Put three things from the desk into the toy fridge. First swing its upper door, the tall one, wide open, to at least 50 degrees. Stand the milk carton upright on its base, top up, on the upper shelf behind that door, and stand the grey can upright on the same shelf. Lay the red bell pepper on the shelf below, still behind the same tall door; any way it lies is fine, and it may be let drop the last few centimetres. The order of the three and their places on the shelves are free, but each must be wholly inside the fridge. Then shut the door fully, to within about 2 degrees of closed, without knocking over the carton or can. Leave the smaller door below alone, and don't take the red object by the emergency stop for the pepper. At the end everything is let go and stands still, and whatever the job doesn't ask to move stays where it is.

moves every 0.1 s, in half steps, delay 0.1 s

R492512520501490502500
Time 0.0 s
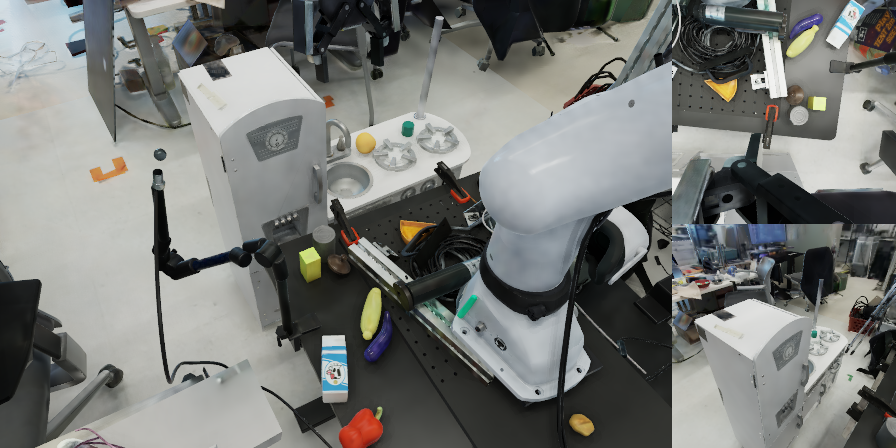C548 R506591404509597476417494444088e584515336

R484524542502478503500
R475536564503466505494
R470546582503458505494
R473538575503462505495
R471536579503460505500
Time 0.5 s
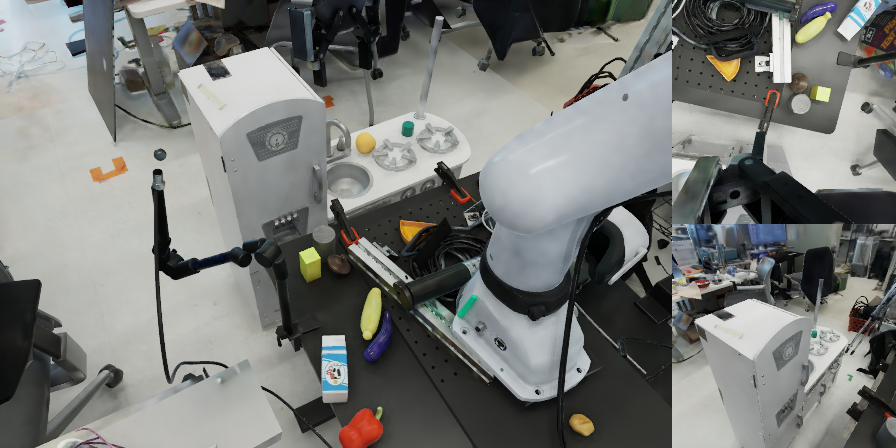C548 R503597410509597479426492433081e581513340

R467534584503456505500
R471524572503462505500
R467528577503460505493
R466530583504456507493
R471524572503462505494
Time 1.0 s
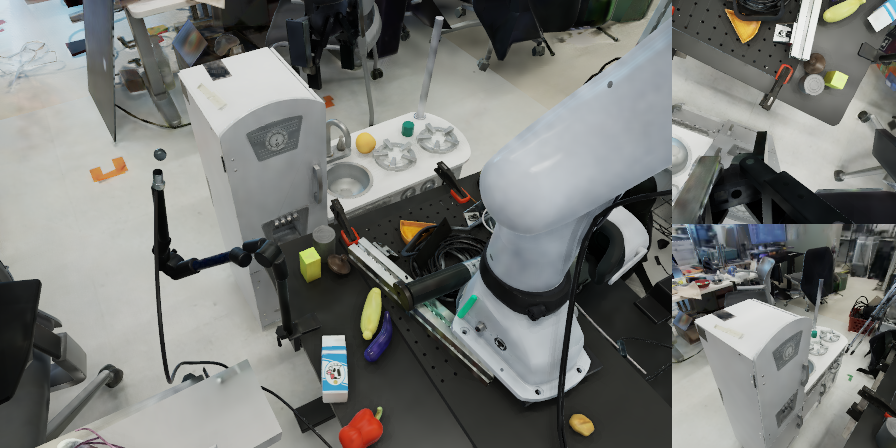C548 R499604422509598483443491418077e574510350

R470528578503460505500
R466532583504456507500
R469524573506462506500
R467528577506460506493
R466532583506456506493
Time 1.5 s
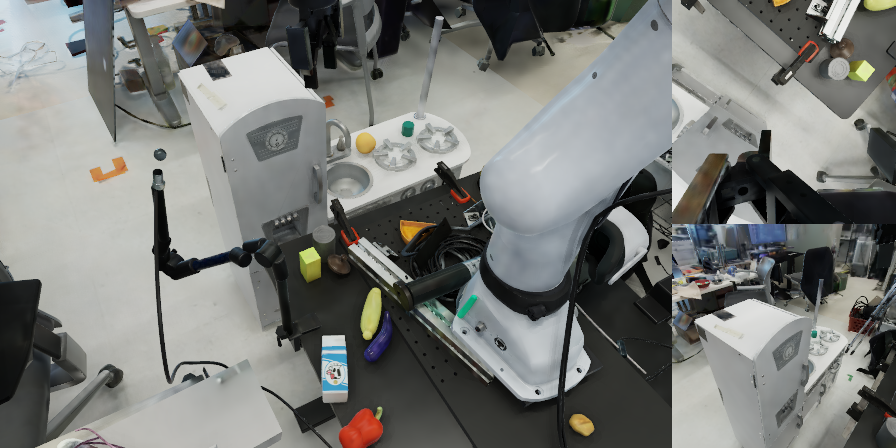C548 R494610434509599487464491407073e568509360

R470524570505462504495
R469530576503460505500
R466532583504456507500
R469526573506462506500
R469530580506460506493
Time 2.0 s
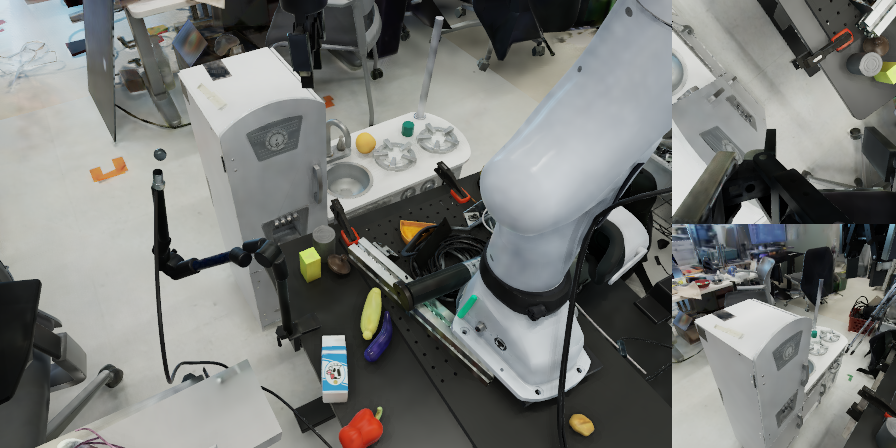C548 R490617445508599491487492401067e562509368

R465532585506456506493
R470524575505462504495
R468530581505460504500
R466534587506456506500
R470528578506462506500
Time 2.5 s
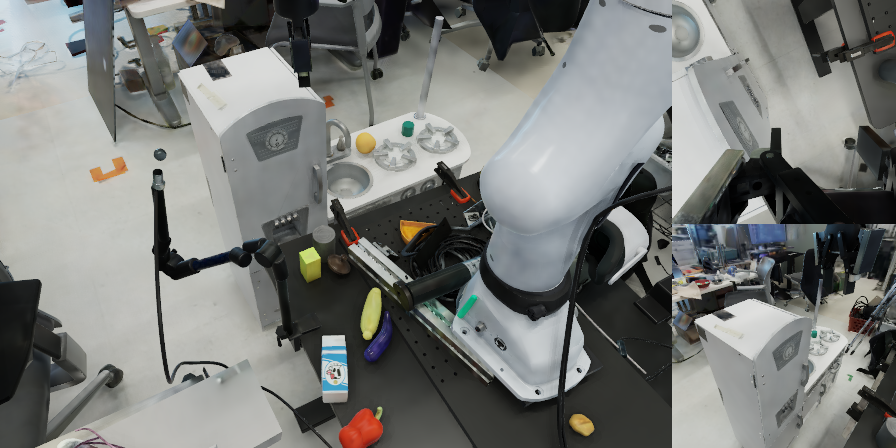C548 R485623455506600494510493401061e556511377

R469534583506462506491
R468538589506460506491
R470534582506462506493
R473544585506464506500
R473552585506464506500
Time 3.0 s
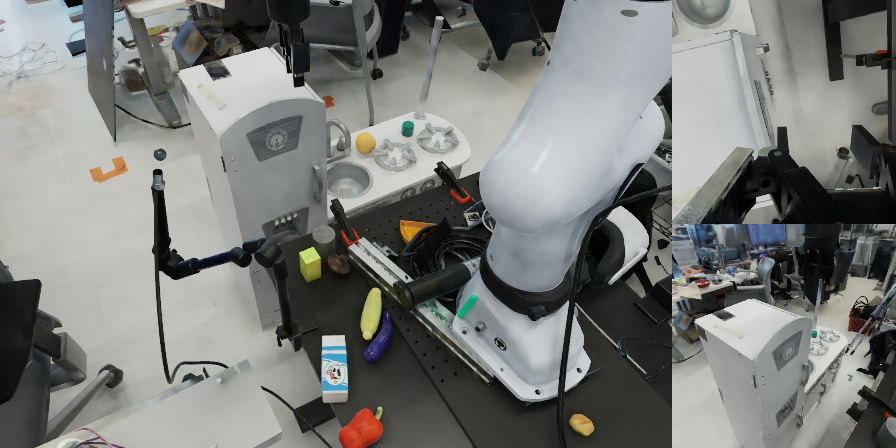C548 R480630466503600497532496405052e550514386

R475566579506466506500
R477574570505470504500
R483556554504480502500
R487552542504486502500
R490546533504490502500
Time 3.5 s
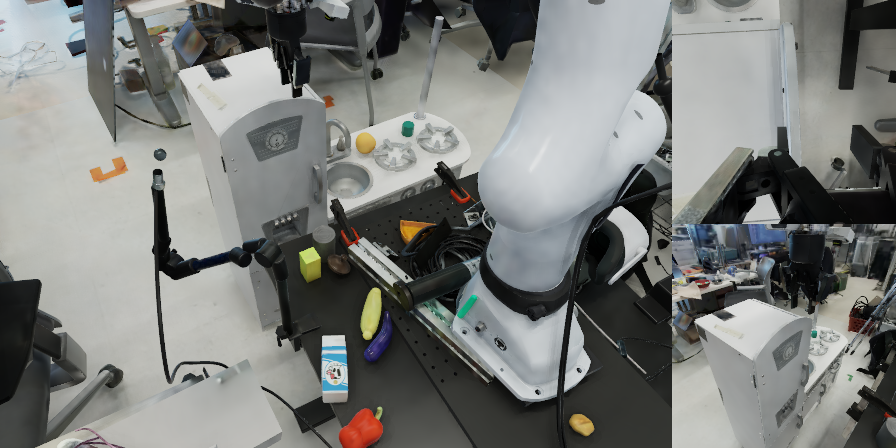C548 R477642475501600498546498411052e544519396

R493542526506492501500
R495534522504494499500
R497530521504496499500
R496524519
R496520519
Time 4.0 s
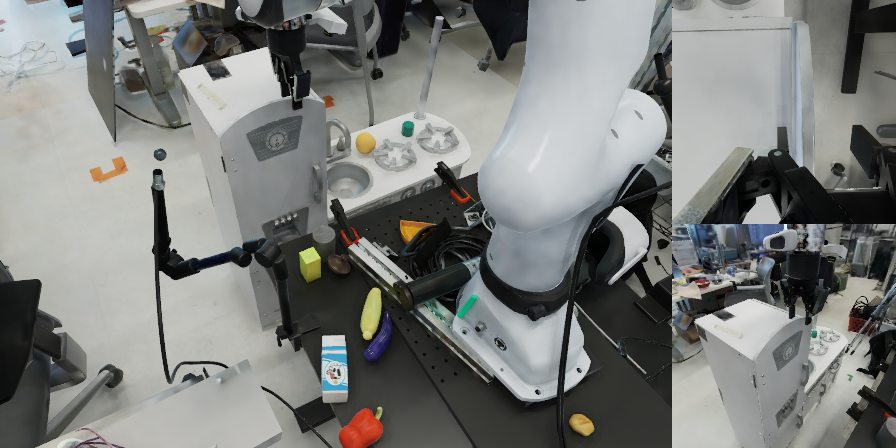C548 R476651476501600498548498412052e541522400

R496516519
R496516519
R496516519
R498516518
R498510518
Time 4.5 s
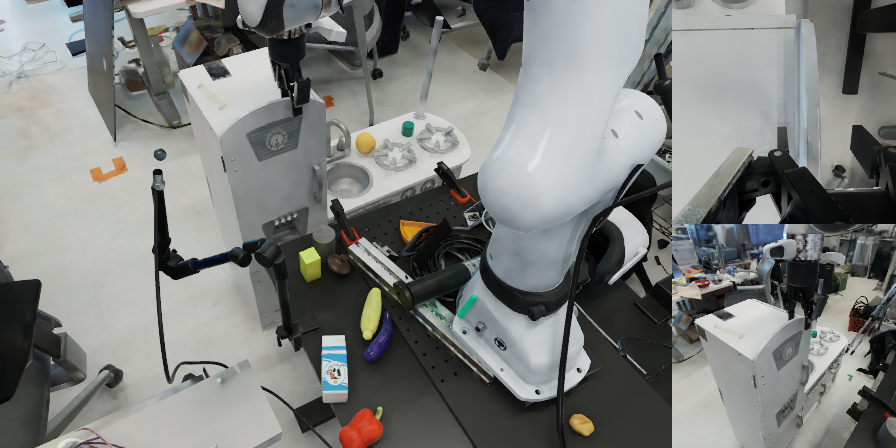C548 R476655476501600498548498412052e540524401

R498504518
R498498518
R498496518
R498496516504498502460
R499498513501498502460
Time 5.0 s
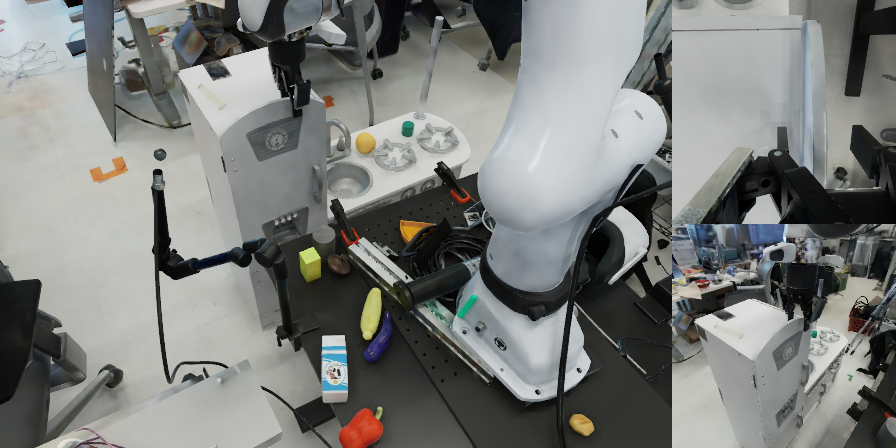C548 R476656478501600500549499413050e540525402

R500500507500498500460
R498502501500498500461
R496502498498498501471
R497500495498498501480
R497500499501500502490
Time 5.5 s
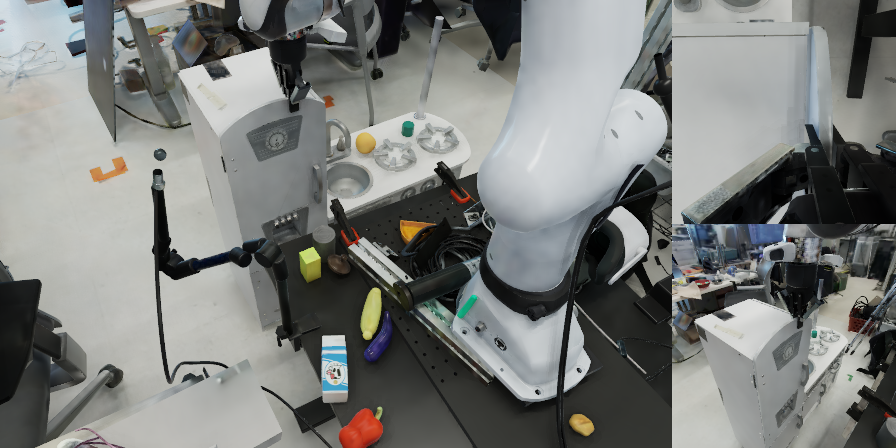C548 R476656479501600500549500413010e540525402

R497500499501500502490
R497500499501500502490
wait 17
R501500487500508500490
R508500476501518502490
R513500458501530502490
R519500442500540500490
R523500422497548499490
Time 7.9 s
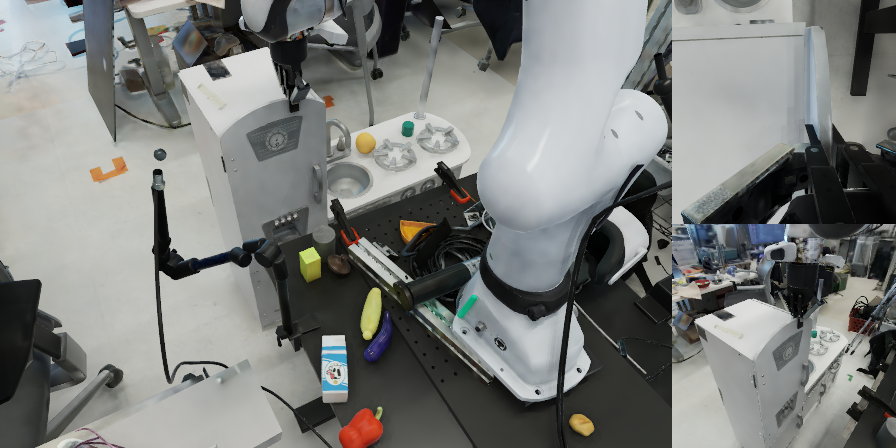C548 R477656478500600501545501411010e541524402

R524500410497554499490
R520500400497558499490
R517500395497560499490
R509500391497562499490
R503500388497564499490
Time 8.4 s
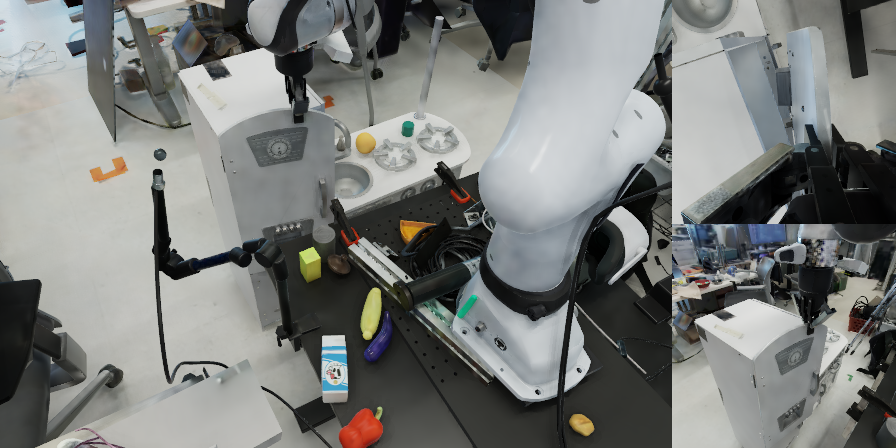C548 R480655467500600501518501402010e543520396

R495500388498564501490
R489500390498562501490
R481500395498560501490
R478500405499554503490
R478500423499542503490
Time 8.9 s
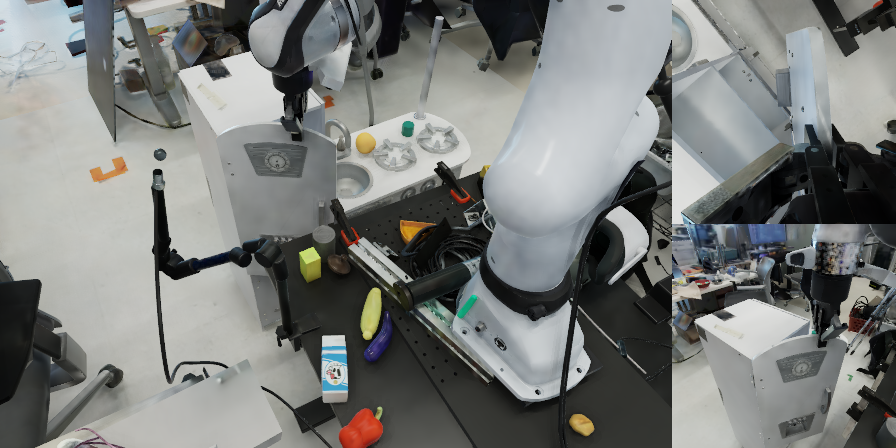C548 R480655452501600501484501401010e545516388

R477500436499536503490
R478500445499532503490
R479500449499528503490
R479498457499524503490
R479500461499522503490
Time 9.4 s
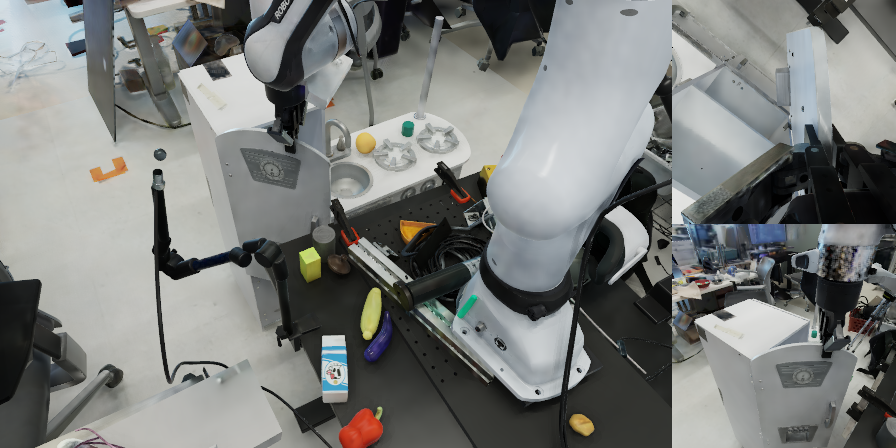C548 R478655444501600501466501406010e546515385

R481498464498522501490
R480498466498520501490
R480498466499520503490
R482498469499518503490
R483498475499514503490
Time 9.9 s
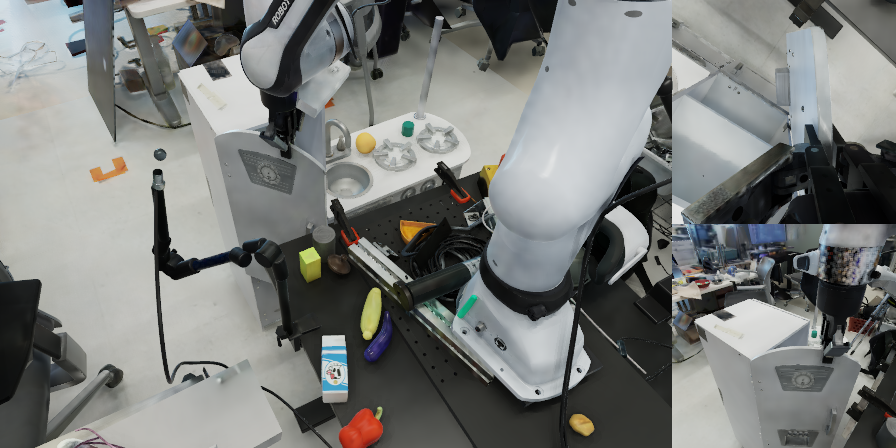C548 R476655440501600500457501410010e546514383

R487498480499510503490
R489498483499508503490
R490498485499508503490
R490498485499508503490
R490498485499508503490
R490498485499508503490
R490498485499508503490
R490498485499508503490
R490498485499508503490
R490498485499508503490
R490500485499508503490
R490498485499508503490
R490498485498508501535
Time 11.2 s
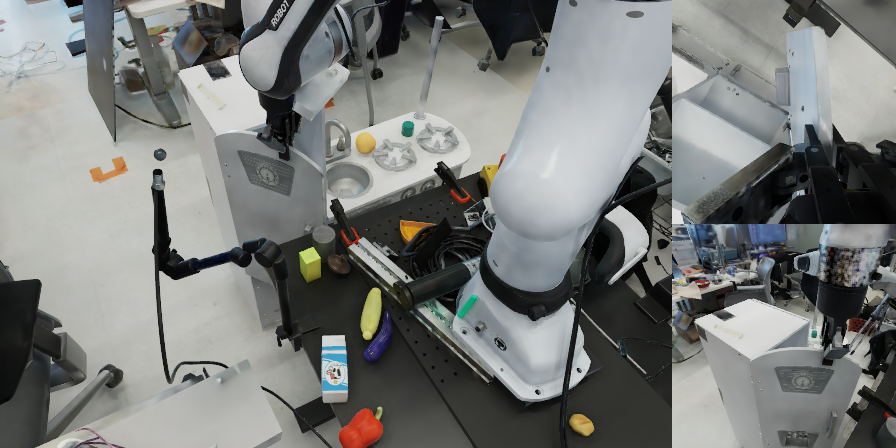C548 R476655439501600500455501411010e546514383

R490498485498508501535
R490498485498508501534
R497500485497508499525
R504464488497508499517
R508426494497506499508
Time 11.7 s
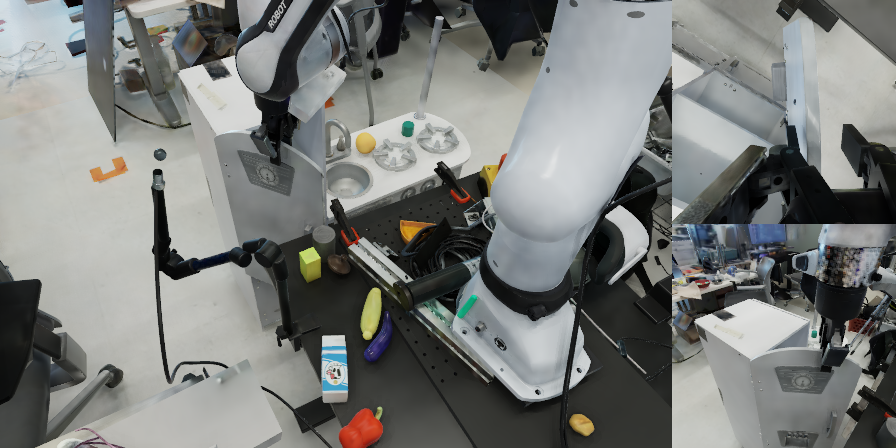C548 R473655438499600501454501411042e546514382

R532404469491512497500
R557390441485520496500
R574414420481524493506
R585444408479526494506
R591470402479526494500
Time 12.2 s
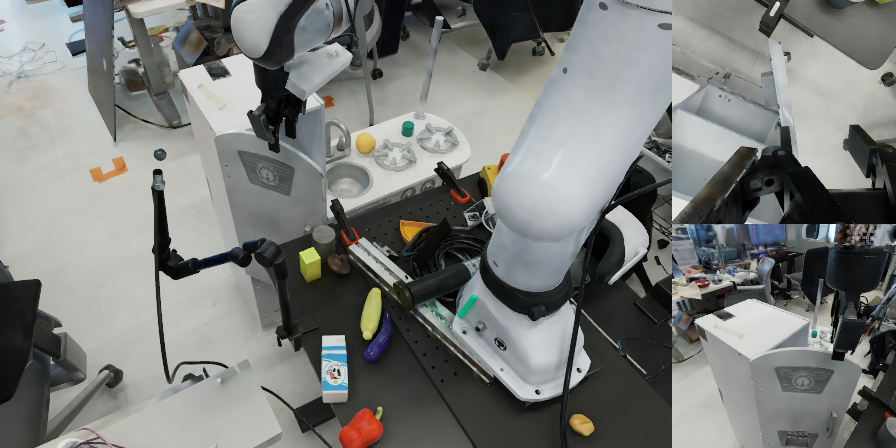C548 R476643432499600495446495416050e554511375

R573486423485520496500
R572490424485520496500
R572490421482522495500
R579490412479526494500
R565488431485520496500
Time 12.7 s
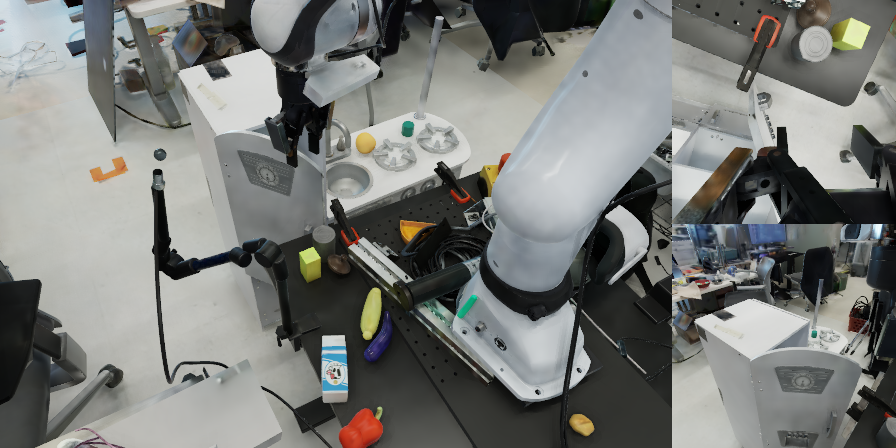C548 R487642419500599485434488426052e563509367

R564488426485520496505
R565490421484520494505
R571492408483524492500
R558492425487518494500
R556494422490518492500
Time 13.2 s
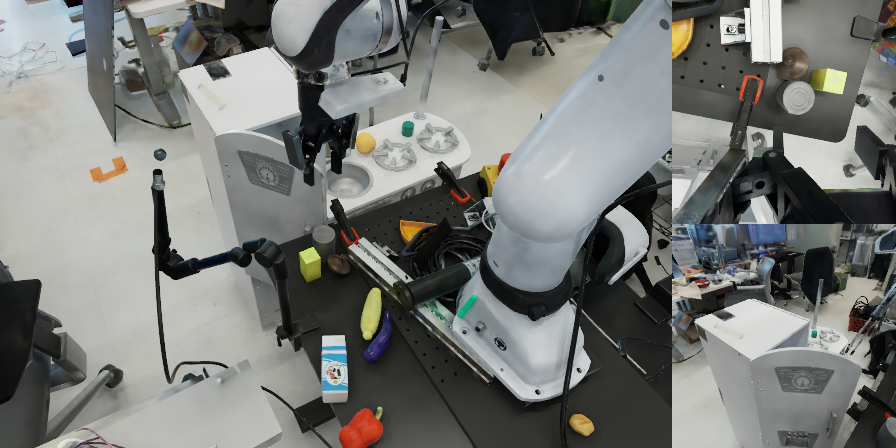C548 R496642407500597476425484436058e570508361

R556496415489520491500
R559500404487522487500
R549498422491516489500
R546502421492516488500
R545506415493518486500
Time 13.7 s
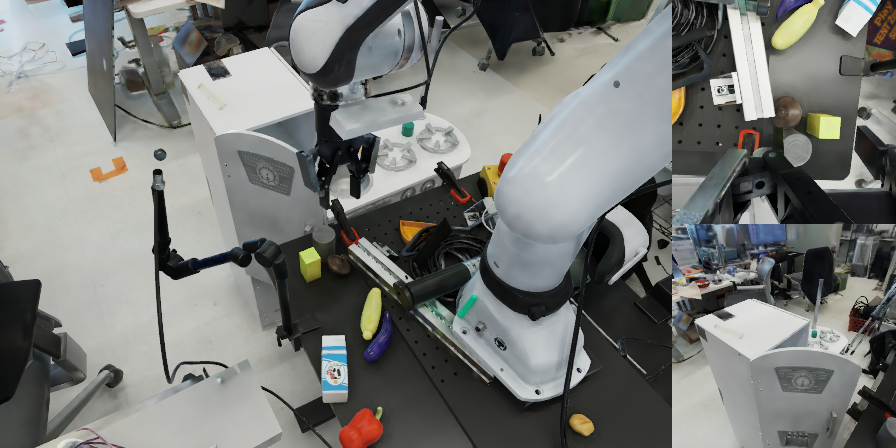C548 R503644395502595470417485446058e576509355

R549510403492520481500
R542506422495516484500
R539510421495516482500
R537512418496516479500
R538518405495518474500
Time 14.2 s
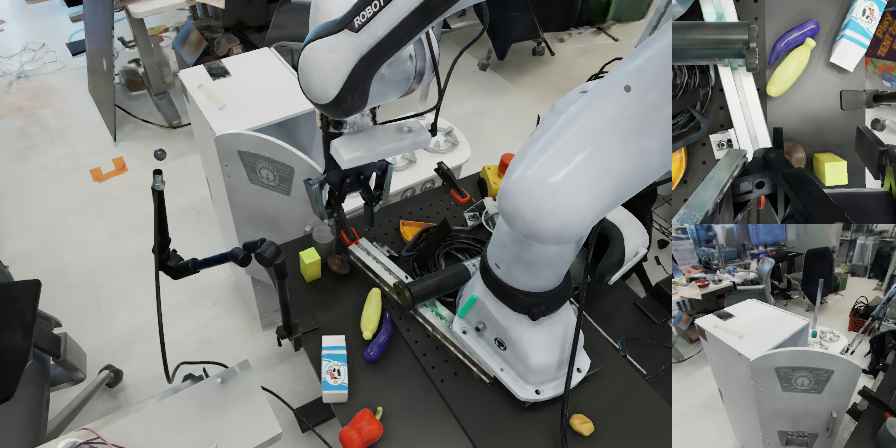C548 R508647381507594466411491456058e580510351

R532512426497512481500
R531516424497512478500
R531520420498514475500
R530526408497516471500
R528522426498512475500
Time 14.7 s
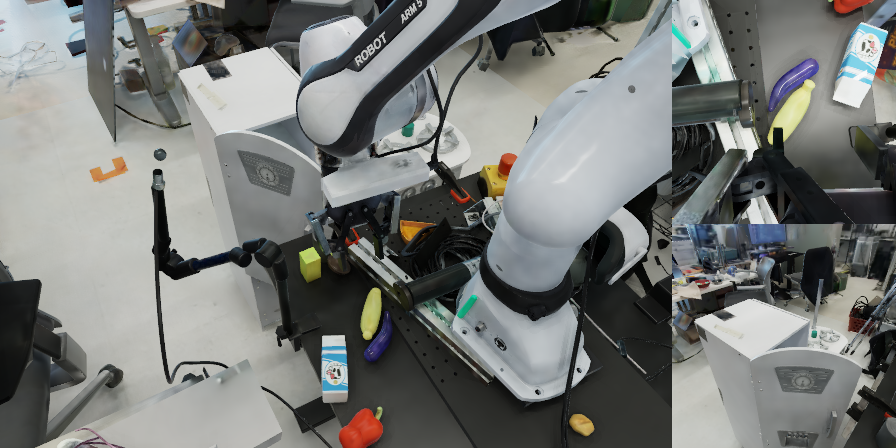C548 R511651368516592465407502464058e580510350

R524526424497512473500
R522528421497514473500
R520534410496518472500e437494513
R514528431497512478500
R491534436502516489500
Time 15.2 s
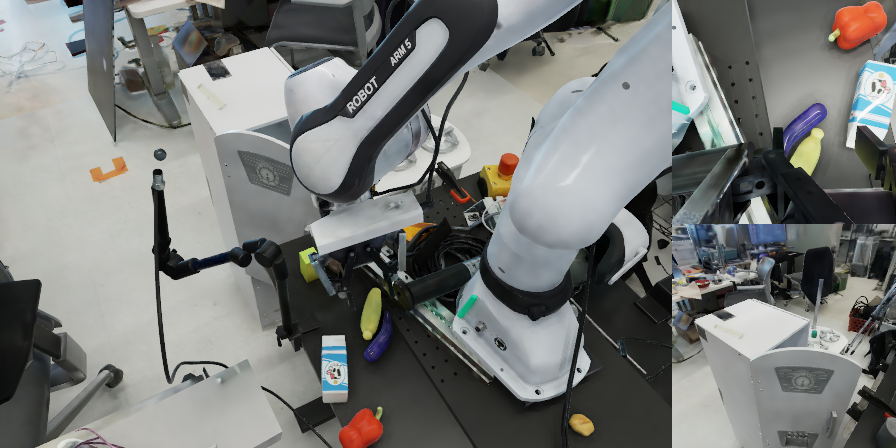C548 R515656354526589463405515472058e575509351

R472540439505522497500
R465542439508524502500
R459538453510522508500
R458532470509518513500
R459526482508516516500
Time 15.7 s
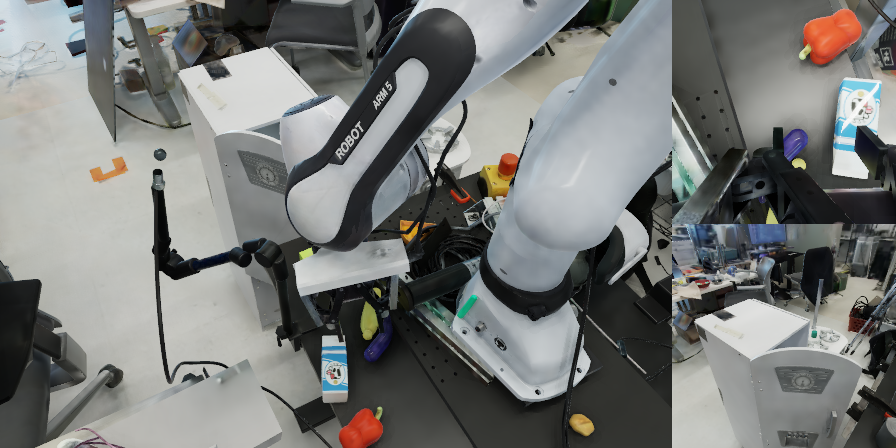C548 R509663344519592464402514485058e567509352

R466520489507512514500
R483516492506508508500
R489514495504506507500
R491512497504504507500
R491512497504504507500
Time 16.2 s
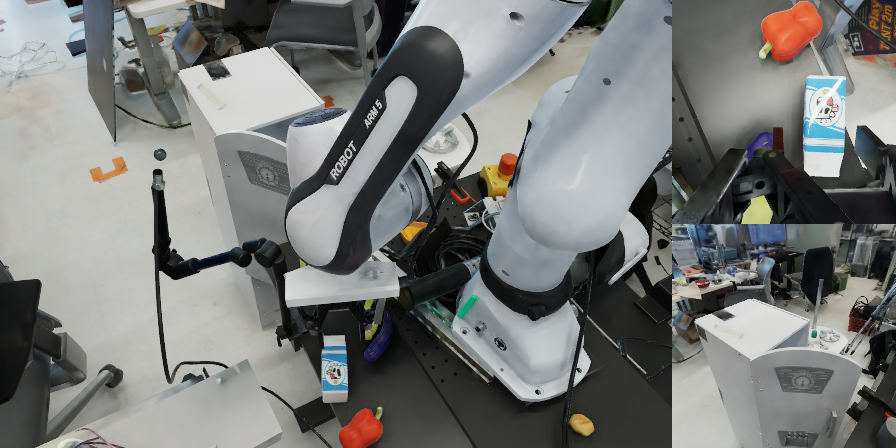C548 R503666343508594468400506493058e564509353

R489512495504504507500
R489514495503504508500
R489514495503502508500
R497510495
R499508496
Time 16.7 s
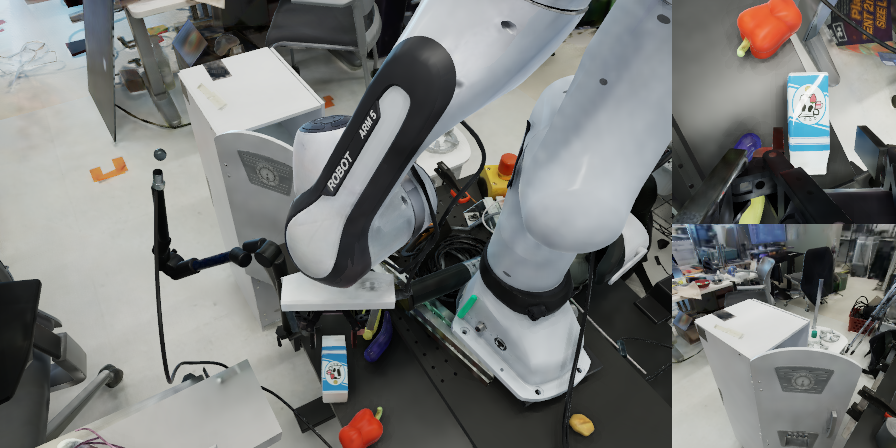C548 R500667343501596471400501498058e562509353

R502506496
R502504496
R502504496
R502502496
R502502496
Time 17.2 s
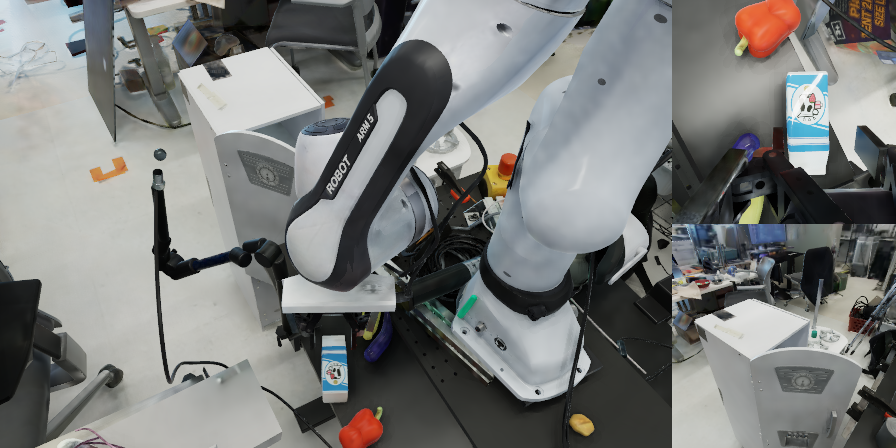C548 R500668343501596471400500498058e561509354

R502502496
hold
hold
hold
hold
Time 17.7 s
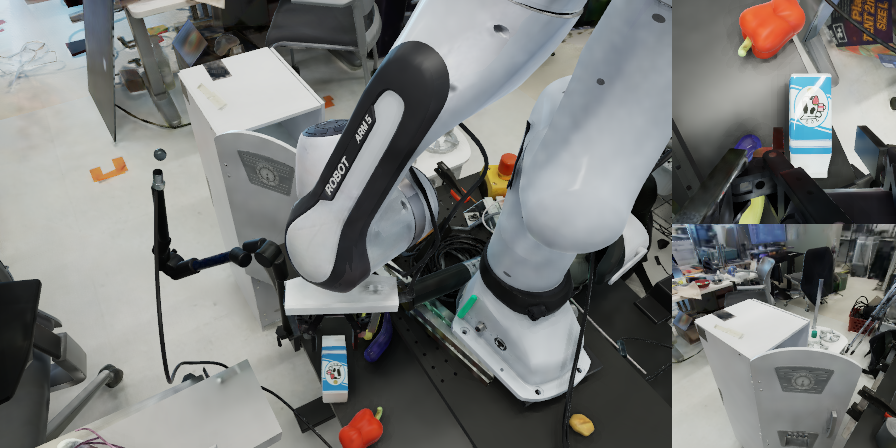C548 R500668342501596471400500496058e559510354

hold
R497522492
R497546485
R500566478
R502580474
R502574477
R500564481
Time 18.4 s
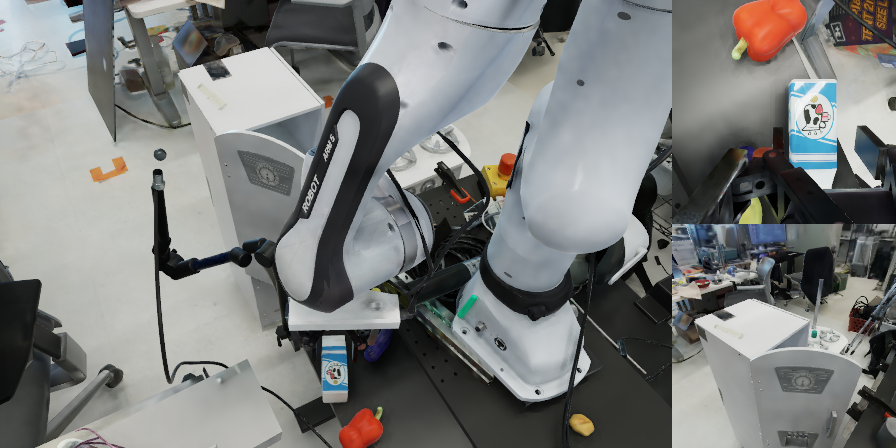C548 R500675340500596471400498496058e548512357

R496552486
R494542487
R493526493
R492514496
R493506500
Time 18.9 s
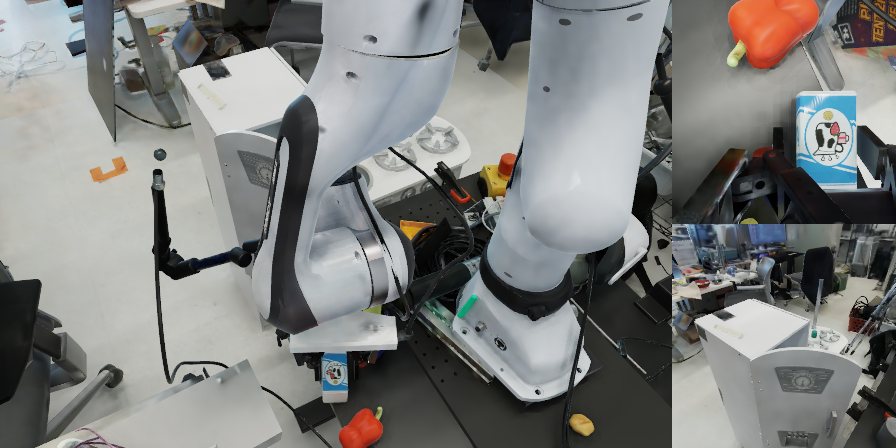C548 R501683337502596470400501496058e532517361

R492500503
R492500506
R493498504
R493500504
R495500503
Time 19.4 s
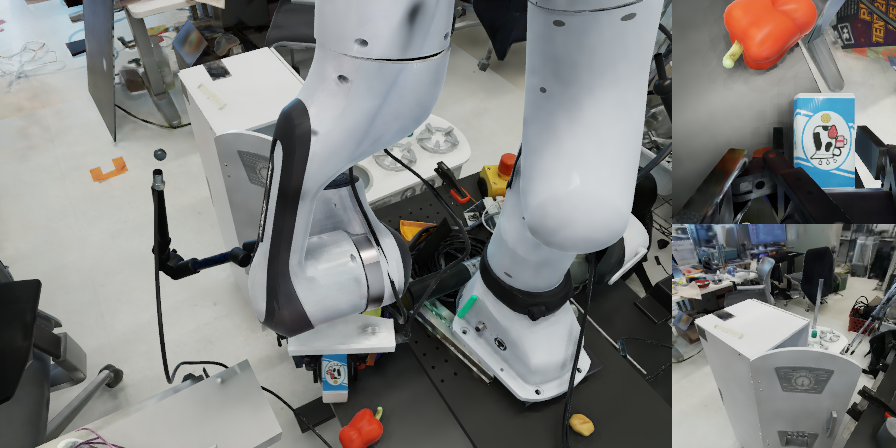C548 R500684337502596471400500496058e530518362

R498500504500500500460
R499500503500500500460
R501500502500500500460
R501500502500500500460
R501500502500500500463
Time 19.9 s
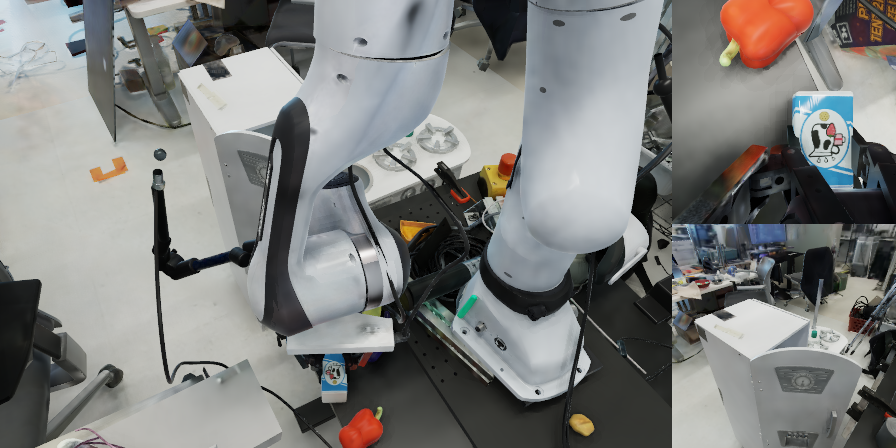C548 R500684338501596471400500496037e530518362

R501500502500500500463
R501500502500500500463
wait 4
R501482502
R501462502
R503440501
R506420498
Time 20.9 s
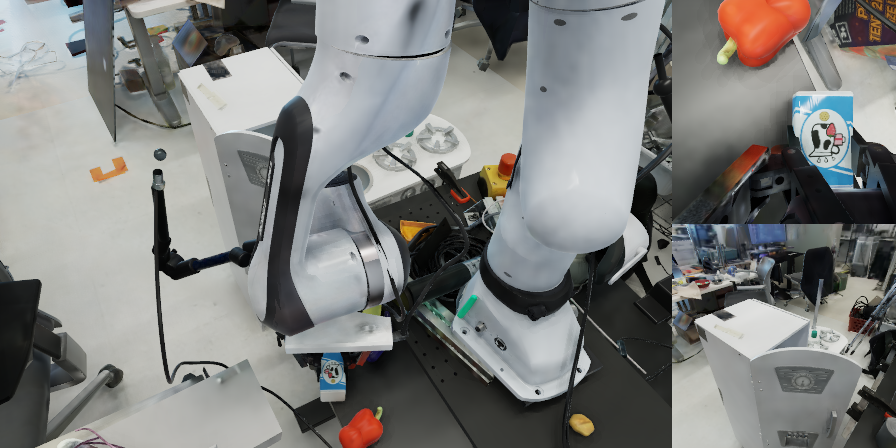C548 R499683338501596471400500496037e532517362

R512428499
R517444503
R519464504
R521478498
R520486494
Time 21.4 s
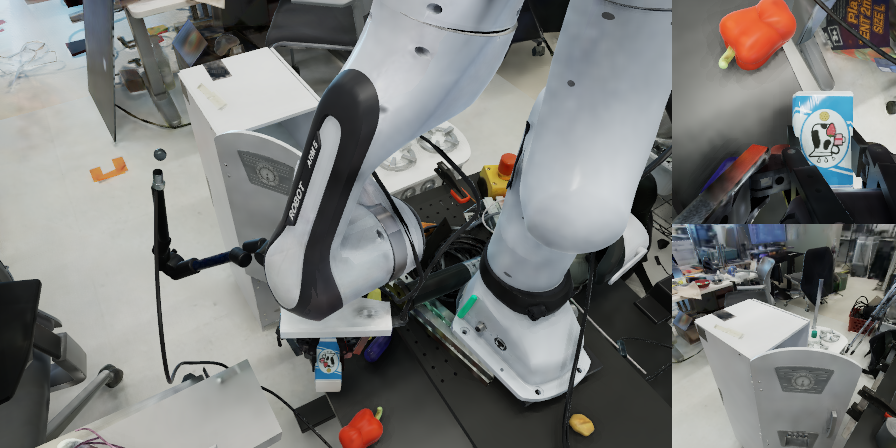C548 R498675338500596470400498496037e546512357

R513488494
R506488494
R501492497
R497494499
hold
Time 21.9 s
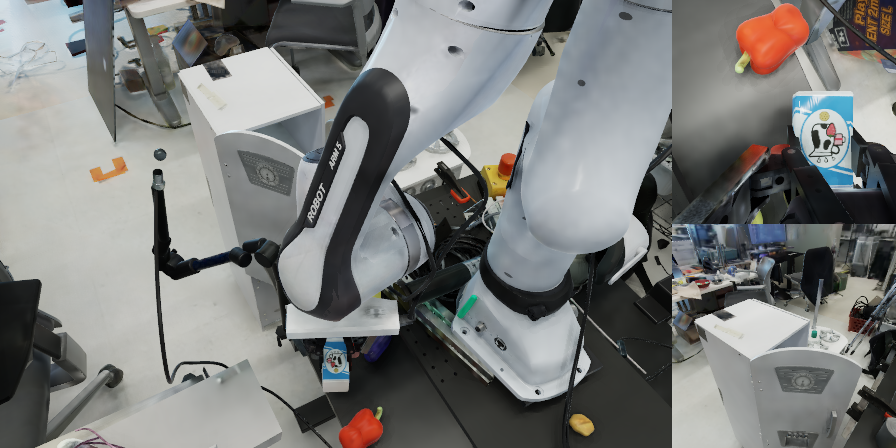C548 R500673338501596471400500495037e550511356

hold
R497504499
R497504499
R497504499
R497504499
R497504499
R499504498
R499504498
R499504498
R511484502492488496490
R523466506486478490490
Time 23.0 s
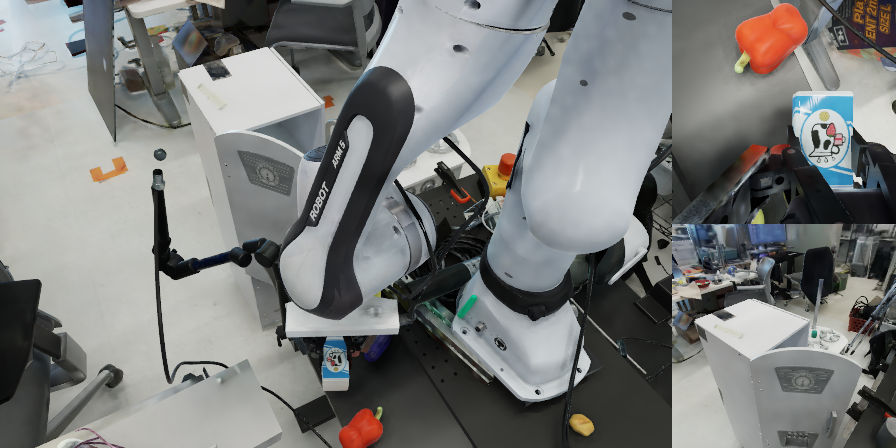C548 R501673338502596471400500496037e552511355

R536440515480468487490
R542420527477464487490
R549406542478460488490
R553402551480456492490
R549404581485452503490
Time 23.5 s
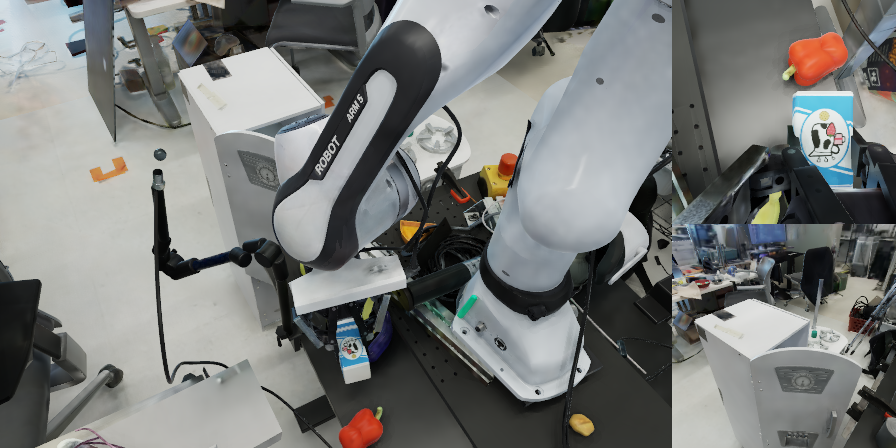C548 R508664339520589459404510474037e562509355

R541408602489450512490
R528424611494456521490
R517438609500464526490
R511452603504470528490
R509466575505476523490
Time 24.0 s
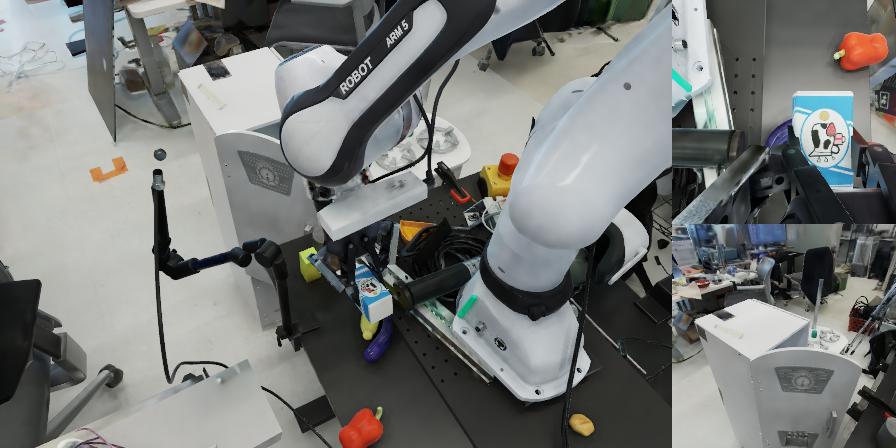C548 R513651356526588461414503449037e577510351

R511470574505478523490
R510472580505476523490
R510470592506476527490e542520451
R509474575504480521490e534518454
R510472577505480523490
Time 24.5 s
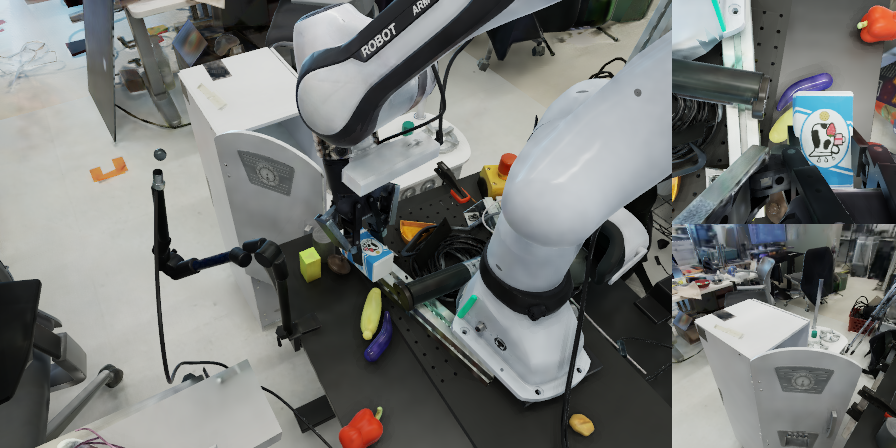C548 R514646371519592466422494438037e584511347

R511472582507478524490
R509470593509476528490
R506474575507480524490
R503476580508482526490
R497478586509480528490
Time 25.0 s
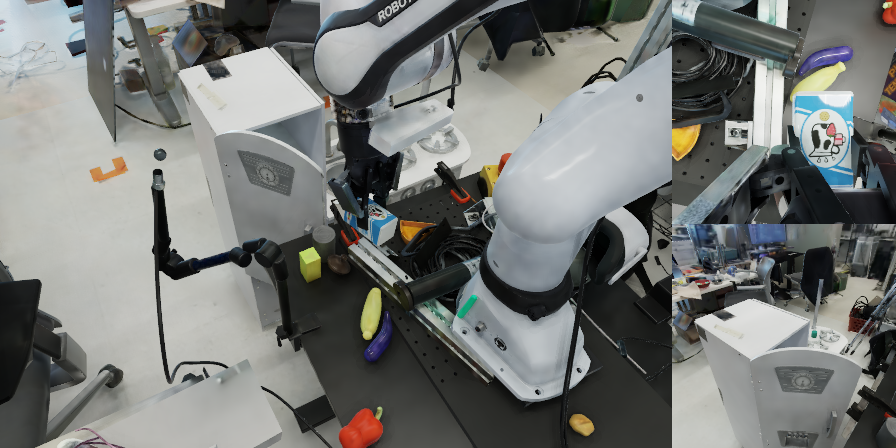C548 R515642385511595470430486430037e587513344

R494478600511480531490
R493482584510484527490
R491484588510486529490
R488486594509486532490
R486486605512484536490
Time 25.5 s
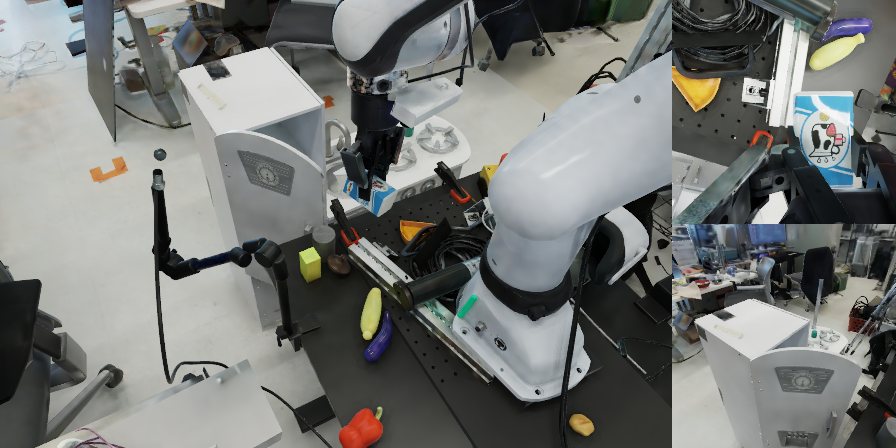C548 R515640398499596473439478424037e588513344

R489490584509488528490
R485498586510490529490
R481504591509492532490
R479506595509494535490
R472514600506498542490
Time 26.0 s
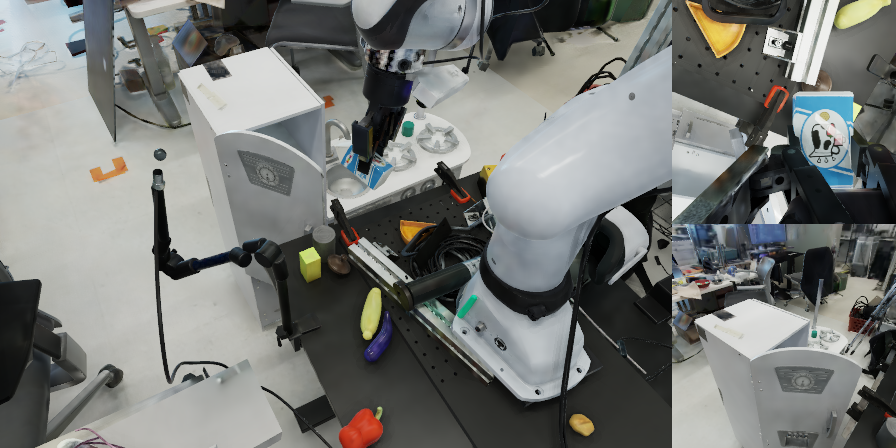C548 R514638413483596477448471419037e588512348

R465520603505502547490
R465520585504502538490
R463530585505506540490e443486591
R456538586506510542490
R464532572508508533490
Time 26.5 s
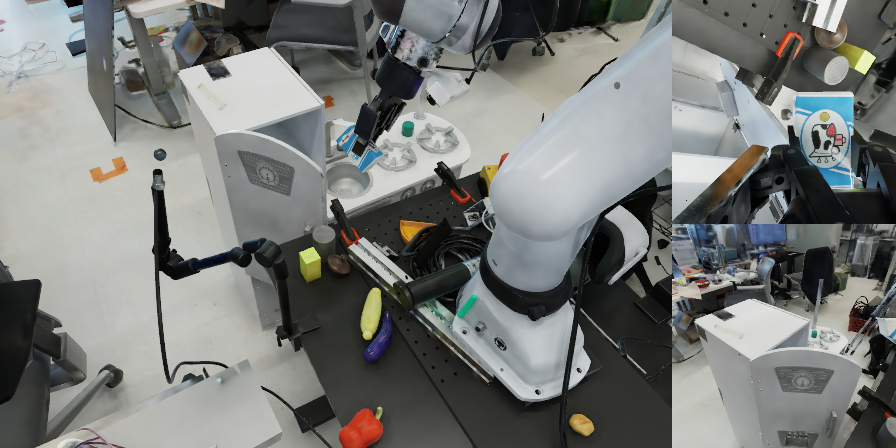C548 R511641427457588478455458421037e583510361

R466544575510506529490
R458550578513506530490
R455550578513506530490
R453560577516502528490
R447566576518498527490
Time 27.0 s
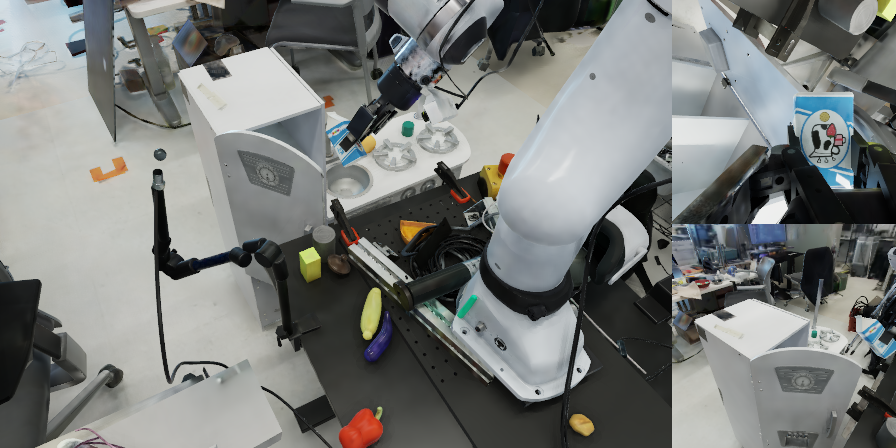C548 R505648437437576484460451423037e571510375

R438570577520496527490
R451560564518494519490
R449566560522492514490
R442568557526492514490
R433570559530490516490
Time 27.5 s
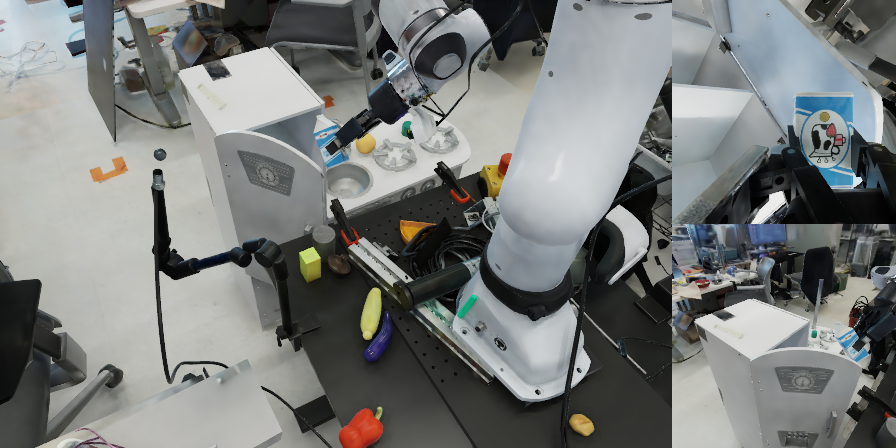C548 R497658447427568489468452418037e552515389

R443560545523492513490
R441566541525490510490
R438570544528490510490
R429572545534488511490
R441562537527490508490
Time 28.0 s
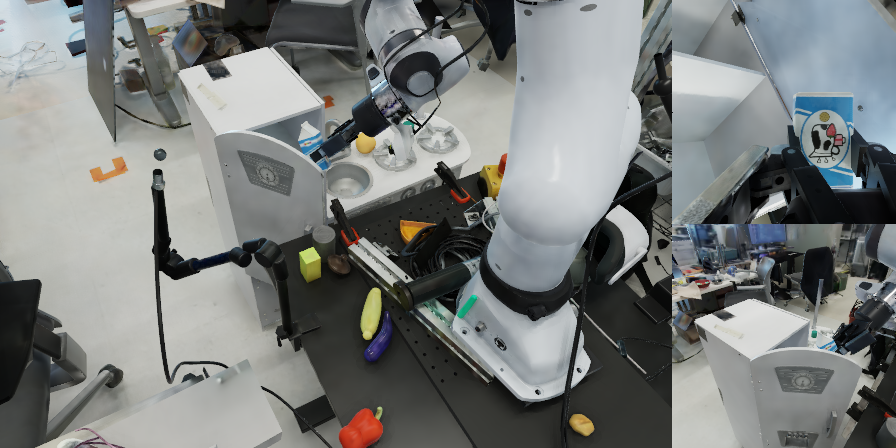C548 R488668453423564494477463410037e538523398

R442566539527492508490
R438566541529492512490
R430570546533492514490
R443560538527494511490
R443564540528498513490
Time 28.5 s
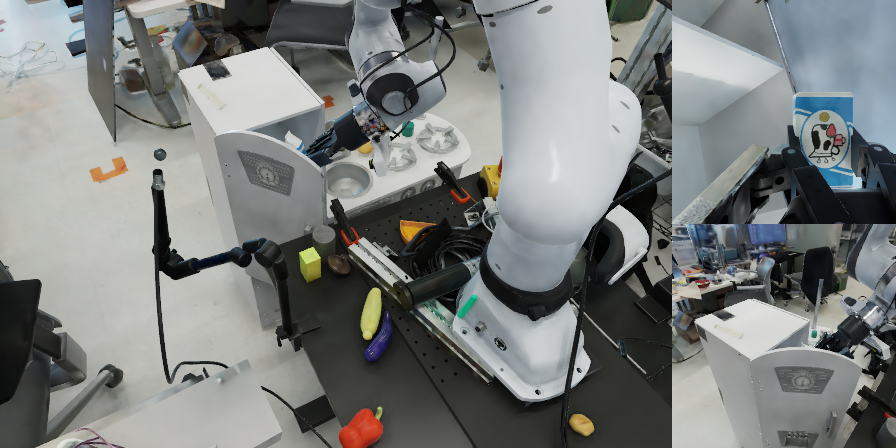C548 R478678459421561498484477404037e527534404

R438564544527502516490
R429566549532504520490
R443556540525502517490
R442560543525510519490
R439560550524516525490e450596526
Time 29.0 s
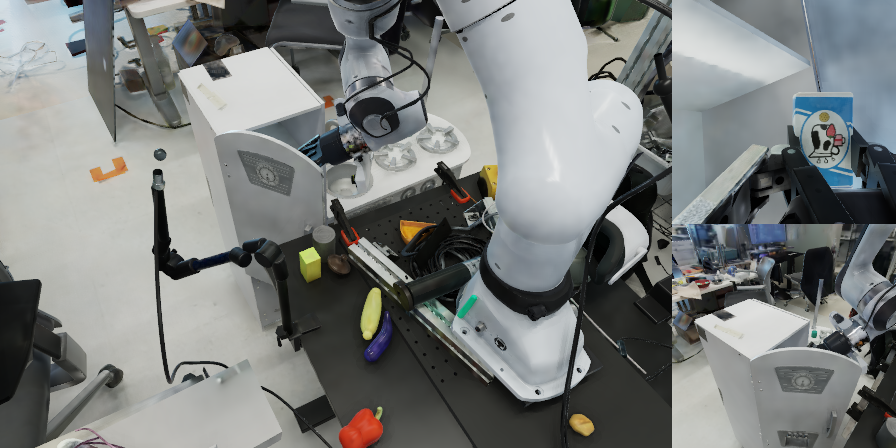C548 R468689464416554506486489402037e519546410

R443552548522518526490e448594515
R438558548522520529490
R434562549522522529490
R446548538516518521490e448594494
R443544533513514516490e450584483
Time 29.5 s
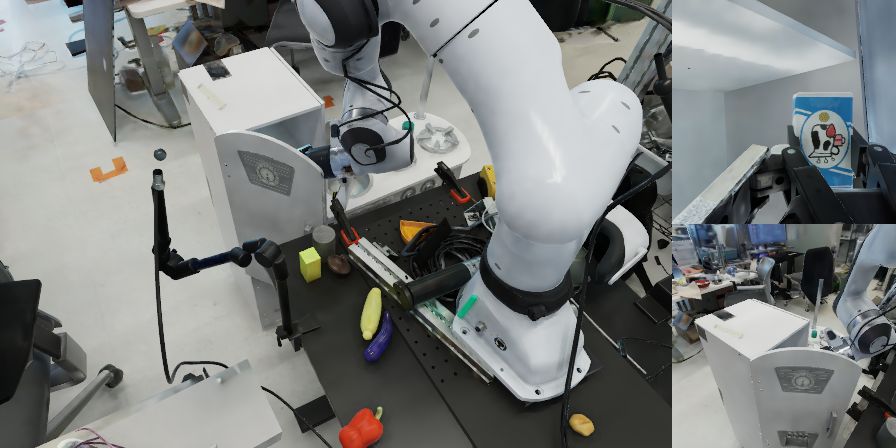C548 R459697472410537521476496403037e512560413

R441534530512512511490
R442526524510510508490
R445520522506506506490
R453518519503506505490e470540477
R460516519502506503490e472536475
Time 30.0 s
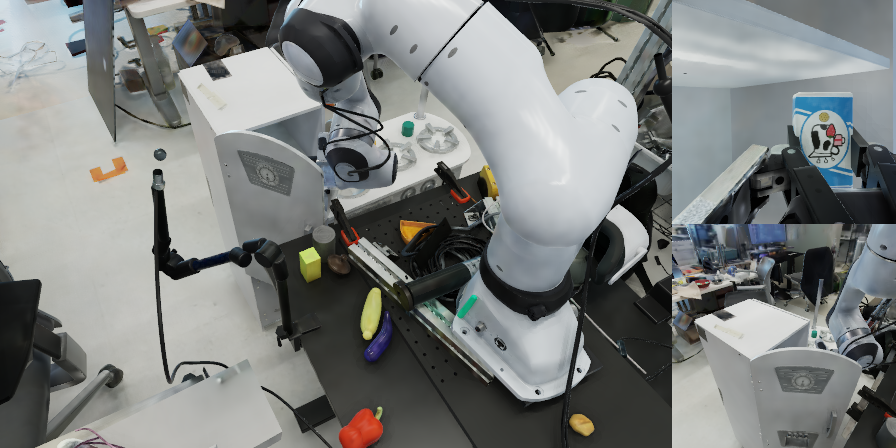C548 R450701476408531526473500404037e506571411

R467518515501506502490
R469516508
R478520507
R487522509500506500490
R489526509499508498490
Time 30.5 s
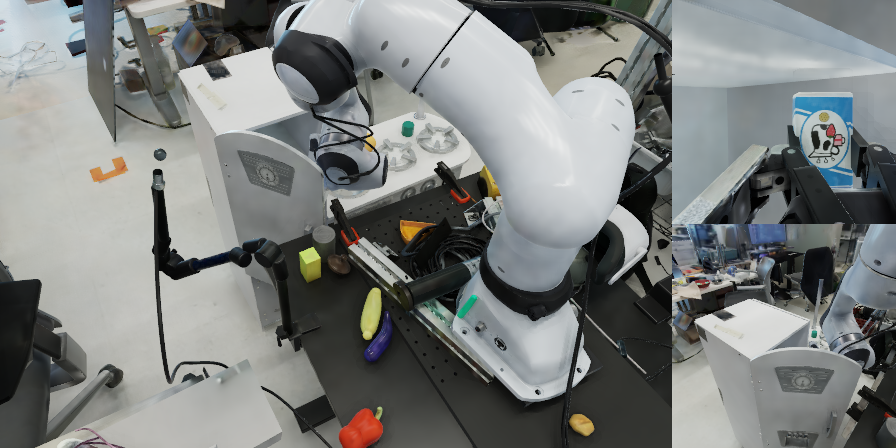C548 R445703477408529526473501404037e503575409

R491528508497508499490e487528487
R491522508497508499490e487524487
R492518506499506498490
R492512506
R493508504500506500490
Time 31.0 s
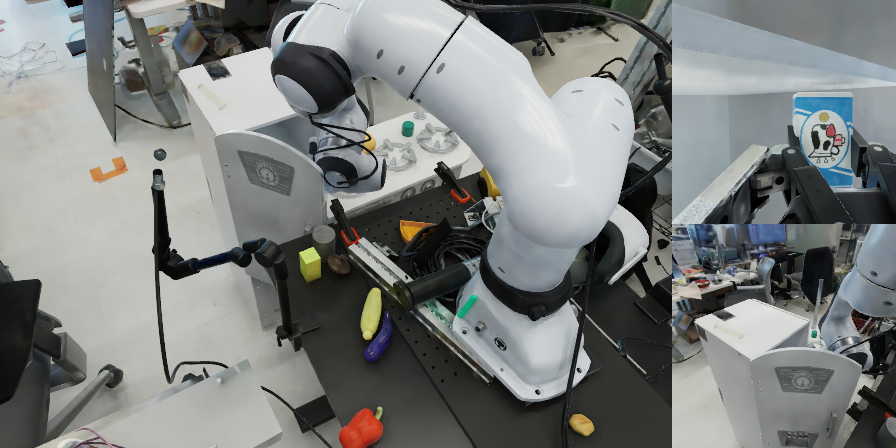C548 R445706478408530526473500404037e502578408

R494506506500508500490
R494508506498508501490
R495508503
R496508501
R498506501
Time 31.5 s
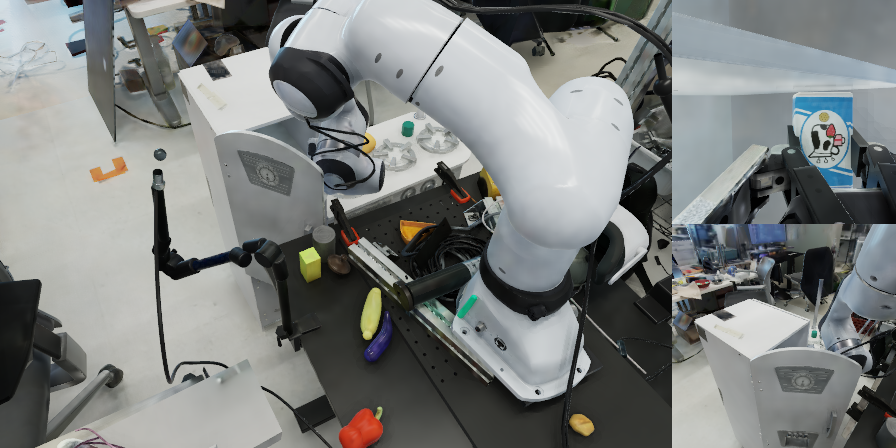C548 R444706478408529528471500404037e501579407

hold
hold
hold
hold
hold
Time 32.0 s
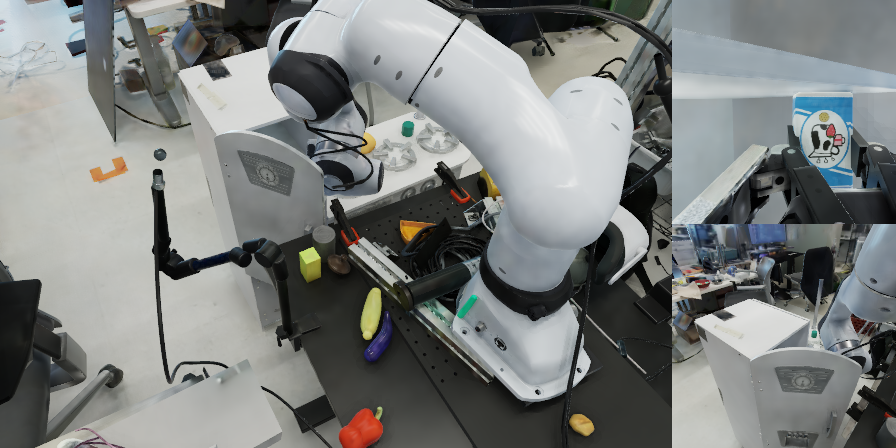C548 R444707478409530529470500405037e501579407

R500498500500500500523
R500498500500500500523
R502498499500500500523
R502498499500500500517
R529486493500500500507
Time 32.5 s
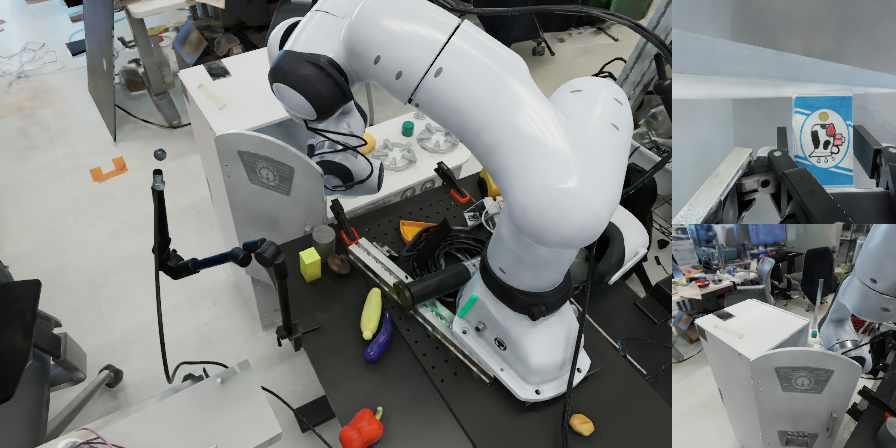C548 R444707478409530529470500405056e501579407

R555474485
R558472483
R573454476498498501500
R578440470496496501500e507440488
R567440467496494501500e504442485
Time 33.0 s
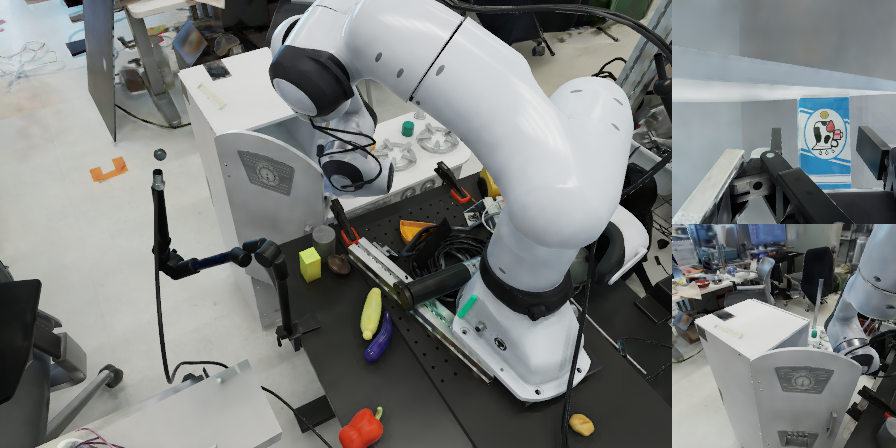C548 R451707478410531530468499405060e502577407

R579420457483492497500
R587404443471488493500
R600384434459488489500
R608368428452490489500
R582392439464494493500
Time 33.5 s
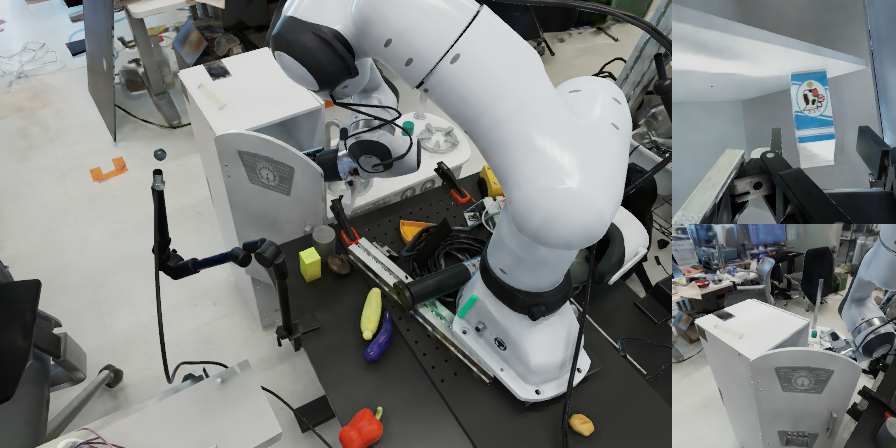C548 R467697474411540521472488405060e504566406

R575400436460498493500
R573410433454500492500
R573416430447502489500
R572414435444504491500
R565418438442508493500
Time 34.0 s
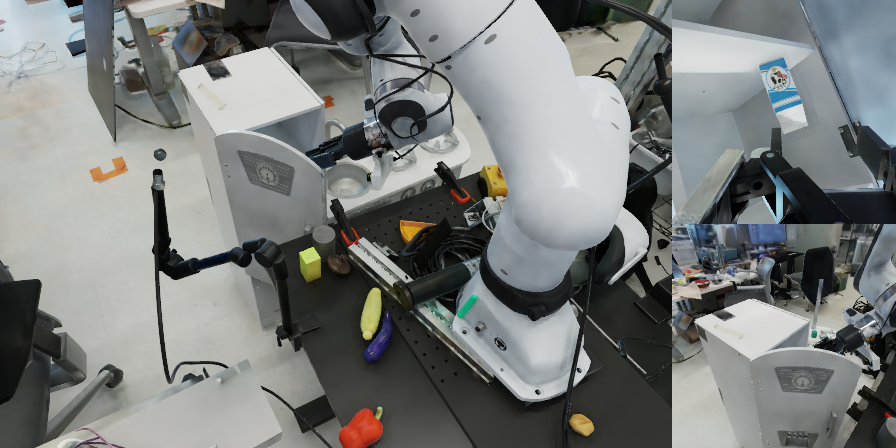C548 R481682467413549509471465411060e512548403

R560424441442512493500
R553434443442514493500
R548438442442514493500
R542444444443516494500
R540446445443516494500
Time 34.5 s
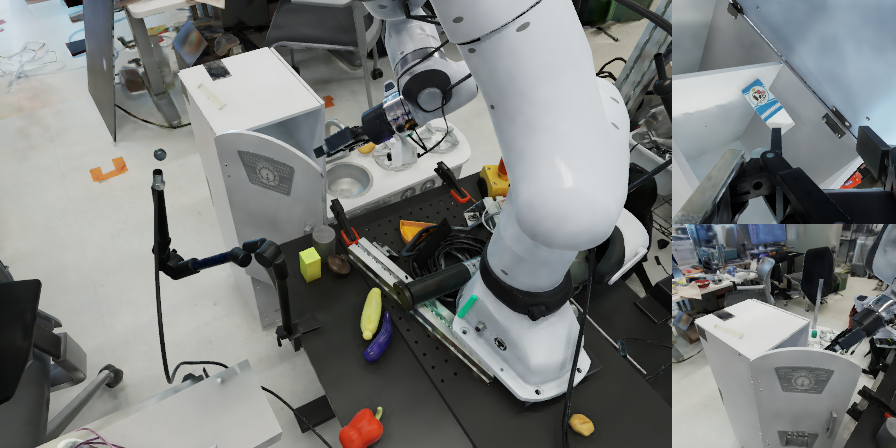C548 R492672461416555498462439431060e520537400

R538450446443518494500
R537452447443518494500
R534452446442520493500
R533454445442520493500
R529456442442520493500
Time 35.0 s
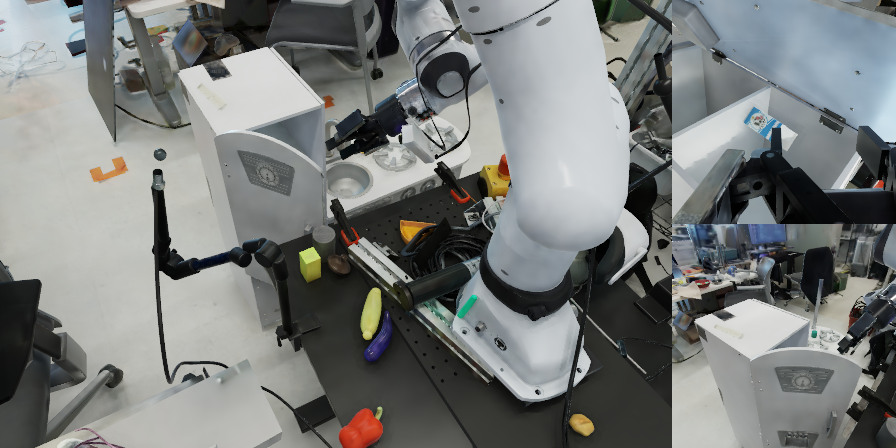C548 R499666456418556489452422459060e526531399

R528456441442520493500e558452479
R526460437444520491500e558452476
R525460436444522491500
R522460435444524491500
R521462434444524491500
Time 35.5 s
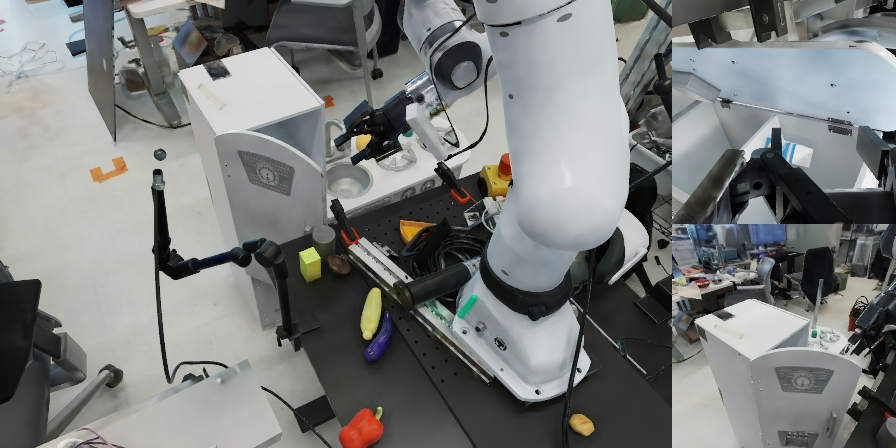C548 R504662449420557481443418493060e531526397

R517464431445524489500
R514468426446522488500
R510472424445522486500
R505474420445524486500
R504478418446524483500
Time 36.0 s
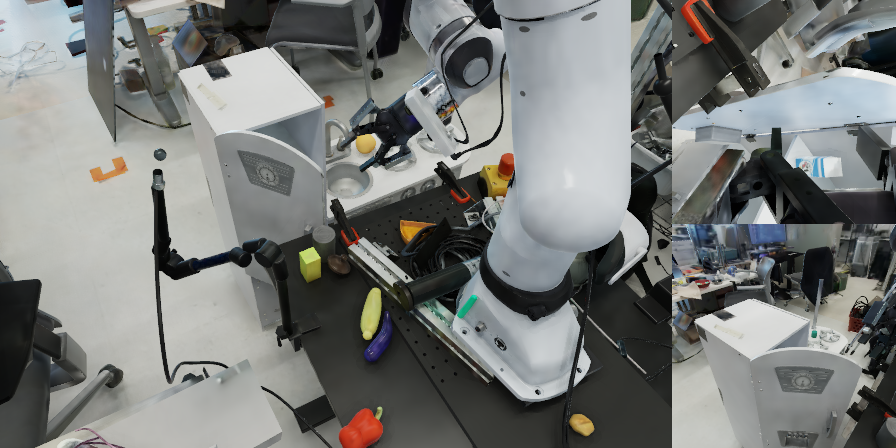C548 R507659441422557476438427527060e537521393

R501480418446524483500
R499482415446524483500
R496486414446524483500
R494492411446524483500
R491496410446524483500e548476478
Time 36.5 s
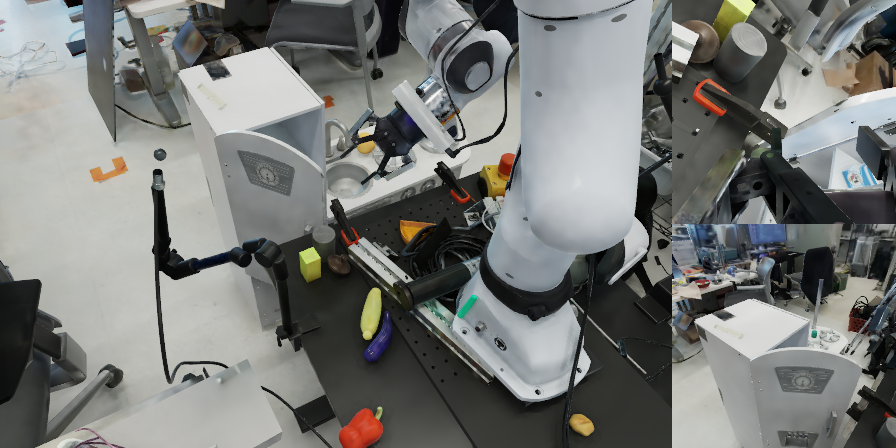C548 R507659431424559471437447557060e541518389

R486504406446522480500e534482482
R479510403445522479500
R474514407451518480500
R473516415457516483500
R474518428466514484500
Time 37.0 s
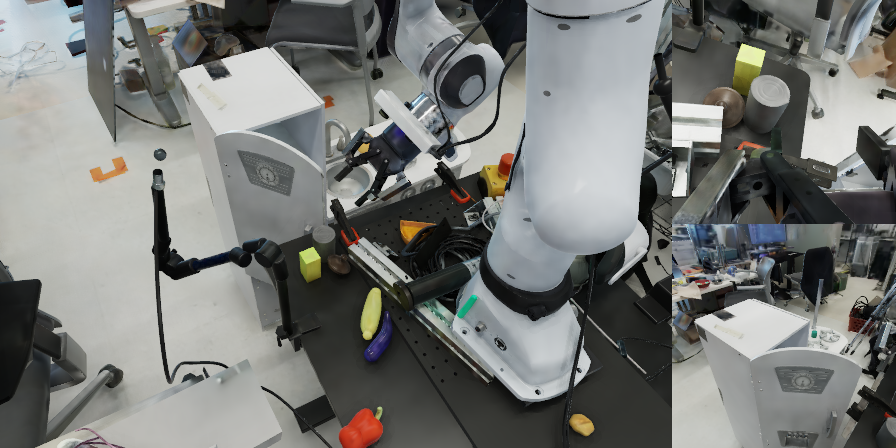C548 R504662418427558464441475577060e542517387

R480516441471512485500
R487516451475510488500
R491516458479508490500
R492516462482508491500
R495516463483508492500
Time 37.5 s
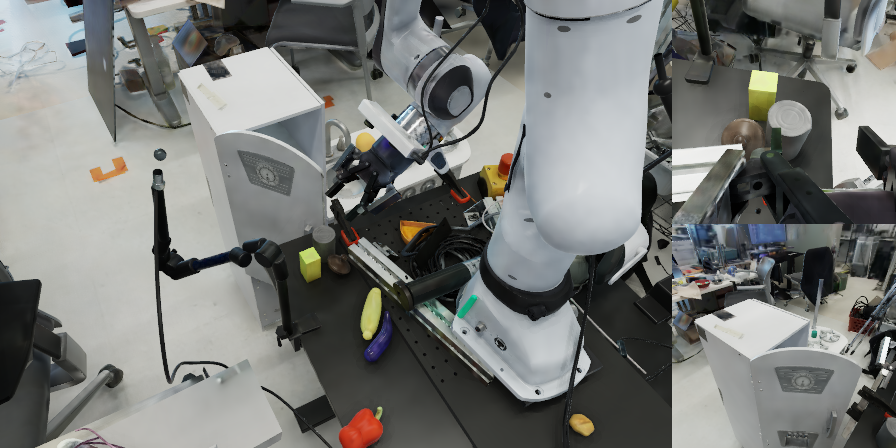C548 R500664411429558460444489582060e540517386

R493514464483506492500
R495512463483506492500
R494510466484504494500
R495506470488504496500
R498504475489504498500
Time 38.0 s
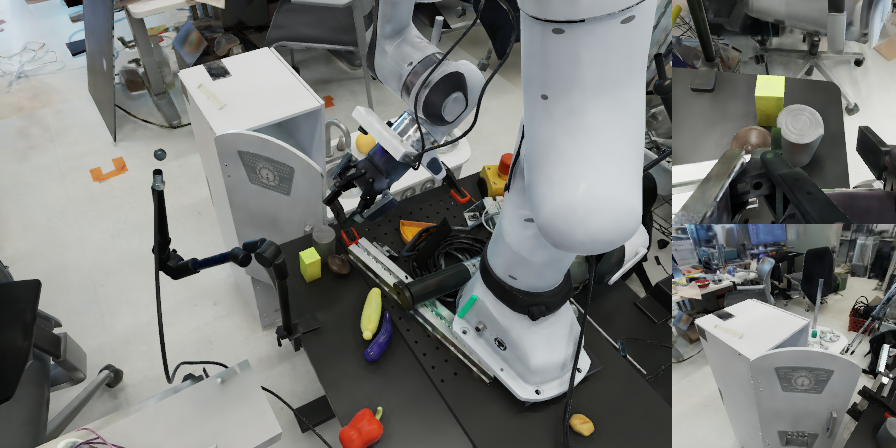C548 R499666408430559459446496584060e537518385

R499502477490502499500
R500500478492502498500
R500500478493502500500
R498500479491502501500
R500500481493502500500
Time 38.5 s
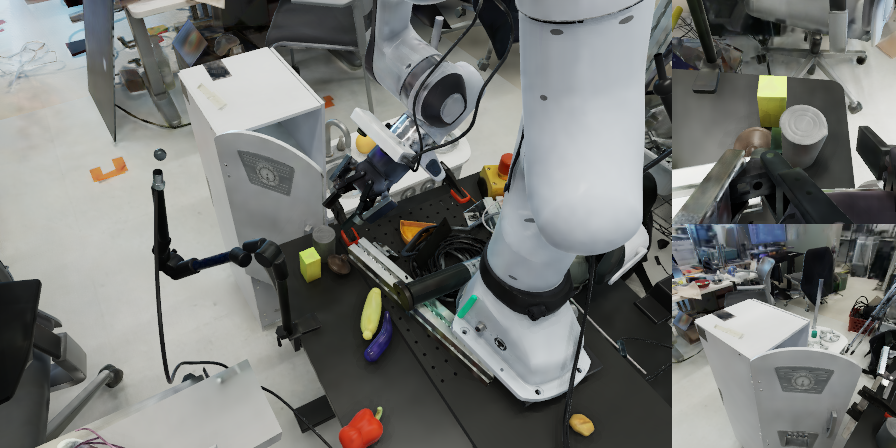C548 R499667407431559458447498585060e536519385

R498498487
R500498493
hold
hold
R501498504
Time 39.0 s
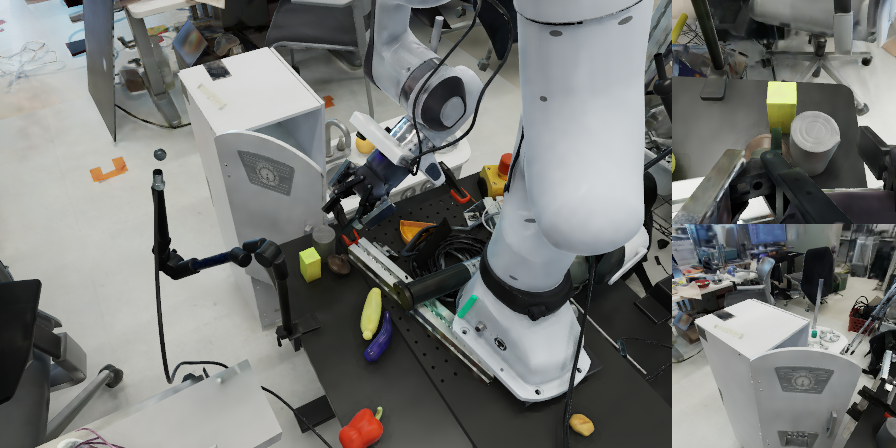C548 R498667405431558457447500585060e535519385

R502498503
hold
hold
hold
hold
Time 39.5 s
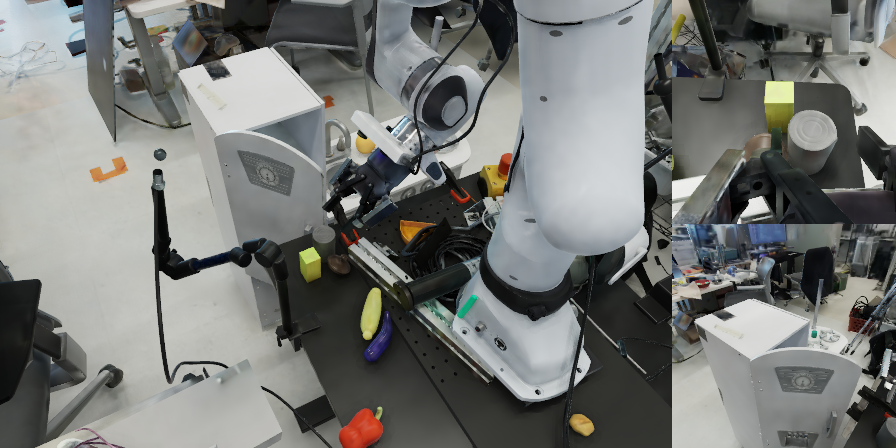C548 R498666405430558457448500585060e535519385

hold
R484522491
R469546482
R464558478
R467566476
R476560485503494498500
R478550493502494499500
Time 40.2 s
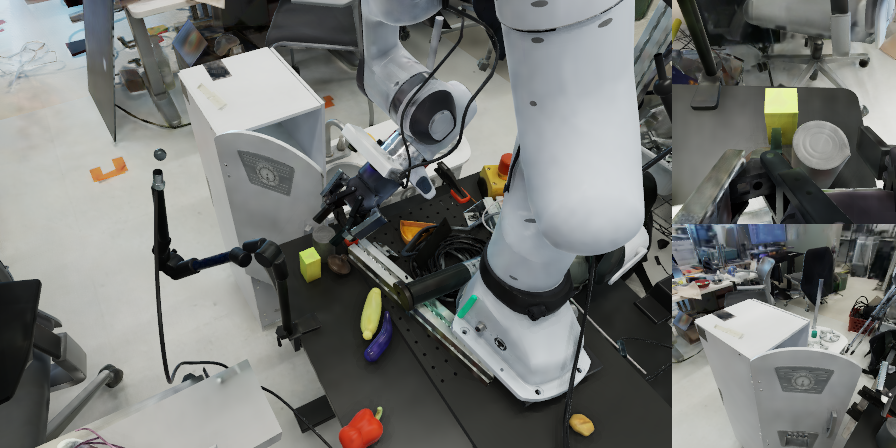C548 R493672401429557458450501586060e528523385

R486534500
R491522504
R493514507
R494508506
R493506504
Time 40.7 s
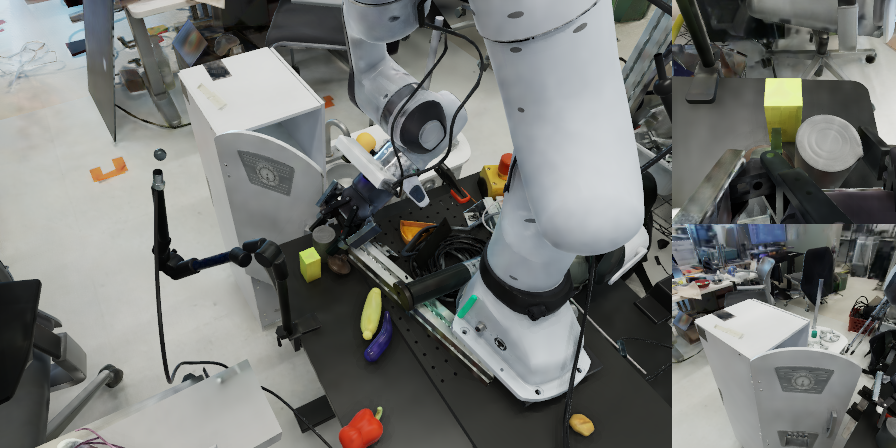C548 R492676400431558457448502586060e521528385

R495504503
R498504504
R501502504
R501500504501502502460
R501500502501502502460
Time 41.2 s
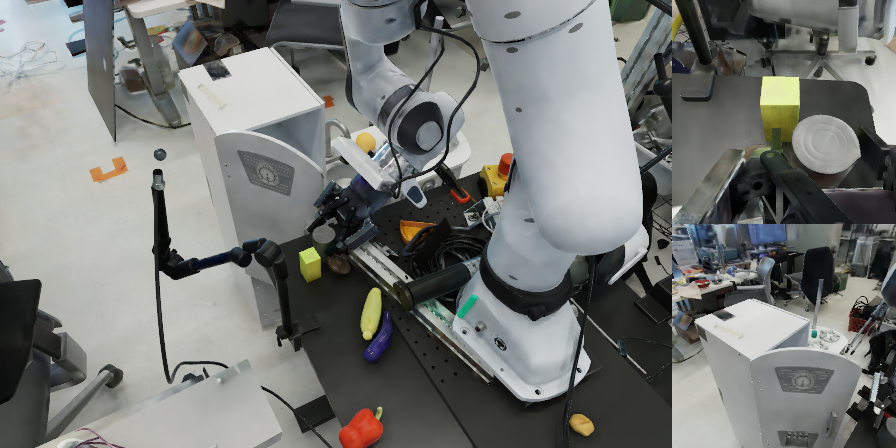C548 R491677401431558457447501585058e520528385

R500498500500500500460
R501498497500500500460
R501498497500500500460
R501498497500500500460
R501498497500500500460
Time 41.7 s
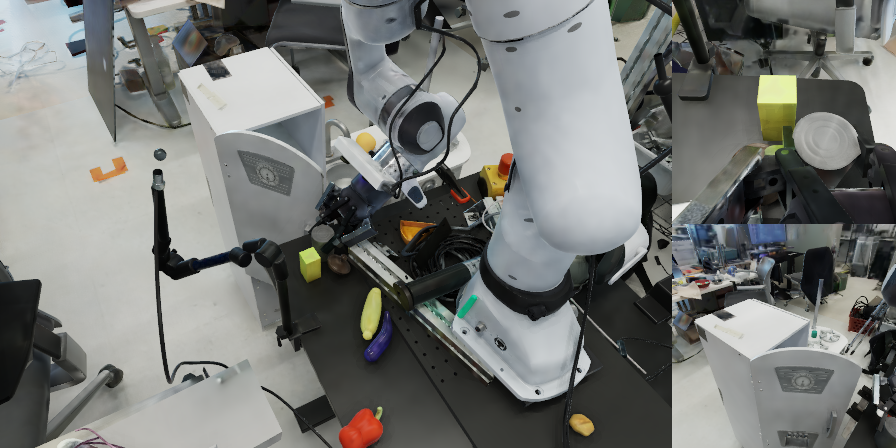C548 R491677401430557457448500585044e521528386

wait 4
R501480497
R501462497
R501434497
R502410496
R501400494
R499396491
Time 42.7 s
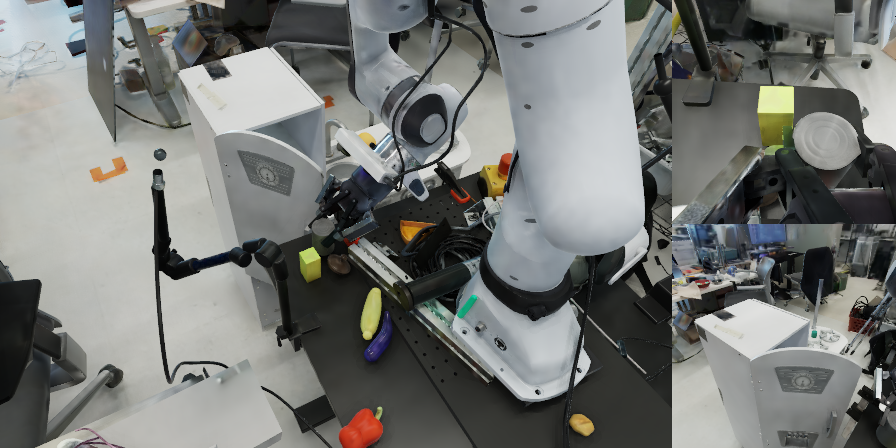C548 R491672402430558457447499585044e527524384

R498418489e655430484
R499444488
R502466489
R508482494
R509490499
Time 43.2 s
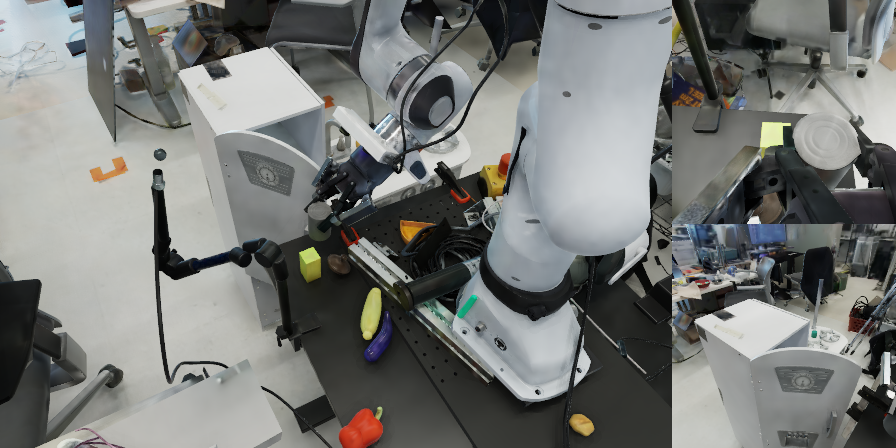C548 R490661401429556458447498585044e544514381

R511494502498500494490
R507492503
R502492503
R501494502
hold
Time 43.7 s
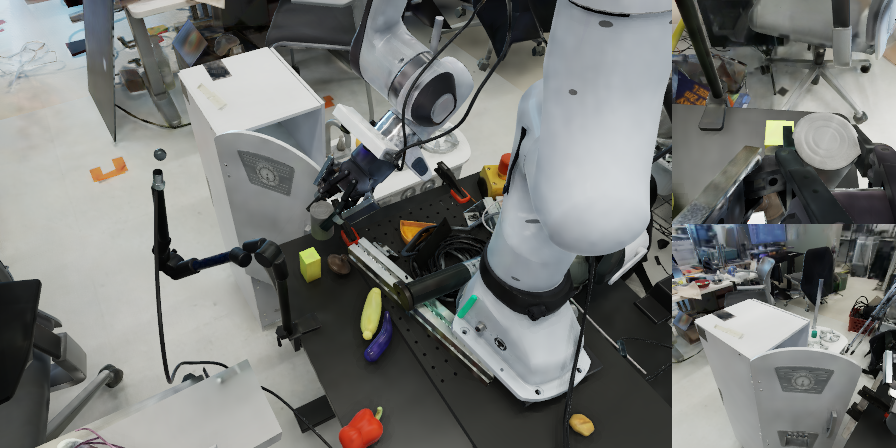C548 R491660401431558457447500585044e548513381

hold
hold
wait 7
R515496526497500502490
R527490552494500506490
R529486562493502507490
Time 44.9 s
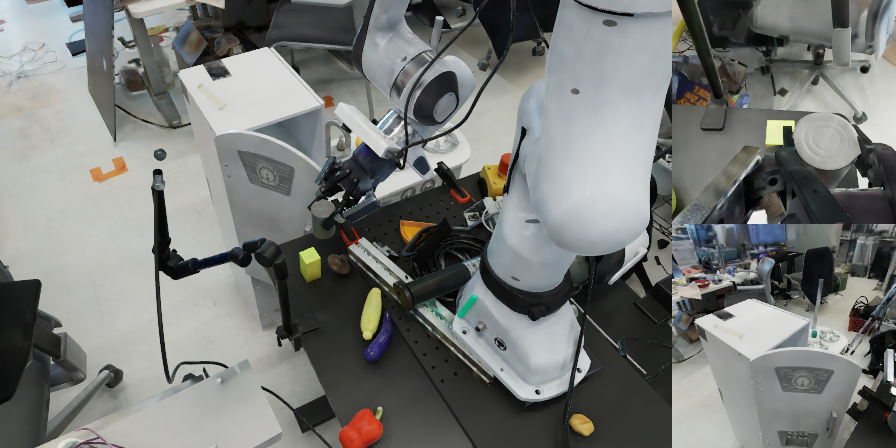C548 R492659402430557457447500585044e549513382

R535482578491502508490
R537482581491502508490
R539482587489500509490
R527490566492500506490
R523496571492500506490
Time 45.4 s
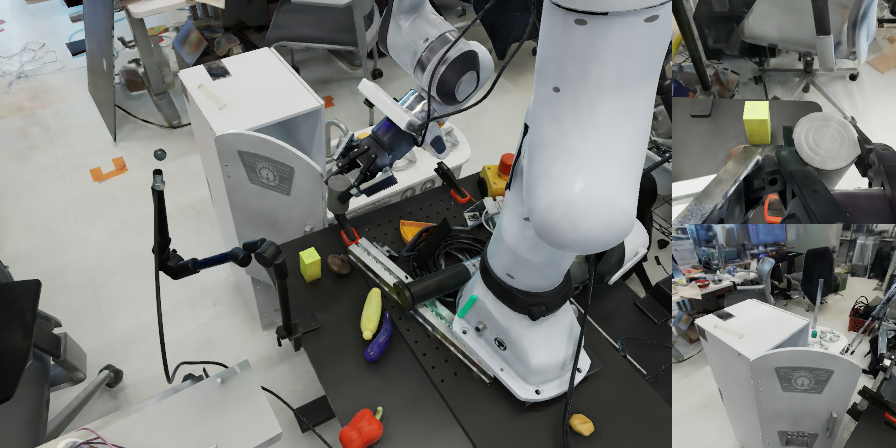C548 R499655415426552457450500586044e547515386

R518500574493502504490
R519500586492504506490
R515504569493502504490
R503514573494508502490
R488524575496512501490e454544550
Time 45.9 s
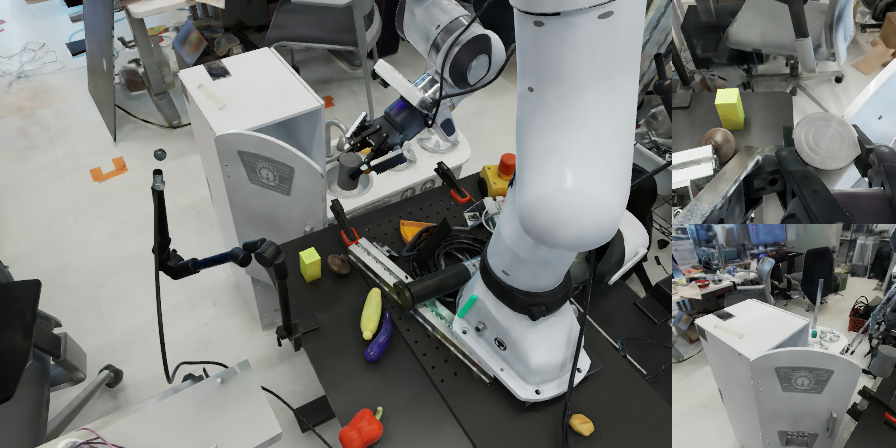C548 R504654429423549459454501589044e540520393

R475528589496518501490
R473522571495516503490
R461530571497520502490
R452538573498524501490
R441544582499530498490
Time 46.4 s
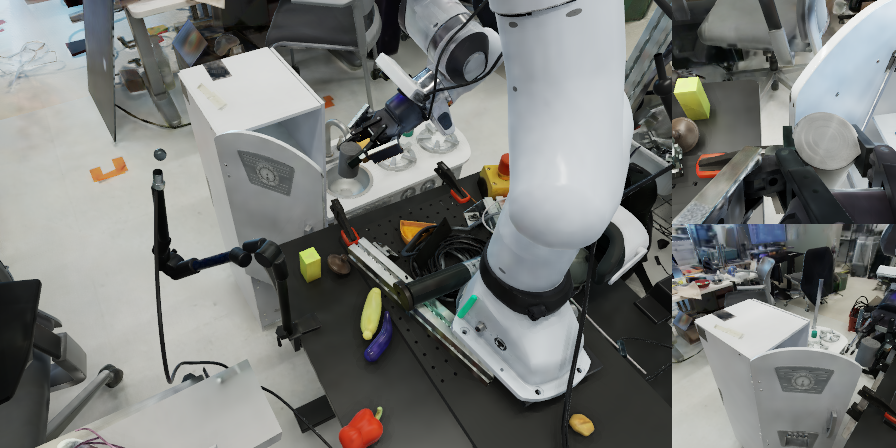C548 R503657441420550467463502593044e536525399

R451540564499522498490
R449548565501524497490
R447552569502528496490
R441558577502534496490
R438564577503538498490
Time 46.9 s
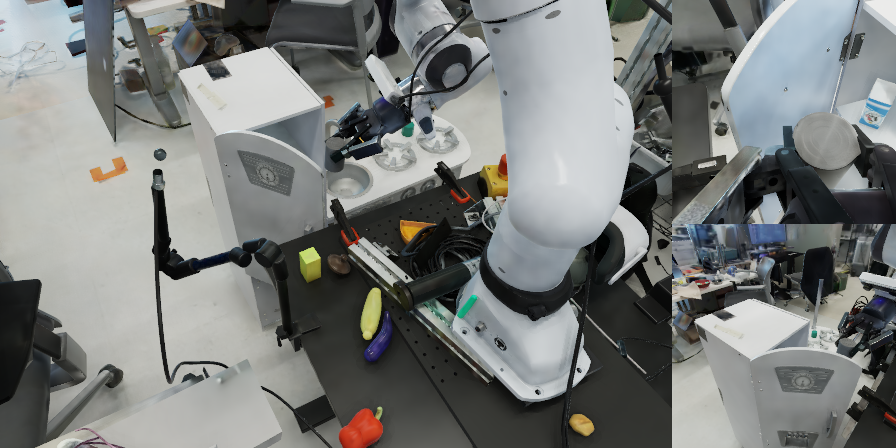C548 R496663452416551481479501598044e530529401

R435570576502540499490e459548525
R440568566502536499490e462546523
R441570563501538502490
R440572566502542503490
R450564555501538504490
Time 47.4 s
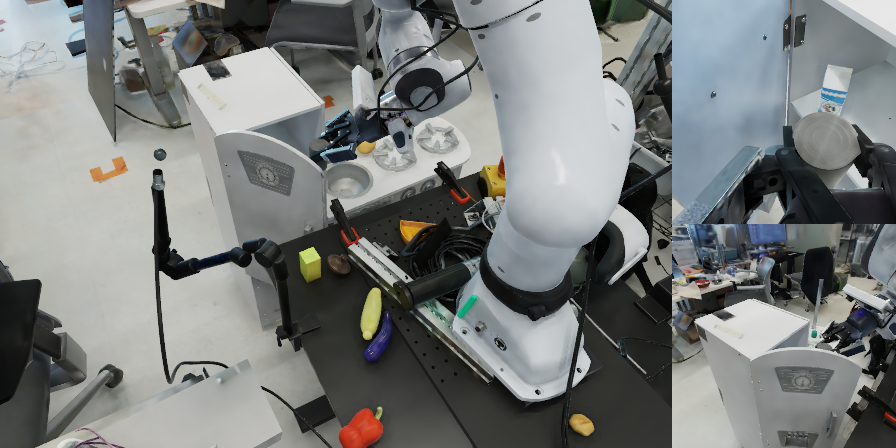C548 R486672463414552502502499600044e524535403

R447572550502540506490
R447578550501544509490
R455566541503534508490
R455574537504536509490
R452578544506540508490
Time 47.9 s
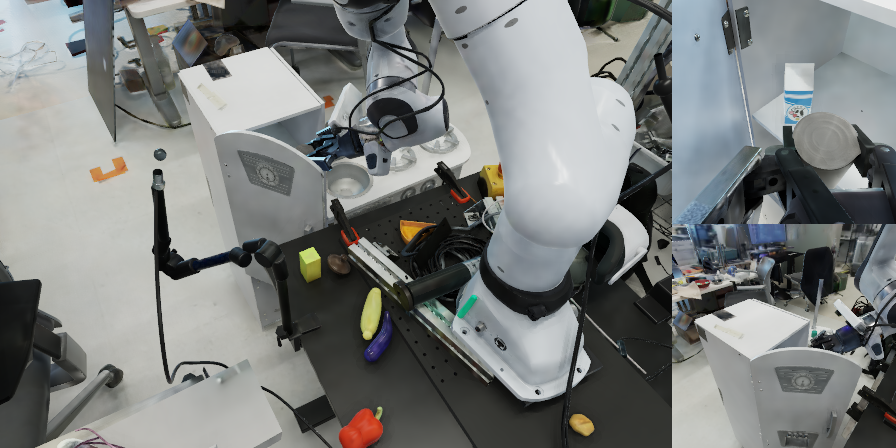C548 R478682470415548523526500596044e517543405

R461564535507532507490
R456568534506530506490e481558529
R452568539506530506490e487562535
R444564546506528506490
R443558545505522504490
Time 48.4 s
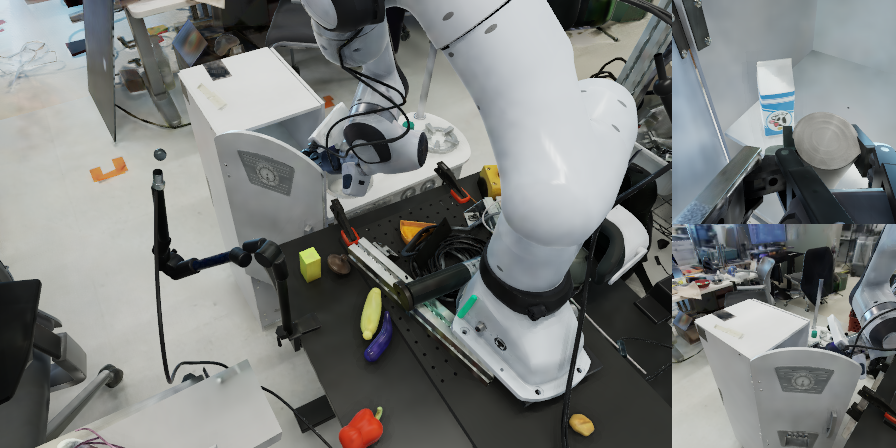C548 R470691476419543540545501589044e513551408

R452552536506514501490
R459546532504508499490e505542537
R464542526503506498490e514536539
R469536525503506498490
R475530524504506499490
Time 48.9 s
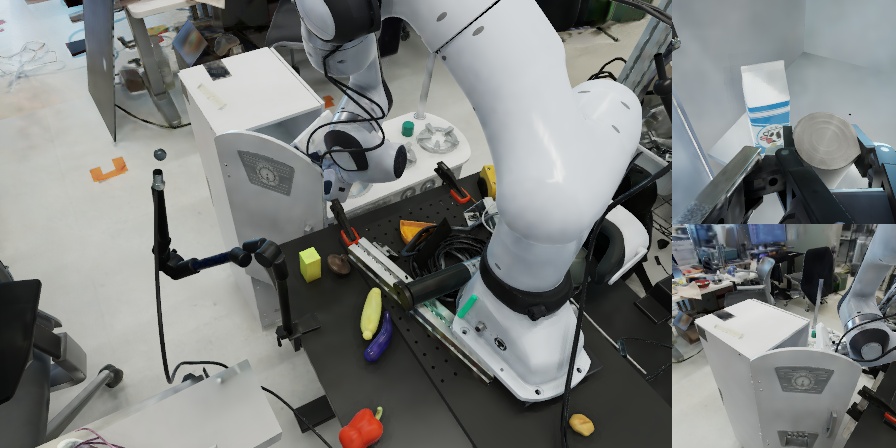C548 R463697481421541545550502586044e512557412

R477528515
R481534508e515526531
R485538503e519526536
R488540503
R492538506
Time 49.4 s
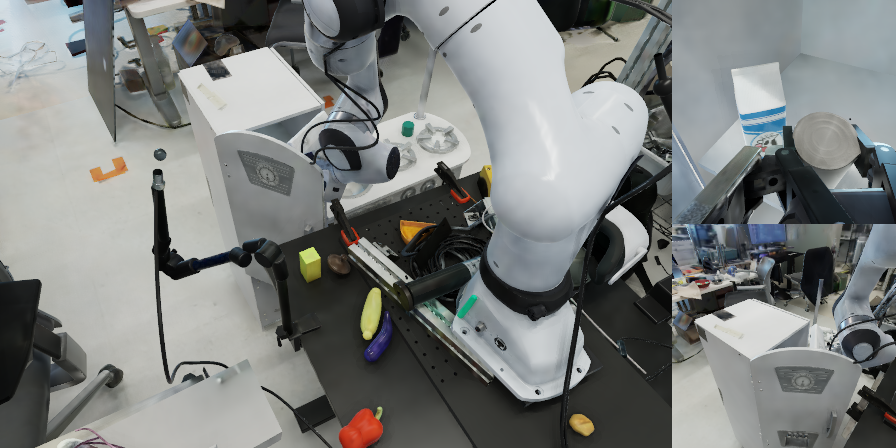C548 R460699483421540546551502586044e515559416

R491534501
R489528498e508520519
R487524494e508516516
R489520495
R491520497
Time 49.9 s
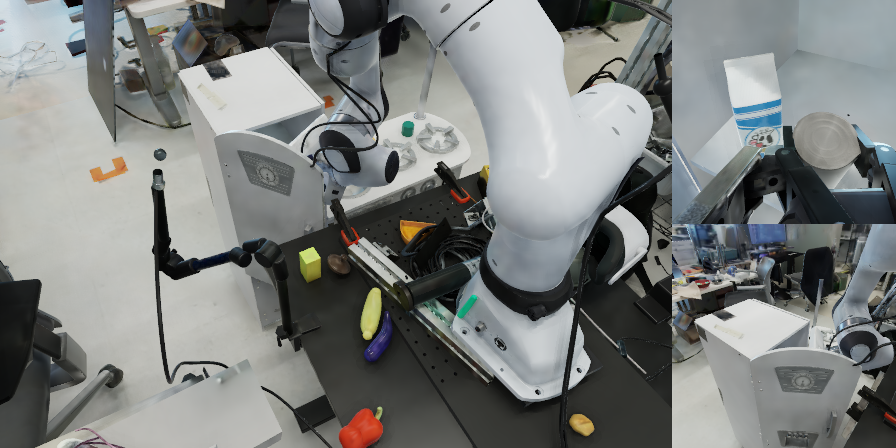C548 R460701484421540547552501585044e516561418

R492520496
R492518496
R494514499
R498508501
R501502504
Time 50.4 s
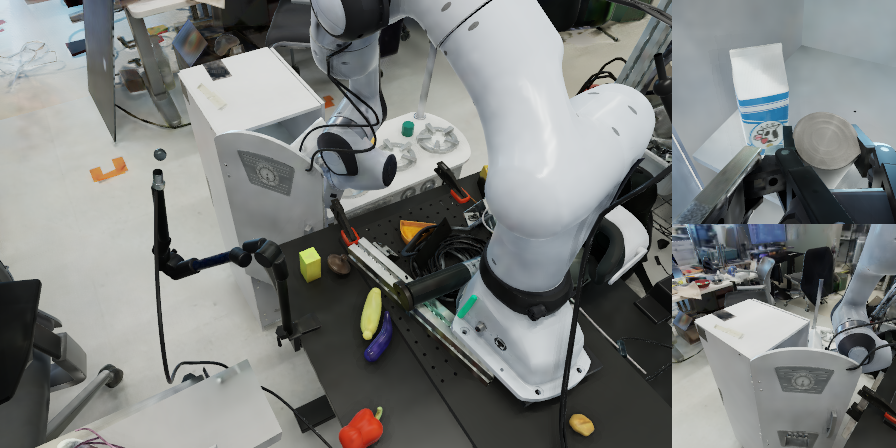C548 R459703483422541547551500586044e517563420

R502498503
hold
hold
hold
hold
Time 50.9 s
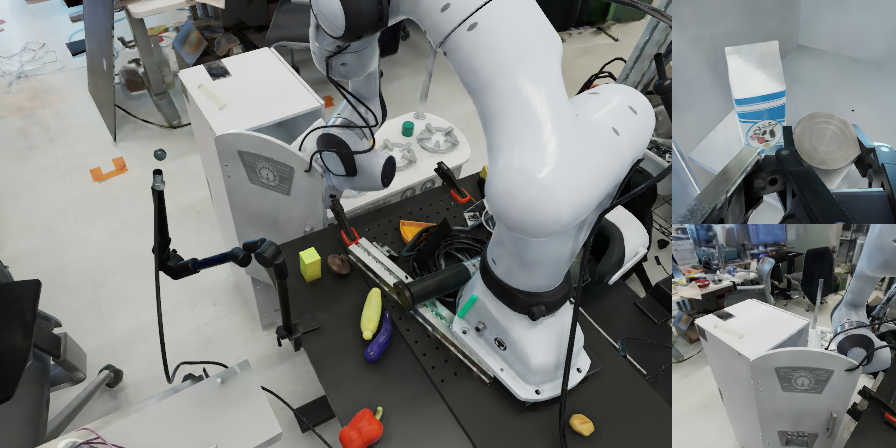C548 R459704484422540548552500585044e517563420

R502498499499500498516
R502498499499500498516
R502496499500500500516
R501496497500498500511e519494514
R522480486e534472516
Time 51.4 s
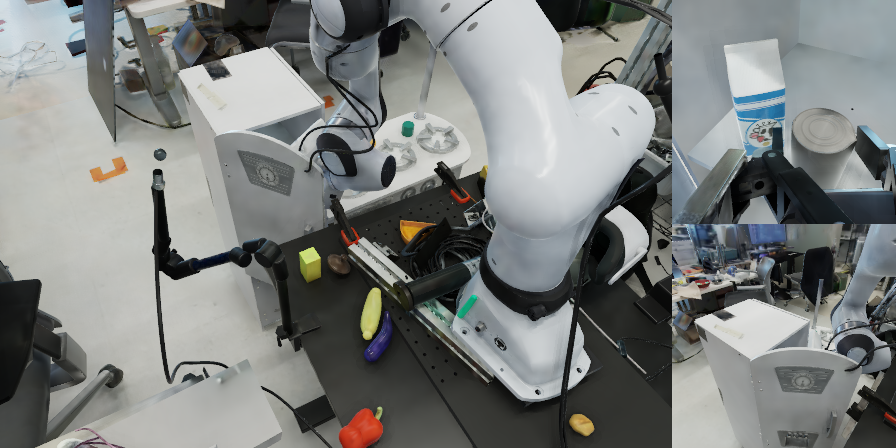C548 R459704484422541548552500585059e517563420

R546466475
R549462472
R562446459499492498500
R563432446499486498500
R572410435496474493500e564394481
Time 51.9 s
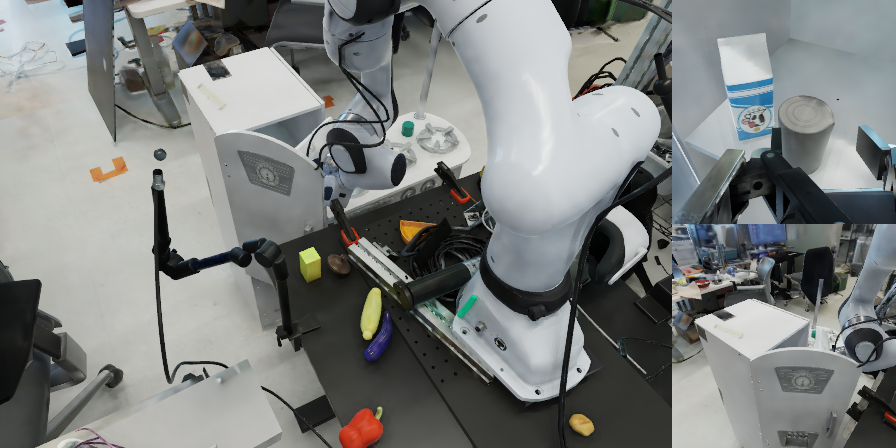C548 R466701482424543548553499585060e523558422

R582394431495464489500e574378468
R595382430492458484500
R601376428490456478500
R607380415490462473500
R608386402491466472500
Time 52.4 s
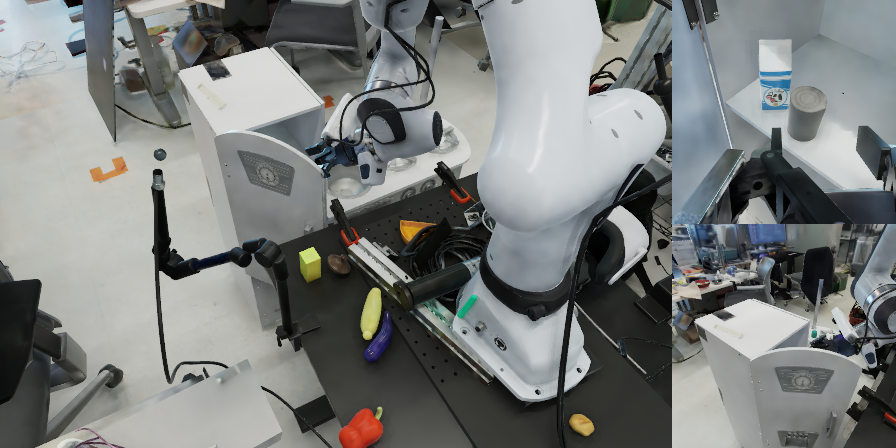C548 R481687473420553529532495595060e534541417

R575416414492478481500
R565432416493486486500
R561446419495492484500
R566454415495492482500
R552460430494494487500
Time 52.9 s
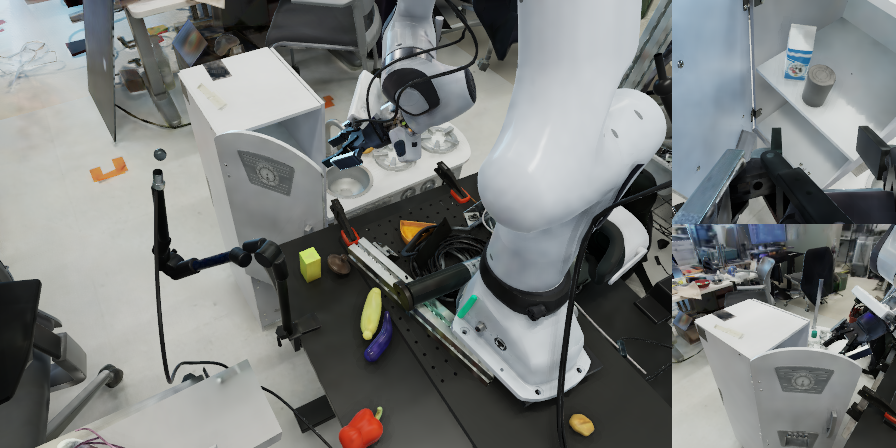C548 R496675463426564520519491598060e544525405

R548456427497494488500
R551456421497496485500
R557456412500496481500
R541460425501496487500
R529456416502492489500
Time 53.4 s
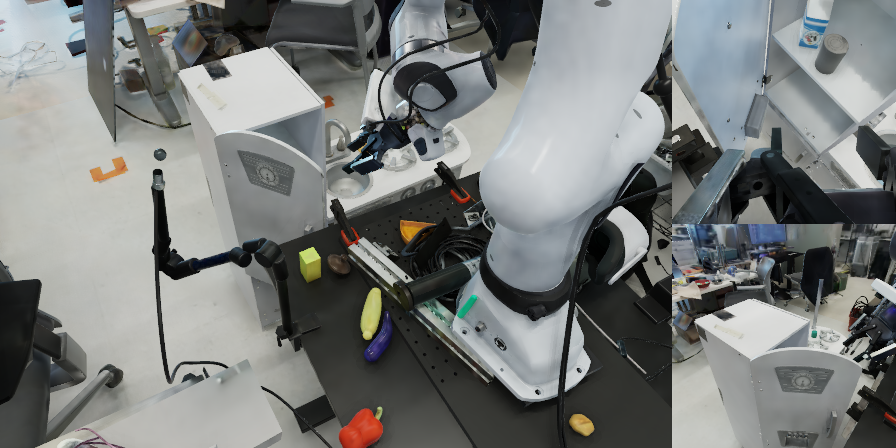C548 R507670453435573520517489598060e550517395

R522458406504490488500
R519460394503488483500
R508464411502490489500
R495464410503490491500
R486466406503490491500
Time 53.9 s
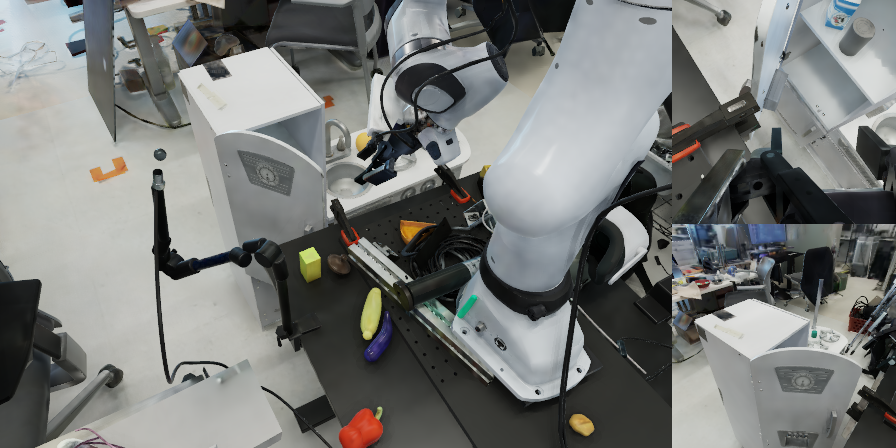C548 R511665440443580518510485598060e557512382

R481468395504488488500
R482474411503488493500
R475476411503488493500
R471478413503488493500
R465478403503486491500
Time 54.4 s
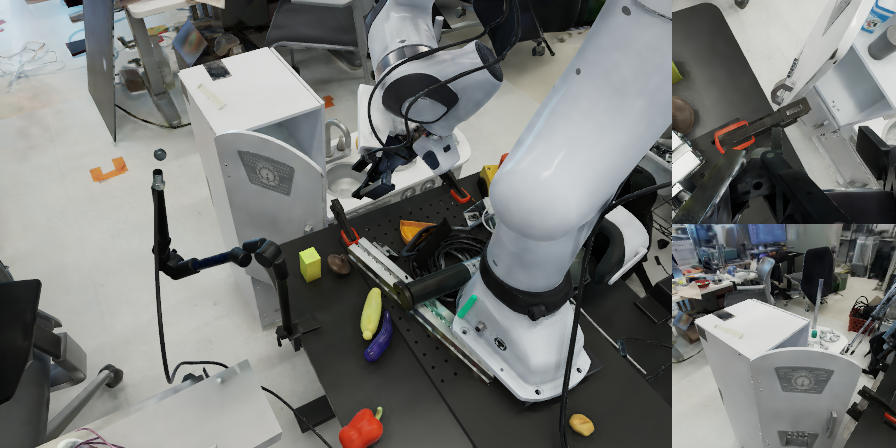C548 R509662426449584516501482598060e562509372

R469482420501488494500
R468484418501488494500
R465484418501488494500
R461486408500488493500
R466488424499490496500
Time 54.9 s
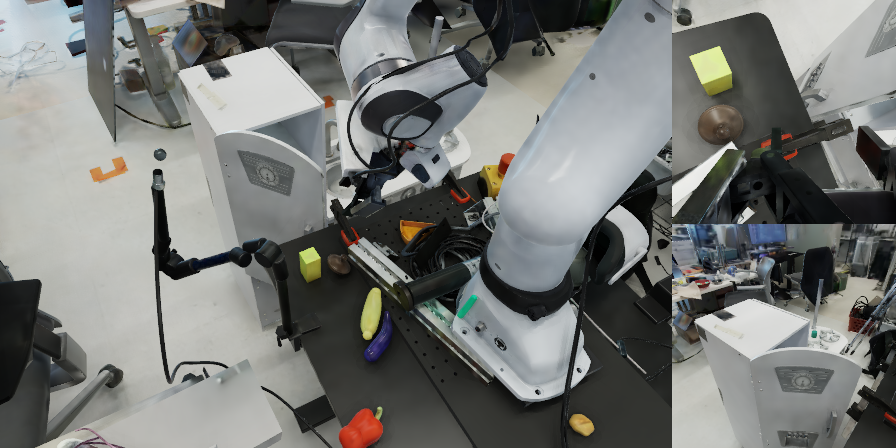C548 R503660412454587514490479597060e564509365

R467488421499488496500
R466488419498488494500
R463488407498486494500
R465488422497490495500
R468490418498488497500
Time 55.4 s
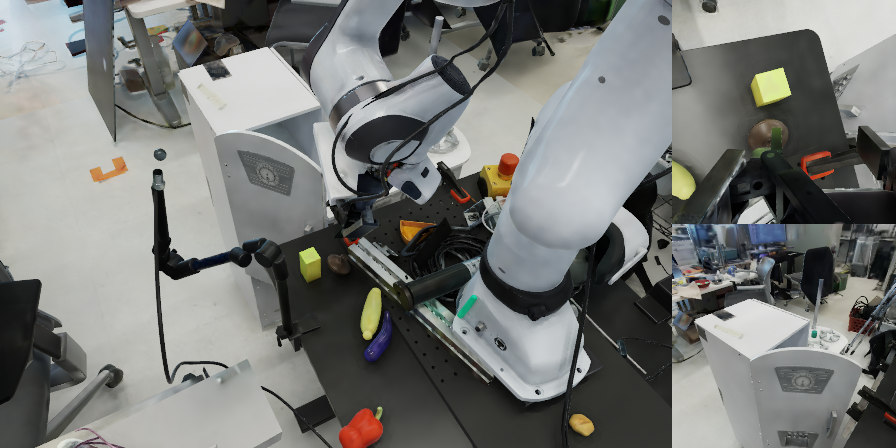C548 R499659397458590511478478595060e564509361

R473492415498484494500
R475494404498480494500
R479494421497486495500
R485498416497482495500
R493500413497478495500
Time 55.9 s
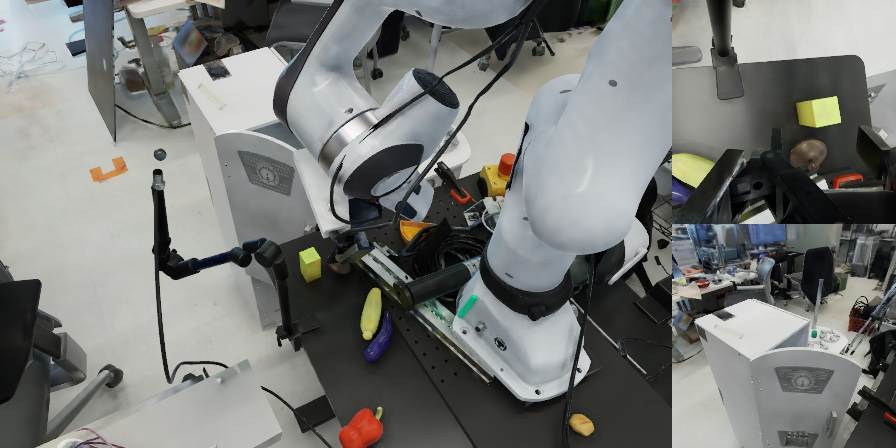C548 R496658383462592507466479592060e565509359

R498504406497474492500
R500504428497480495500
R512510425496478493500
R521516424494476494500
R531520412493472493500
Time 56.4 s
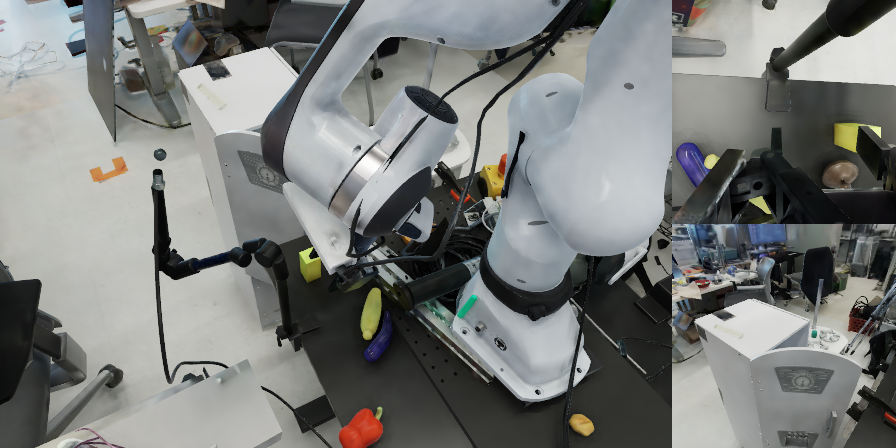C548 R495658368464593501451480585060e565509360

R525516433494480494500e491500511
R525518429491482494500
R527520425491484494500
R528522412488480493500
R524520427491484494500
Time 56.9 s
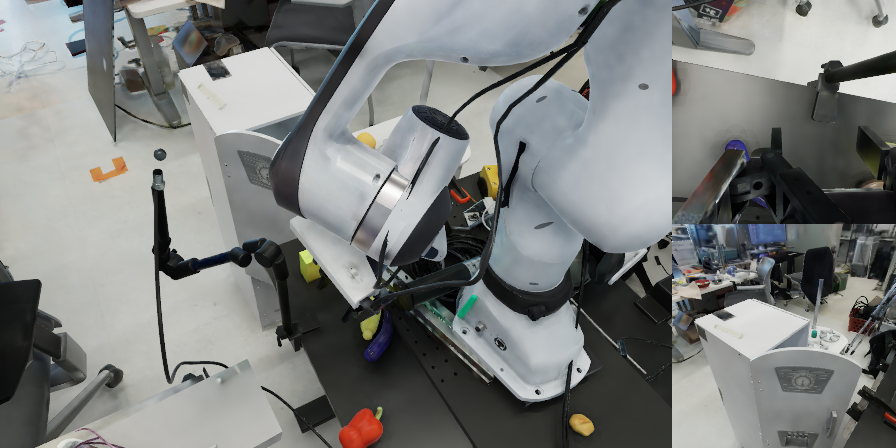C548 R500659355468594494439484578060e565508361

R525526421487488494500
R529530416484494494500
R530534404481496493500
R524530420484498494500
R522532414481500493500
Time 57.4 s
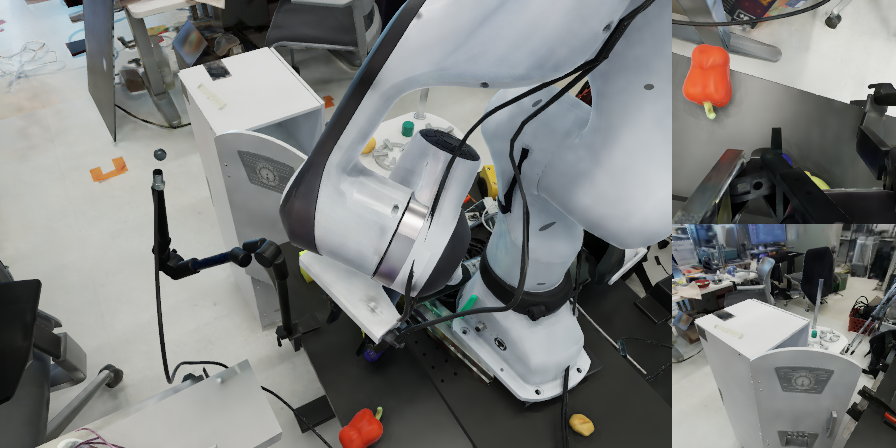C548 R505662342471595487432489573060e564509359

R520532410478504493500
R518532407476508492500
R516532412478508493500
R511526433484506494500
R507524442485506496500
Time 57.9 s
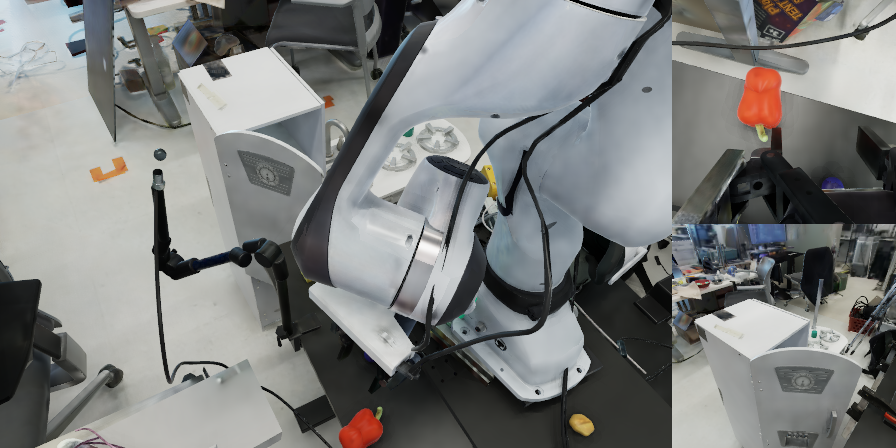C548 R509666330473594478432498573060e561509356

R505522446485506496500
R505520449485506496500
R504518452488506496500
R505516453488506496500
R505516456489504495500
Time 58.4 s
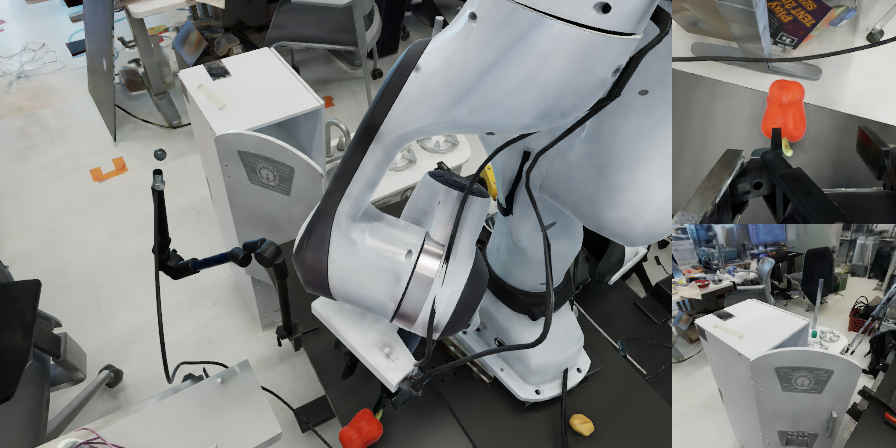C548 R510668324474593474433502575060e558510353

R506516458489504495500
R506516458488504496500
R505516461488504496500
R504514466491506497500
R501512473493506497500
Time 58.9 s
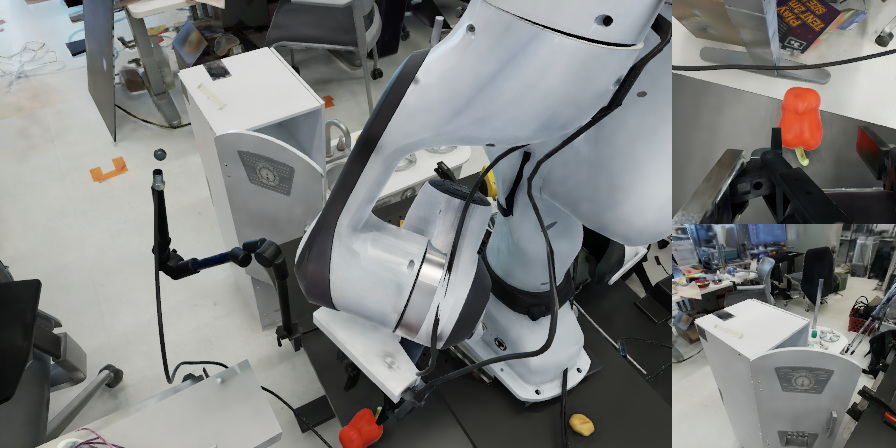C548 R511669321475592471433505574060e557510352

R501510476493504497500
R499510477493502497500
R498508479494502499500
R499508484494502499500
R499506488
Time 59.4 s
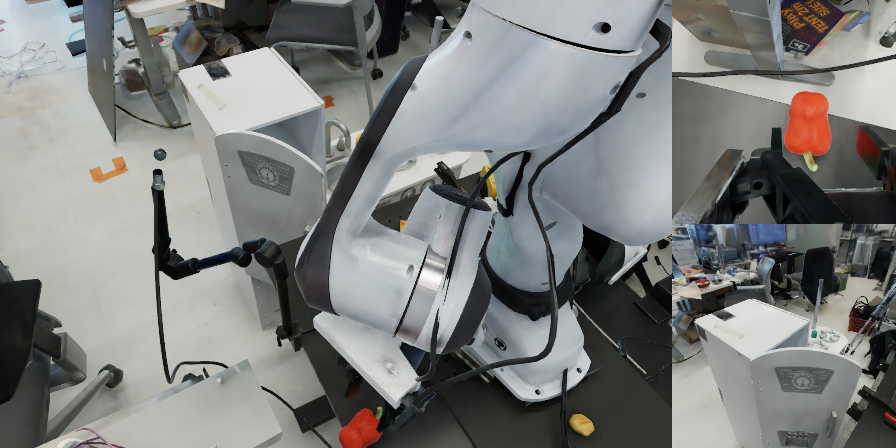C548 R511670318475592470434507575060e556510351

R498504497
hold
hold
hold
hold
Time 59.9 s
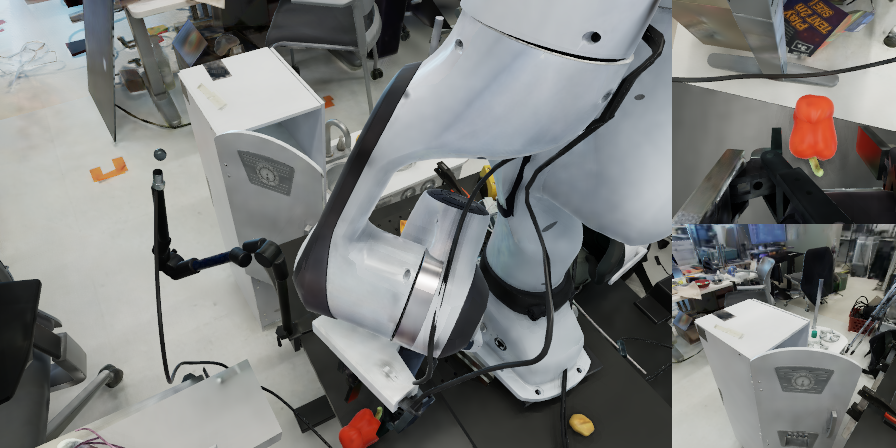C548 R511671317475592469435508576060e555511350

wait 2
R502528499
R502556499
R499572503502496499506
R495578511504496499506
R492570513506496498500
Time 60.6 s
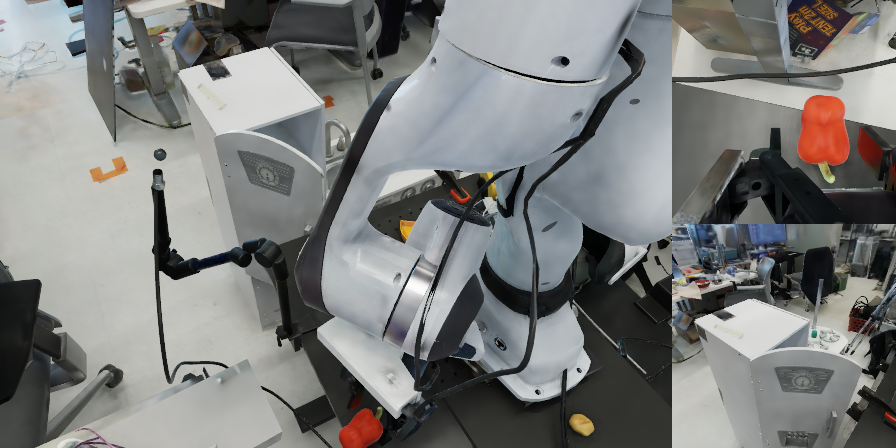C548 R512675316475591467436510576064e550512347

R492560513506496498500
R492542510504496499500
R494526509e476516475
R494514509e490508485
R497506507
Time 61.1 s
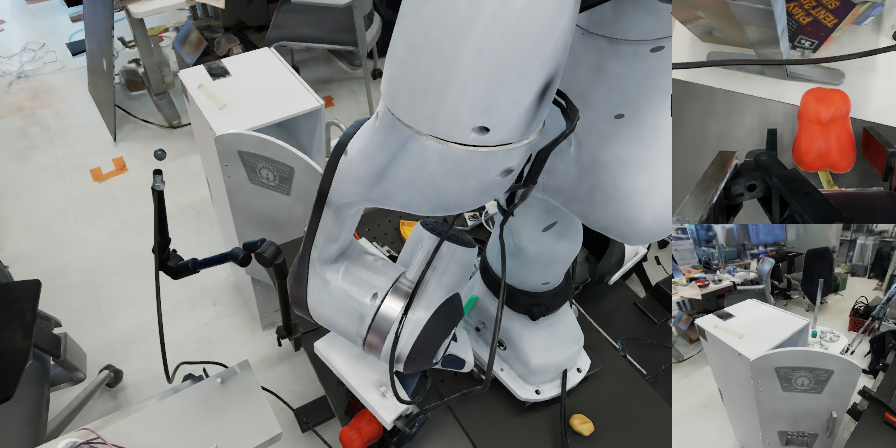C548 R511683317476592468436509576066e541517341

hold
hold
hold
R499502503
R499502503503498501460
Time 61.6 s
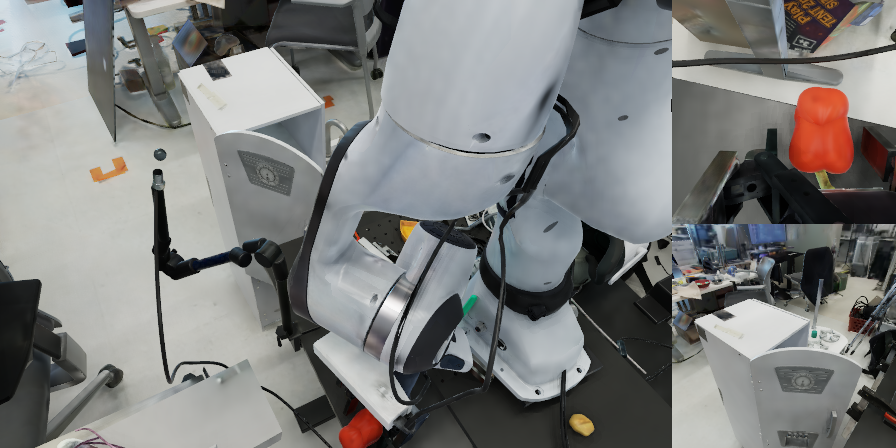C548 R511684317475592468435509575066e541517340

R499502503502498499460
R500502500500500500460
R500502500500500500460
R500500500500500500460
R500500500500500500460
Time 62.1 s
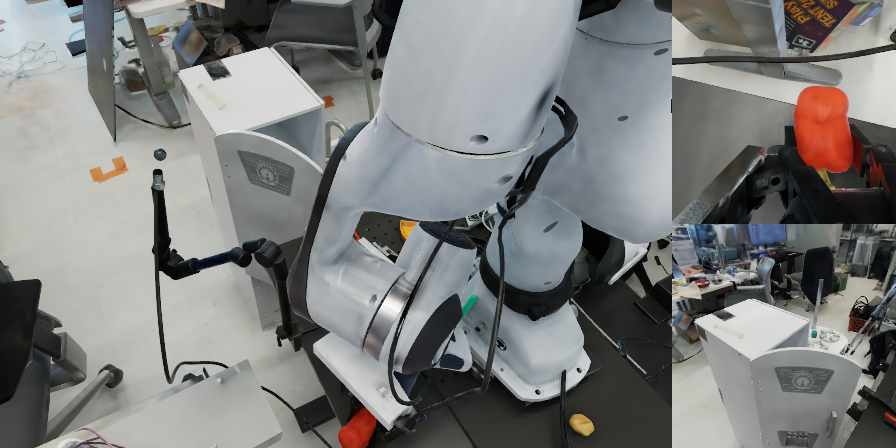C548 R511684317475592469434508575041e540517340

R500500500500500500460
R500500500500500500460
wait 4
R500478500
R500454500
R501428502
R502404499
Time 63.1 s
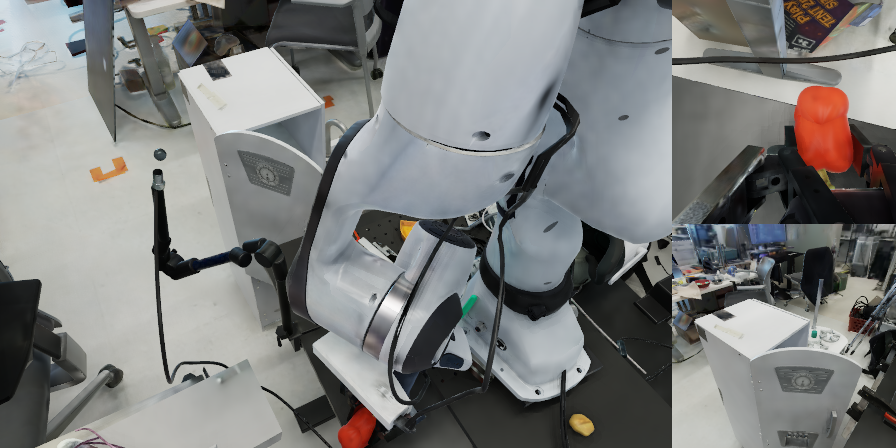C548 R511683318476592469434508575041e542517341

R503414498
R504432499
R509456506
R513472508
R514482510
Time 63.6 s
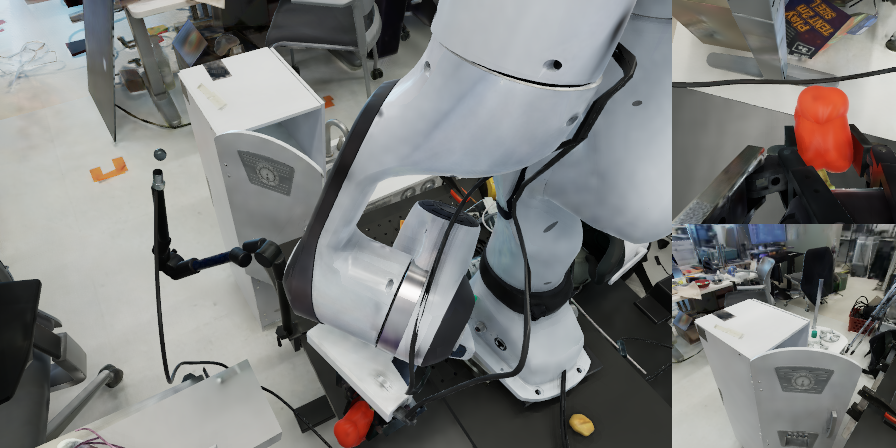C548 R509674316475592469433508574041e550512347

R513484508
R509484506
R502486503
R499490503
R498496501
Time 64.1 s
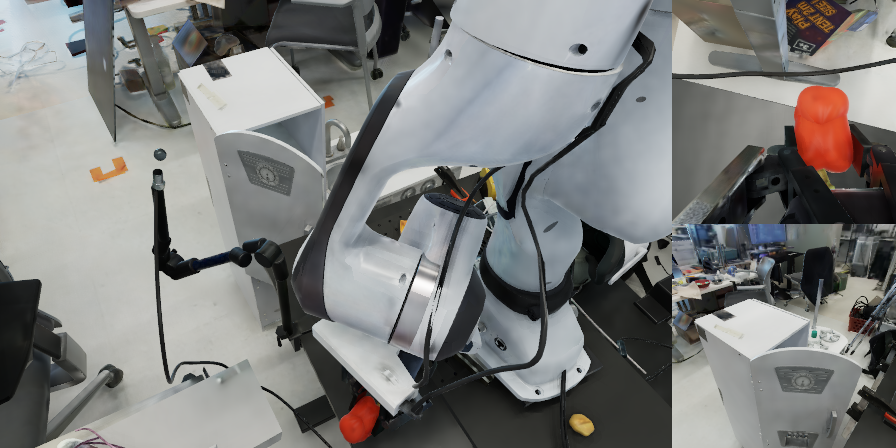C548 R511672317476592469434508575041e553511349

hold
R497504502
R497504502
R498504501
R497504499
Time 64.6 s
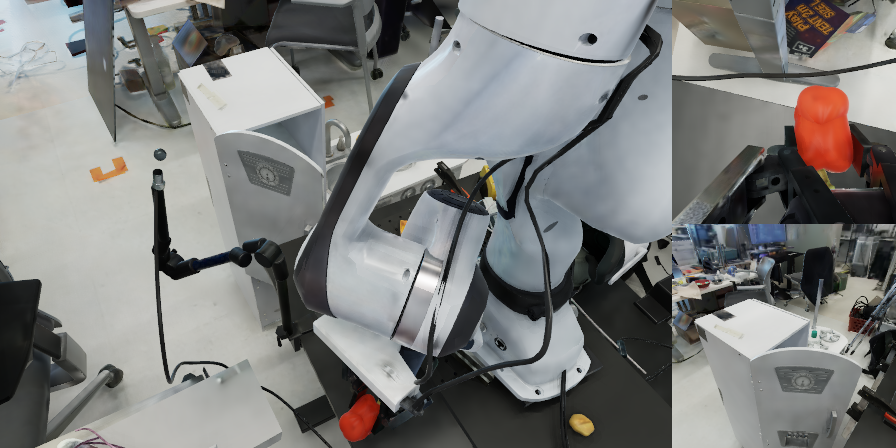C548 R511671317475592468434508575041e555511350

R499504498
R499504498
R499504498
R499504498
R499500496495490496490
R499494491488480493490
R502486484478470488490
R509480477470464487490
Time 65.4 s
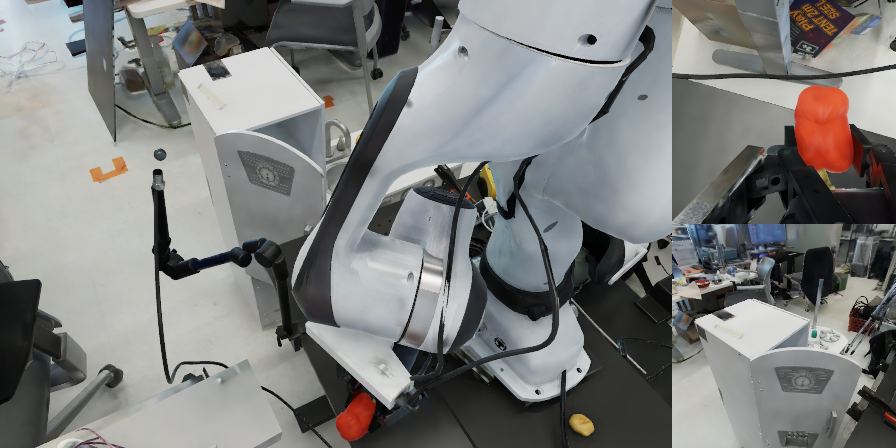C548 R510671317479592466430510570041e555511350

R513470480464462485490
R515464483462460487490
R516456487461462485490
R516452487460462483490
R517432511463468474490
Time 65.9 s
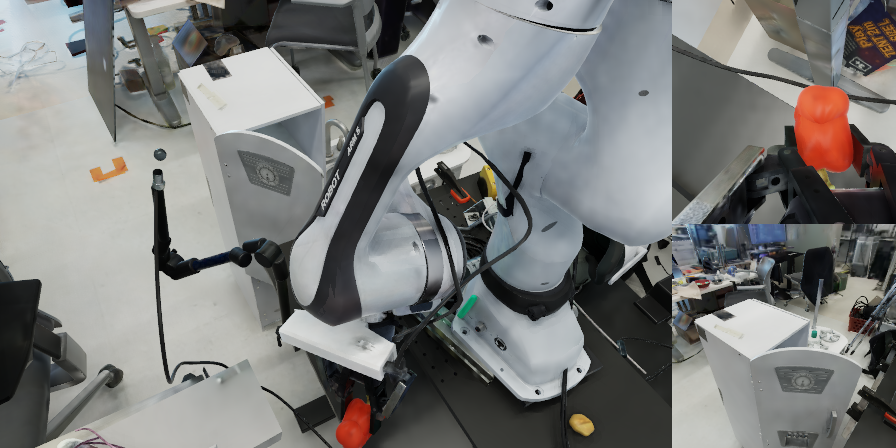C548 R509668314500585447415528545041e557510357

R515414531467474469490
R510394563480496466490
R506380585491514465490
R507380594502530467490
R510382592509538470490
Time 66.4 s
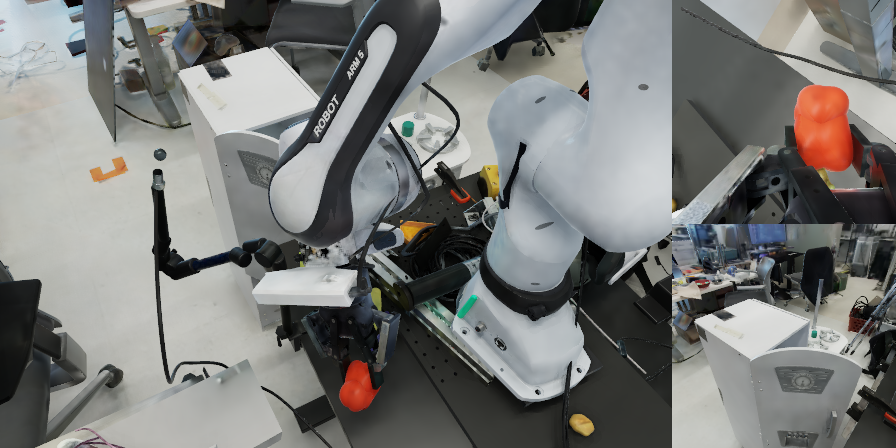C548 R510656326522577440420549534041e565509367

R515388588515542471490
R520394588517544472490e664528483
R521400587520544472490e642530464
R518402589523542473490
R515406591523542473490
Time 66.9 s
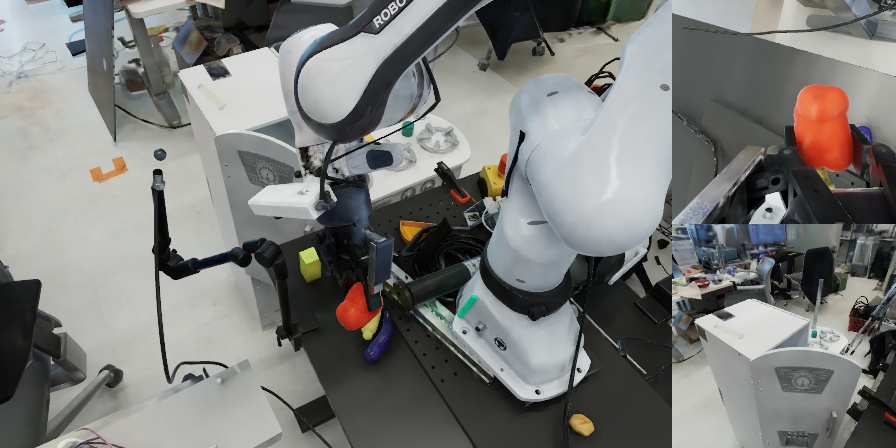C548 R510639346520581445442555559041e590511368

R513410592522542471490
R514422589518540473490
R513432585517538475490
R513446566512530478490
R514456565510530479490
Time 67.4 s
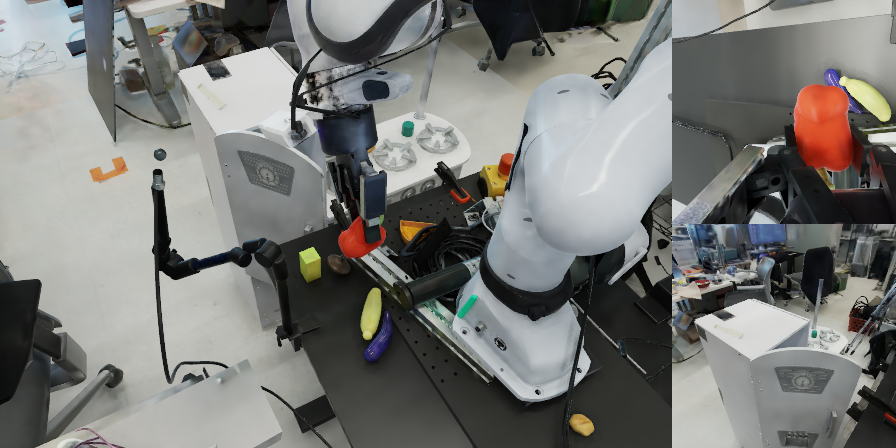C548 R511626365519586452469551580041e600514361

R514464568509530477490
R513470559507526481490e475492481
R513480566505530482490e464488485
R511488574504532481490
R510494565502528482490
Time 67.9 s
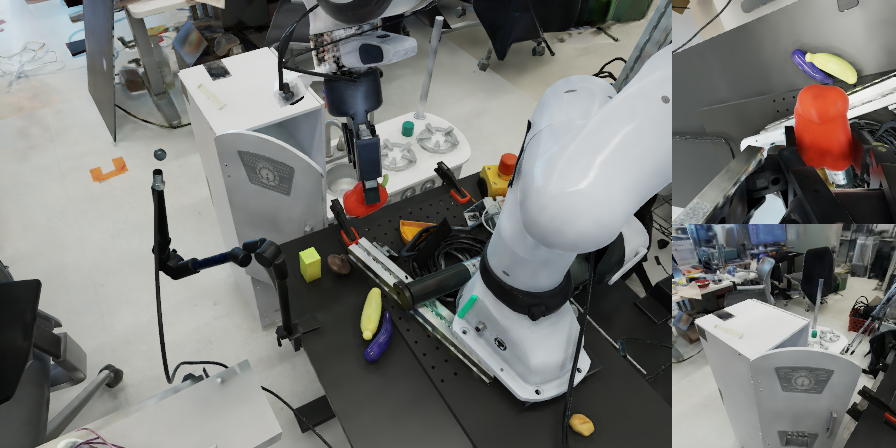C548 R513622379517589457491545589041e598514356

R509502568501530483490
R509512571501532483490
R508516567499530484490
R505528573498532487490
R503540577499534488490
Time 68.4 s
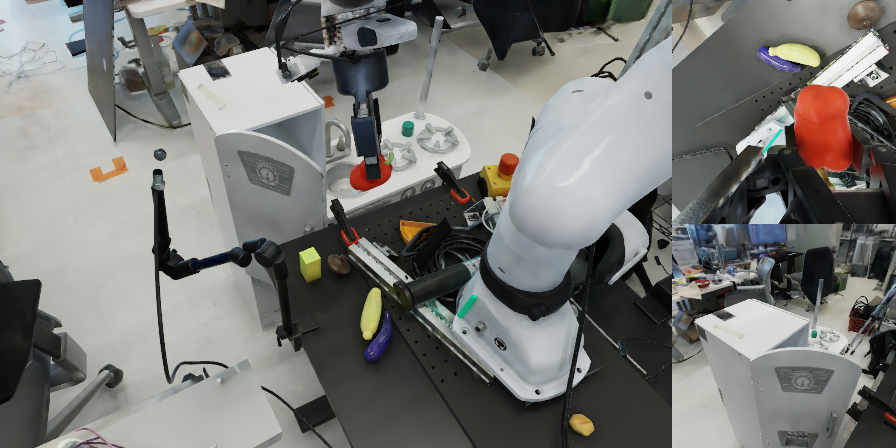C548 R515623392516589458514540590041e591512356

R502544575499534491490
R504554574499534491490
R505560573498534494490
R505564573498534494490
R502548554497526495490e434492539
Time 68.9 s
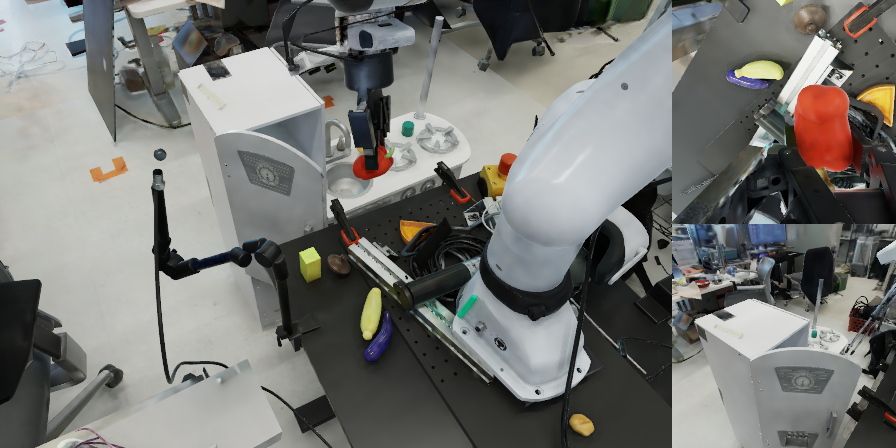C548 R517632406510590457536537586041e582509362

R501550552497526495490e432494542
R495554554498528497490
R491562559497532499490
R488550544494526499490
R490554547494528499490
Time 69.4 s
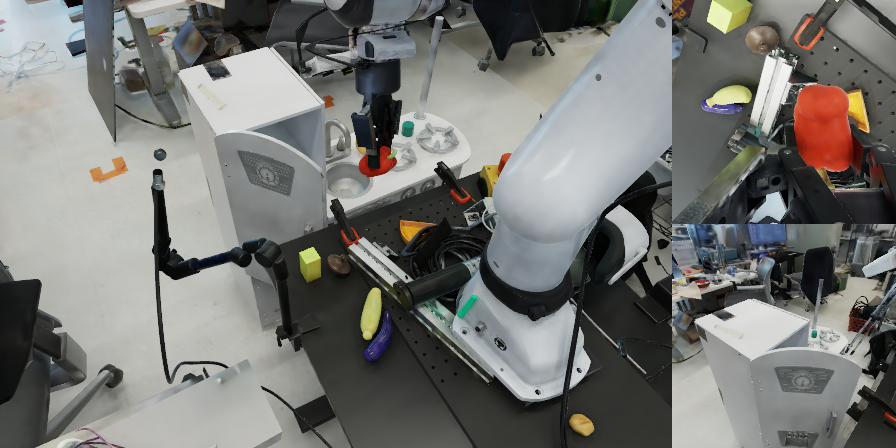C548 R520642418506591458551533579041e572509369

R491558552494532499490
R492568560497536499490
R493556550496528501490
R493560550496528501490
R492566553496530501490
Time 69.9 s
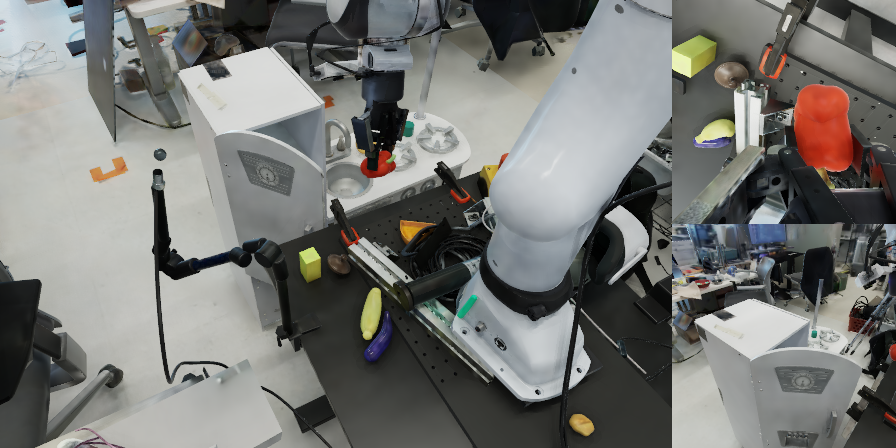C548 R521652427500591458565532569041e563510378

R492574560496534501490
R494562549496526501490
R494568549494526502490
R492572553495528503490
R491580559495530503490
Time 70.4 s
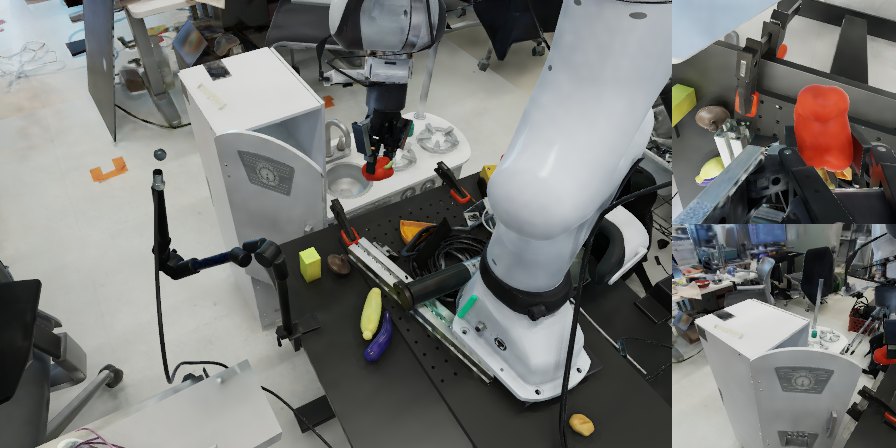C548 R521663436493591458577531555041e553514389

R494568549495522503490
R494574549493522504490
R490578550494524506490
R488586554496528508490
R488572544496522508490
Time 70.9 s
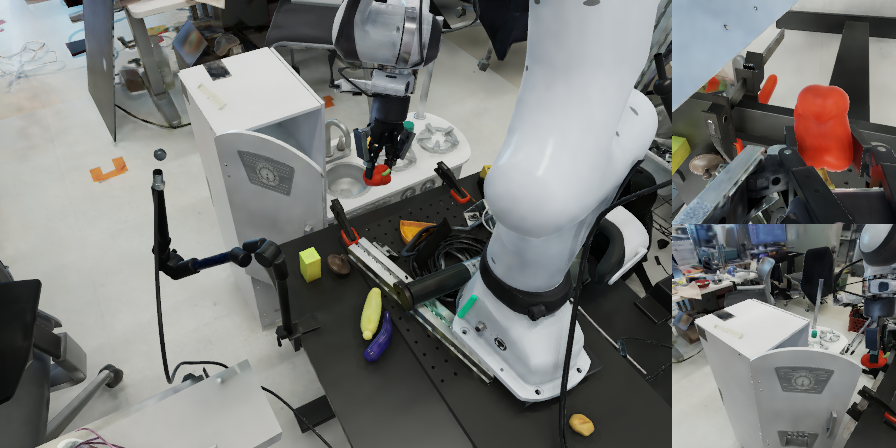C548 R522675444486590458586532539041e545522400

R487578542494522506490
R483584543496524508490
R480592547494528509490
R483578540496520508490
R485582539494522509490
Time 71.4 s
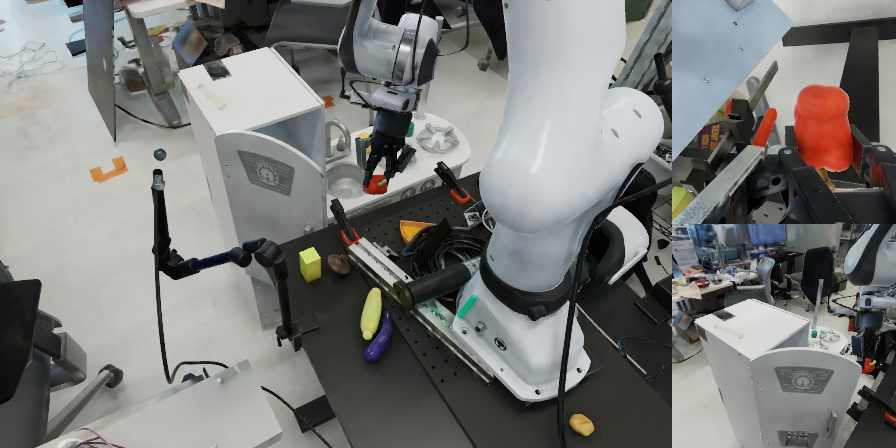C548 R522688450477588458591534522041e540532412

R480586539495524511490
R476594540493528512490
R480578535495520511490
R477584534495522511490
R470586534494524513490
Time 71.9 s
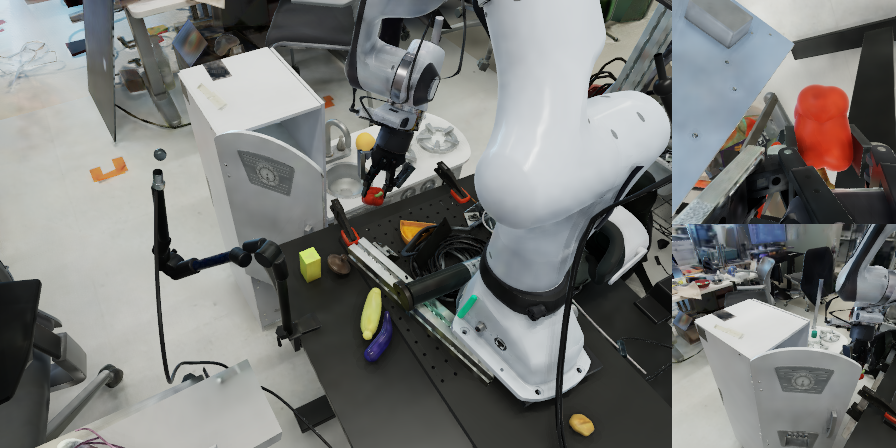C548 R521702455469585458593537506041e538544423

R464594536493528514490
R469576530494522513490
R465580530494524513490
R455580530496526515490
R446586531494530516490
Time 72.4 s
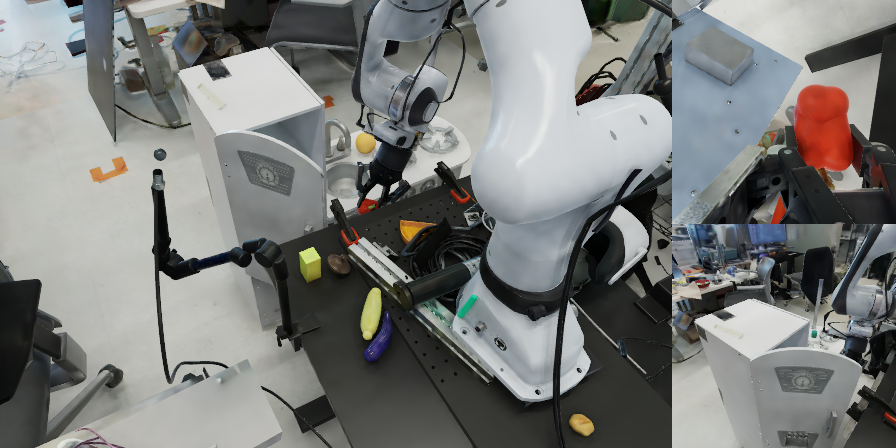C548 R518716459459582461591540489041e539557431

R457568526496524515490
R452570525496524515490
R440570525496528515490e498582523
R428576526497532517490e498588523
R439562521497524514490
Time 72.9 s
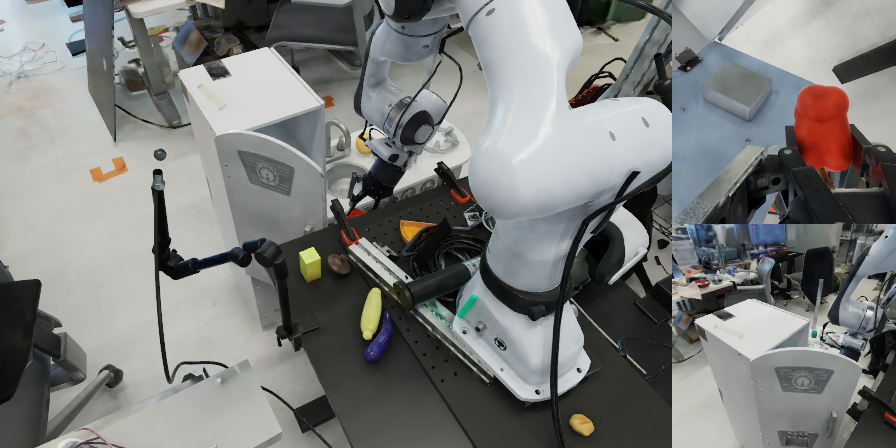C548 R511728462447578466585545473041e541569437

R434560517498522516490
R427558517498524516490
R416560517499528517490
R432552516500522514490
R431554515502522513490
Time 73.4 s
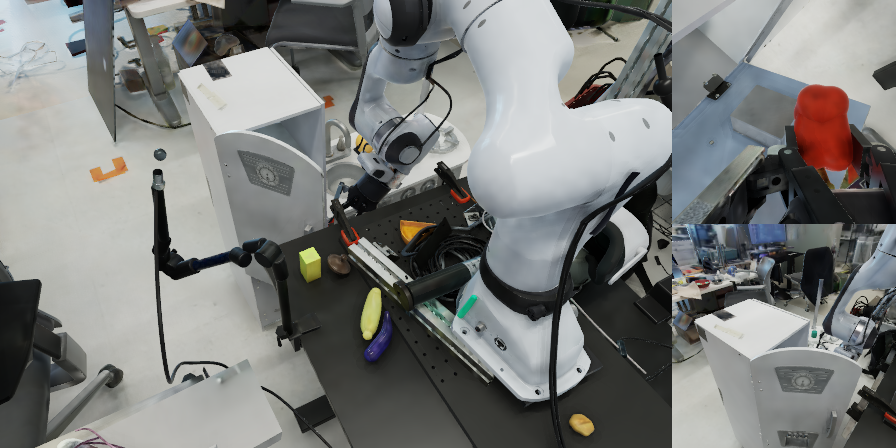C548 R499737463437572472576551459041e541580439

R426554515504524514490
R415558516505528516490
R431550512506522513490
R433554518508526512490
R431556526508532512490
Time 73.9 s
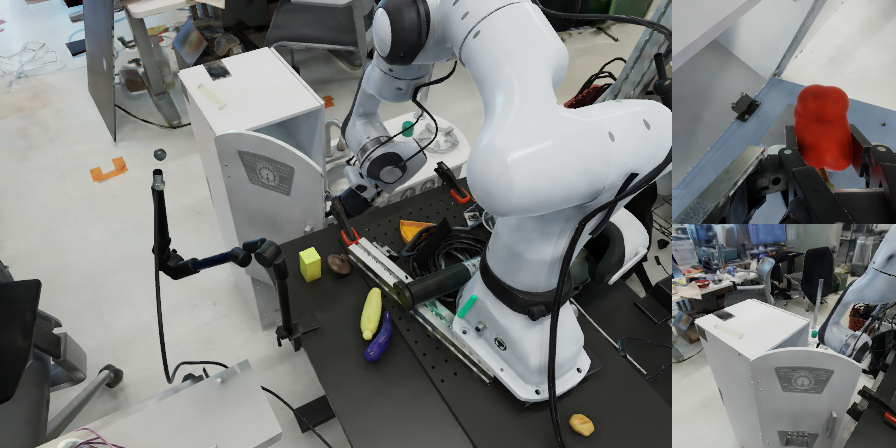C548 R486745464428567481565555447040e541590440

R436552530508532509490
R440556540512538507490
R444558549512544504490
R454554561514550500490
R465552566515552497490
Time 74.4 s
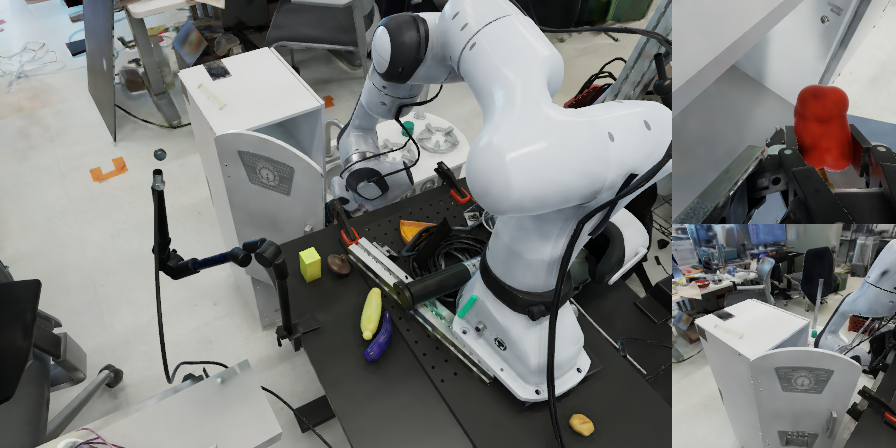C548 R474752470423563501547559434040e541599439

R473550571516552495490
R479548569514550493490e476560478
R485542550512536492490e474548479
R488540539512530492490
R485538532511526491490
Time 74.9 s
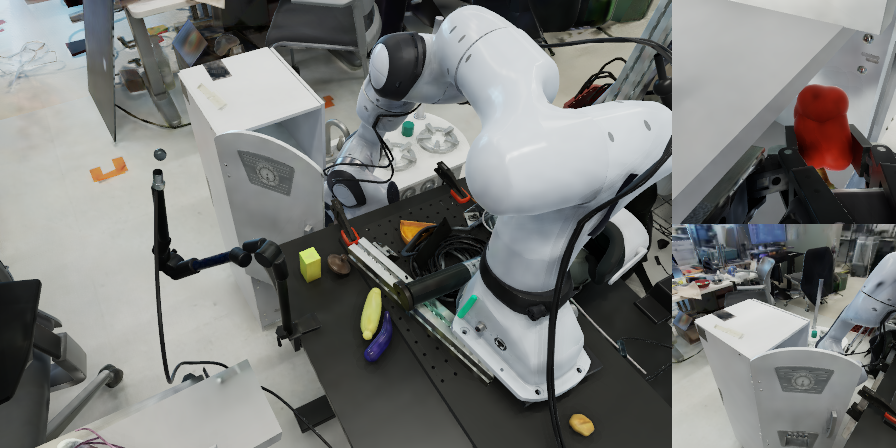C548 R470757483428563529525562426040e540607437

R483536528511524491490
R484534523509520489490
R486530512508512490490e462528475
R488526508508510490490e462526475
R491526508508508490490
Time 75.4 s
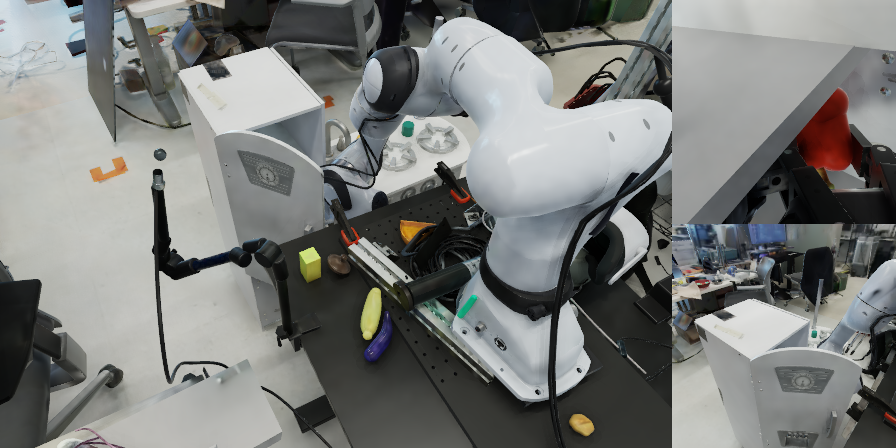C548 R468759489435563542513564424040e538612435

R491524511508508490490
R492526513508508490490
R493526512508510490490
R494524506508506490490
R496522501508502490490
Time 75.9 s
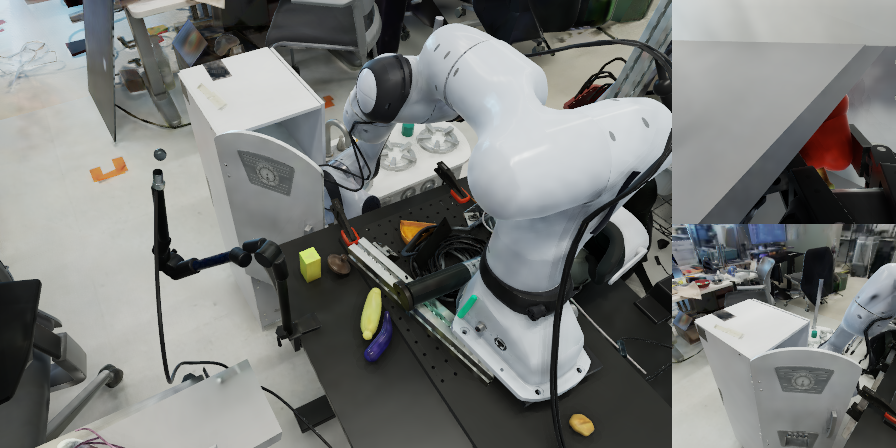C548 R467760492439563548507565424040e535614433

R497520495505498489490
R498518494505496489490
R497518492505496489490
R497516492506496491490
R496514491504496492490
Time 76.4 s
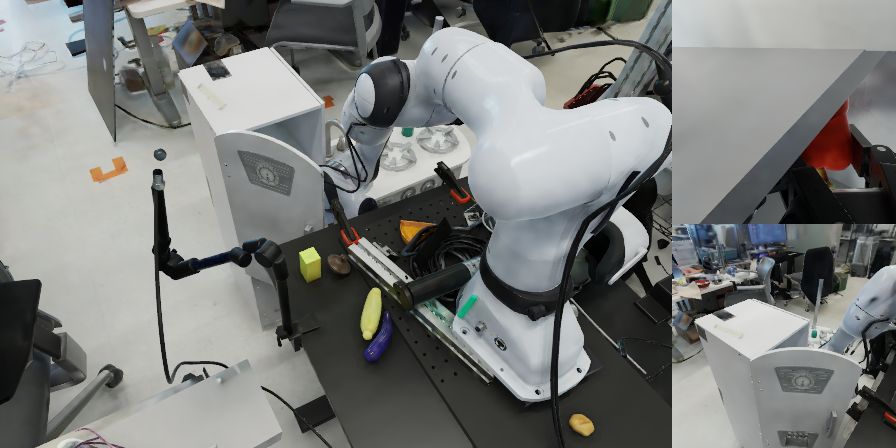C548 R467762493441564550507565425040e534616432

R496510493502496496490
R499506498
R502502503
R505500504
R504498502
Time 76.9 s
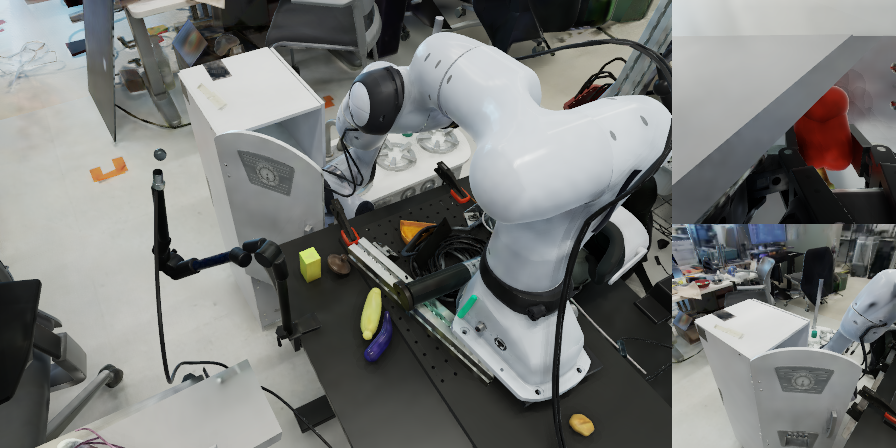C548 R466763491442564550510567426040e532617431

hold
hold
hold
R502498499498500501524
R502498499498500501524
R502498499498500501524
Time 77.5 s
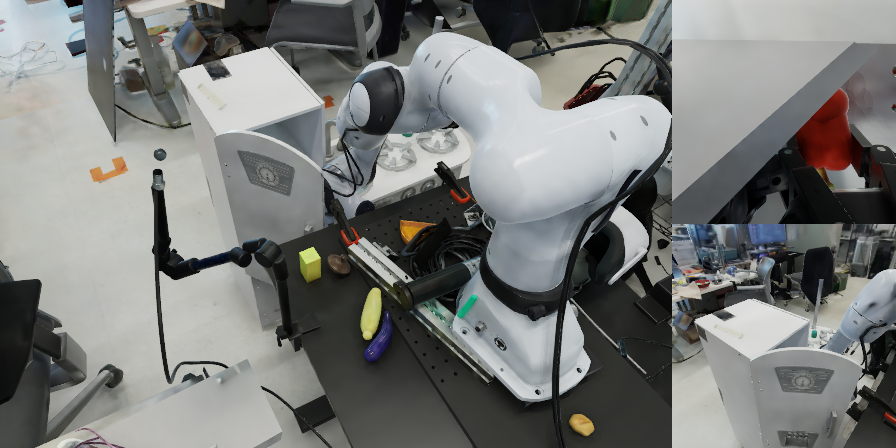C548 R466763492442564550510567426043e532617431

R501496497498500501517
R504490481497488502508
R507484464495476503500
R514474445490462507500
R521462434488454508500
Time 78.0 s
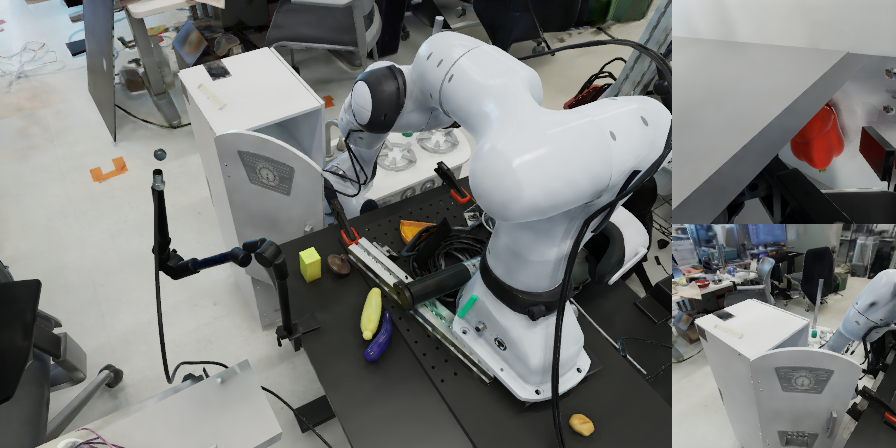C548 R467764490439565545516566426064e534616432

R522452428488450510500
R520446422486448512500
R520444415484446513500
R522444411483446511500
R531440412484444508500
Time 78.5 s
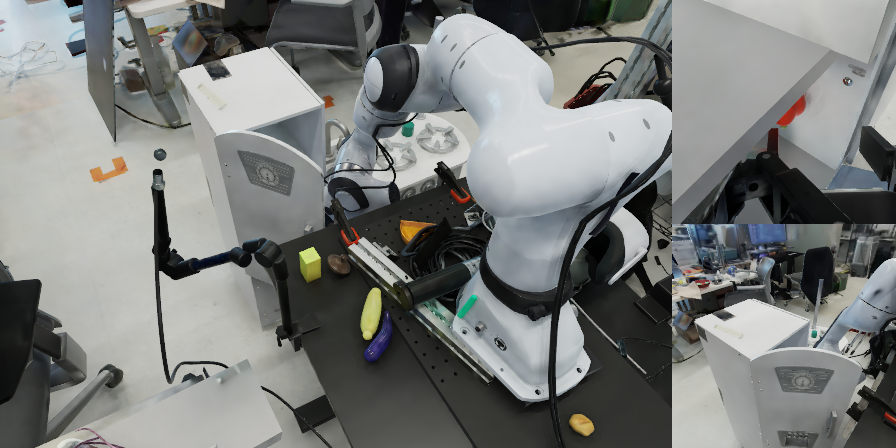C548 R471760479426564520536563431064e539609436

R539436414487444506500
R553426424491444501500
R566418430495444496500
R582408443501444490500
R592400451506446487500
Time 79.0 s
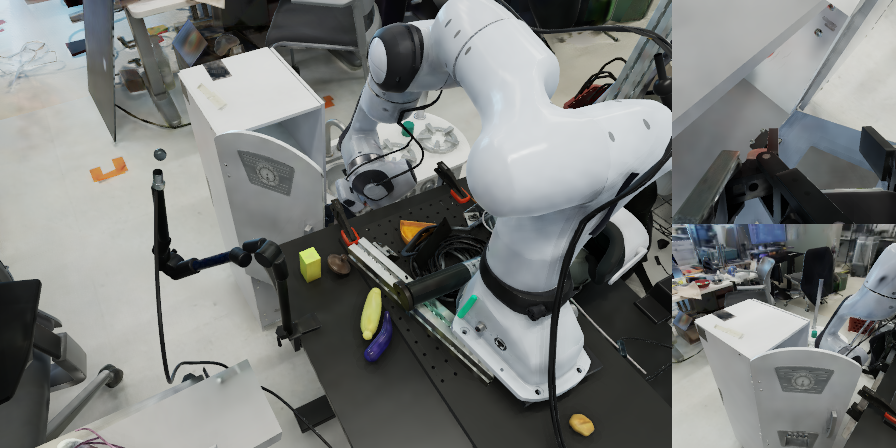C548 R480753469424565492558561446064e540599439

R594386457509448484500
R592376458513448484500
R582364453519448485500
R570354449520448487500
R556346444522448490500
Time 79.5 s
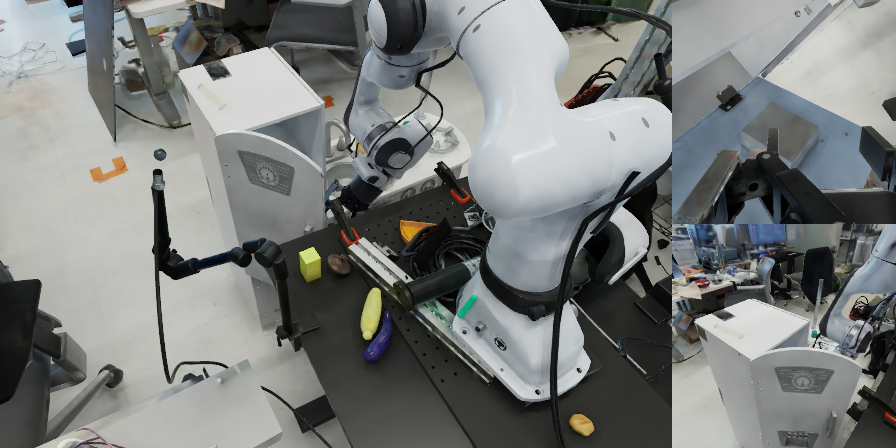C548 R496737468436574478577558473064e539580438

R550340441524448489500
R541336439525448491494
R536334438528448491494
R528332438529448493493
R521372445521462496500
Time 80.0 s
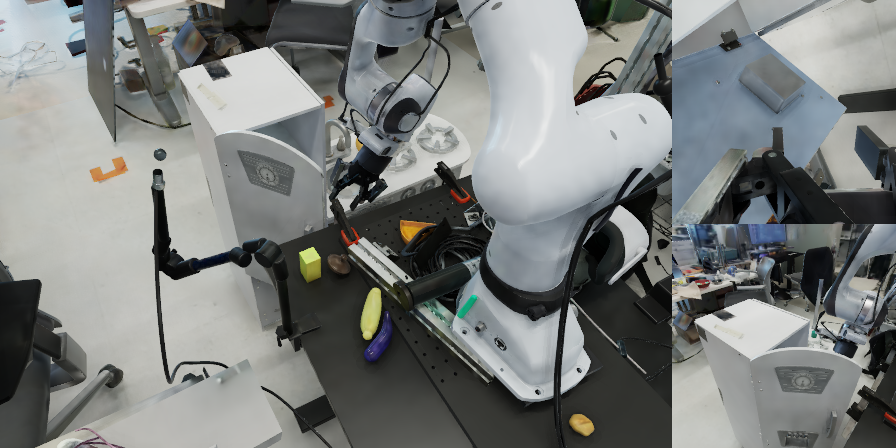C548 R503713463449582473583555508058e536555429

R518372445519464497500
R520370443521462496500
R523358444524456496500
R517342443527452497495
R514332441529452497495
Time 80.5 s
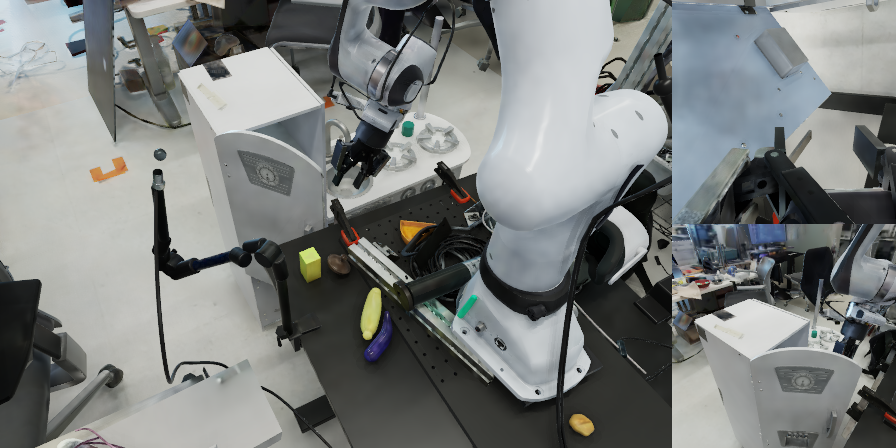C548 R505693459459587474580548536055e538536415

R511372447522466500493
R510374443520466501500
R514376441521462498500
R509370441524456496500
R501362440525456498500
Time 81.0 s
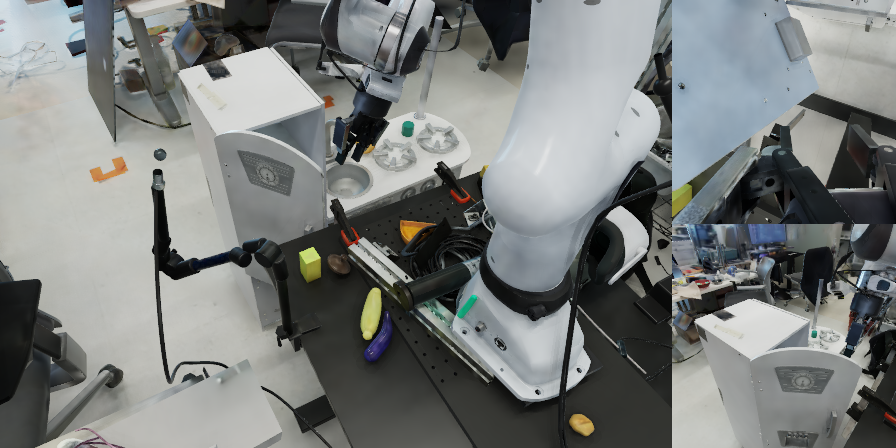C548 R506671454467592479567538563047e547519396

R487364437525456498494
R483372434524458496494
R472388437524458493500
R462404436523456492500
R445432438521456491500
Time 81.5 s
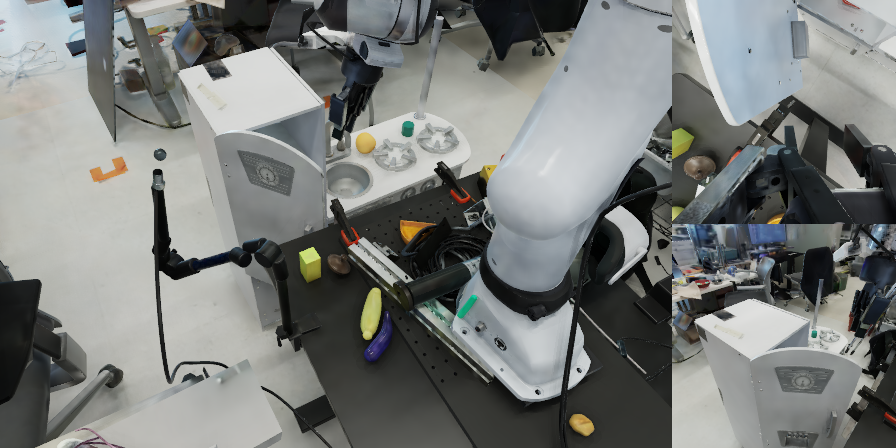C548 R502648449476596488545522587041e560510379

R431456440519456490500
R451478451511470491500
R450496461509474489500
R452502474509478489500
R449506481509480489500
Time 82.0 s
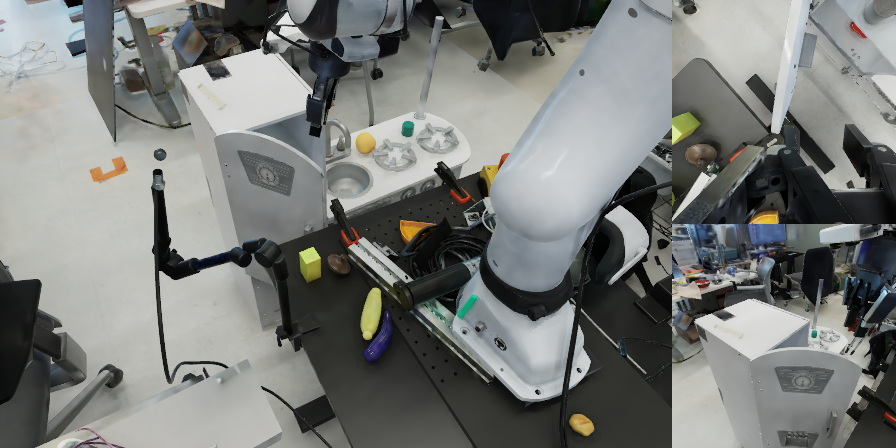C548 R491641442483598494522509597041e563509372

R448508484508482490500
R455512487505486489500
R462514489503490491500
R468514492502492492500
R474512493501494494500
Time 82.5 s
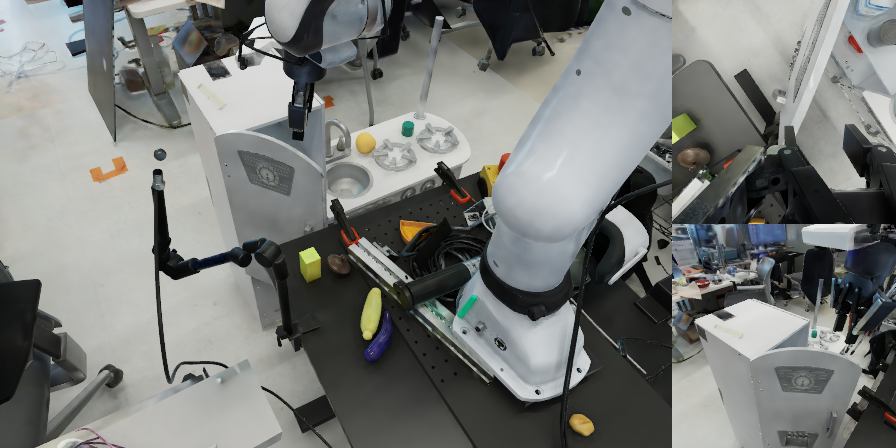C548 R482641439488599499509502600041e560509372

R477512494501496494500
R479510494501496494500
R478510493502496492500
R481510493500496493500
R486508493
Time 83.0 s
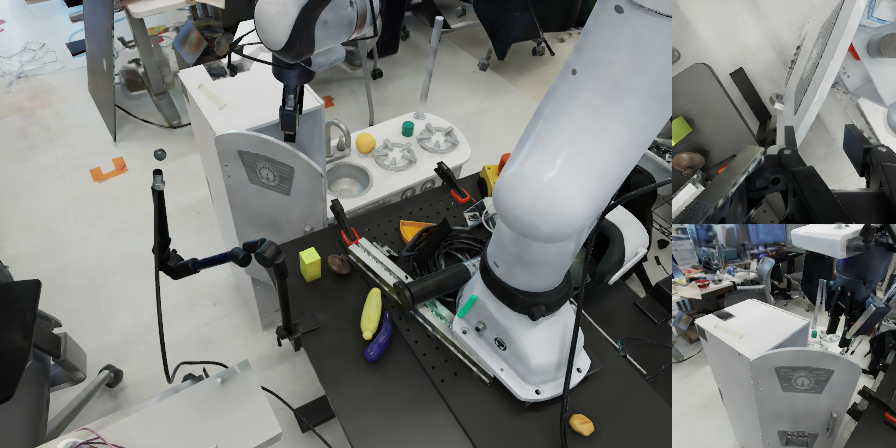C548 R478641439489599500504500600041e558510374

R493508493
R498508494
R501508494
R501506494
R501506494
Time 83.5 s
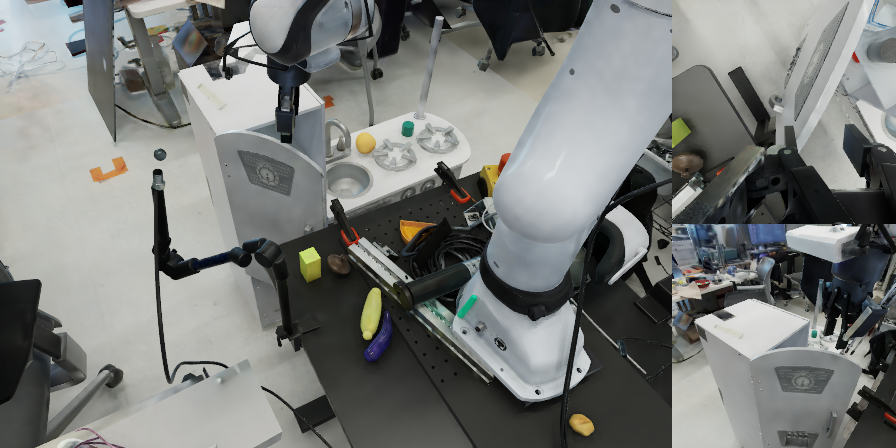C548 R477642439490599501503500600041e556510374

R501504494
R502502496
R504500499
R504498499
R503498501
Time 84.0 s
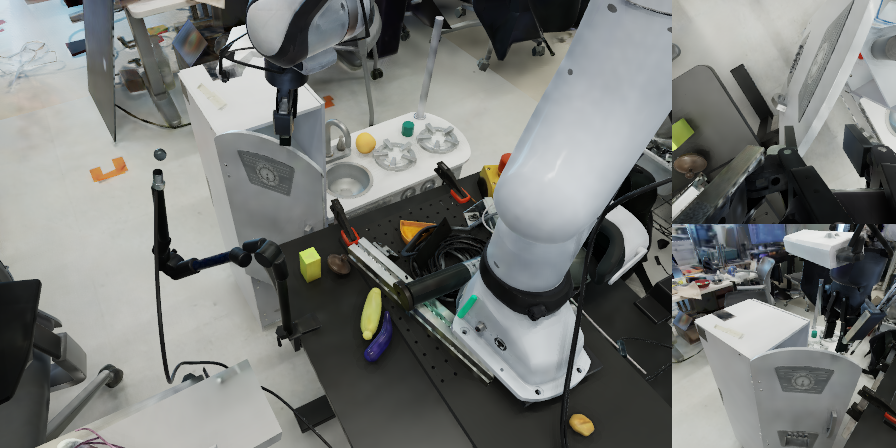C548 R477643438491600500504501600041e555510375

R503498501
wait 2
R503528501
R502558503
R502564503
R505568530503492501500
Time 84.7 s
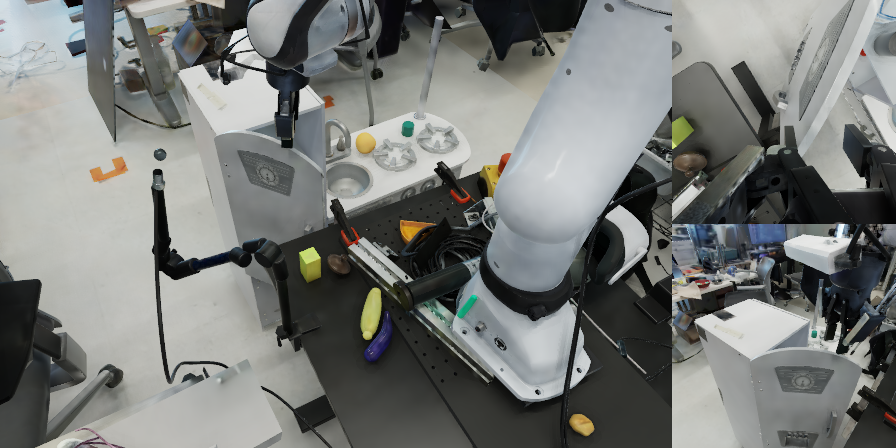C548 R478645438493600499504501600041e554511376

R512566554504484502500
R512552562504482502500
R512534580504476502500
R512520595506470501500
R513510607504466499500
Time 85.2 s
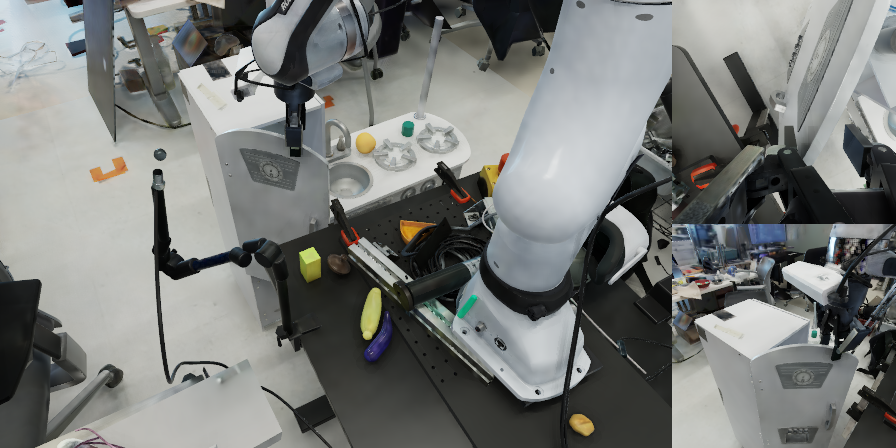C548 R480655445495600499496501600041e548514383

R508506610504462499500
R504506610502460496500
R499508604499462496500
R489510599499462496500
R483510590499464496500
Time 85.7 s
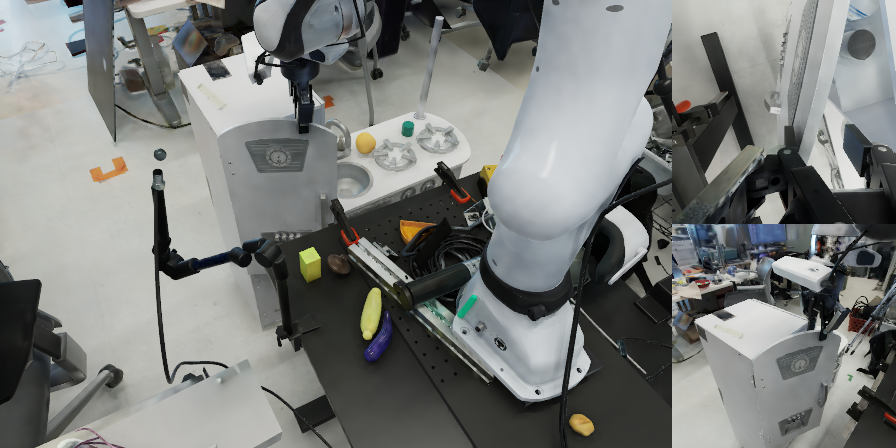C548 R482654464496600501476499597041e543518391

R481510577499468496500
R481510565498472497500
R482510555499476498500
R483508547499478498500
R487508538497482499500
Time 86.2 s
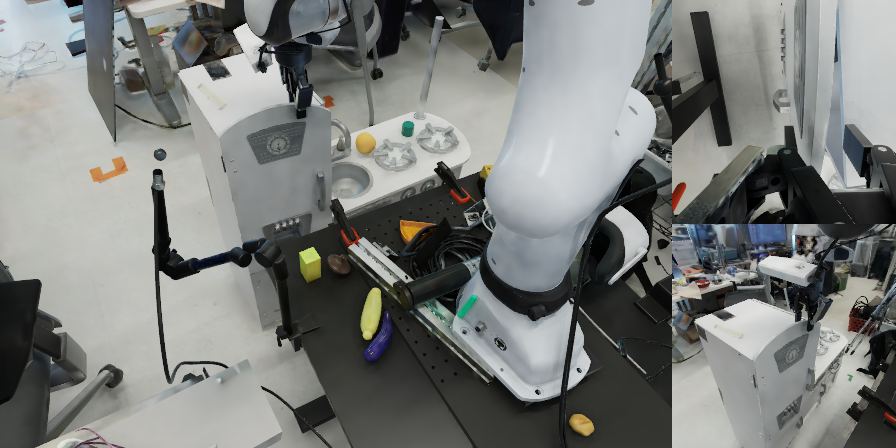C548 R479655476499600501461499592041e539522397

R489506531497484499500
R489506527498486501500
R491504523498486501500
R492504520498488501500
R492504520498488501500
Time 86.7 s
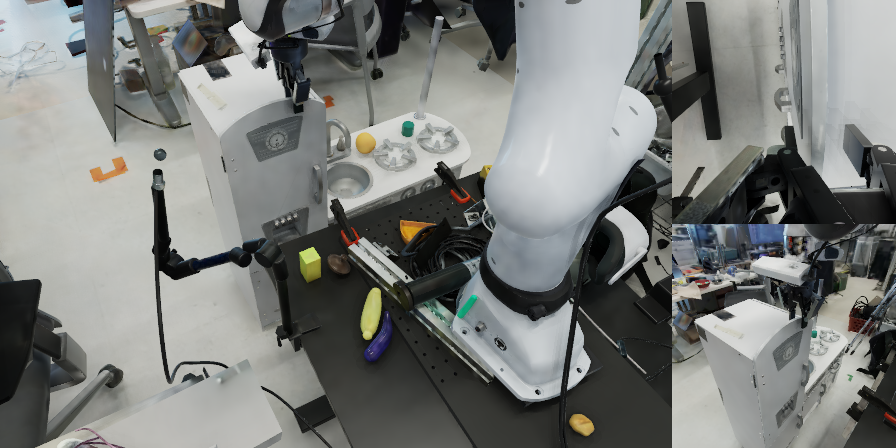C548 R477655481501600501456499590041e537525400

R492504517498488501500
R494506513497490502500
R497506509497492502500
R499506506497494502500
R498504504497494502500
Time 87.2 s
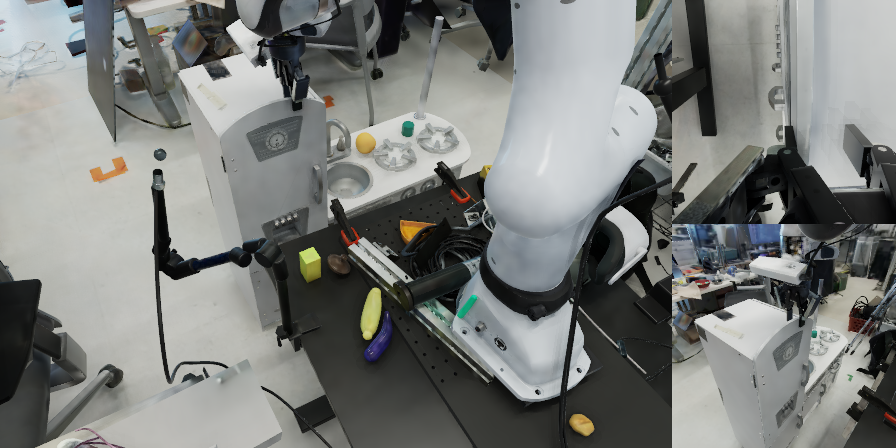C548 R476655483501600501453499588041e536526402

R497504502497494502500
R497502502497494502500
R498504501
hold
hold
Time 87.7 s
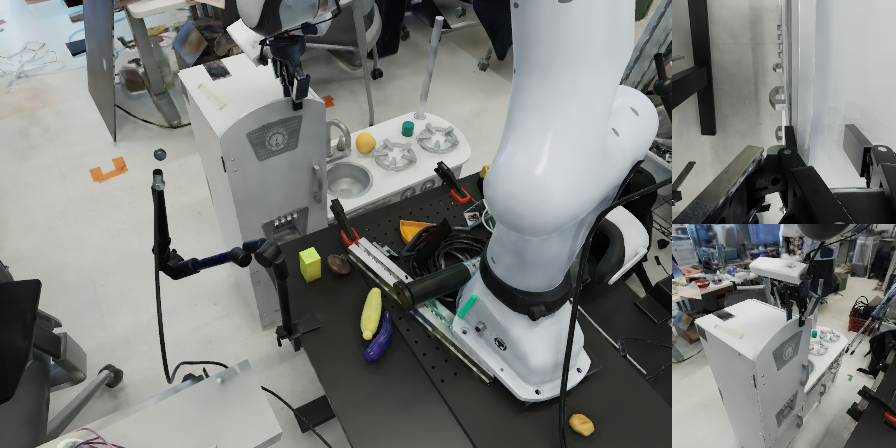C548 R476656483501600500451500587041e536527402

hold
R502484489
R508470480
R509438477
R511408476
R517382467501500502525
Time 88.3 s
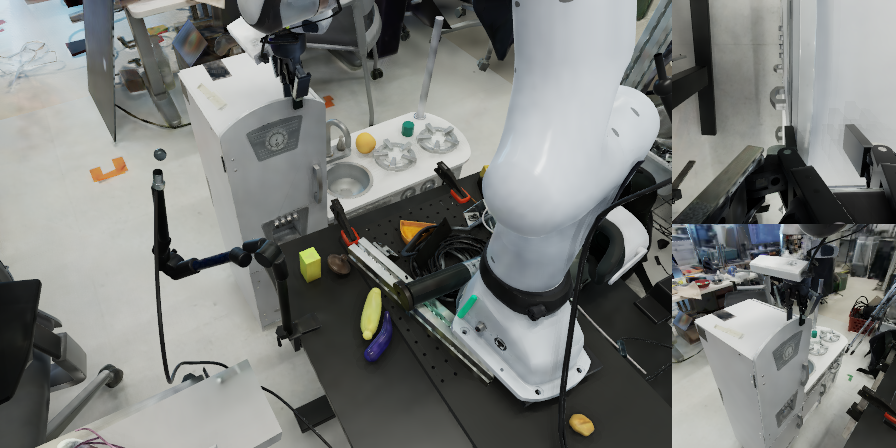C548 R476653483501600500450501587041e537526402

R521368460501500502525
R526376452500500500540
R528392445500500500534
R526430452502500499525
R524464460502500499516
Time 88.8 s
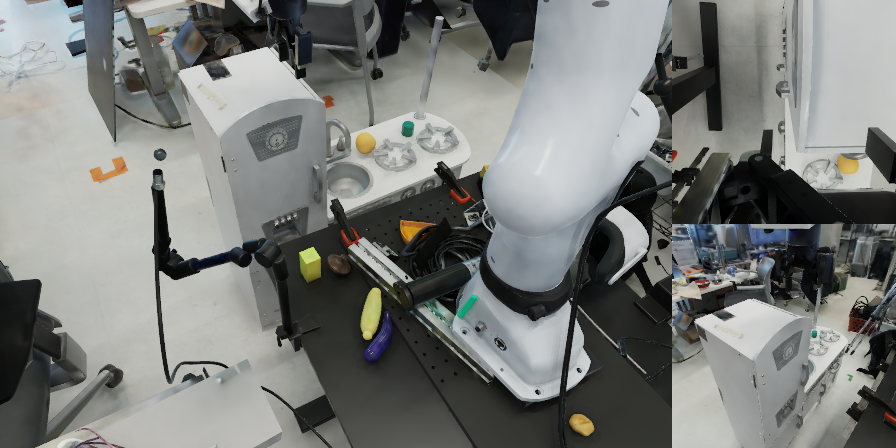C548 R478632480499600499450500587076e544519394

R520488468502502499506
R517500475
R513502477
R511498481
R511496483
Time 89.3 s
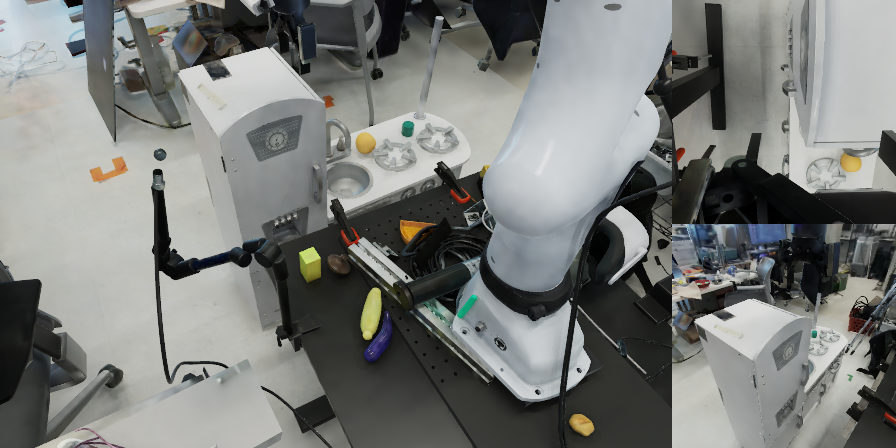C548 R479630477500600499450501587087e546517391

R508494490
R505494497
hold
R499502506
R497504507
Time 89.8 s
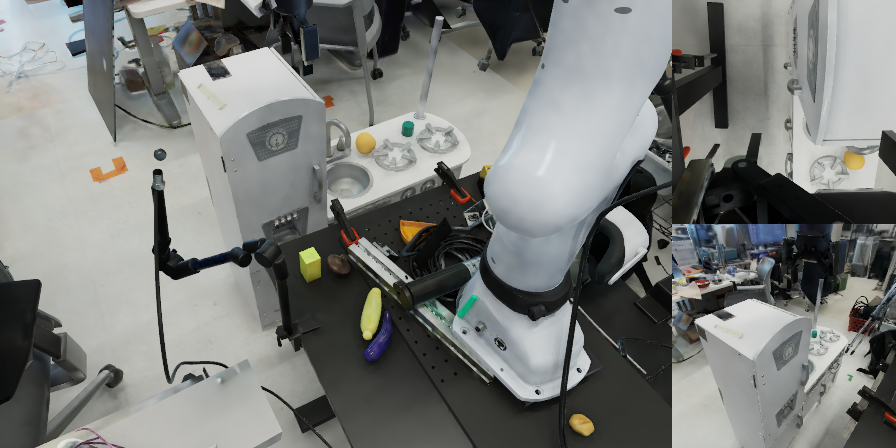C548 R480629475500600500451500587087e548515388

R497504507
R496504505
R496504505
R498504504
R498504504
R498504504
R498504504
R498502504
R498502504
R498500504
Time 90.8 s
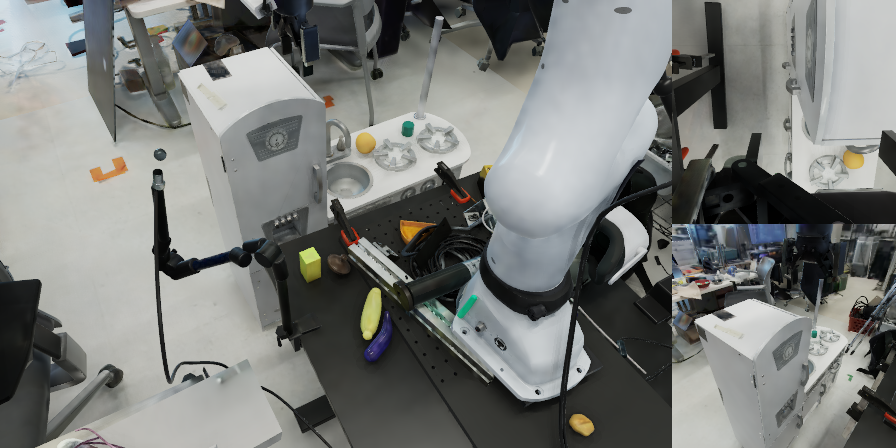C548 R481629475500600500451500587087e548515389

R498498504
R498498504
R497498502
hold
hold
hold
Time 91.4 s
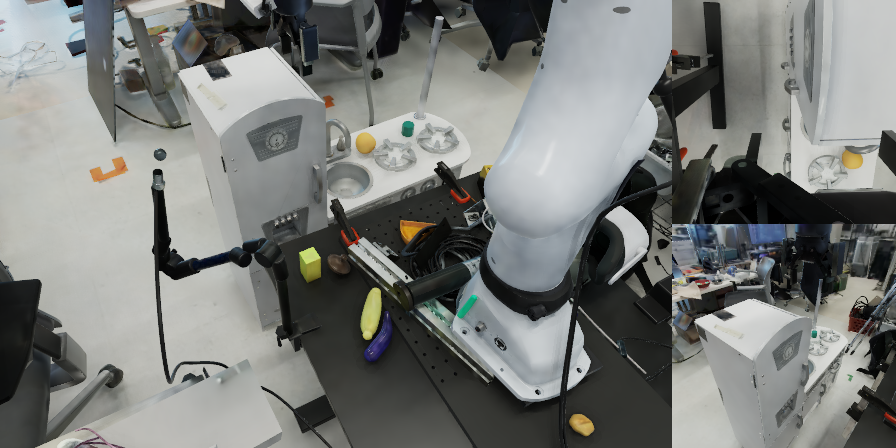C548 R480629476500600500451500587087e548516389

hold
hold
hold
hold
hold
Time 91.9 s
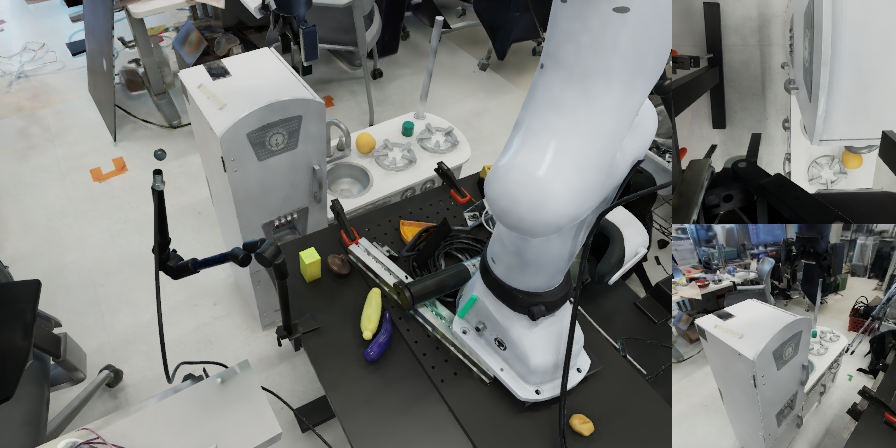C548 R480629476500600500451499587087e548516389

done
